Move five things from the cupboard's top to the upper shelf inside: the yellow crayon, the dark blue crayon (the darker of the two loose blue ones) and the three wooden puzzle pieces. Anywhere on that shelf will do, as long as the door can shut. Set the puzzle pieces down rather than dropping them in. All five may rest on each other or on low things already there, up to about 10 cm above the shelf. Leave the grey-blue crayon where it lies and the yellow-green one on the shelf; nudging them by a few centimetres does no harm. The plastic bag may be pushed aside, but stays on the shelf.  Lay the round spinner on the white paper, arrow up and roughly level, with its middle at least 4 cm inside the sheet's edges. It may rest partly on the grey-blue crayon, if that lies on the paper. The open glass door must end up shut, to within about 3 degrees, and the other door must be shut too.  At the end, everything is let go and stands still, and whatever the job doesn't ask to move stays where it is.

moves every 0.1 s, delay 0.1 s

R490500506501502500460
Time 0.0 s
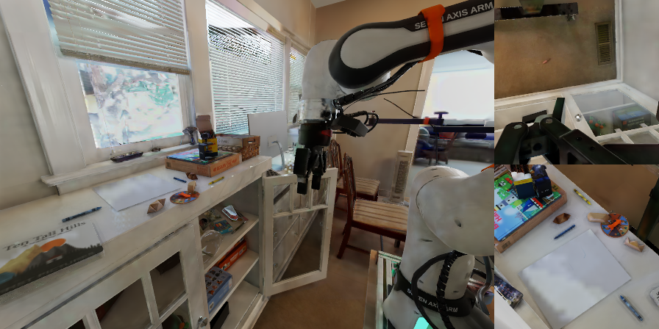C516 R533550363490597478440477424088e644481317

R480500512503504500460
R462500523505508500460
R448499531507512499462
R432499541509516498472
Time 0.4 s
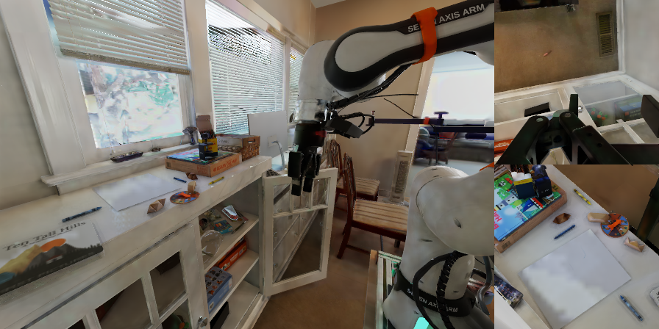C516 R527550366487598482437478425059e640479318

R421499549510518497482
R414501554511520496492
R411502558511520496500
R408503558511521496500
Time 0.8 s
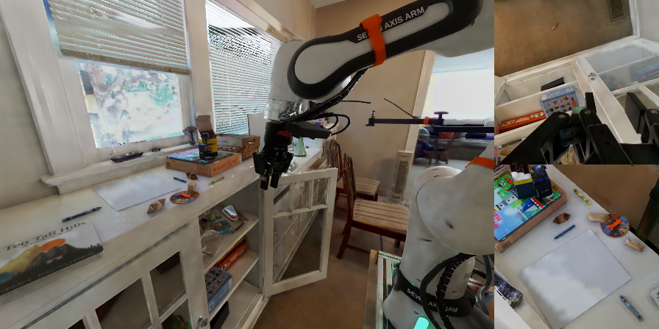C516 R506550378483599497425485436036e623469323

R407503558511521497500
R406503558512522498500
R405504558512523498500
R406504556512523499500
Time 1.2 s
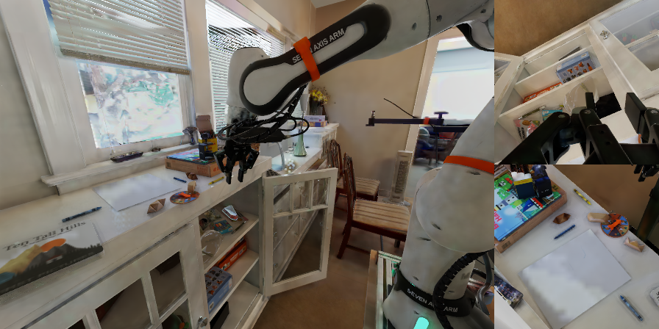C516 R481551393486598514412494452036e598464335

R406504555511523500500
R415504550510520501500
R426504545508519500500
R444502535506515499500
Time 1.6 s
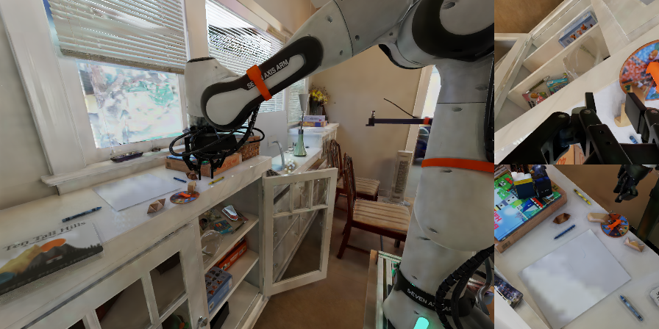C516 R457552407489595529405498470036e577466351

R457500526505512499500
R473497516503508499500
R485495510502505499500
R493494506501503498500
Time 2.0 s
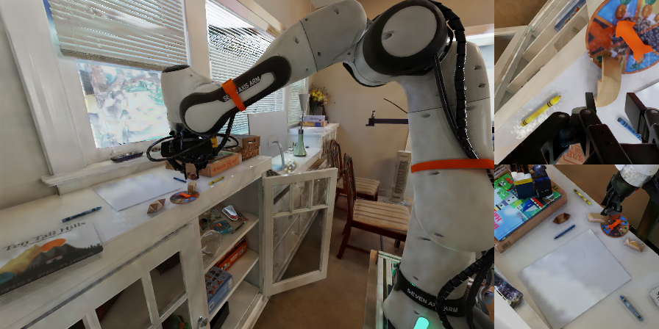C516 R445554414492594534402499480036e565472359

R497494505502503498500
R499495504502502498500
R499497503501502498500
R499498502
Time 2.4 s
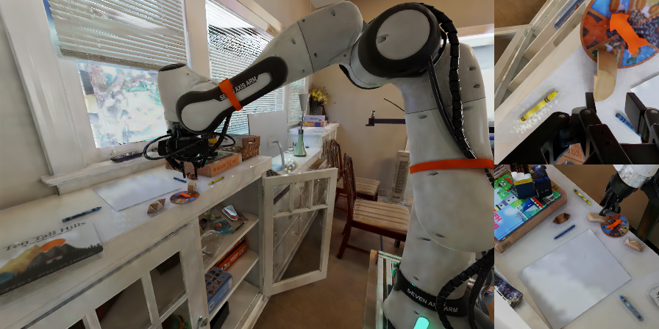C516 R444553415493594534402499481036e563473360

R499499502
R499500502
hold
hold
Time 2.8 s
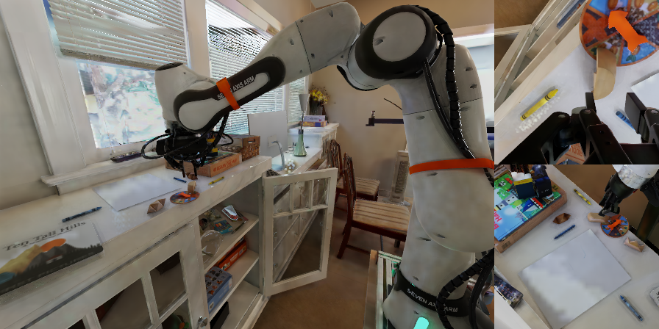C516 R443553415494594535402500483036e562474361

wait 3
R501508501
R500516503
R500522505
R499526506
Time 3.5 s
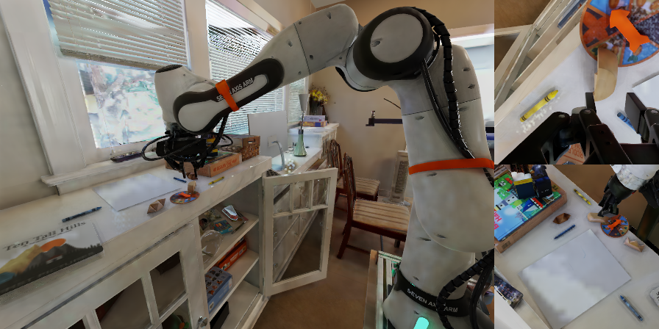C516 R444555416496594535401502483036e561474361

R498524505
R497521504501500502500
R497516502
R498512500
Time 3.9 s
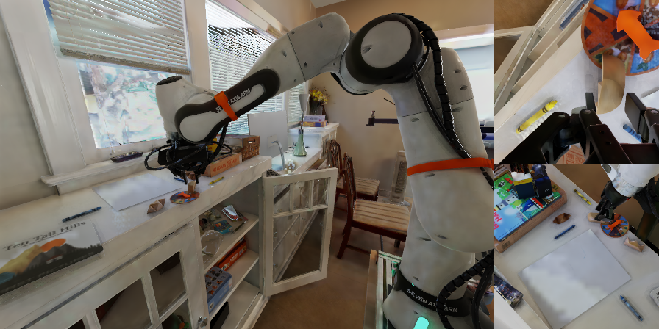C516 R443561418497594535401502484036e560476363

R499509500
R499508500
R499506500
R499505500
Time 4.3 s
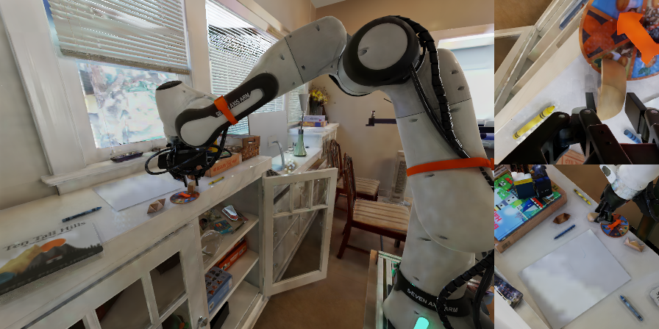C516 R443563418497594535401502484036e559476363

R499504499
R499503499
R501502499
R502501499
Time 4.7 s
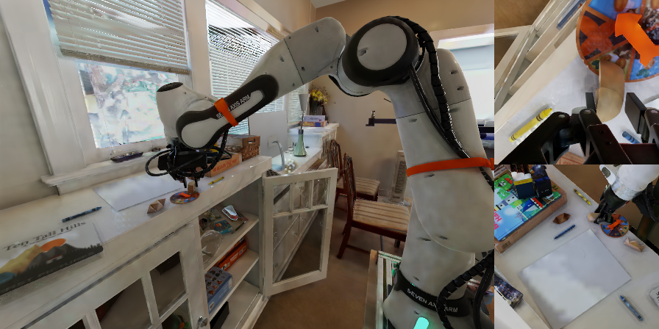C516 R442564418495593535401501483036e559476363

R503499500
R503497500
R503496500
R503496500
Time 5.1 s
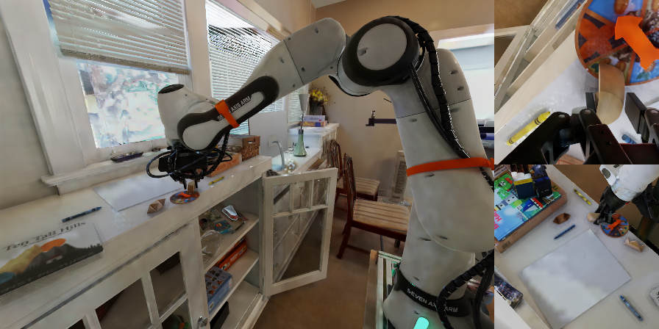C516 R442565418494593535401500483036e559476363

R502498500
hold
hold
hold
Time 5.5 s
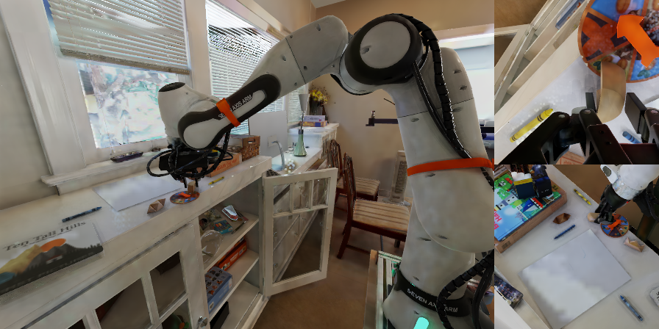C516 R443564418494593536401500483036e560476363

hold
hold
hold
hold
R499500499499500500464
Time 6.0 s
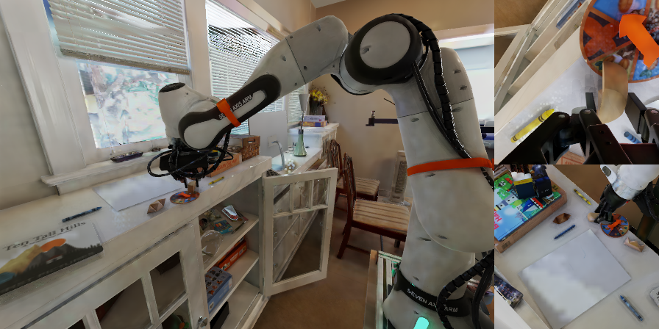C516 R443564418494593536401501483036e560476363

R499500499499500500464
R499500499499500500468
R499500499499500500476
R499500499499500500477
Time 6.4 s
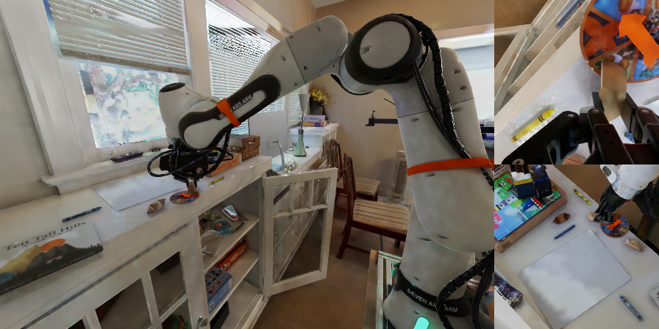C516 R443564418494593536401500483023e560476363

R499500499499500500477
hold
hold
hold
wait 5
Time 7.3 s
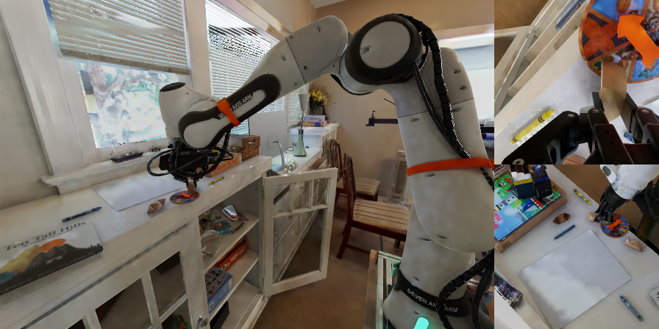C516 R443564418494594535401500484023e560476363

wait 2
R500490498
R501479496
R513466498500501502490
R526457501499502504490
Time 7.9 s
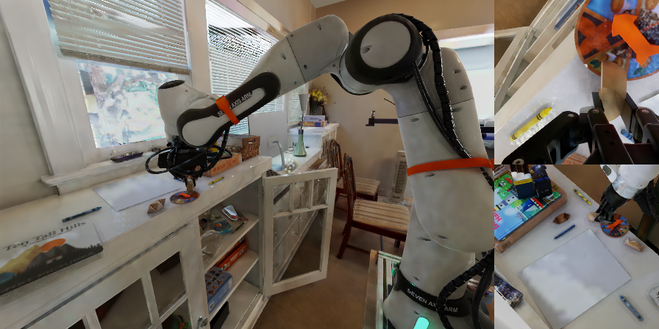C516 R442562417494594534401499484023e561475362

R553467514497505508490
R576483525496508511490
R593497532495510515490
R603506534495511517490
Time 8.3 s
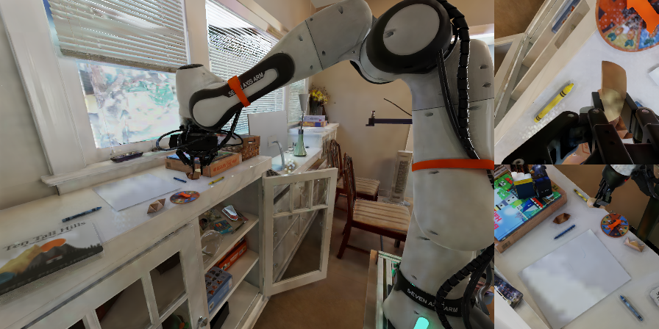C516 R452552422487595529401489490023e570470358

R603517531496512518490
R599526527497513518490
R582546525499512515490
R567562525501511512490
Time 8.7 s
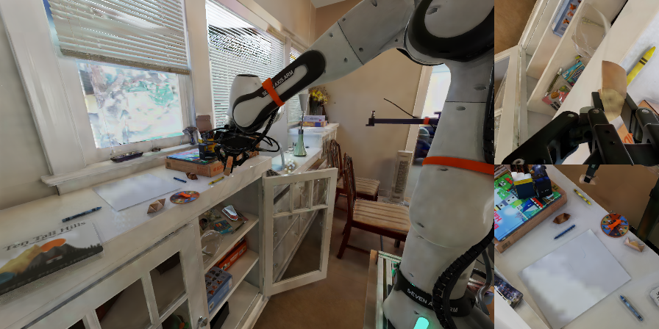C516 R477557436474593525404472504023e584465351

R550576525502510508490
R538583527502509506490
R529587530502509504490
R524588533502508504490
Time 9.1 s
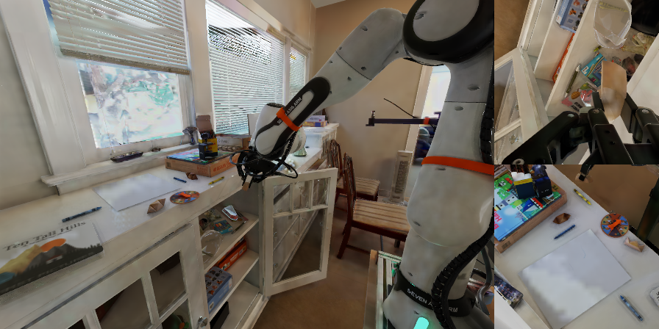C516 R493579444469590529408464514023e584465355

R519589538502508503490
R516589540503508503490
R508588545504507503490
R499586550505506503490
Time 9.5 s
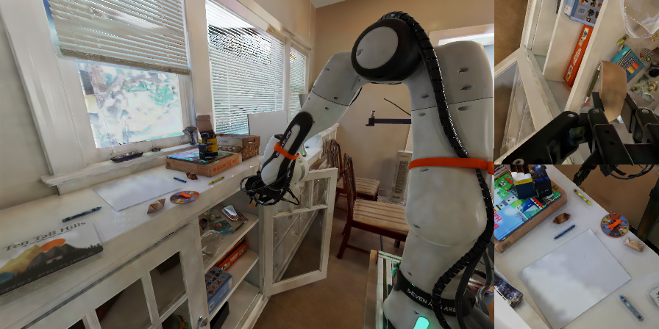C516 R500605454469589532410461521023e573473372

R488583556505505504490
R480581561506505504490
R471576566507504504490
R464572569508503504490
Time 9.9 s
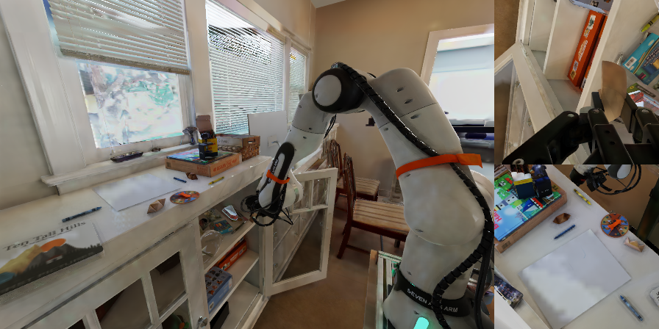C516 R497631469468587537413457525023e560494392

R461563565508502504490
R460555560508501504490
R467545548508500503490
R473538538507500502490
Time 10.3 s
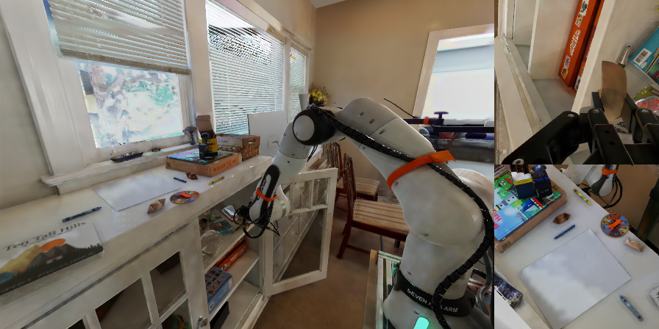C516 R489647483466585541415454525023e553513402

R480530528506499501490
R485523521505499500490
R489516516504499500490
R492511513504499499490
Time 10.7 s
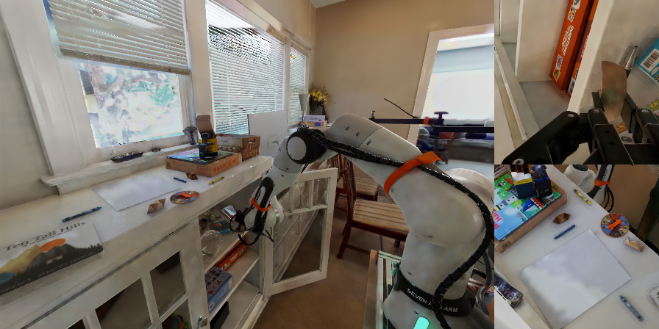C516 R483657490465583543416452525023e550526405

R494508510503499499490
R496506507503499499490
R497504505
R498502504
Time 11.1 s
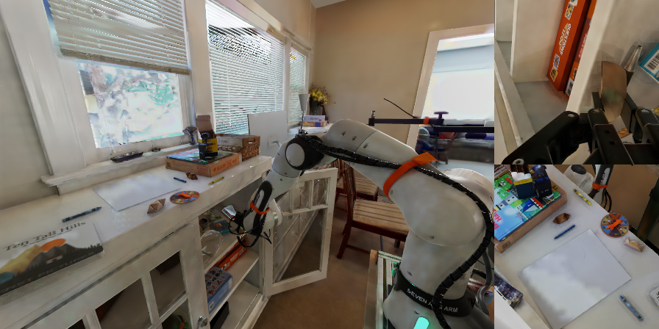C516 R482660492464582544416451524023e549531406

R499502503
R500501502
hold
hold
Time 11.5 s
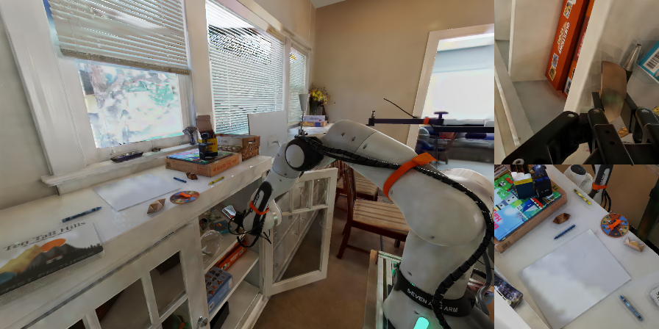C516 R481660492464582545416451523023e549531405

hold
hold
hold
hold
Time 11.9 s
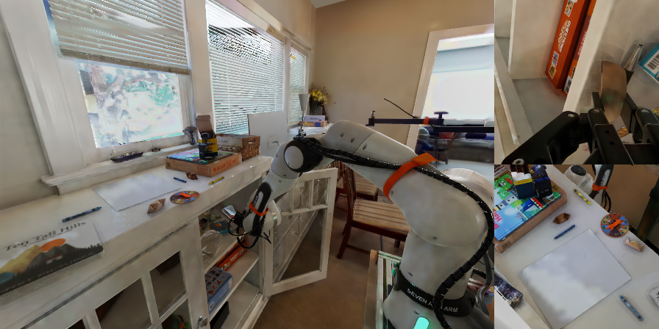C516 R481660493465582545416451522023e548531405

hold
hold
hold
hold
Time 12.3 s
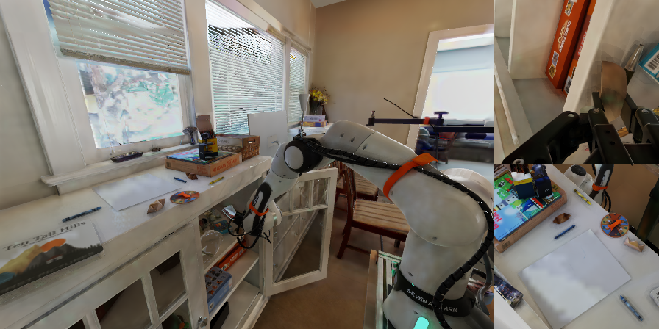C516 R481660493465582545415451522023e548531405

R500501500500500500516
R500501500500500500516
R500501500500500500516
R500499500500500500508
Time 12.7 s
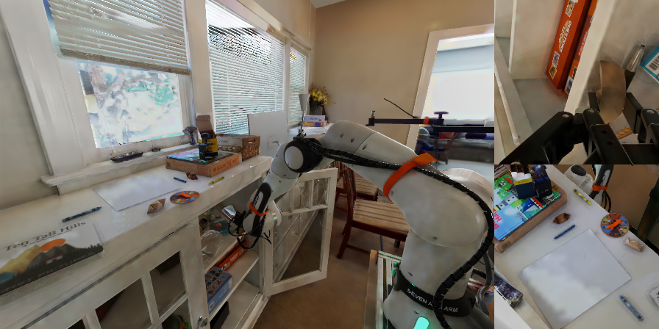C516 R482660492465582545415452522035e548532405

R499497501
R499497501
R499497501
R499498500
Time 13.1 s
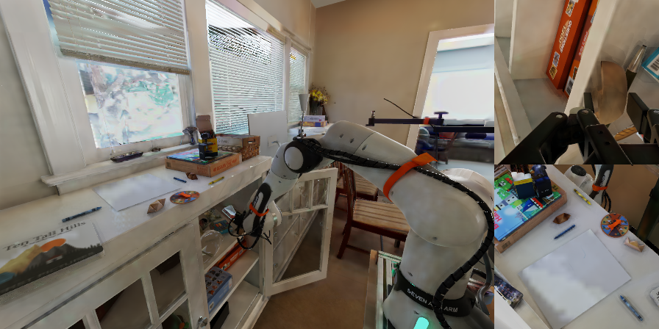C516 R481660493465582545415451522039e548532405

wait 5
R504490494
R508481488
R518465476499500498500
R527453463498499497500
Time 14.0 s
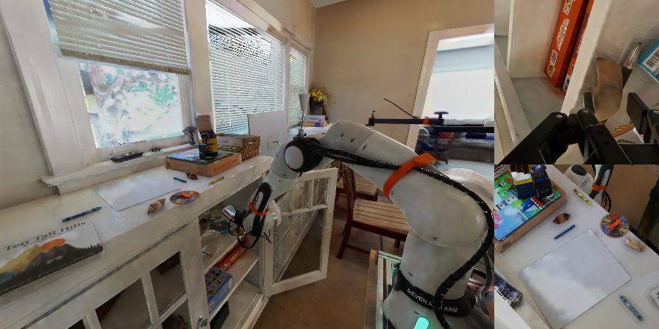C516 R482658493464581546416451522039e548529404

R538440448497498494500
R546432435496497492500
R549424428495495490500
R548418423495494489500
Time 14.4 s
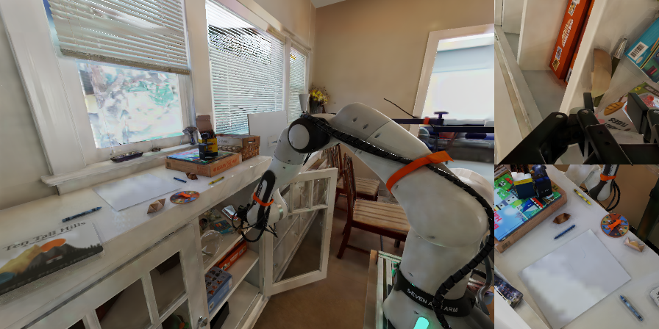C516 R488644483466583545414454520039e550512399

R542413424495493489500
R536410425494492489500
R526407430494490491500
R518405434495489492500
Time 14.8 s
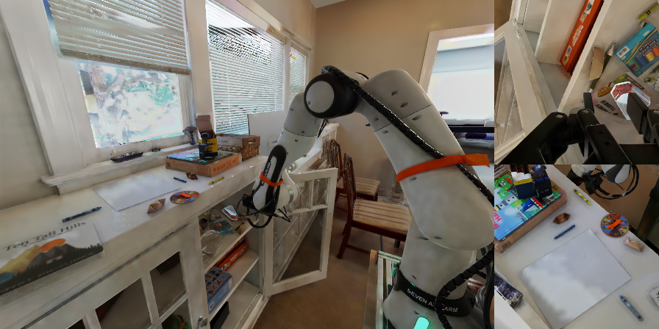C516 R496620468471586542409462514039e557487382

R510405441495488493500
R503406445496486493500
R498408448496486494500
R497410453496487494500
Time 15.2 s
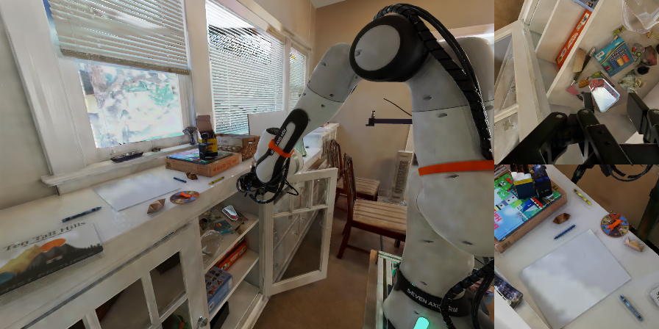C516 R494591454472589537405469501039e573470362

R490413457498487494500
R481414462500486493500
R459430470506483491500
R441447478510480489500
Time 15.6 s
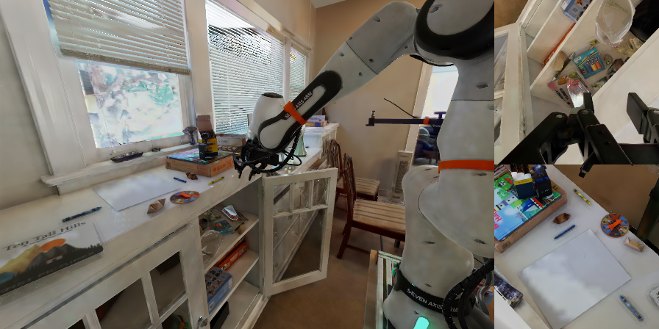C516 R488564442471590531404473487039e591464354

R424471491515477486500
R413489504518476485500
R408500517521476484500
R405504525522476483500
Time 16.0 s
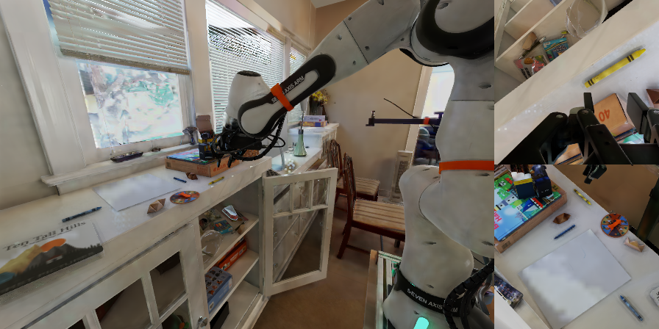C516 R467551435469588536409484462039e585465353

R414503528521478484500
R424500528519480486500
R443499525516485489500
R458497522513489491500
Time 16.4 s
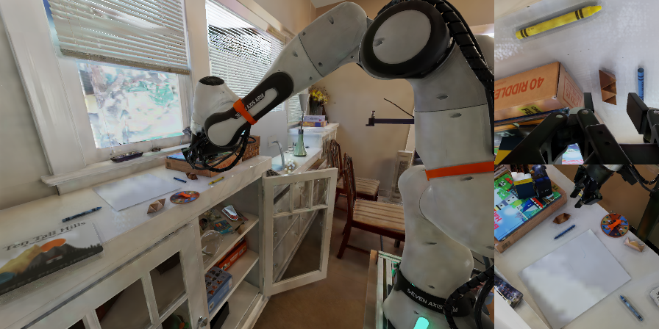C516 R442551438469584545420503440039e565471355

R476497517509494493500
R488498513506497495500
R496498509504498496500
R500499508503499496500
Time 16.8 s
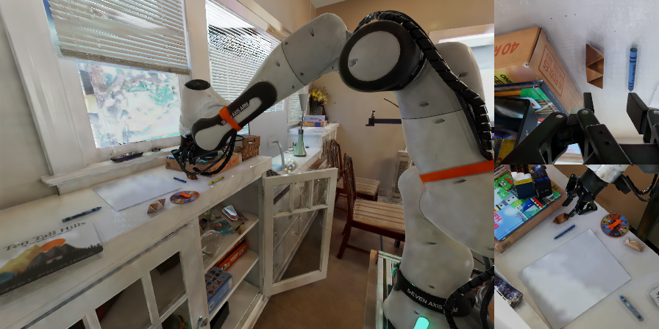C516 R434551441469581549425510435039e557476357

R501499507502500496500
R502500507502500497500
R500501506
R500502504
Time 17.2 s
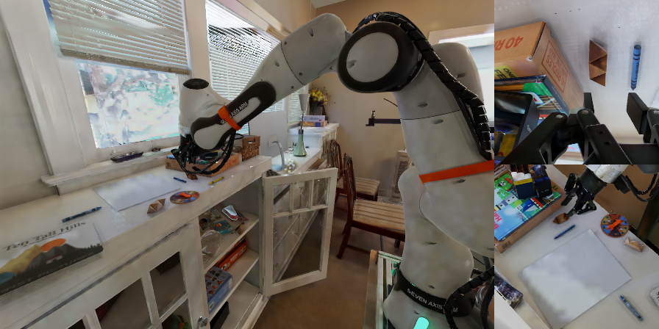C516 R434550443470581550425513435039e557476357

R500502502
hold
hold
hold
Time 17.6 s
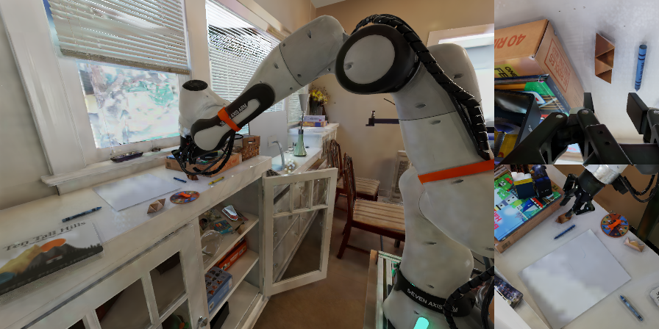C516 R434551443471581551425514435039e556476358

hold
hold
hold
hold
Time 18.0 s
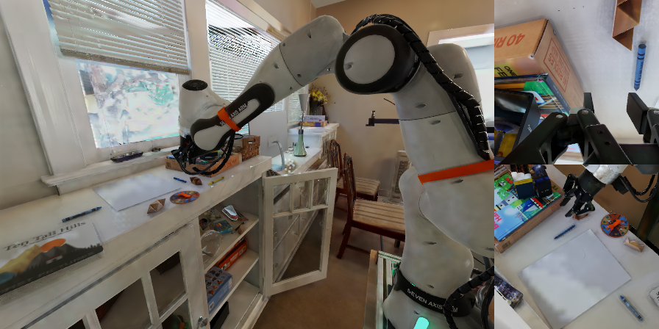C516 R434551443471581551425514435039e556476358

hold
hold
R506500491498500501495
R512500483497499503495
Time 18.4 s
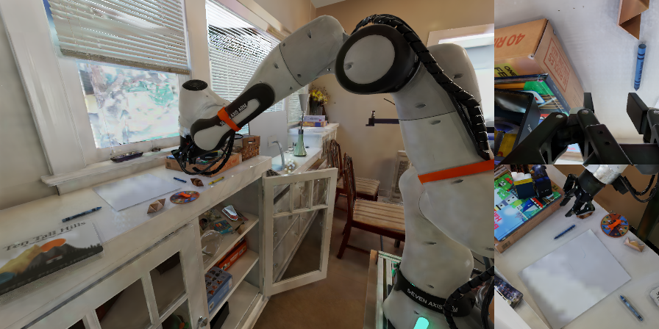C516 R434551443471581551425514435038e557476357

R522501469495497505500
R532501456493496508500
R535510454492496509500
R535518455492496510500
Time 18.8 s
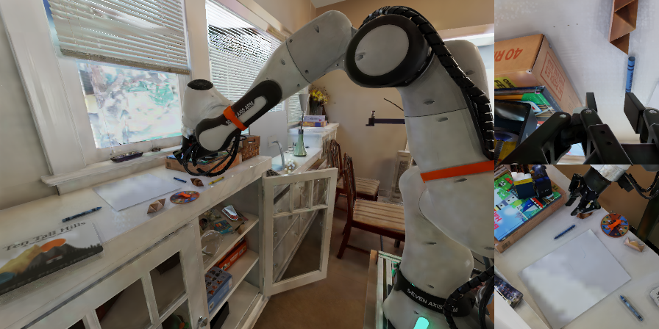C516 R437552438468582547427510432034e561474356

R526525467493497508500
R517529479495499506500
R509526489496500504500
R504521494498501504500
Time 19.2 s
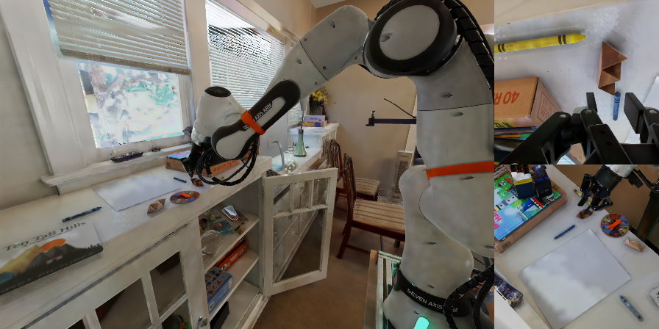C516 R444559430462583542429503430034e567470355

R501515498498501504500
R499513499499501503500
R499510500499501503500
R499509500499501503500
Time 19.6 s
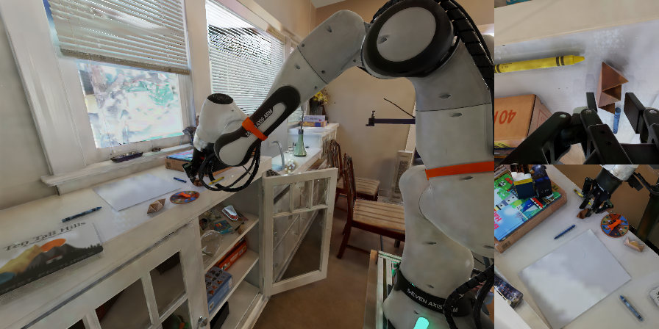C516 R444563429462583541429503429034e567470355

R499506500499501503500
R499505500499501503500
R499503500499501503500
R499502500499501504500
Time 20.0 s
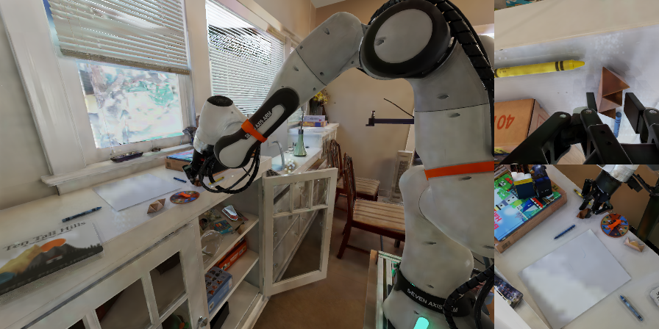C516 R444564429462583541429503429034e566471355

R499502500499501504500
R499503500499501503500
R500503499
R500503499
hold
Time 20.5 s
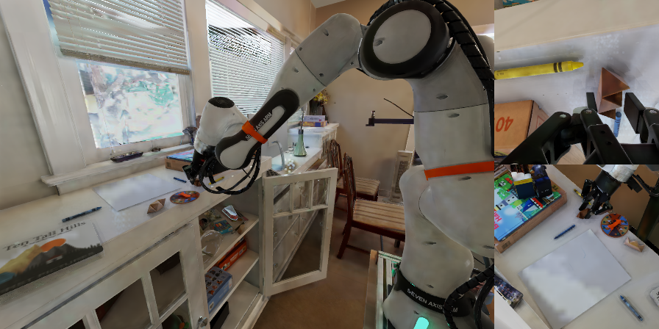C516 R443564429461582541429501430034e566471355

hold
hold
hold
hold
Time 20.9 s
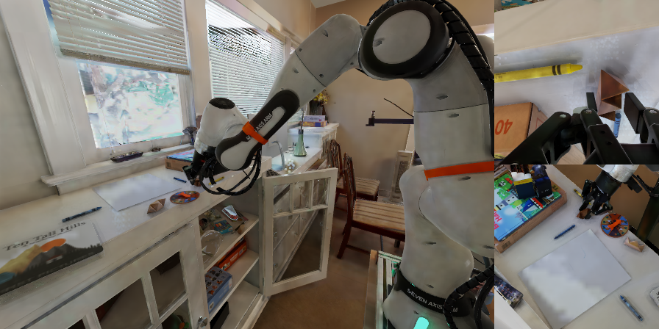C516 R443565429460582541429500430034e566471356

hold
hold
hold
R500499499500500500466
R500499499500500500466
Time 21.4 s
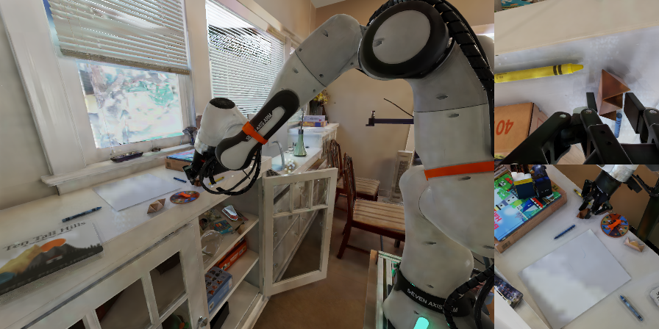C516 R444565430460582541428500430030e566471356

R500499499500500500469
R500499500500500500479
R501500500500500500479
R501500500500500500479
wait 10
R503489498
R505479497
R518464496
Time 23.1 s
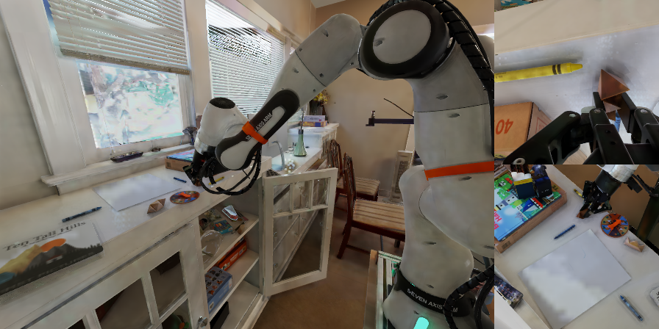C516 R443564429460582541428500430021e567470355

R531454495499500498490
R558465496497499495490
R580478497496498494490
R596493499494497492490
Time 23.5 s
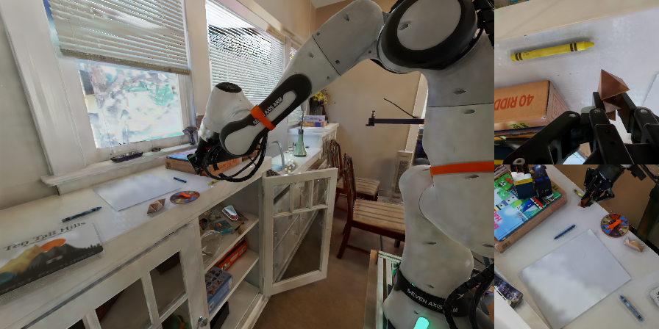C516 R451553430460582540428499431021e576467353

R604501500493497492490
R596519502493497492490
R585534504494497493490
R563557506496498495490
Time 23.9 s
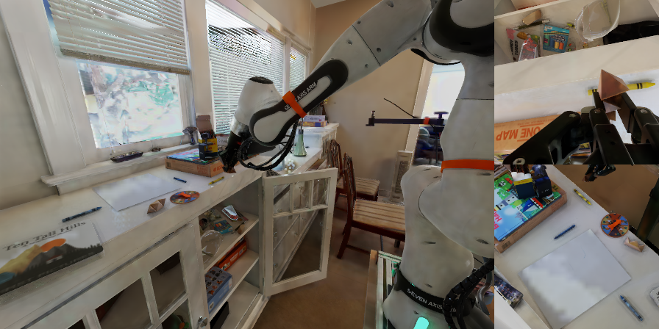C516 R478555433466587535428500431021e593464351

R543573510499499497490
R525584514
R515590519502499499490
R508593526503500499490
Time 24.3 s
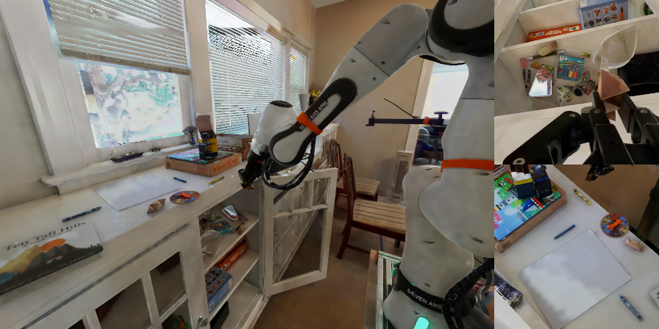C516 R494579435467589532428498431021e590465354

R505594530504500499490
R499595536505500499490
R493596538505500499490
R483593544504499500490
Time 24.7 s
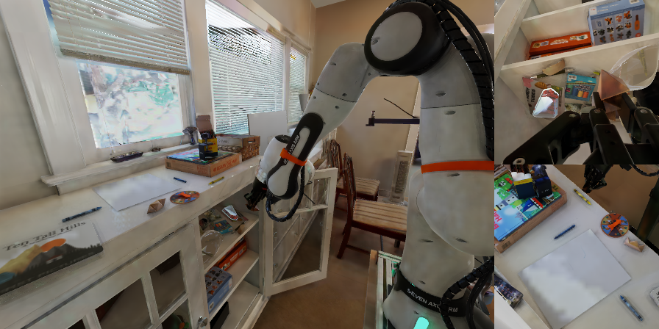C516 R497602441467588535426500432021e572471363

R473590550504499502490
R461585556504499503490
R452582560504498504490
R444575563504497505490
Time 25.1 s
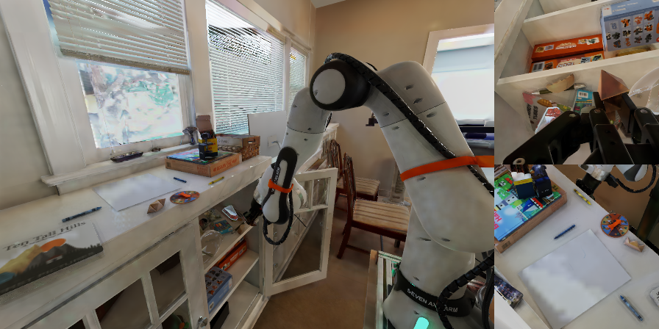C516 R492629454467586539426502433021e553490381

R438569566505497506490
R441560562504497507490
R445554557504497506490
R456548545503497505490
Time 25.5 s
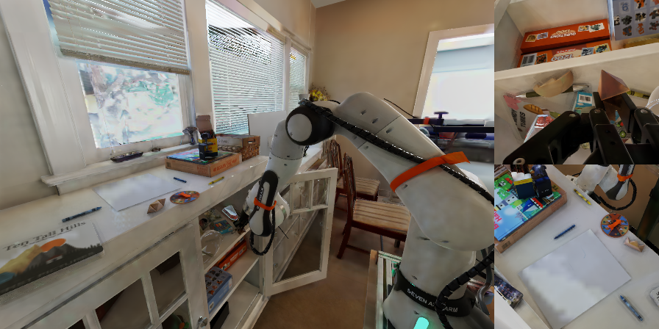C516 R479644467464584541426501433021e545509392

R465543536502498504490
R473536526501498502490
R479530519
R484523515
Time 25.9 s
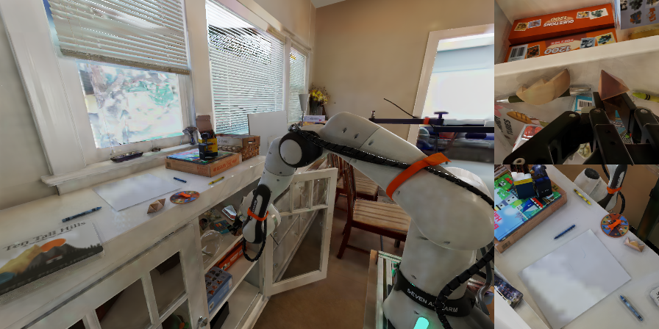C516 R471655476461581543427501432021e542524397

R487519512
R490515510
R491513508
R493511507
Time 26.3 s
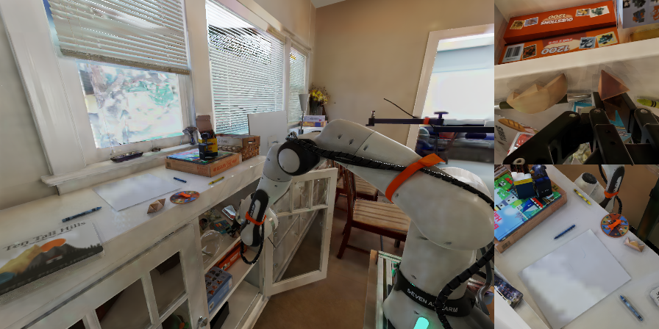C516 R469659478460581544427501432021e541530398

R494509506
R495508505
R496507505
R496507504
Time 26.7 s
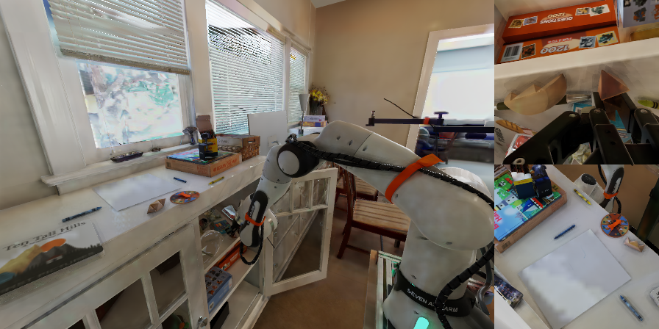C516 R468660478460581544427501432021e541531398

R497506504
R498504503
R499503501
hold
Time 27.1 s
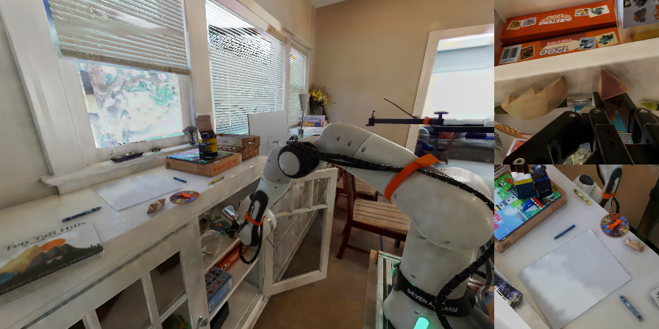C516 R468661479460581543427500431021e542533399

R499500498
R499499498
hold
hold
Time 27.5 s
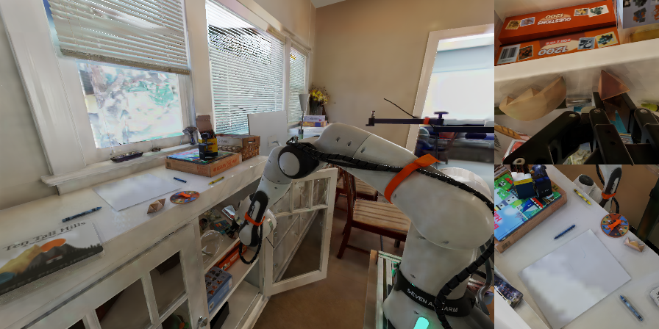C516 R467661479460581542428500431021e542533400

hold
hold
R501499499500500500514
R501499499500500500508
R501499499500500500508
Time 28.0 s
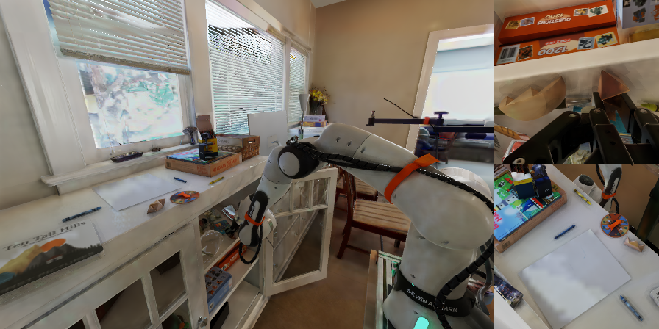C516 R467661479460581542428500431024e542533400

hold
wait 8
R505490495
R509481491
R519466480500499499500
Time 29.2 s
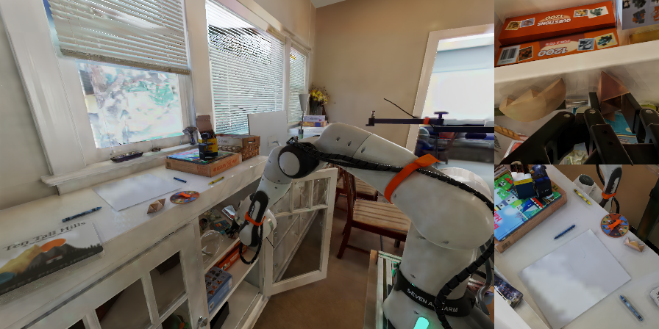C516 R468661479460581542428500431029e542530399

R527455471500498498500
R540444457499497495500
R550438447499495492500
R553431438499493491500
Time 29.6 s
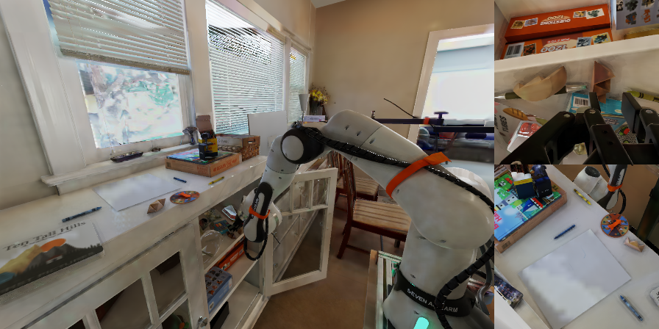C516 R473651472460582542429501429029e544519397

R552427433499492490500
R544421431499489490500
R536418431500487490500
R525416433500485489500
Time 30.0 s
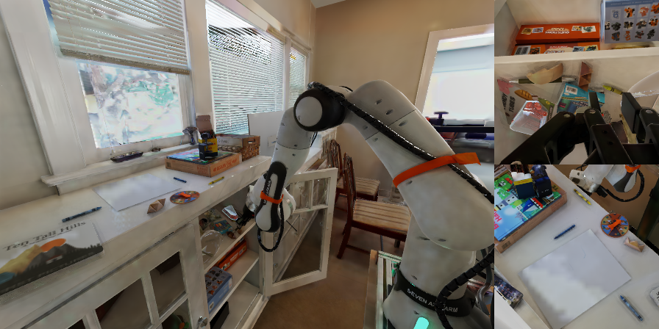C516 R484631455463585538437507423029e551495385

R515414436500484489500
R503413440500482490500
R493412444500481491500
R487412449500480492500
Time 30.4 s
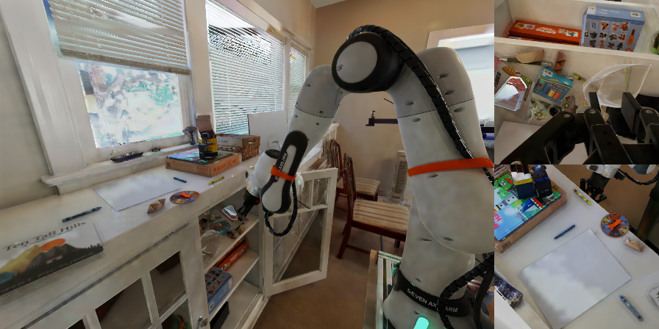C516 R486608437465588532452513413029e566475367

R483413451501479492500
R480415453501479492500
R478417454500479493500
R472418455499478494500
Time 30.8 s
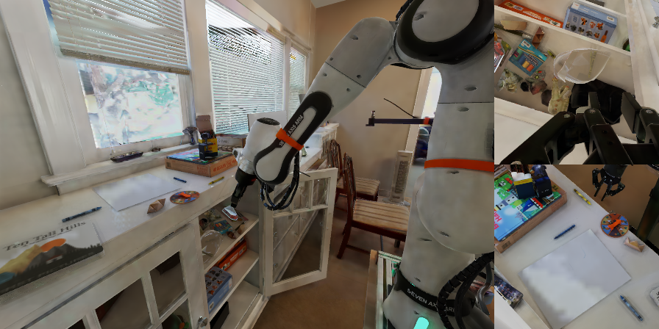C516 R480580420467591525477518404029e584465351

R466419454498476495500
R457427454497471496500
R450435455495466498500
R445455462492463500500
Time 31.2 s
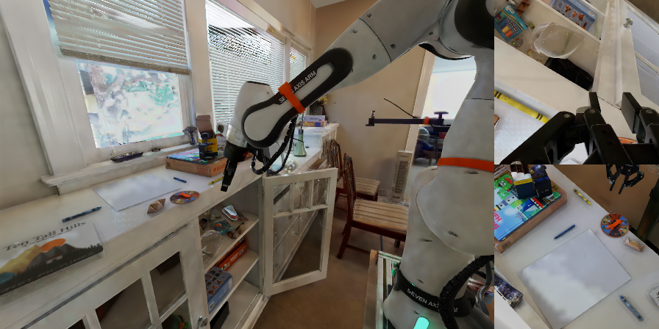C516 R472560406467593516501518402029e593463344

R443472470490461502500
R441488479489461503500
R438498485488461504500
R436502488488461504500
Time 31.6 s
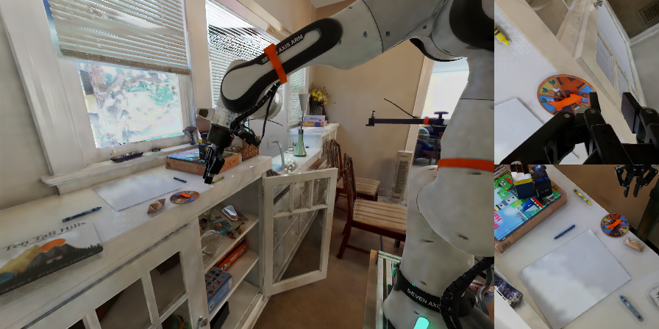C516 R461550394464593494540510409029e589464346

R434503489488460505500
R433501489488460505500
R433500490488460506500
R433499491487461506500
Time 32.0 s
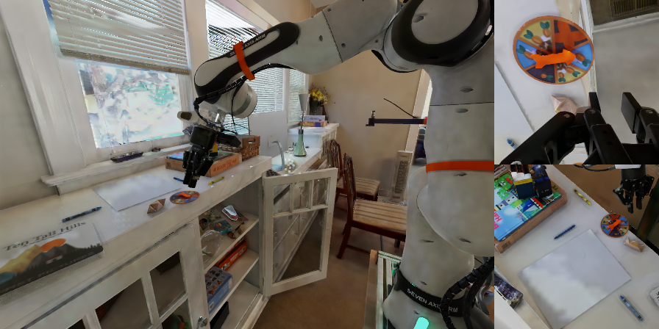C516 R448552388470590470573502431029e573468354

R434499492487461507500
R440499495488467506500
R446499497489472506500
R458499500492482505500
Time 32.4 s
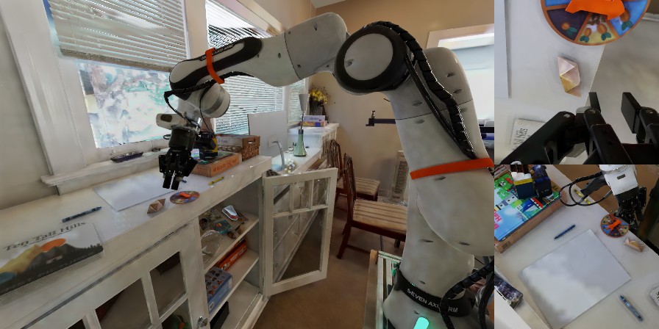C516 R436552384482586452593498462029e556478363

R468497502494490504500
R477496503496495504500
R483493502497498503500
R486493500497499503500
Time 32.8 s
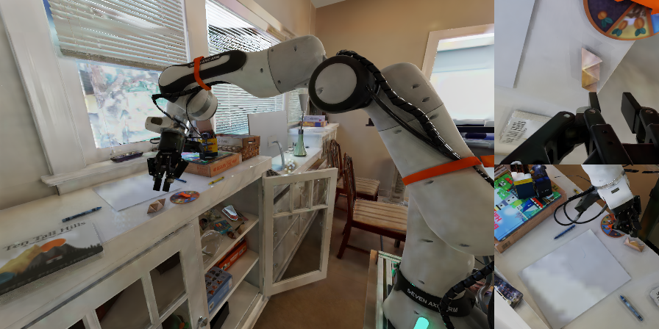C516 R430553384487584447596498473029e547487368

R488494500497499503500
R488496500497499503500
R491497501
R494497501
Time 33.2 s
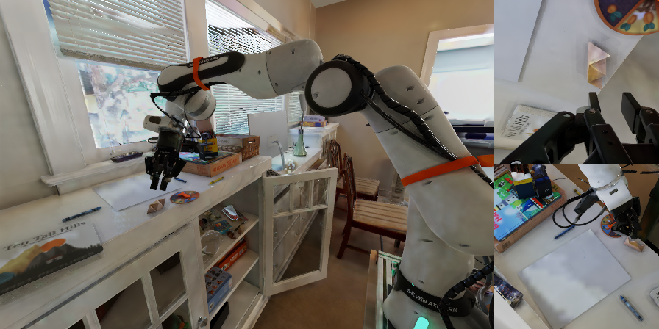C516 R428552384486582445596499474029e545489369

R497497501
R499497500
R500498499
hold
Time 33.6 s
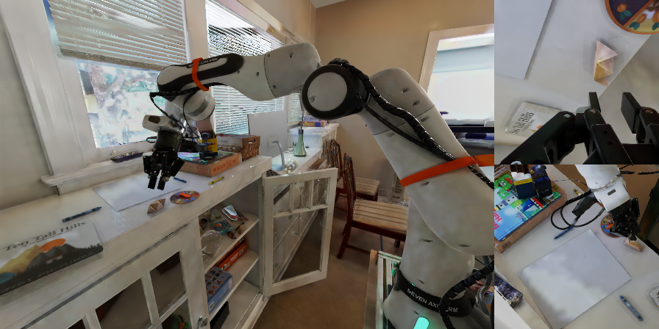C516 R426552384485582444597500474029e544490370

hold
R502501499
R502501500
R502501500
R502501500
R502501500
R502501500
R501510498500500499506
R500519496500500499506
R499526494
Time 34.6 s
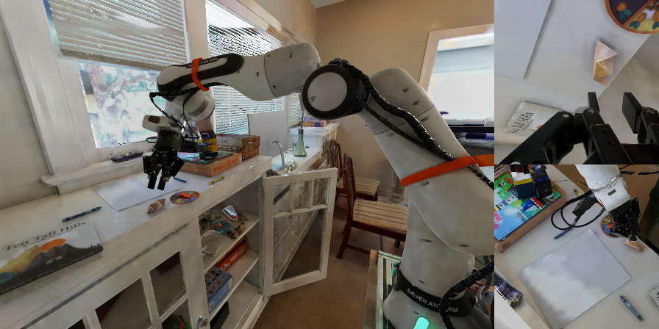C516 R427552384486581444597499474032e544490370

R496530494
R494527494
R494523495
R494516496
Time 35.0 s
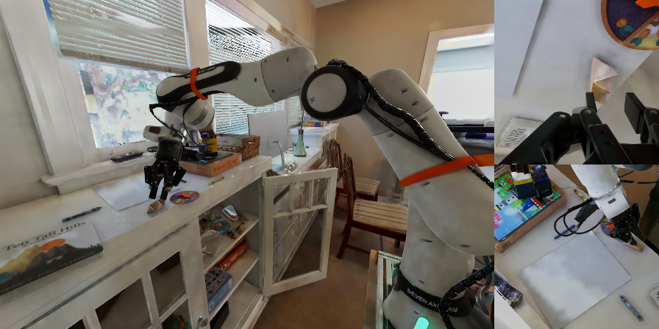C516 R428560382487581443597497475035e544491370

R494512498502501502500
R494509499502501502500
R494507499502501502500
R494505499
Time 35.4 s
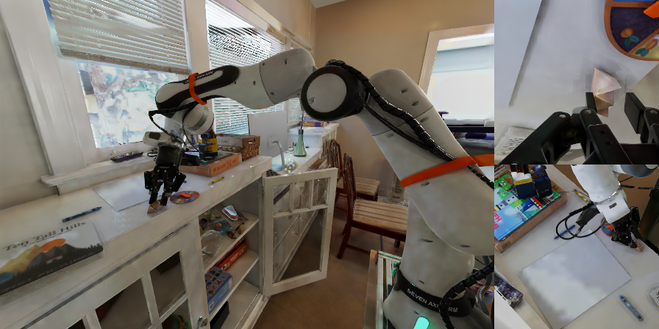C516 R427564381487581443597497475035e543491370

R495503500
R495502500
R495502500
R496502499
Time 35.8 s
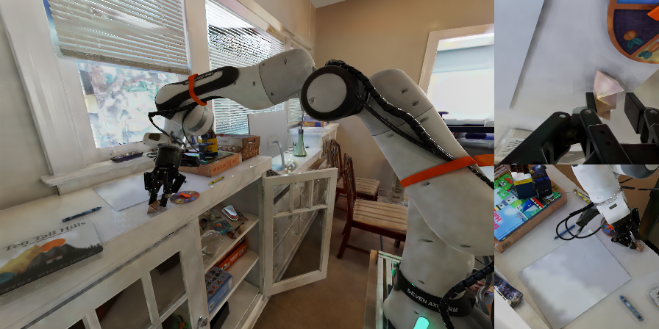C516 R427564381487582444597498474035e543491369

R498501499
hold
hold
R501499501
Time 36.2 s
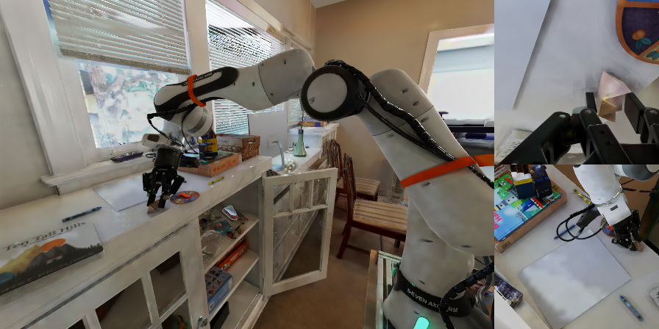C516 R426565381486582445597499474035e543491369

R501498500
R502498500
R502499500
R502499500
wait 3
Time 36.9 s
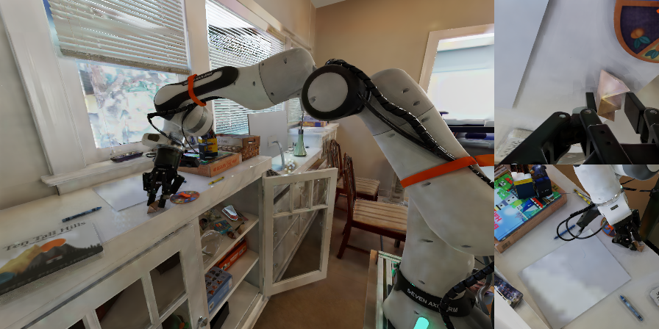C516 R426565381486582445597499474035e543491369

hold
hold
hold
R500500501500500500465
R499500501500500500465
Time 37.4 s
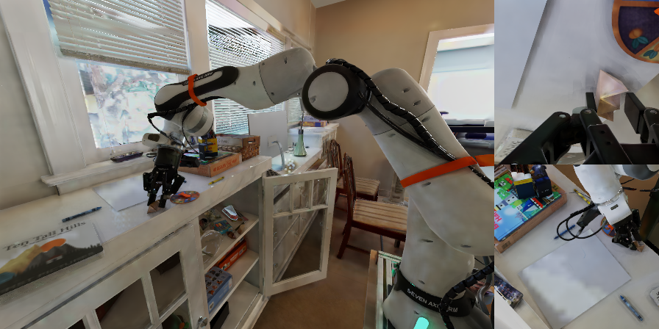C516 R426565381486582445597499474033e544490369

R499500501500500500469
R499500500500499500479
R499500500500499500479
R499500500500500500479
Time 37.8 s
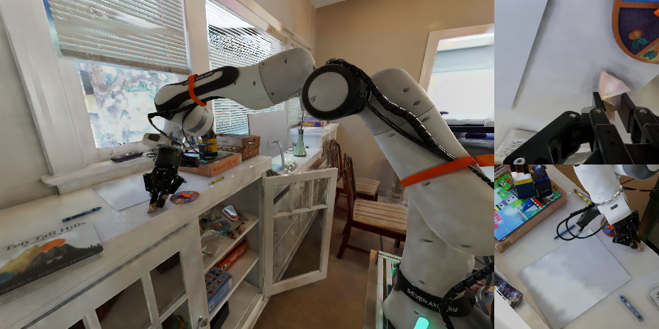C516 R426565381486582445597499474020e544490369

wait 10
R500489502
R501478505
R511464512502506499490
R522453518503513498490
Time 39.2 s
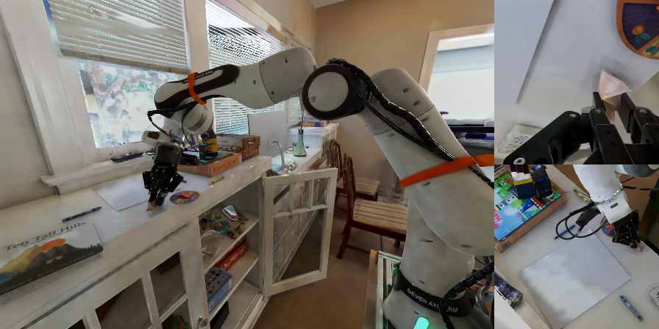C516 R425562382484582445597501474020e545489369

R537462522506523496490
R550475523508531495490
R560490521510537494490
R567501518511539493490
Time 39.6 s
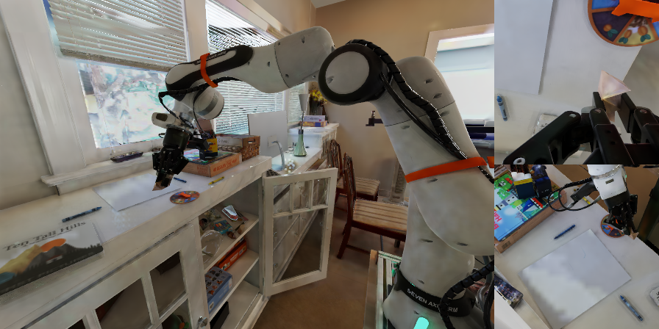C516 R431550392472586456586502449020e556479364

R572505516512540493490
R573506514512540493490
R574504515512540494490
R574503515512540494490
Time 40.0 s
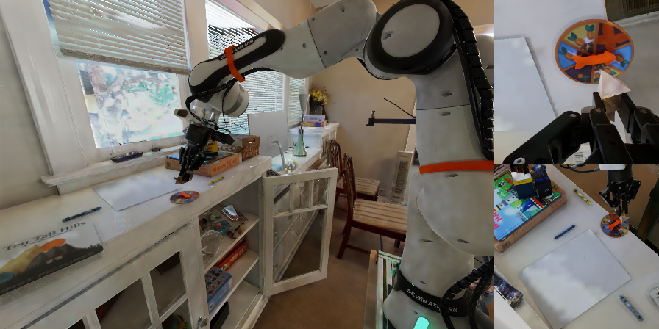C516 R445550399465591477563505423020e571469356

R574506518511541495490
R572510519511541497490
R569528525509540499490
R566545529507540501490
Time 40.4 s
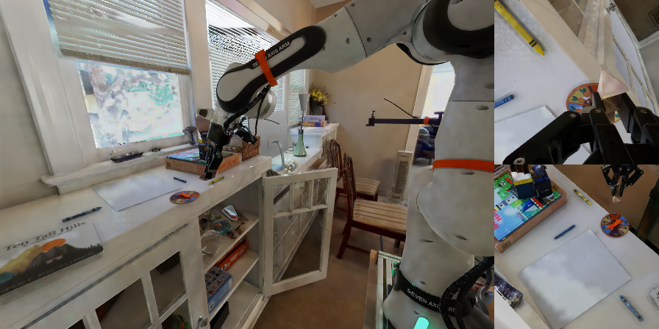C516 R463551407465594503527513405020e586464349

R557565532504536503490
R548578532502532504490
R538585531500528506490
R530588531499526506490
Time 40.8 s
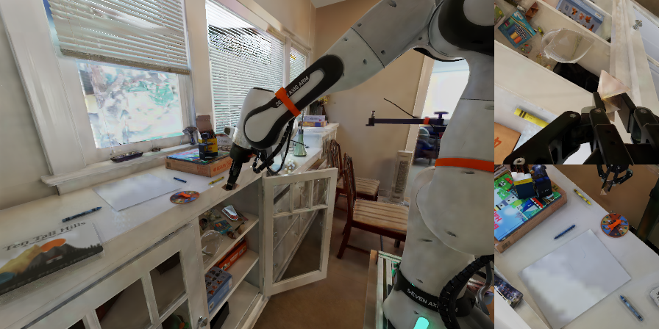C516 R480572420466592520487517402020e588464349

R524590532499524507490
R521591533499524507490
R515592537498522507490
R510592540498522507490
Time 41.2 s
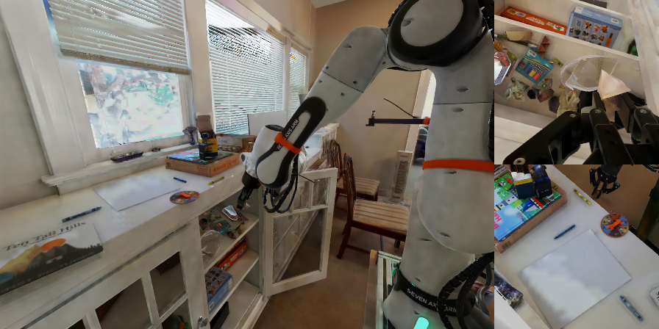C516 R487594429465590527464514408020e578468358

R499590545498520508490
R487589548499519510490
R471585552499517511490
R461584555499515511490
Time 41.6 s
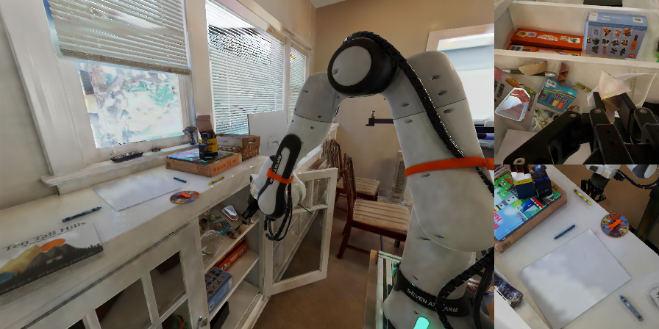C516 R490619441465587534446510417020e560481375

R449578558500512511490
R442572560501510512490
R441563556501508511490
R443556552501507511490
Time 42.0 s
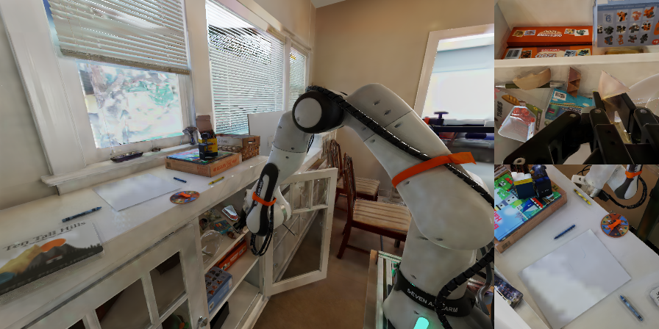C516 R478640456462584538436505423020e548502389

R454548541501505509490
R463542532501504507490
R473535522500503505490
R480529516500502503490
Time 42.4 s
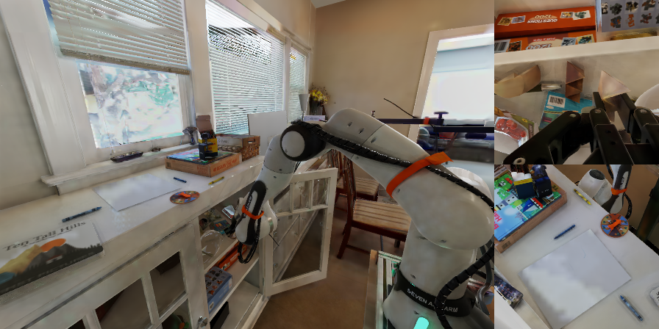C516 R467653468458581541433502426020e542521396

R484522510499502502490
R488518507
R490514504
R492512502
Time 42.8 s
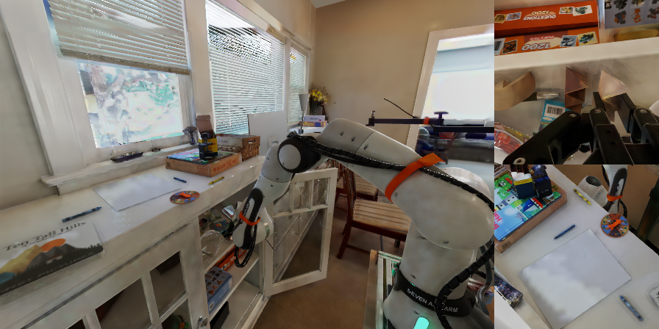C516 R464659471457580542432502427020e541529398

R493509500
R494508499
R495506498
R496506497
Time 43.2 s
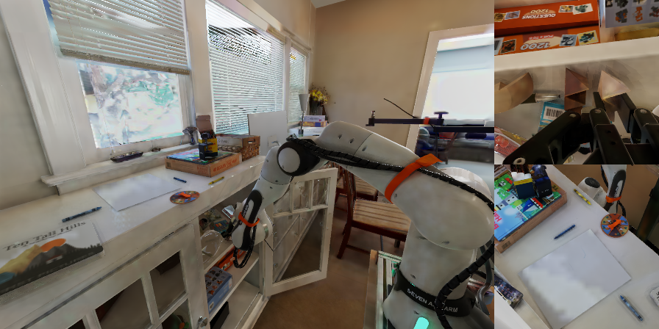C516 R463660472456580542432501427020e540532398

R496506497
R497506496
R497505497
R498503498
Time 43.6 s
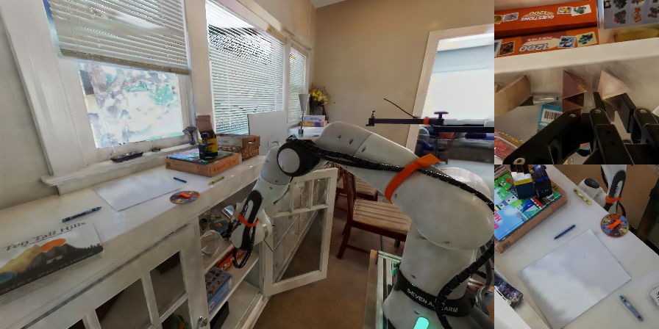C516 R462661472457580541431501427020e540532398

R499502499
hold
hold
hold
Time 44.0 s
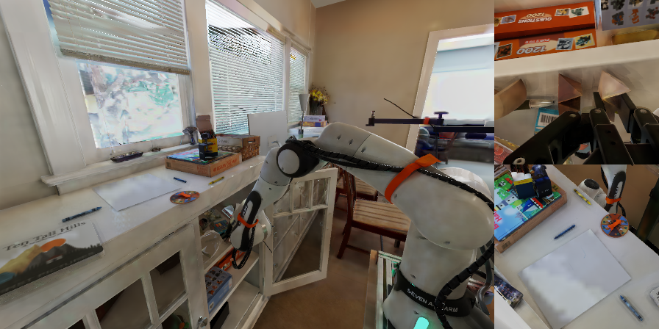C516 R462661471457580541431500427020e540533398

hold
R500499500500500500514
R500499500500500500509
R500499500500500500509
R500499500500500500508
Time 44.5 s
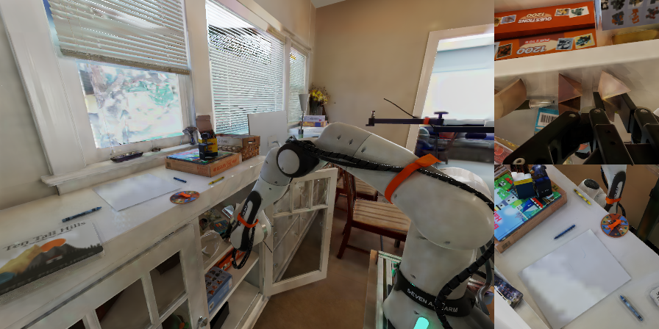C516 R462661471457580541431500427025e540533398

hold
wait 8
R505491496
R509483491
R519468481499500500500
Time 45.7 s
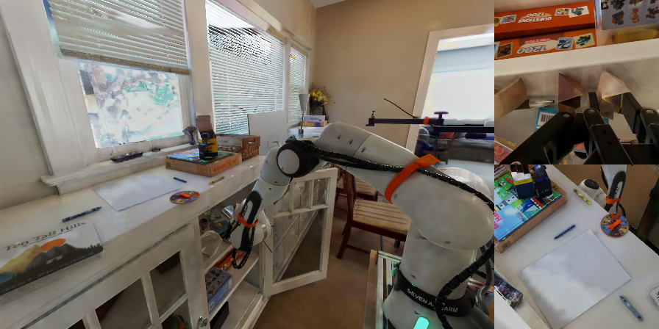C516 R462661471457580541431500427029e540531398

R529455472497501500500
R543443459494503500500
R553435448491504500500
R559427442489505499500
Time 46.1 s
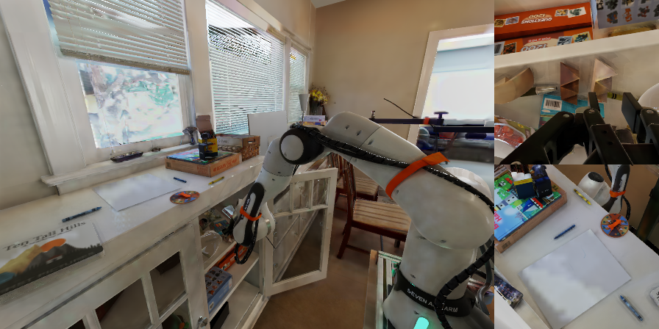C516 R468650465457581539429497429029e545517396

R560421438488505499500
R556415439488506498500
R552412441487506497500
R543407446489507497500
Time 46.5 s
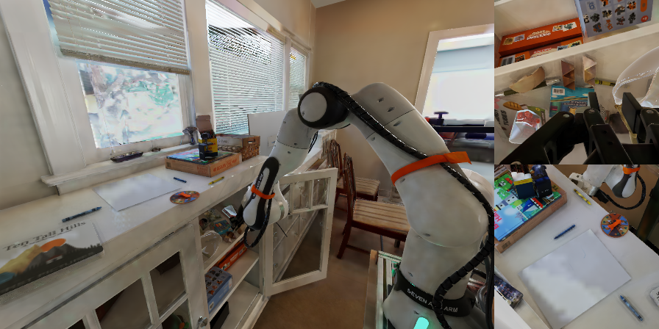C516 R478631454458584534425489434029e555496390

R536404451490508498500
R528402458492508498500
R521402463493508498500
R516403469494509498500
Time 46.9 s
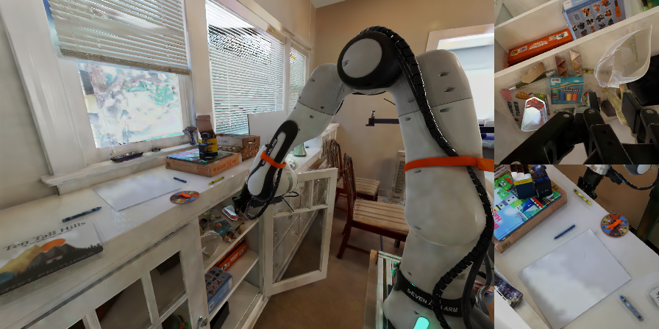C516 R483604443461588528421484441029e570475372

R512404472495510498500
R508406476496512497500
R504408480497515497500
R496420487497523495500
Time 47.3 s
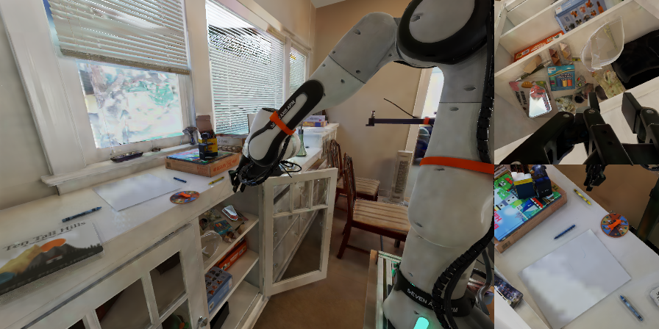C516 R483574435465590526415481451029e584465353

R488433492497530494500
R480460499498535492500
R475481507499537491500
R471497513500539491500
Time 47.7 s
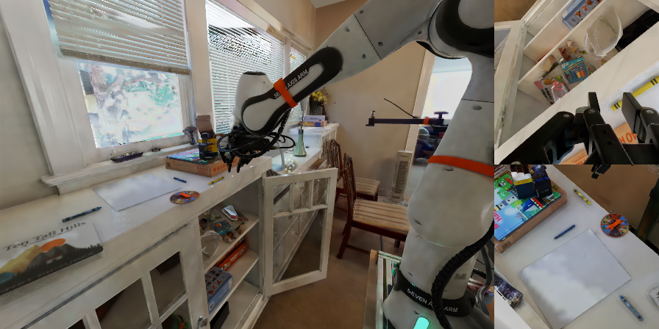C516 R480554430479593531403485479029e588464345

R465504518500539491500
R460506520499539492500
R456505519499539492500
R457504518499534493500
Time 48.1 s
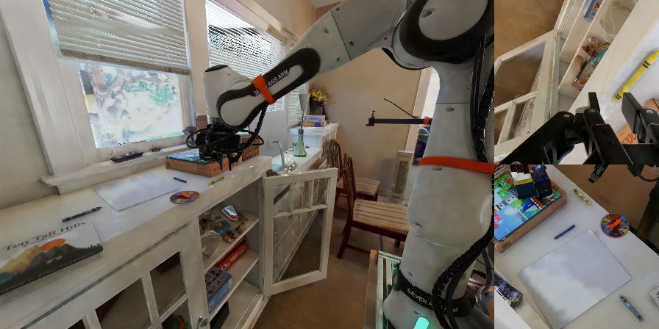C516 R473552430501594534402494518029e578467354

R460504516500529494500
R471504515500519496500
R481504514501511497500
R489502512501505498500
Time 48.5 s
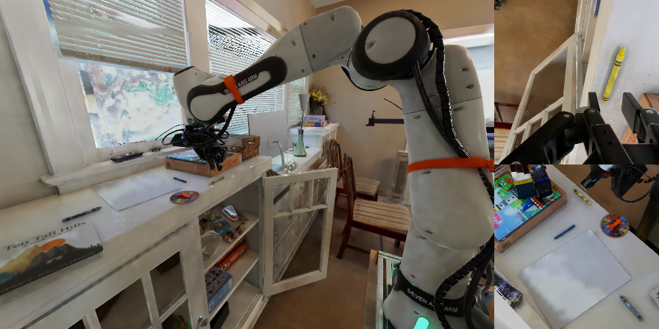C516 R463553432515594530411500545029e564474365

R494500510502502498500
R497499508
R497500507
R498502505
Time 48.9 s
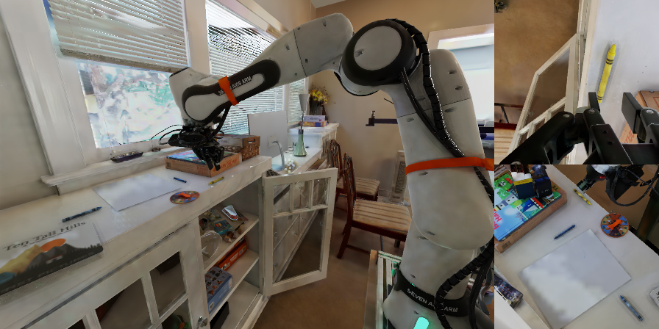C516 R462553433516594530412500547029e561476367

R498502504
R499502503
hold
hold
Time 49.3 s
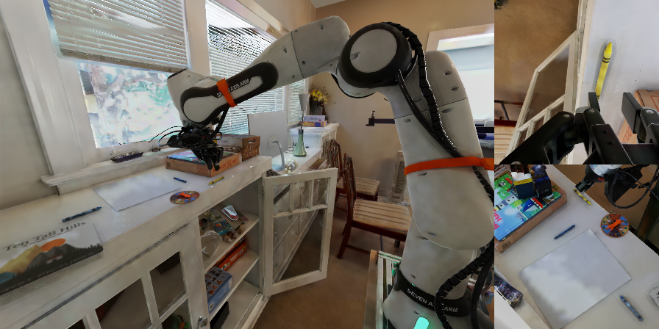C516 R461553434517593531412501547029e560477368

hold
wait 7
R503509501500500500492
R504518503500500500492
R504526504500500500495
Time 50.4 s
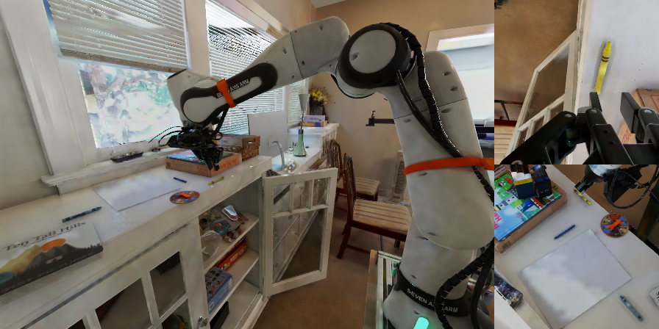C516 R462554435518593531412501547024e560477368

R502531506
R500530506
R499526505
R499520504
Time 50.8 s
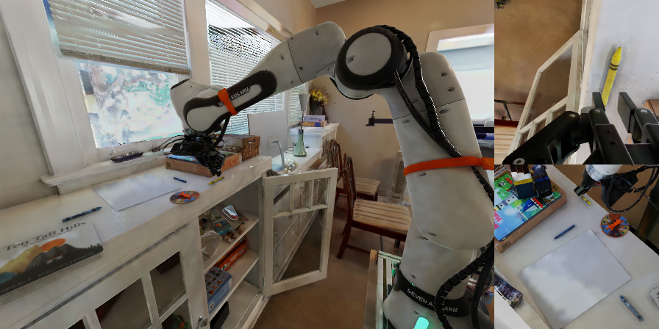C516 R463561436519593531412503547021e560478369

R499515503
R498512503
R498510502
R498508502
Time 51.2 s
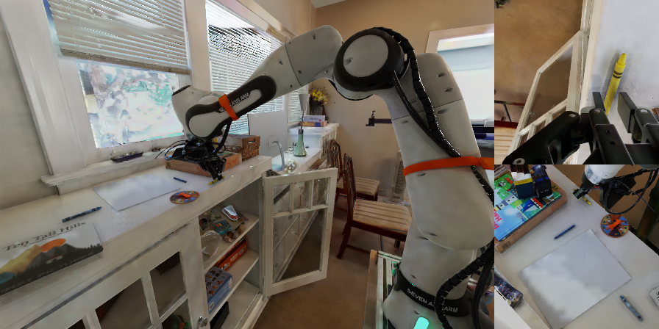C516 R464564437519593531412503547021e559478370

R497507502
R497506502
R497506501
R498505501
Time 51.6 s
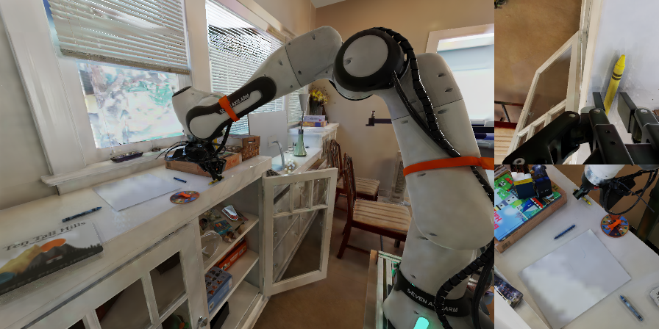C516 R463565437519593531412502547021e559479370

R500503501
hold
hold
hold
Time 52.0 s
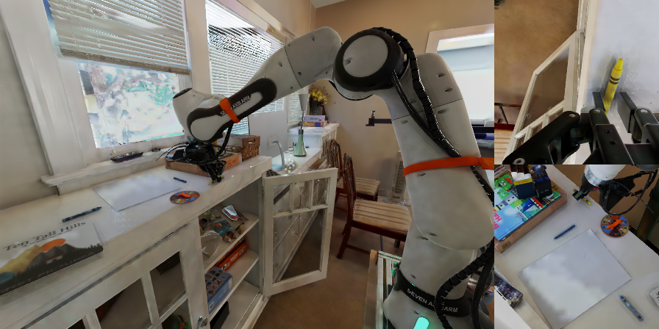C516 R463566437518593532412501547021e559479370

hold
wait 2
R501500499500500500478
R501500499500500500478
R501500498500500500482
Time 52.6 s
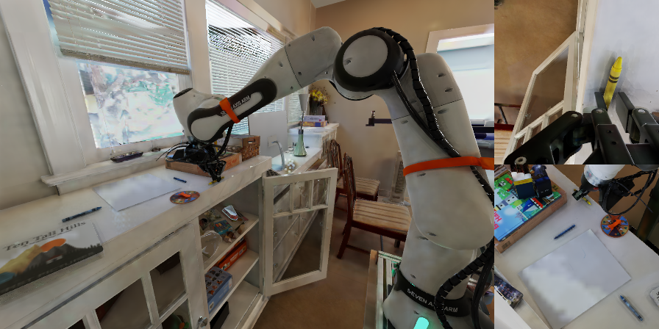C516 R463566437517593532412500547013e559479370

R501500498499500500492
R501500498499500500493
R501500498499500500493
R501500498500500500493
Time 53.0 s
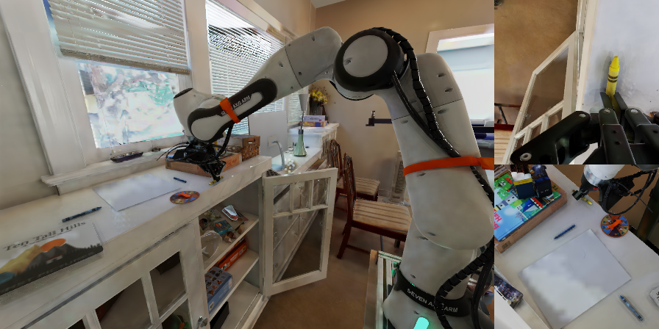C516 R463566438517593532412500547007e559478370

R501500498
hold
hold
hold
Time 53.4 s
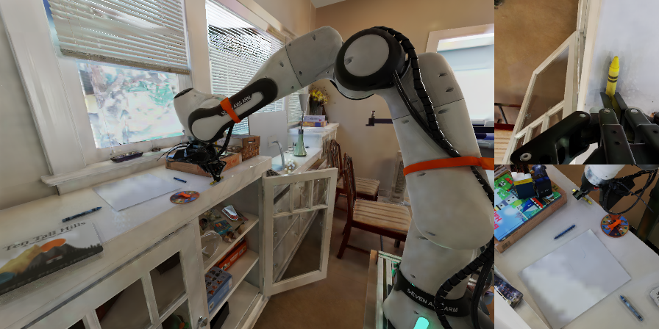C516 R463566437517593532412500547007e560478369

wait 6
R498489498
R498478496
R509466495500497506493
R521456496499494511493
R541468499499489518493
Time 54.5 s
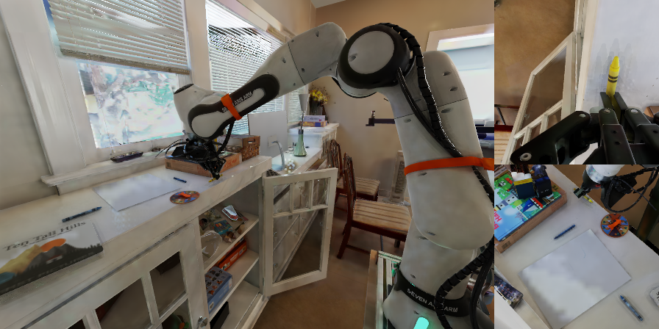C516 R463562436514594532412497547007e563476367

R547480502500489516493
R565496503501487520493
R554502500501489515493
R564515505502489517493
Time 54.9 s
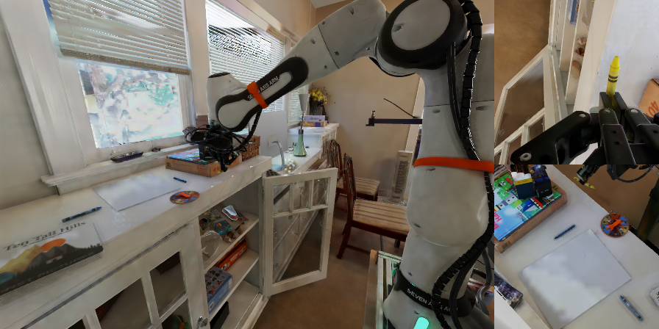C516 R472557438491595531410479538007e577467358

R570524510502489518493
R566544521502492515493
R561559531503496510493
R546570536503499504493
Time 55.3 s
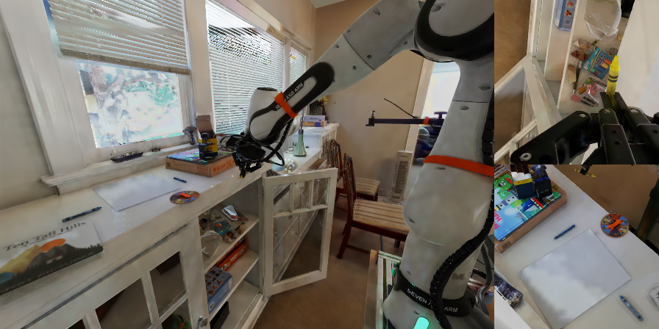C516 R491566443472592529413463532007e587464350

R532576540503500501493
R522580545502500500493
R518584550502500499493
R515586556502501499493
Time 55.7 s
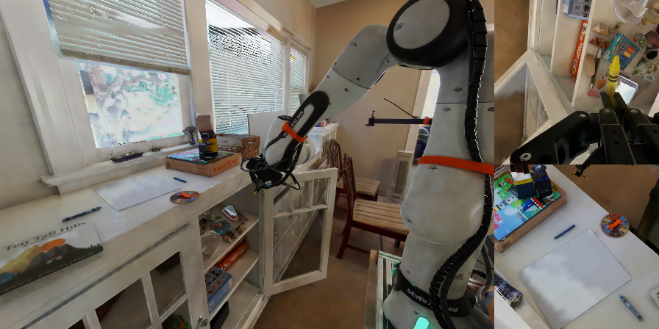C516 R504589452471590532415460534007e583467361

R511586561503501499493
R502585568504500499493
R494585574505499499493
R483583579507498499493
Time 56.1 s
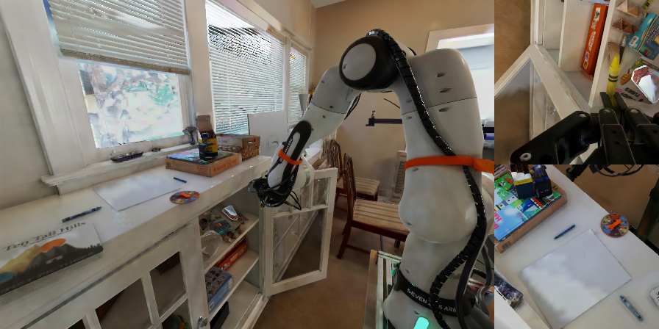C516 R511615467472589535417459537007e572480383

R476581583509497500493
R466577586510496500493
R459574587512496500493
R456566584512495500493
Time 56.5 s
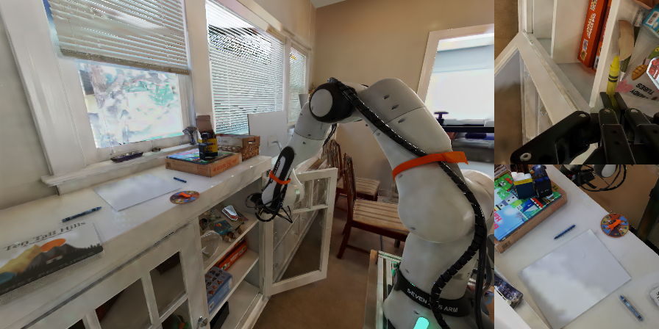C516 R506634484471587540418456536007e564498399

R455560578512495500493
R461552565511495500493
R468546553509495499493
R476537541507496498493
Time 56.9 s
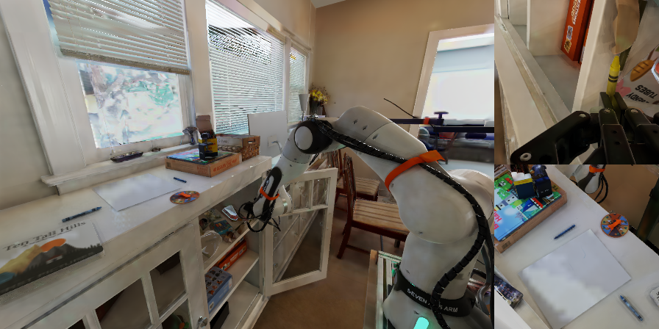C516 R497650501469583546418452532007e557521408

R481531532505496498493
R485524524504496497493
R488519519503496497493
R490515516502497497493
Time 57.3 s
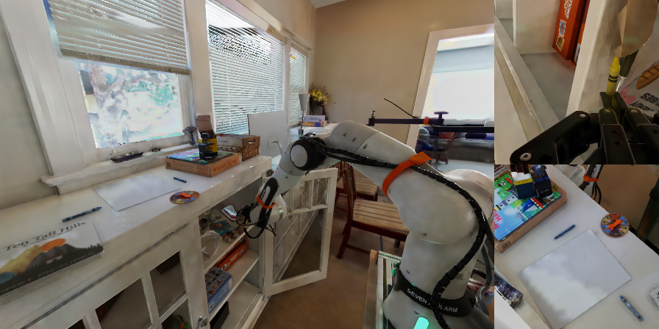C516 R492658508467581549419450530007e555534410

R491512513502497497493
R493510511502497496493
R494508509502497496493
R495507508501497496493
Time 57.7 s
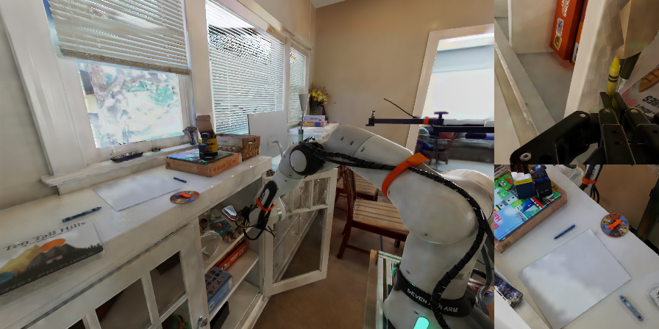C516 R492660509467581549419449529007e555537410

R495506507501497496493
R496506507501497496493
R496504507501497497493
R496502505501498498493
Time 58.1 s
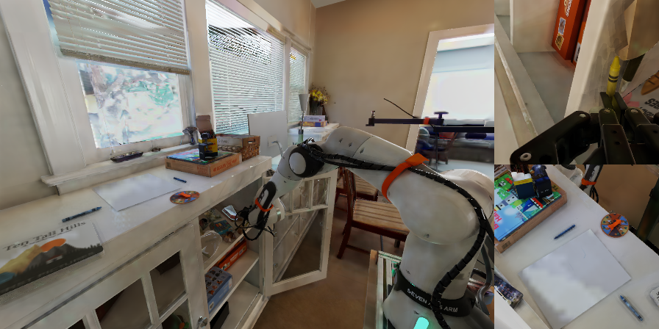C516 R491661510469581549417451528007e554538410

R497501504
R499500503
hold
hold
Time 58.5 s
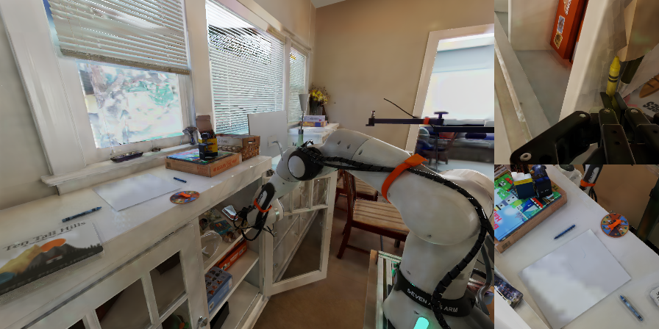C516 R490662511469581549416452526007e553540410

hold
hold
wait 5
R501499499500500500514
R501499499500500500511
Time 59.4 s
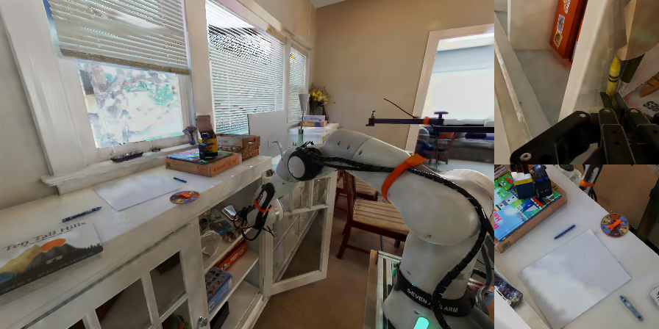C516 R490662511469581549416452526007e553540410

R501499499500500500511
R502501498
R502501498
R502501498
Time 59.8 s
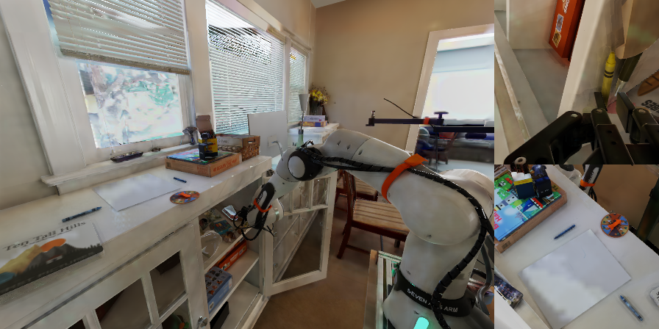C516 R490661511469581550417452526018e553540410

R502501498
R502501498
R502501498
R502501498
R502501498
R502501498
R502501498
R504492493
R507483487
R514467476499499500500
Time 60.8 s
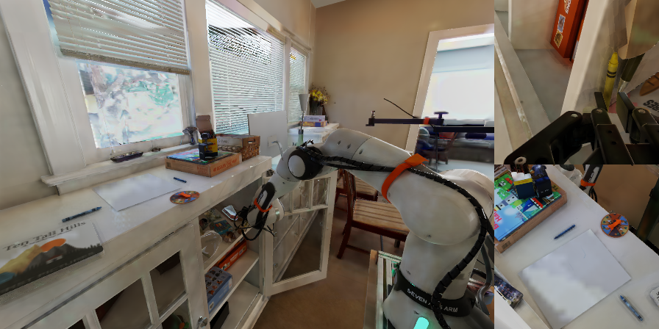C516 R491661510469581549416452527018e553538410

R518452468499499499500
R525437454498498498500
R529428442496496496500
R529421431495494495500
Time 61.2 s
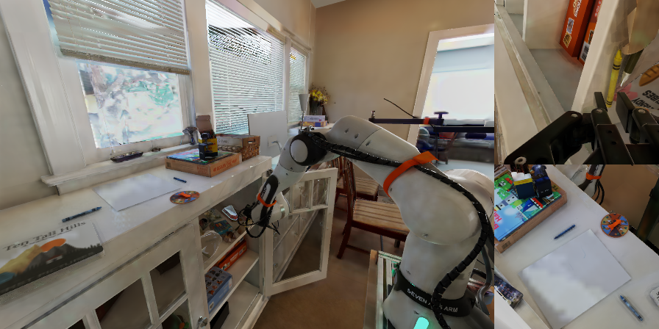C516 R497653503470583548415454527018e555524407

R527418425495493495500
R518415422496491495500
R510415421496489495500
R499414422497486495500
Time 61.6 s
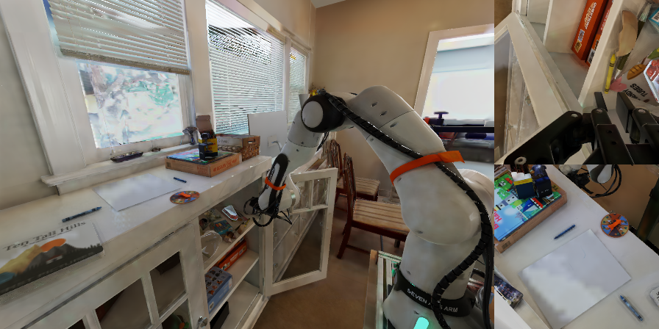C516 R505633484472586543412459524018e561498397

R491413426497485495500
R481413431499483496500
R474413436500482496500
R469414440501481497500
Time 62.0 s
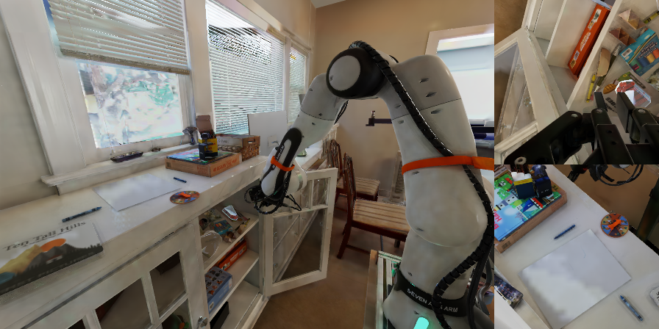C516 R502611463471589536407465512018e569478378

R467415443502480497500
R466415446502480497500
R465416447502481497500
R463416448502481498500
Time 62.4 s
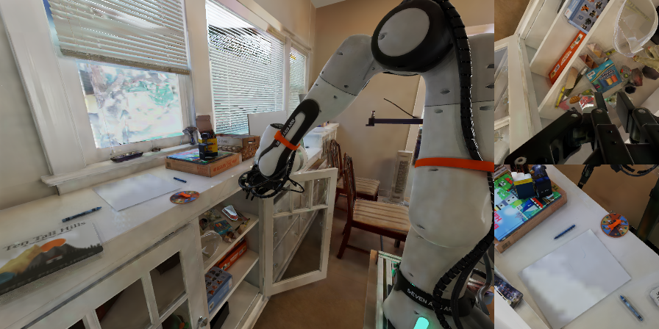C516 R493589444468590529405468493018e580467360

R461416448502481498500
R457419447503479498500
R451421448504478497500
R439436451506474495500
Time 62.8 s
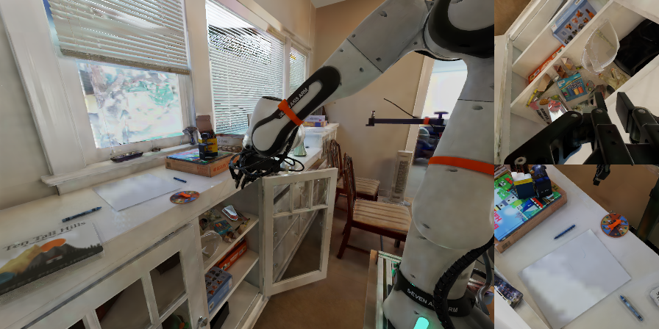C516 R484568426466591524408473474018e590463346

R429450454508470493500
R421467462510466490500
R416479469512465489500
R417486478511467490500
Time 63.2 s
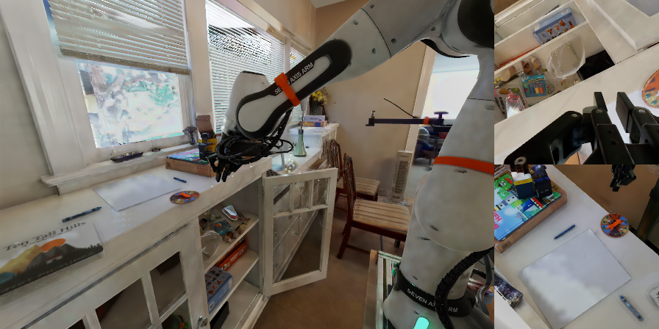C516 R468555408467592520419483444018e590463342

R420490485510470491500
R433490493508476493500
R444489498507482495500
R459488504505489497500
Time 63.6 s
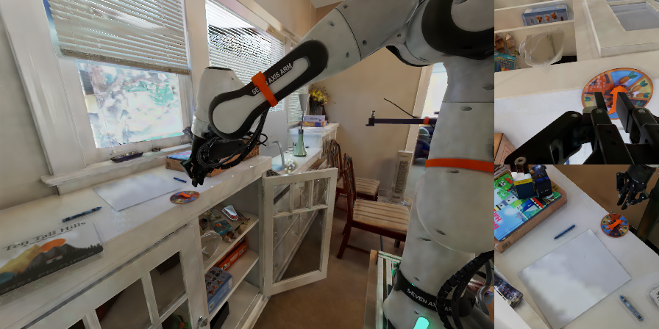C516 R452555399471594519437496422018e580465348

R470487506503494499500
R477486508502497500500
R481486507
R482486507
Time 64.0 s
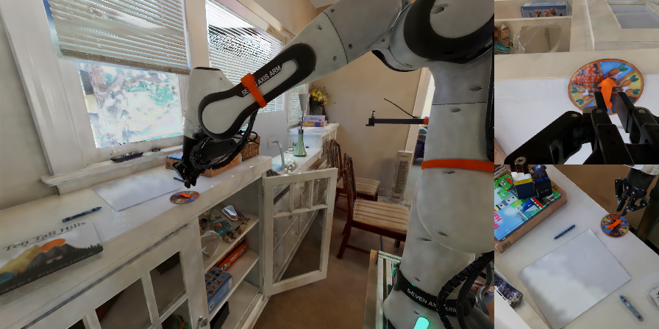C516 R447556399472594519443499418018e576466351

R483487506
R484488505
R486490504
R491492503
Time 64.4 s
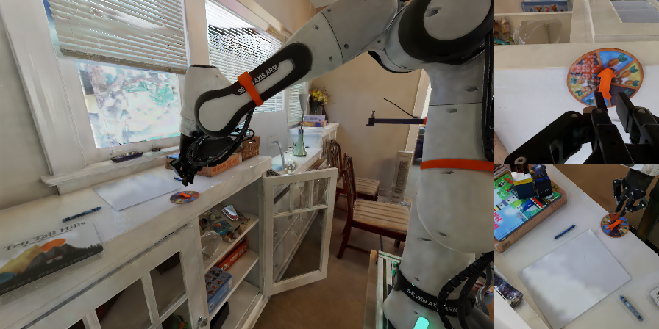C516 R445554400472594520443500418018e575467352

R495495501
R499498500
hold
R502500499
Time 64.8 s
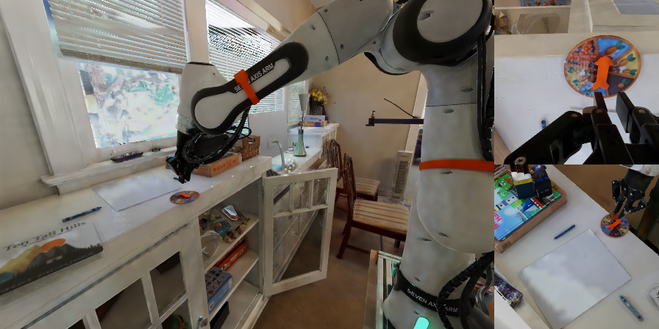C516 R442552401471594520444500417018e573468353

R502500499
R502500499
R502500499
R502500499
R502500500
R502500500
R502500500
R501510501500500501514
R499519502500500501514
R497526503500500501511
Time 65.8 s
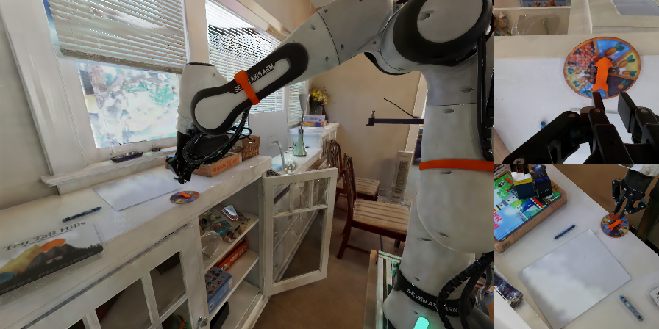C516 R443553400472594520444500417026e573468353

R493529505
R491527506
R491523507
R491517507
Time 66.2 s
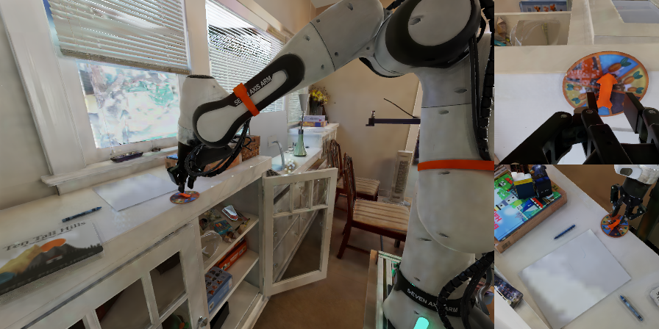C516 R443561400473594519444501417033e571469354

R493512506
R494508506
R494507505
R495505505
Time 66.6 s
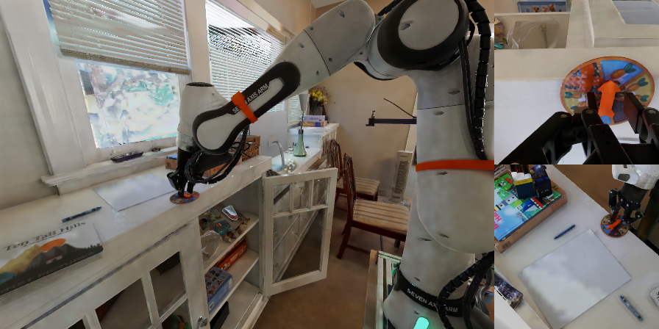C516 R442564401473594519444501417033e569469356

R495504505
R495502505
R496502505
R496502505
R496502505
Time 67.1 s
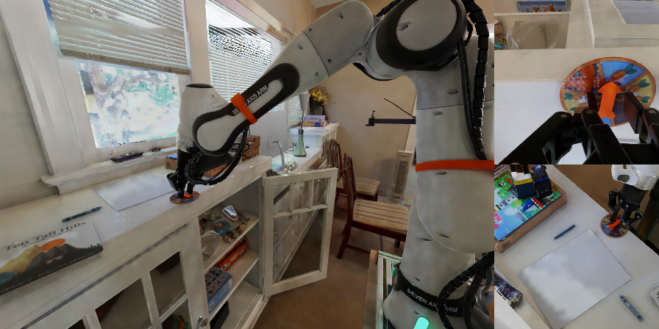C516 R441565401472594519444500417033e569470356

R497502504
R498502502
hold
hold
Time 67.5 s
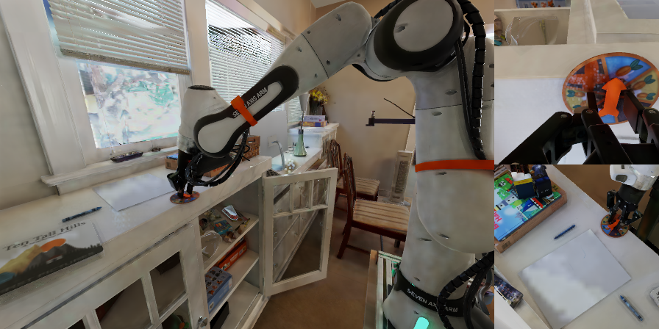C516 R441566402471594520444500417033e568470356

hold
hold
hold
hold
R500499500500500500467
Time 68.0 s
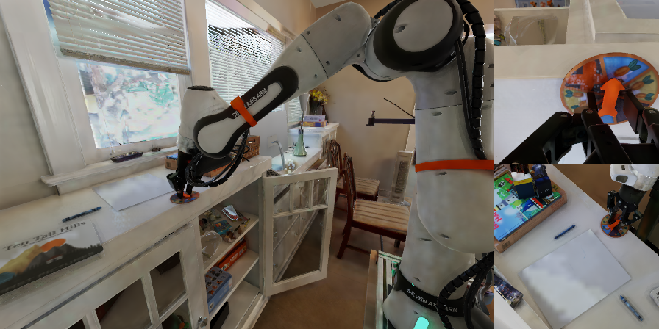C516 R440566402470593520444500417033e568470356

R500499500500500500467
R500499500500500500471
R501499500500500499481
R501500500500500499481
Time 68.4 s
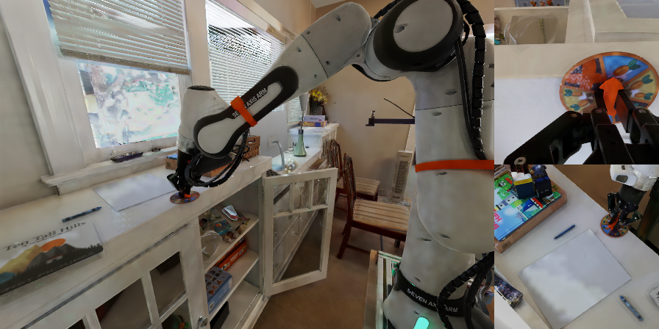C516 R440566402470593520444500417019e568470356

R501500500500500499481
hold
hold
hold
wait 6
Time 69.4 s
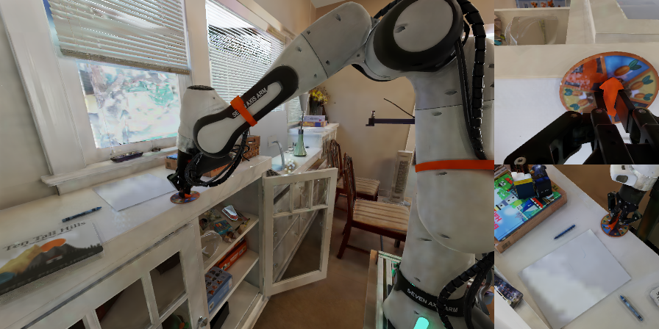C516 R441566402471594520444500417019e568470356

hold
R499489500
R499479500
R485469504
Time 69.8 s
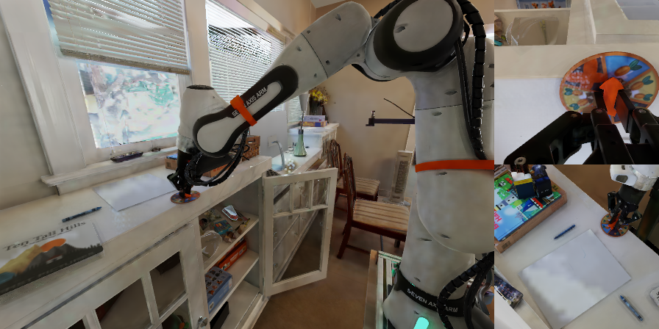C516 R441565402471594520444500417019e568470356

R473462506
R449469512
R428482518
R413497523
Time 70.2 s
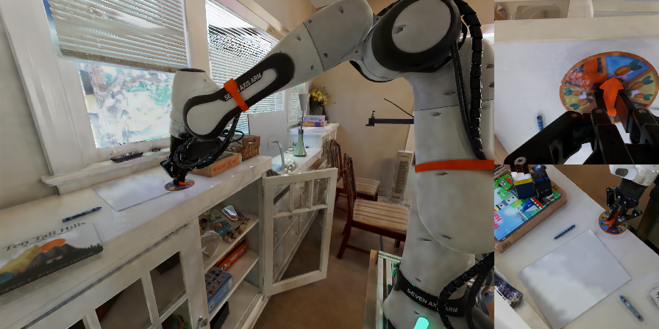C516 R435554404472594521443501418019e565472357

R404507527
R409512527
R415511525
R431509521500500504490
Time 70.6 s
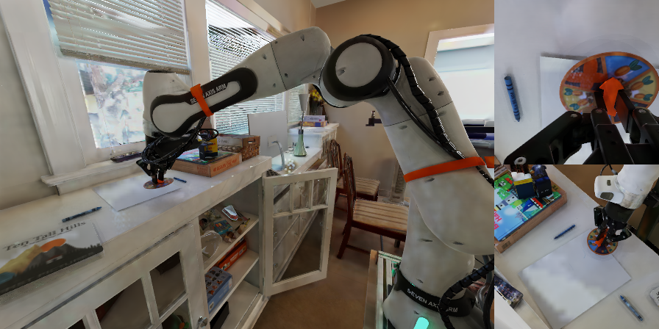C516 R414557409475595520444502417019e548485364

R445506518500500506490
R465506513500500505490
R479510508
R486511504
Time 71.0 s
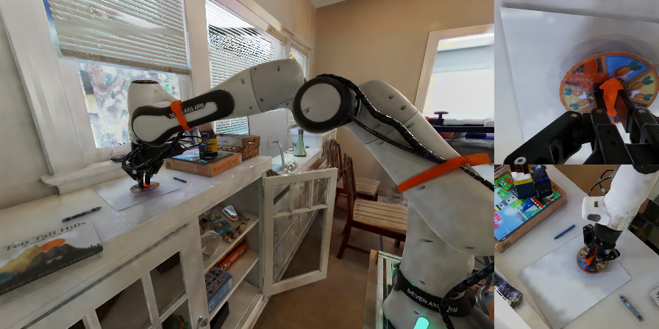C516 R401561413472594520443501418019e536499368

R490509502
R491506501
R491504501
R491502502
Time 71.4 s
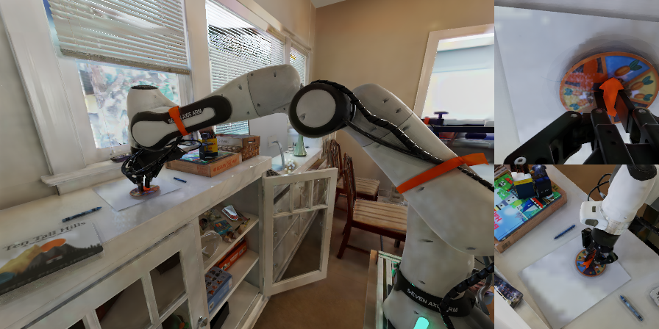C516 R401564413473594520443501418019e535501368

R491501502
R491501502
R491500502500499503490
R491500501500498503490
R491500501
R493501501
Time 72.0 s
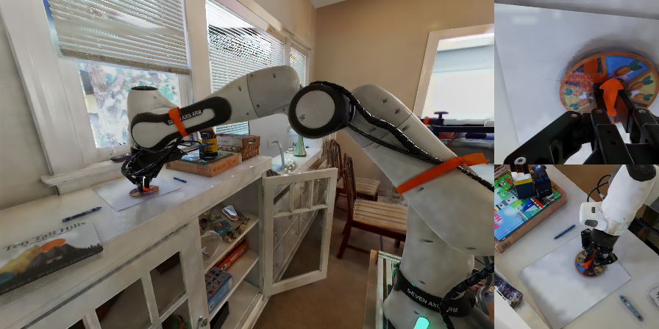C516 R400564414472594520443501418019e535501368

R496501500
R498500500
hold
hold
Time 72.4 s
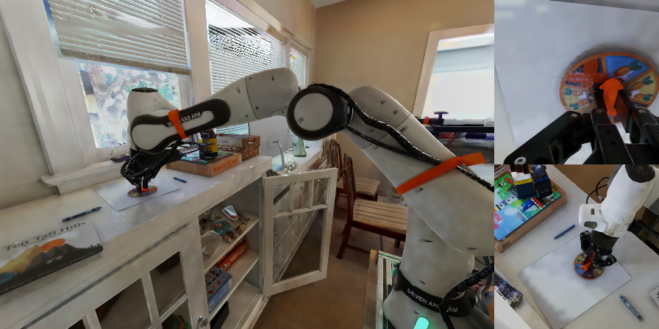C516 R398564414470593520444500417019e534502369

hold
hold
hold
hold
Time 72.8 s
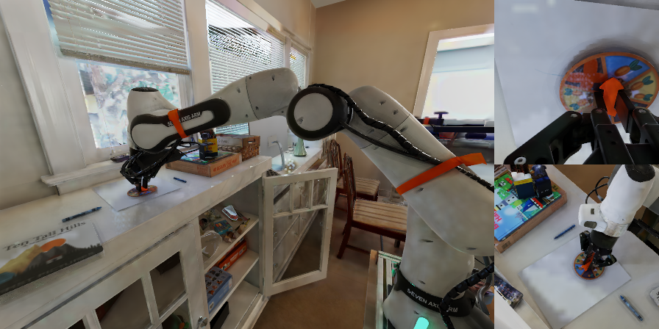C516 R398564414470593520444500417019e534502369

R501500499500501499514
R501500499500501499513
R501500499500501499513
R501500499500501499506
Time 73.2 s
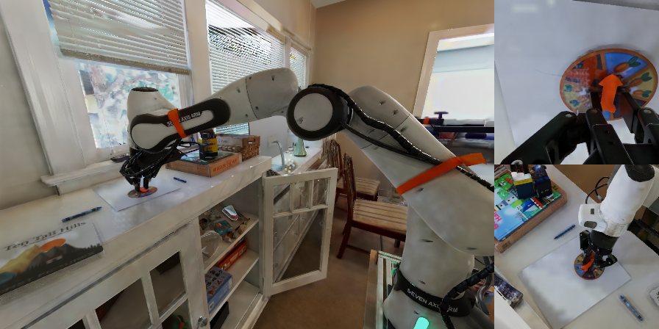C516 R398564414470593520444500417029e534502369

hold
R502501500
hold
hold
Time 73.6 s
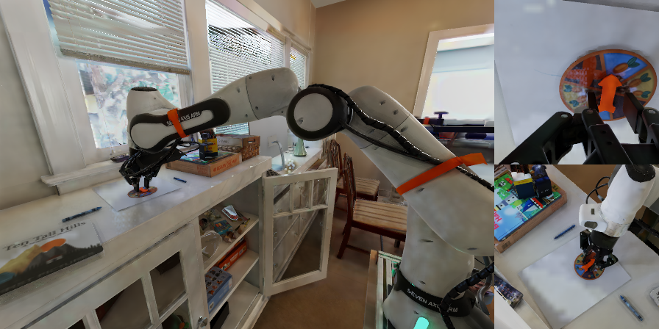C516 R398564414471593520444500417032e534502368

hold
hold
hold
hold
hold
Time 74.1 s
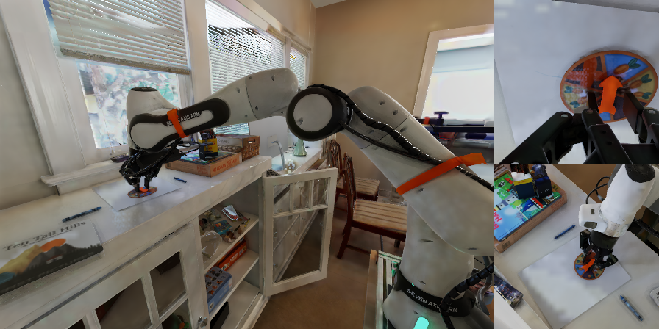C516 R398564414471594520444500417032e534503368

R501490499
R502481499
R507464500
R512452501
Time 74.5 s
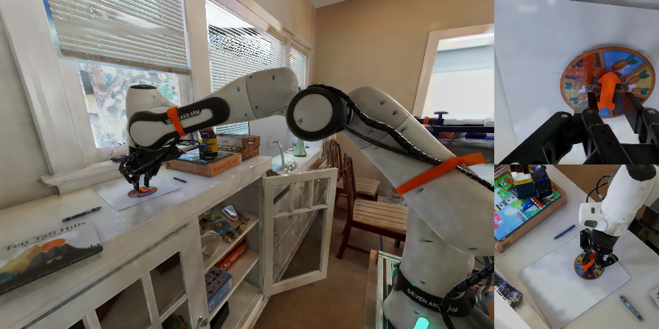C516 R398562414471594520443500418032e534502368

R529458519
R545470536500500500500
R558487551
R565501556499499499500
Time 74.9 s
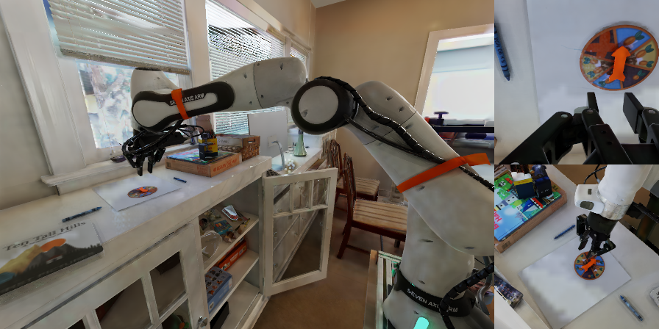C516 R403550420470593521441500419032e537498369

R559509548500499499500
R552512536
R539511520
R530509509501497500500
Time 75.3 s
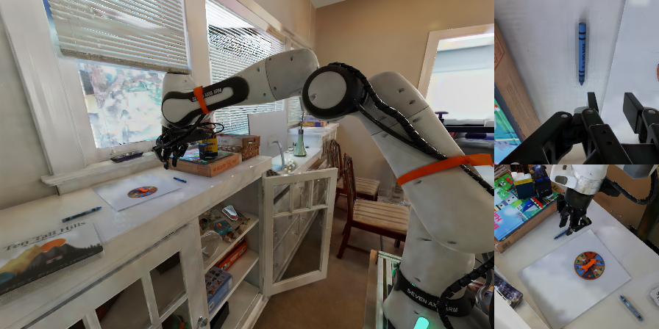C516 R418552439472594521439500421032e546491374

R521505501501497500500
R515501496501497501500
R511499494500496501500
R509498494500496501500
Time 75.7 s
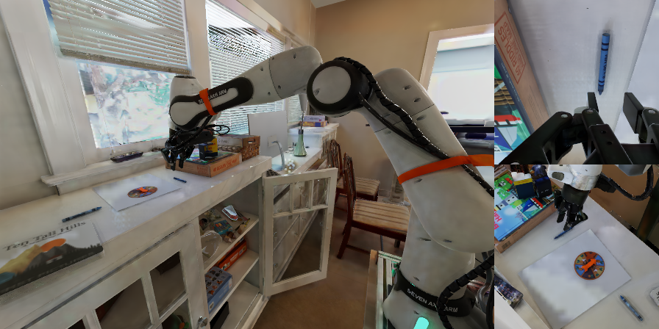C516 R422554441473594522438500421032e548489374

R509498496501496501500
R508499497501496501500
R509501496
R508505495
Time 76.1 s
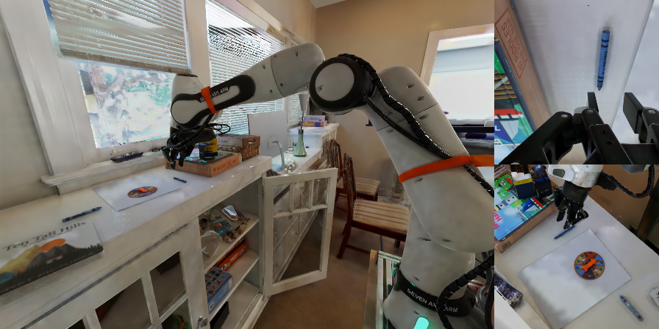C516 R422552441471593522440500420032e550487374

R506509494
R502509495
R500507497
R498503499
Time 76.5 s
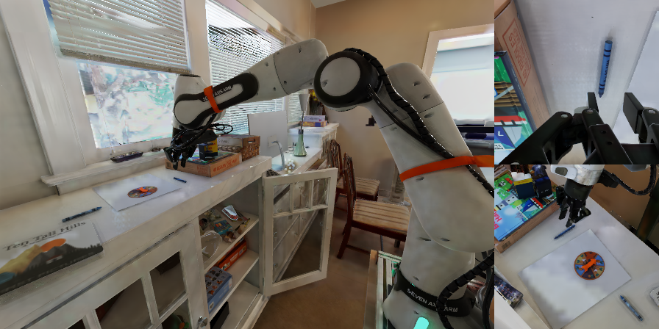C516 R425553440471593521441500419032e551485373

R498500501
R498498501
R498498502
R498499501
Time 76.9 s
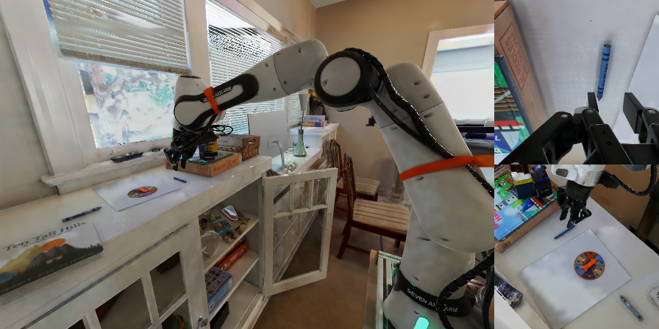C516 R425554440471593521441500419032e552485373

R498499501
R498499501
R498499501
R498499501
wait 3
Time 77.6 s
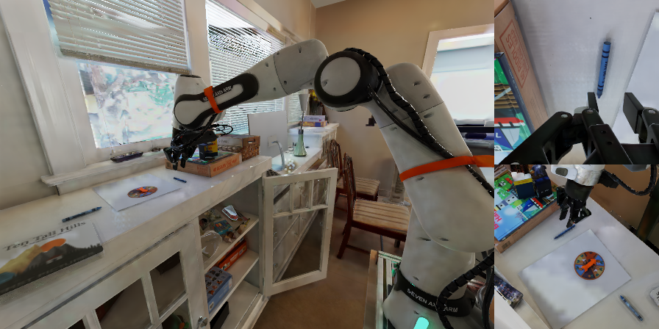C516 R424553440471593521441500419032e552485373

hold
hold
R497511502500500499489
R496520503500500499489
R494527504500501499492
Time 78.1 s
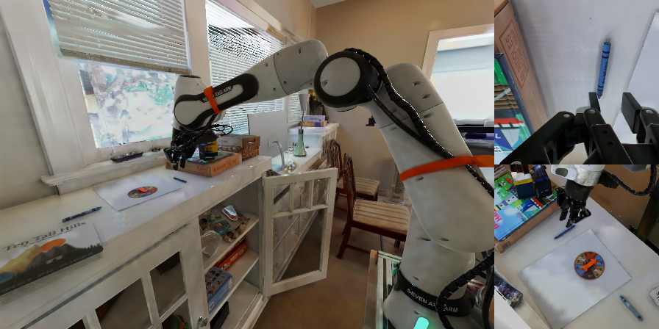C516 R424554440471593521441500419025e551486373

R492530506
R492526506
R492521507
R494514506
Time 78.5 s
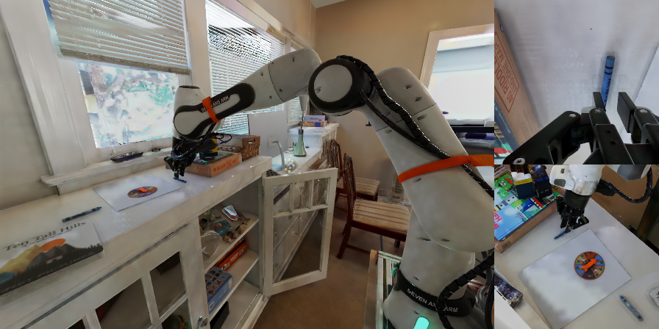C516 R423563440472594519441499419021e549489375

R495509506
R496506506
R497504506503501501500
R497503506503501501500
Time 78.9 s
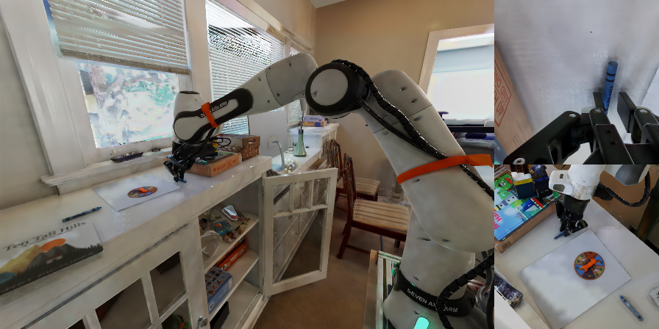C516 R422566440472594518441498419021e548490376

R498502505503501500500
R499502505
R499502505
R499502505
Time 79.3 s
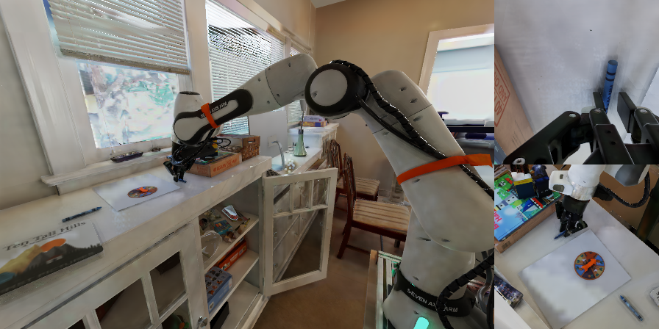C516 R422566441471594519441498419021e548490376

R499502504
R499501503
R500501502
hold
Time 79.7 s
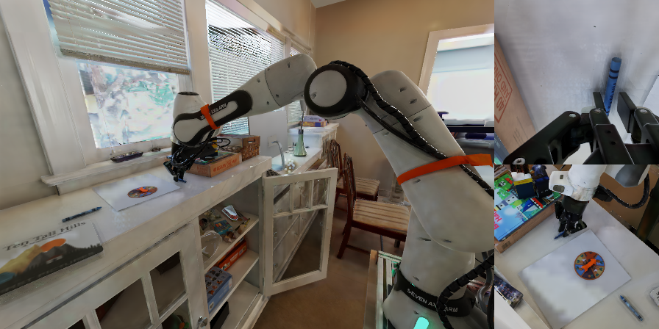C516 R422566442472594521441500419021e547491376

hold
hold
hold
hold
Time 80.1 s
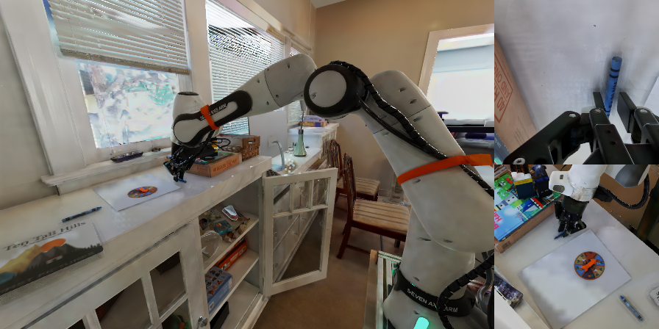C516 R422566442472593521441500419021e547491376

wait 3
R500501500500500500479
R500502500500500500479
R500502500500500500483
R501502500500500500492
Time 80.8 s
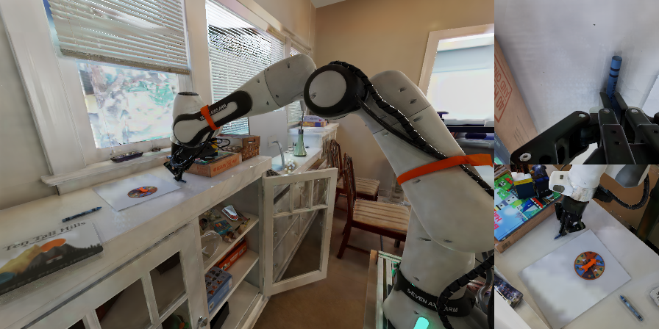C516 R421566442471593521441500420007e547490376

R501501500500500500493
R501501500500500500493
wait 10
R501501499
R501501499
R501501499
R501501499
R501501499
R501501499
R501501499
R501501499
R501501499
R503491498
R505480497
R518465492499503501493
R531449487498506501493
R557450478495514504493
R580457468493521505493
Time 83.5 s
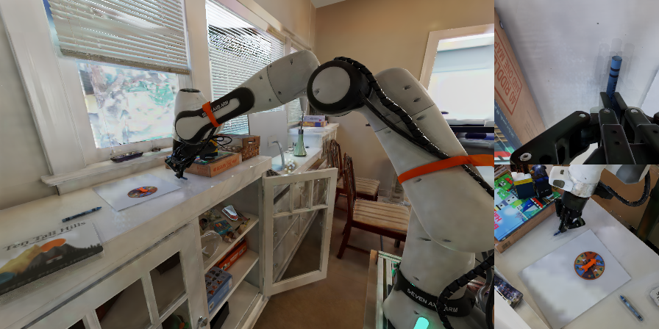C516 R424562442471593523438499422007e551487374

R598469462492526507493
R607477460491528508493
R612481461491529509493
R613482463491530509493
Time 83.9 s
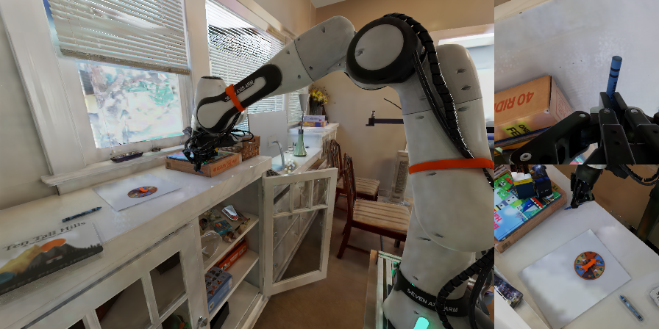C516 R447555437471593523420490441007e567473364

R609495475493531510493
R603508486493531511493
R586530503495528510493
R571546517496525509493
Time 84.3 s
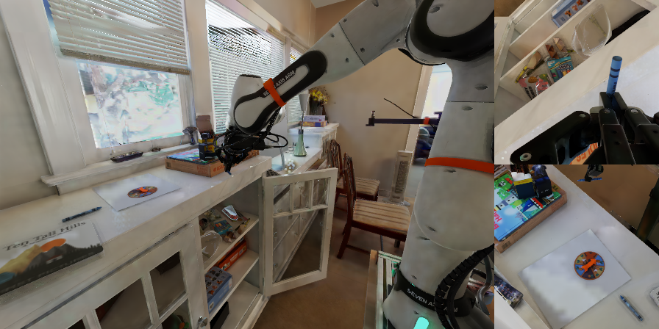C516 R477557435472593526407480469007e585464351

R552558528498521508493
R539564536498518508493
R530566542499517507493
R524568547499517506493
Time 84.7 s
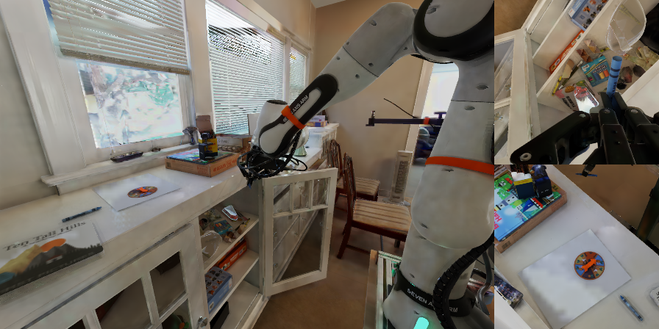C516 R496576444472591530404473491007e587465353

R521569550499517506493
R520570553500516506493
R517570556500515506493
R513570560500515506493
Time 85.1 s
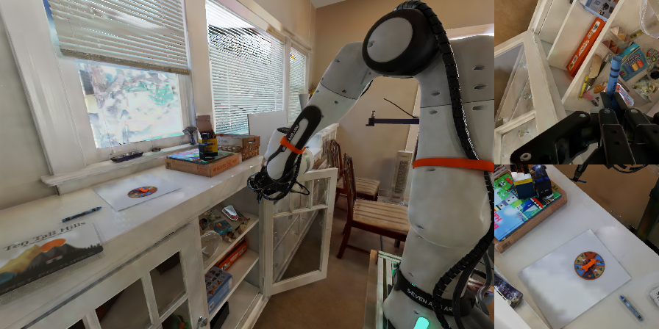C516 R506599456473590534405469508007e577470368

R504569566501515506493
R495570570502514507493
R483570574503512507493
R475570577503511507493
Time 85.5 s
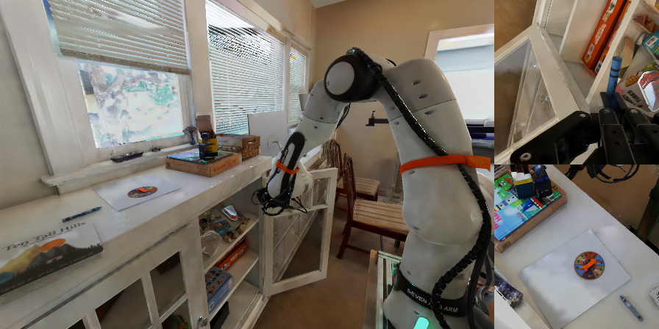C516 R513621471475589538409465521007e568484387

R465567580504509508493
R458563582505508508493
R455556577505507508493
R454549572505506508493
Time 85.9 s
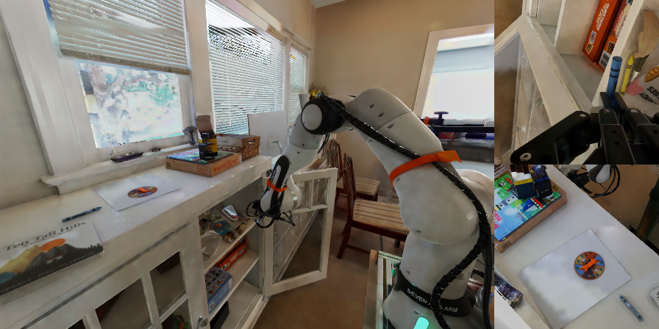C516 R508642490474587542412461527007e560506402

R460540560505504507493
R465533549504503506493
R472524538502503505493
R476517530501502504493
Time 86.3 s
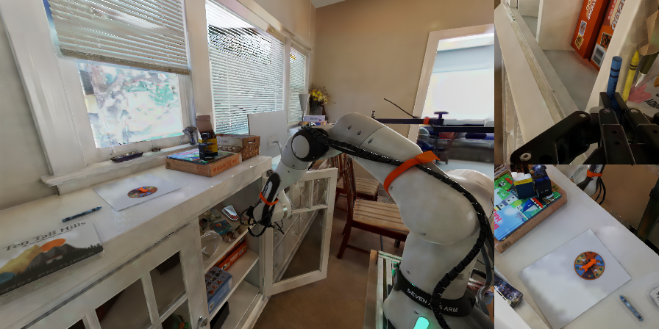C516 R500657503472584546414457527007e555526409

R480510524500502503493
R483505520500502503493
R485501517499502502493
R486499515499502502493
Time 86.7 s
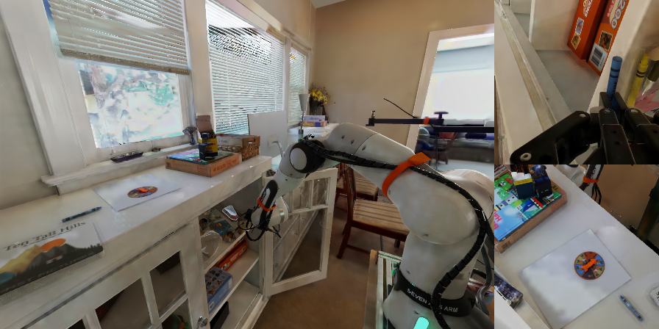C516 R497663507471583548415455527007e555535410

R487496513499502502493
R489495511499502502493
R490495509498502502493
R490495509498502502493
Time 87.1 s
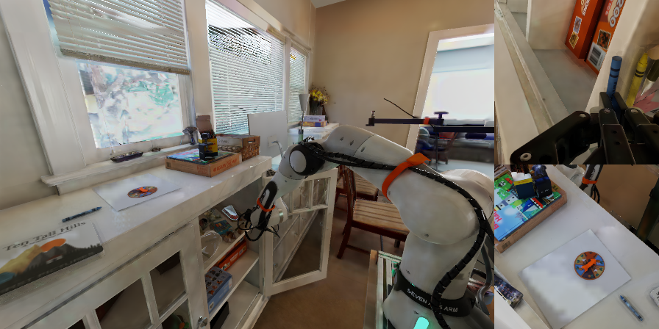C516 R497663508471583548415455527007e554536410

R490495509498502502493
R490495509498502502493
R490495509498502502493
R490495509498502502493
R490495509498502502493
R490495509498502502493
R490495509498502502493
R490495509498502502493
R490495509498502502493
R491489508498502502493
R493482507498502502493
R492479508498502502493
R491476508498502502493
R490477509
R490481508498502501493
R491489506498502501493
R492495505
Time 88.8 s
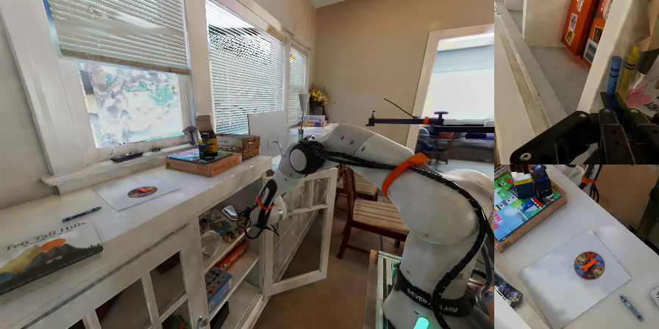C516 R496661509471582548415454527007e554535410

R492498505
R493500506
R493501507
R492500508
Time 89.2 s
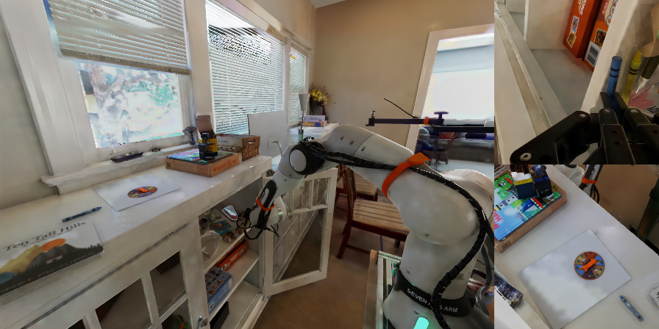C516 R496662508471583548415455527007e554536410

R491497509
R500500500500500500493
hold
hold
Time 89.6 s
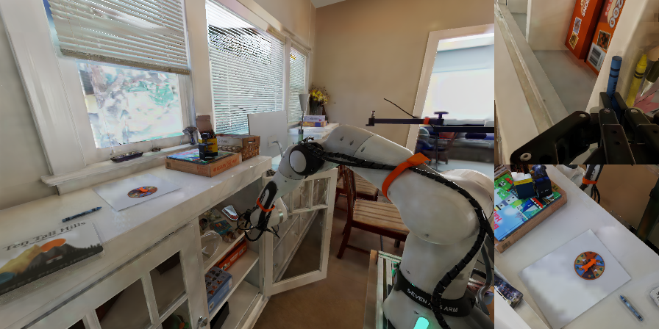C516 R497663507471583548415454527007e554536410

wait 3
R500493499500500500493
R501486497500500501493
R496480499
R491474501501500502493
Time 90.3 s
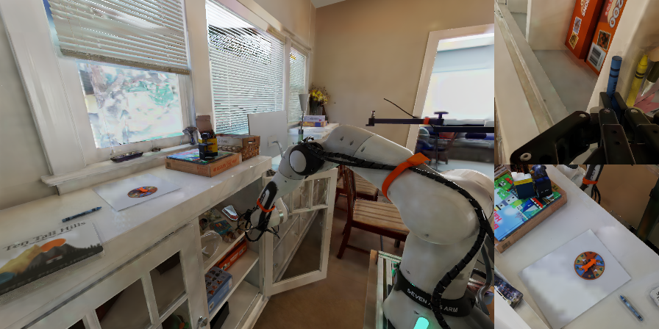C516 R497663507471583548415454527007e554536410

R487474506501500503493
R485477509501500503493
R488482508
R491485507
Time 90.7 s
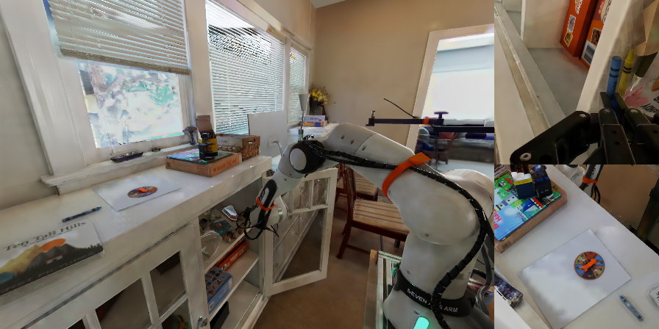C516 R495660508470582549416453526007e554535410

R492487506
R492488505
R492488505
R492488505
R494489504
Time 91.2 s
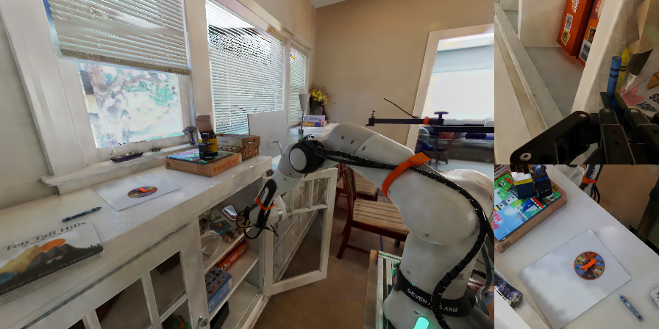C516 R494659508469581549416453526007e554534410

R496492503
R499495501
hold
R502501499
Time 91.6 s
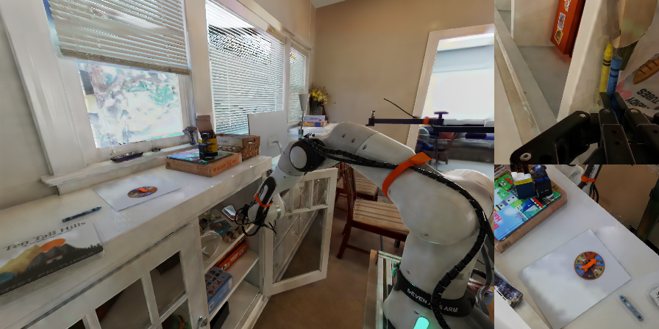C516 R493656510468581549417452526007e554533410

R502502499
R501502499
R501502498
R501502498
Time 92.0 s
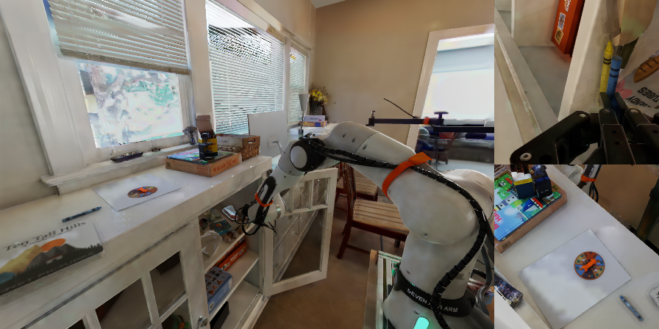C516 R493656510469581549417452527007e555533410

R501501499
hold
hold
hold
R500505500
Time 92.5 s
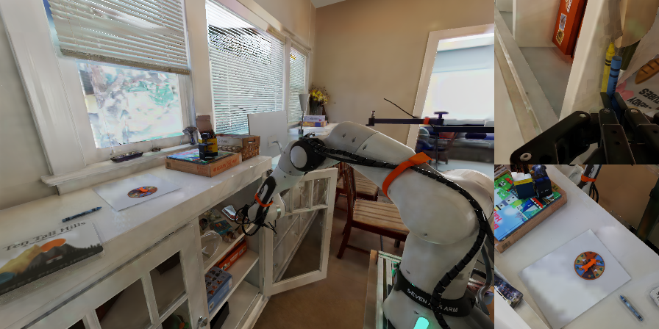C516 R493657509469582549417452527007e555533410

R500510500
R500513500
R499514501
R498513503
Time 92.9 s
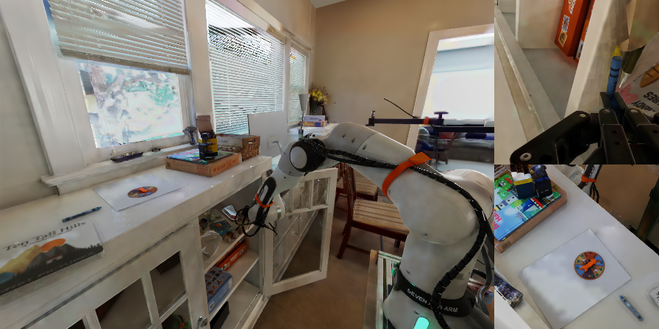C516 R494659508469582548416453527007e555534410

R497510505
R496507507
R495504507
R495503507
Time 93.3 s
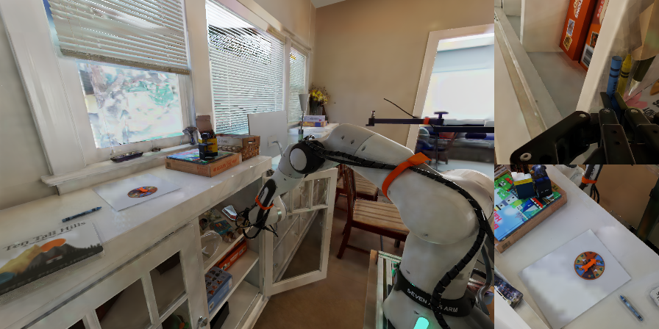C516 R494661508470583547416453528007e554535410

R495502507
R496502507
R496502506
R497502505
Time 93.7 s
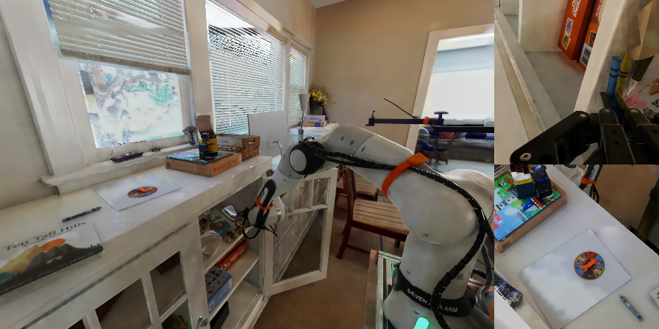C516 R494661509469582548416453527007e554537410

R498501503
hold
hold
hold
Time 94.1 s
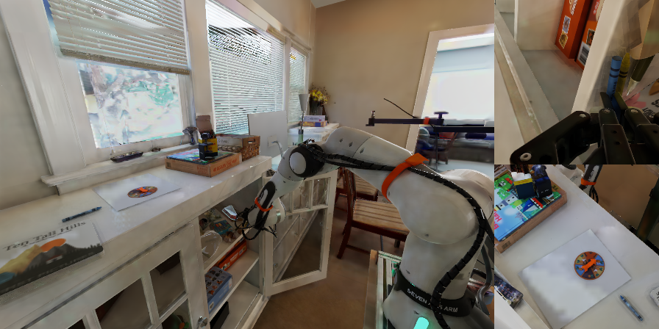C516 R493662510469581549417452527007e554538410

hold
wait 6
R501499499499500500514
R501499499499500500511
R501499499499500500510
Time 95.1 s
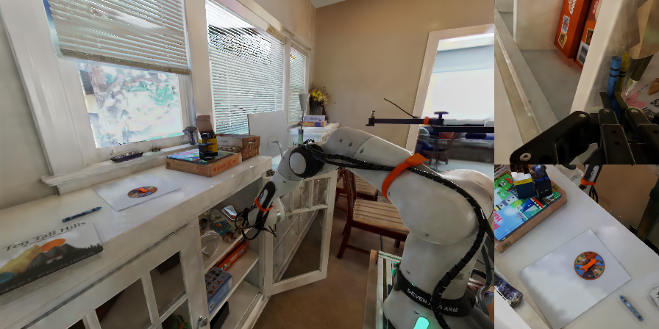C516 R493662510468581549417451526012e554538410

R503501498
R503502498
R502502498
R502501498
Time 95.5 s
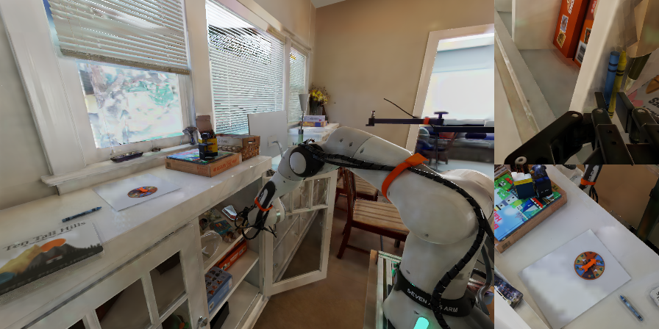C516 R493661510468581549417451527017e554538410

R502501498
R502501498
R502501498
R502501498
R501501498
R501501498
hold
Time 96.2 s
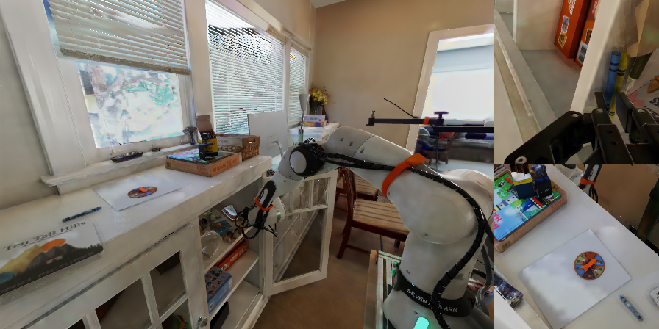C516 R493661510468581549417451527017e555538411

R504492493
R507483488
R514468475500498498500
R520453465501496497500
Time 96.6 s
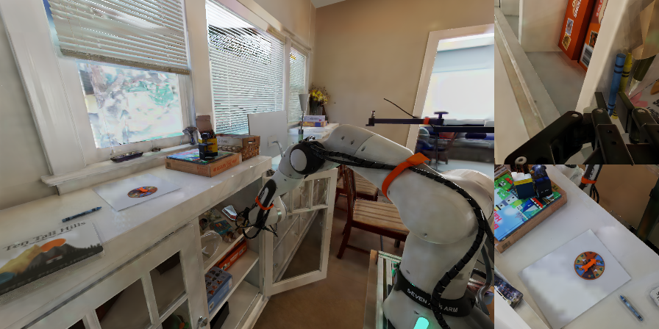C516 R495661507469582547416453527017e555534410

R529441450501492495500
R537435437501489492500
R546431431500486490500
R553428430500485489500
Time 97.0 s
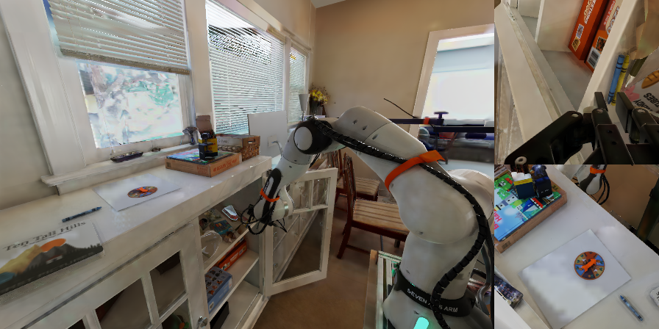C516 R502649495471585545411459521017e558516406

R563424445500486488500
R570420461500486487500
R575421488499488487500
R576422510498490487500
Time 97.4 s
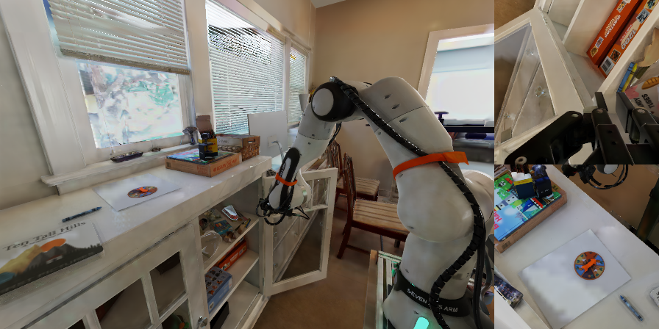C516 R519631480476589539405471507017e569492396

R574425529499491489500
R569429540499492490500
R565433546500492490500
R561436550500492490500
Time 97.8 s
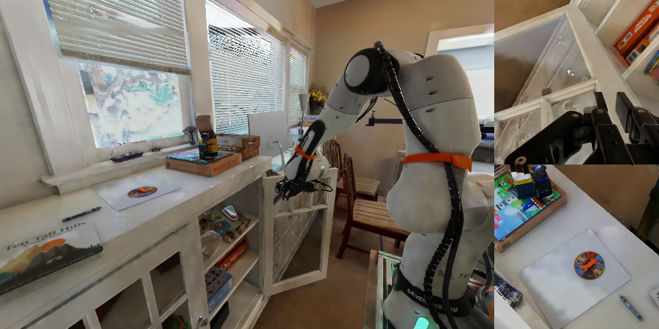C516 R543610486484593533401484499017e586477387

R557437556500492491500
R555437560500493492500
R544442572499493493500
R534447584499494494500
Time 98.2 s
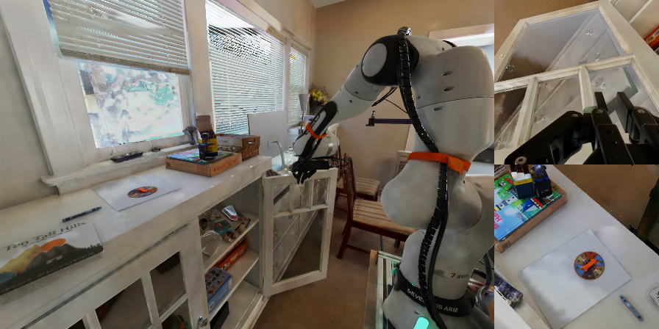C516 R564593498493595530401496490017e594474383

R511462599499495496500
R493477611499496498500
R480498617499497500500
R475511616
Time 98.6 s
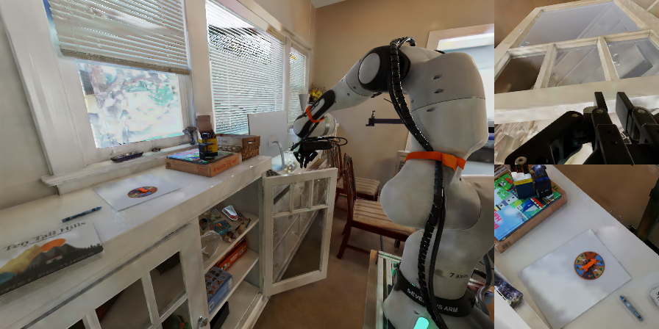C516 R569579517496597525401500484017e595479390

R480513597502500500500
R486518586505501499500
R491524572506501498500
R496539551505501498500
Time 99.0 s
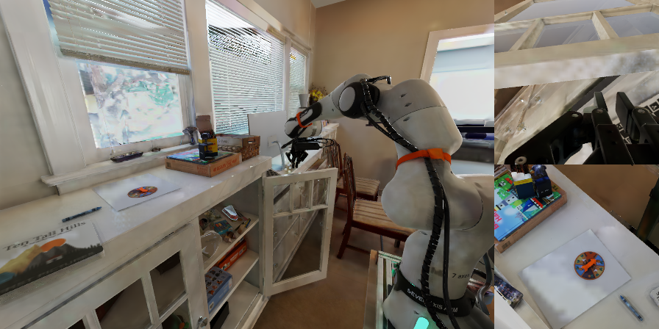C516 R562587537494598521402498482017e593497408

R498552536504501498500
R499547527504501498500
R500536525506501498500
R500518525507501498500
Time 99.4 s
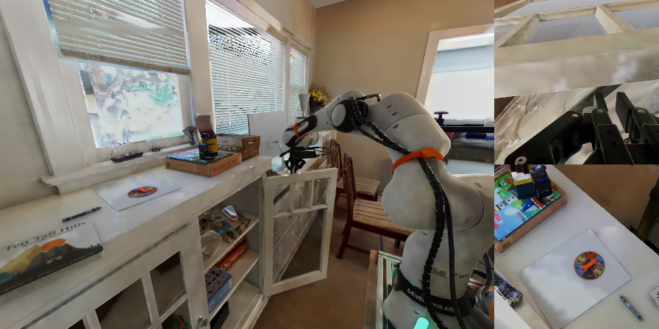C516 R562601541494598519402497482017e591508415

R500505524507501498500
R500497523507501498500
R500495523507501498500
R500497522506501498500
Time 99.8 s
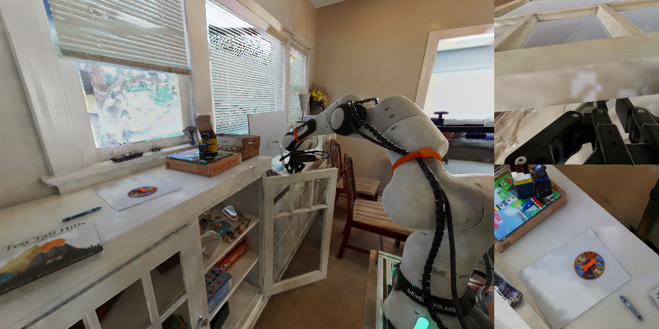C516 R562604542494598520402497482017e591510416

R499498521506501498500
R499499518505501498500
R499500514504501499500
R500500509503502499500
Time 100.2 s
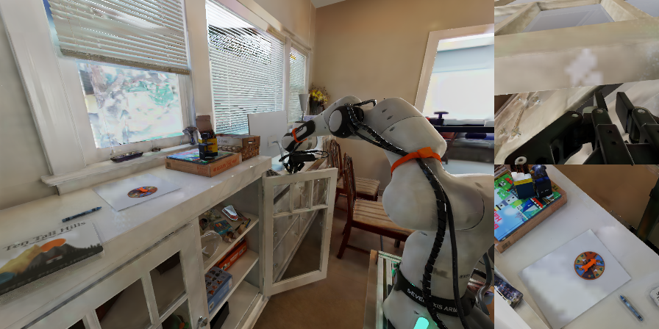C516 R562604546495597523402500481017e590512416

R501499505
R501498502
R501498499
R500499498
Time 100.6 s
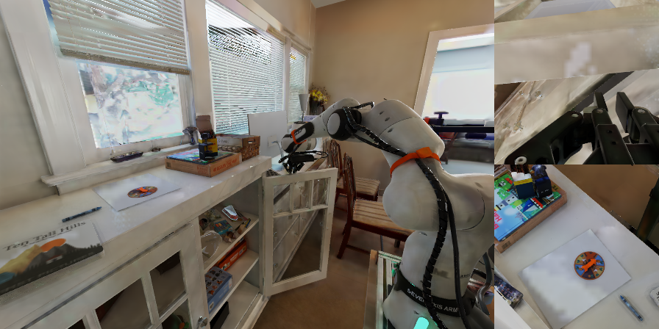C516 R561604548496597526402501482017e589514417

R500500497
R500500497
R500500497
R500500497
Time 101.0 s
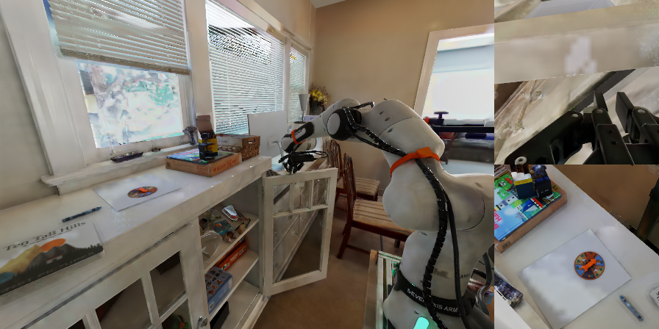C516 R561604548496597526401500483017e589513417

R500500497
R500500497
R501500497
R503500490499500500482
R505500483499500500482
R508499476499500500486
R510497472
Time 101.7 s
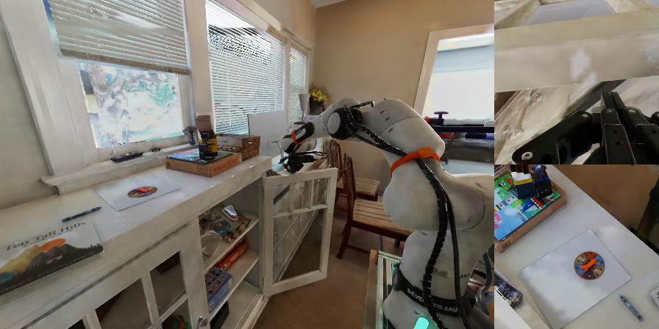C516 R562605546496597525401501483002e589512416

R513496463
R514495455
R515494444
R515495433
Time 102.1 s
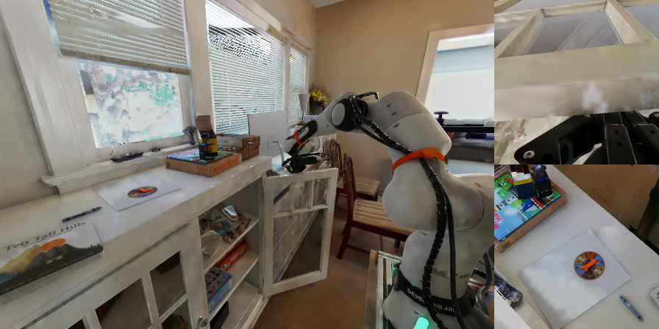C516 R564606540496596526402501483000e591504412

R512496423
R509496416
R503496413498499500500
R499497410498498500500
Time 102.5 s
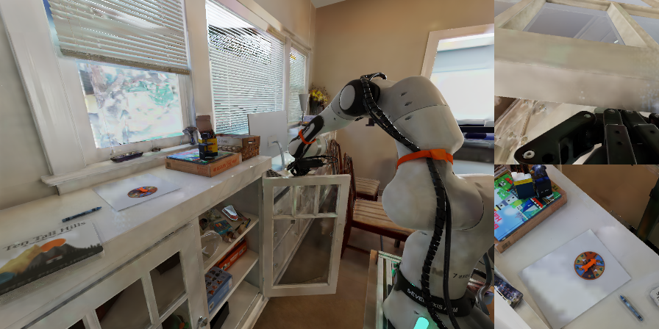C516 R566605525496596527402501483000e592492404

R492497411498496500500
R486497412498495500500
R477498417499493501500
R471498421501492501500
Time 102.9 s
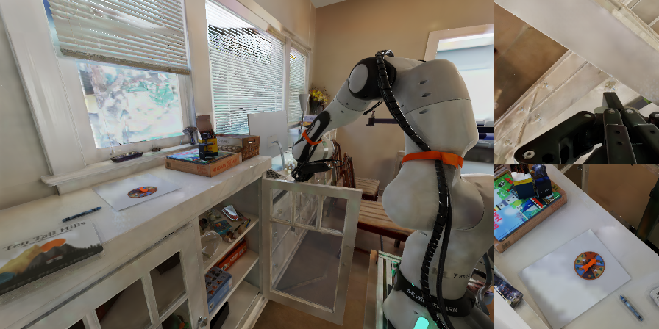C516 R564605504495596527402501479000e592480392

R465499427504491502500
R461499431506490503500
R456500437506489503500
R454501441507488502500
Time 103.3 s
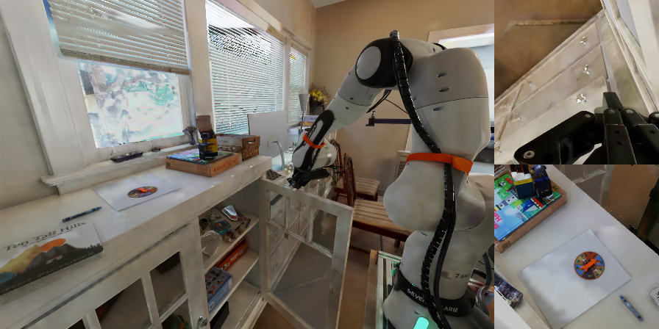C516 R554605486490595531405500470000e590474382

R450501448507487502500
R447501454507487503500
R445500463507487503500
R443499470507487504500
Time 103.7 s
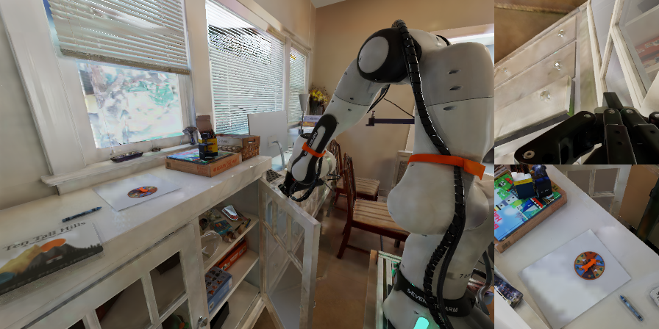C516 R535606470482591537410500456000e585472376

R443498480508488504500
R443499488508489504500
R447501496508490504500
R450504501508491505500
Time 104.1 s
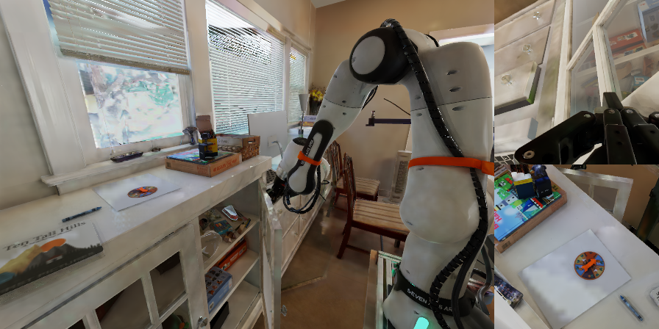C516 R520605463474588540415500447000e579472374

R454506508509493505500
R457507513509494505500
R461507516509495505500
R463507517508495504500
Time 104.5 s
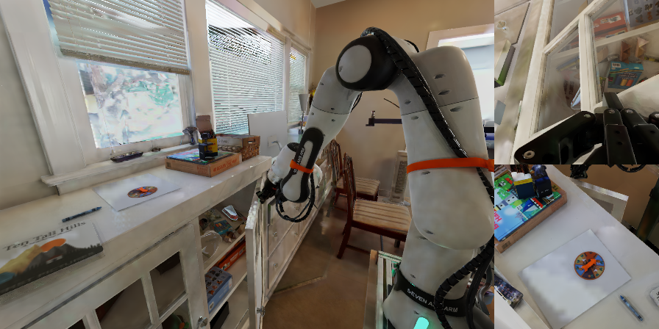C516 R506605462465582545420498440000e570476375

R466506518508496504500
R468504520509496504500
R472503520508496503500
R476503519508496502500
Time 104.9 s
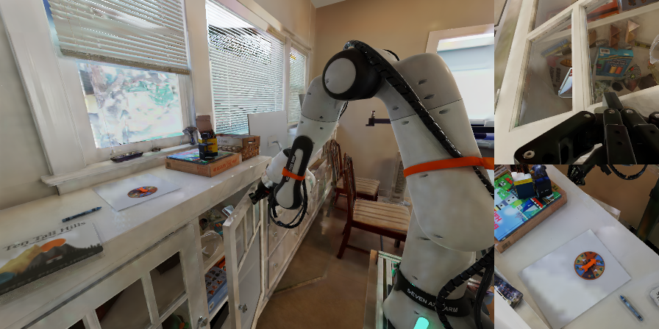C516 R498606463460578548421497438000e564479377

R479503518507497501500
R480502518507497501500
R481502518507498501500
R481502518507498502500
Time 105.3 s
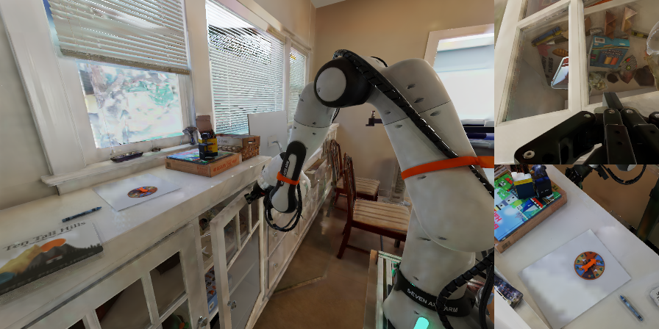C516 R493607466457575550423498437000e560483379

R482502517507498502500
R483502516506498501500
R486502515506498500500
R488501514505498500500
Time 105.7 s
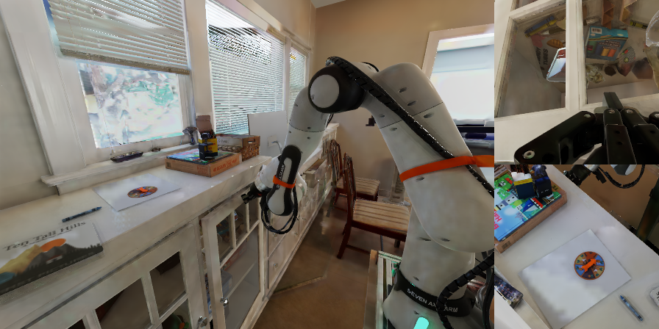C516 R489607467454572552423497436000e557486380

R492501513505498500500
R495500512504499499500
R496501510503499499500
R497500510503499499500
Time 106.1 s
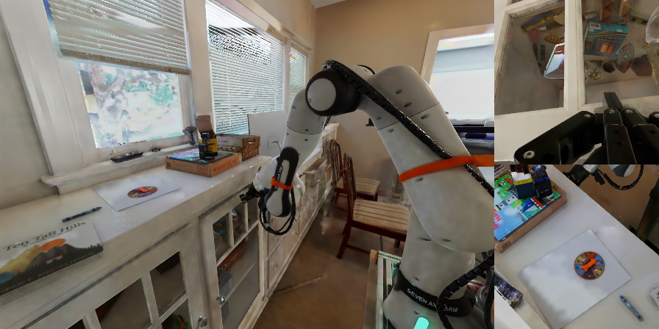C516 R487607468453571553424498435000e555487381

R497500509503499499500
R497500509503499499500
R497501506
R498501503
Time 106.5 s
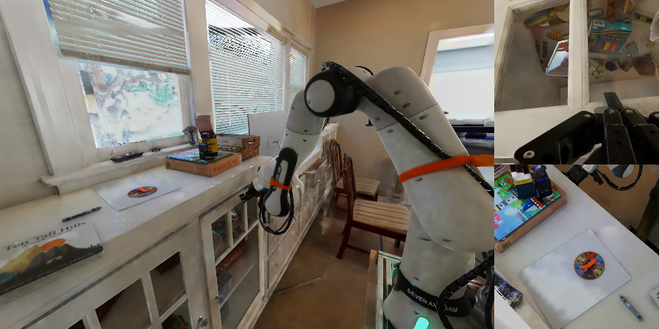C516 R487607470454570554424500435000e555488381

hold
hold
R498499499
R498499499
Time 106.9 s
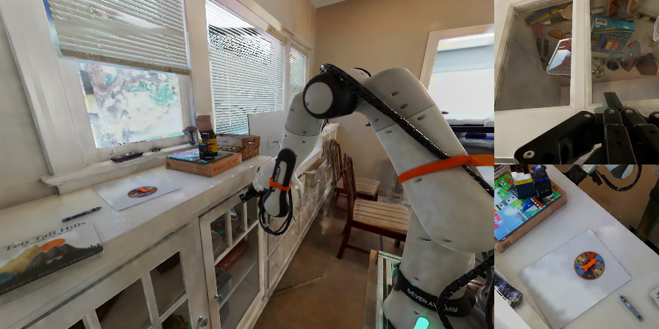C516 R487608471454570554424501435000e554488382

R498499499
R498499499
R498499499
R498499499
R498499499
R498499499
R503495493498500499540
R508492488497500498540
R516485477495500496540
R522479468493500495540
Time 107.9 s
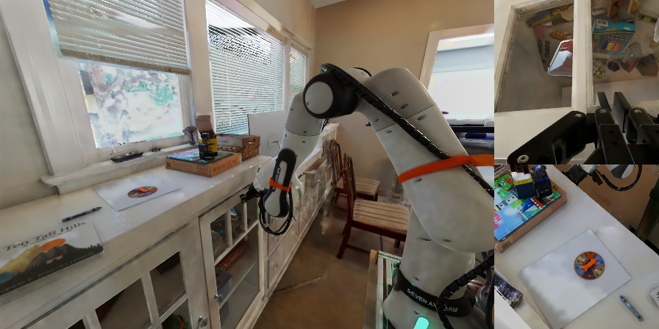C516 R487608471454570554424501435017e555488381

R528475461491500493540
R533475458490500493540
R532478461491499493540
R529483465493499494537
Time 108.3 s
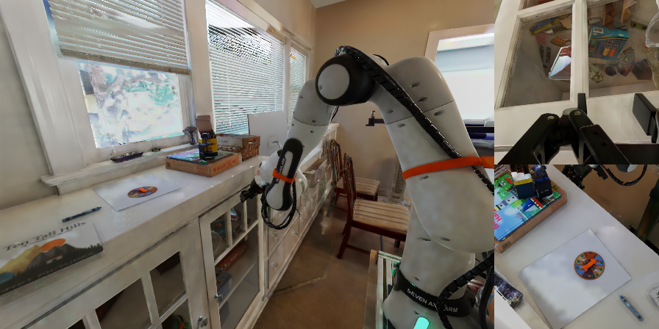C516 R491602465457575551424500435055e561481376

R524490473495499495528
R519496479496499496519
R515500483496499497509
R513501486496500497500
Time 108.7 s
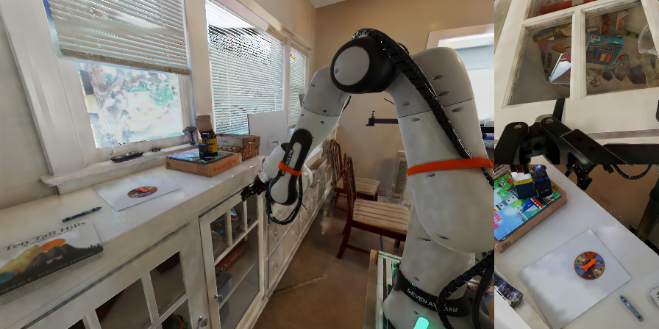C516 R495599460458577549424500435088e566476372

R512501488497500497500
R511500489497500498500
R510498490
R508497493
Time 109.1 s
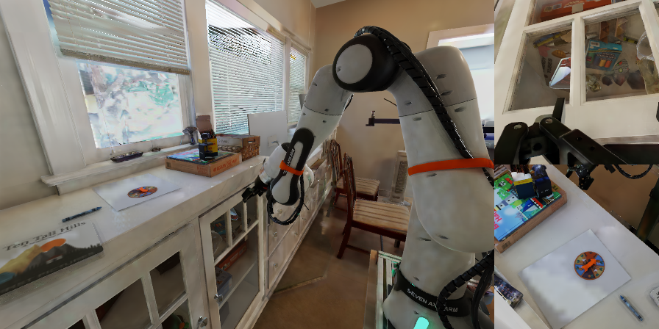C516 R496599458460578547425501434088e567475371

R505498497
R503499500
hold
R499502502
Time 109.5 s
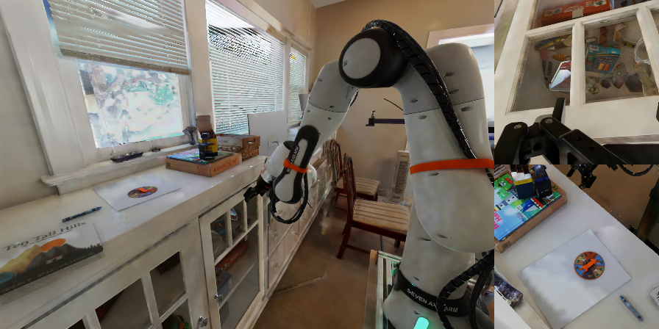C516 R498598457460579546425501434088e570473370

R498502502
R498502502
R498502502
R498502502
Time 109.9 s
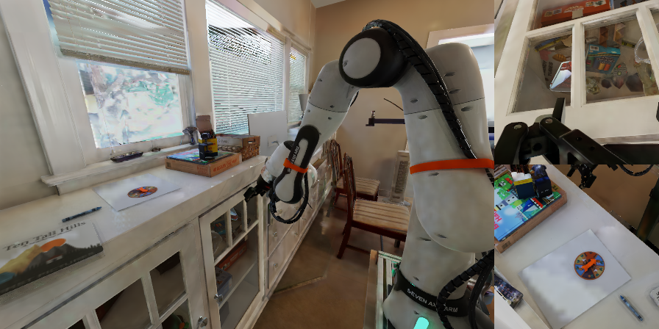C516 R498598457460579546424500435088e570473370

R498502502
R498502502
R498502502
R498501502
R498501502
R498500502
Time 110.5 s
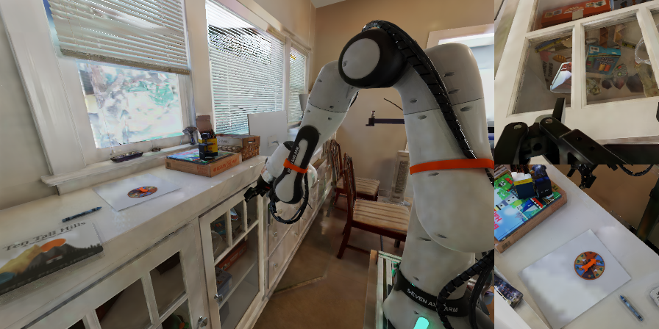C516 R498599457460579546424500435088e570474370

R498500502
hold
hold
hold
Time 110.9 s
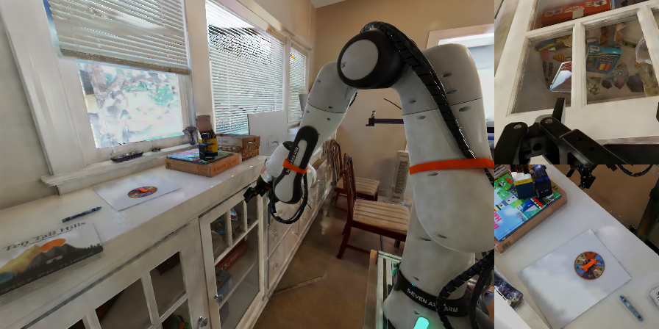C516 R498599457460579546424500435088e569474371

hold
hold
hold
hold
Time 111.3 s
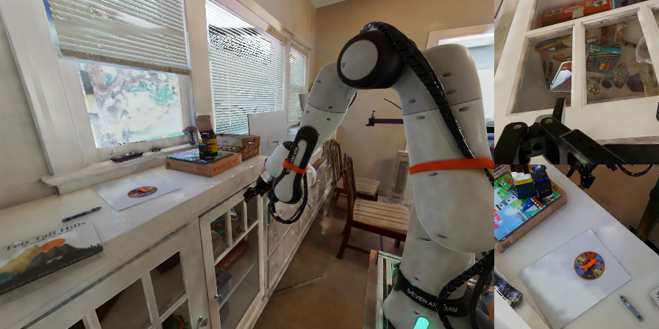C516 R498599457460579546424500435088e569474371

done
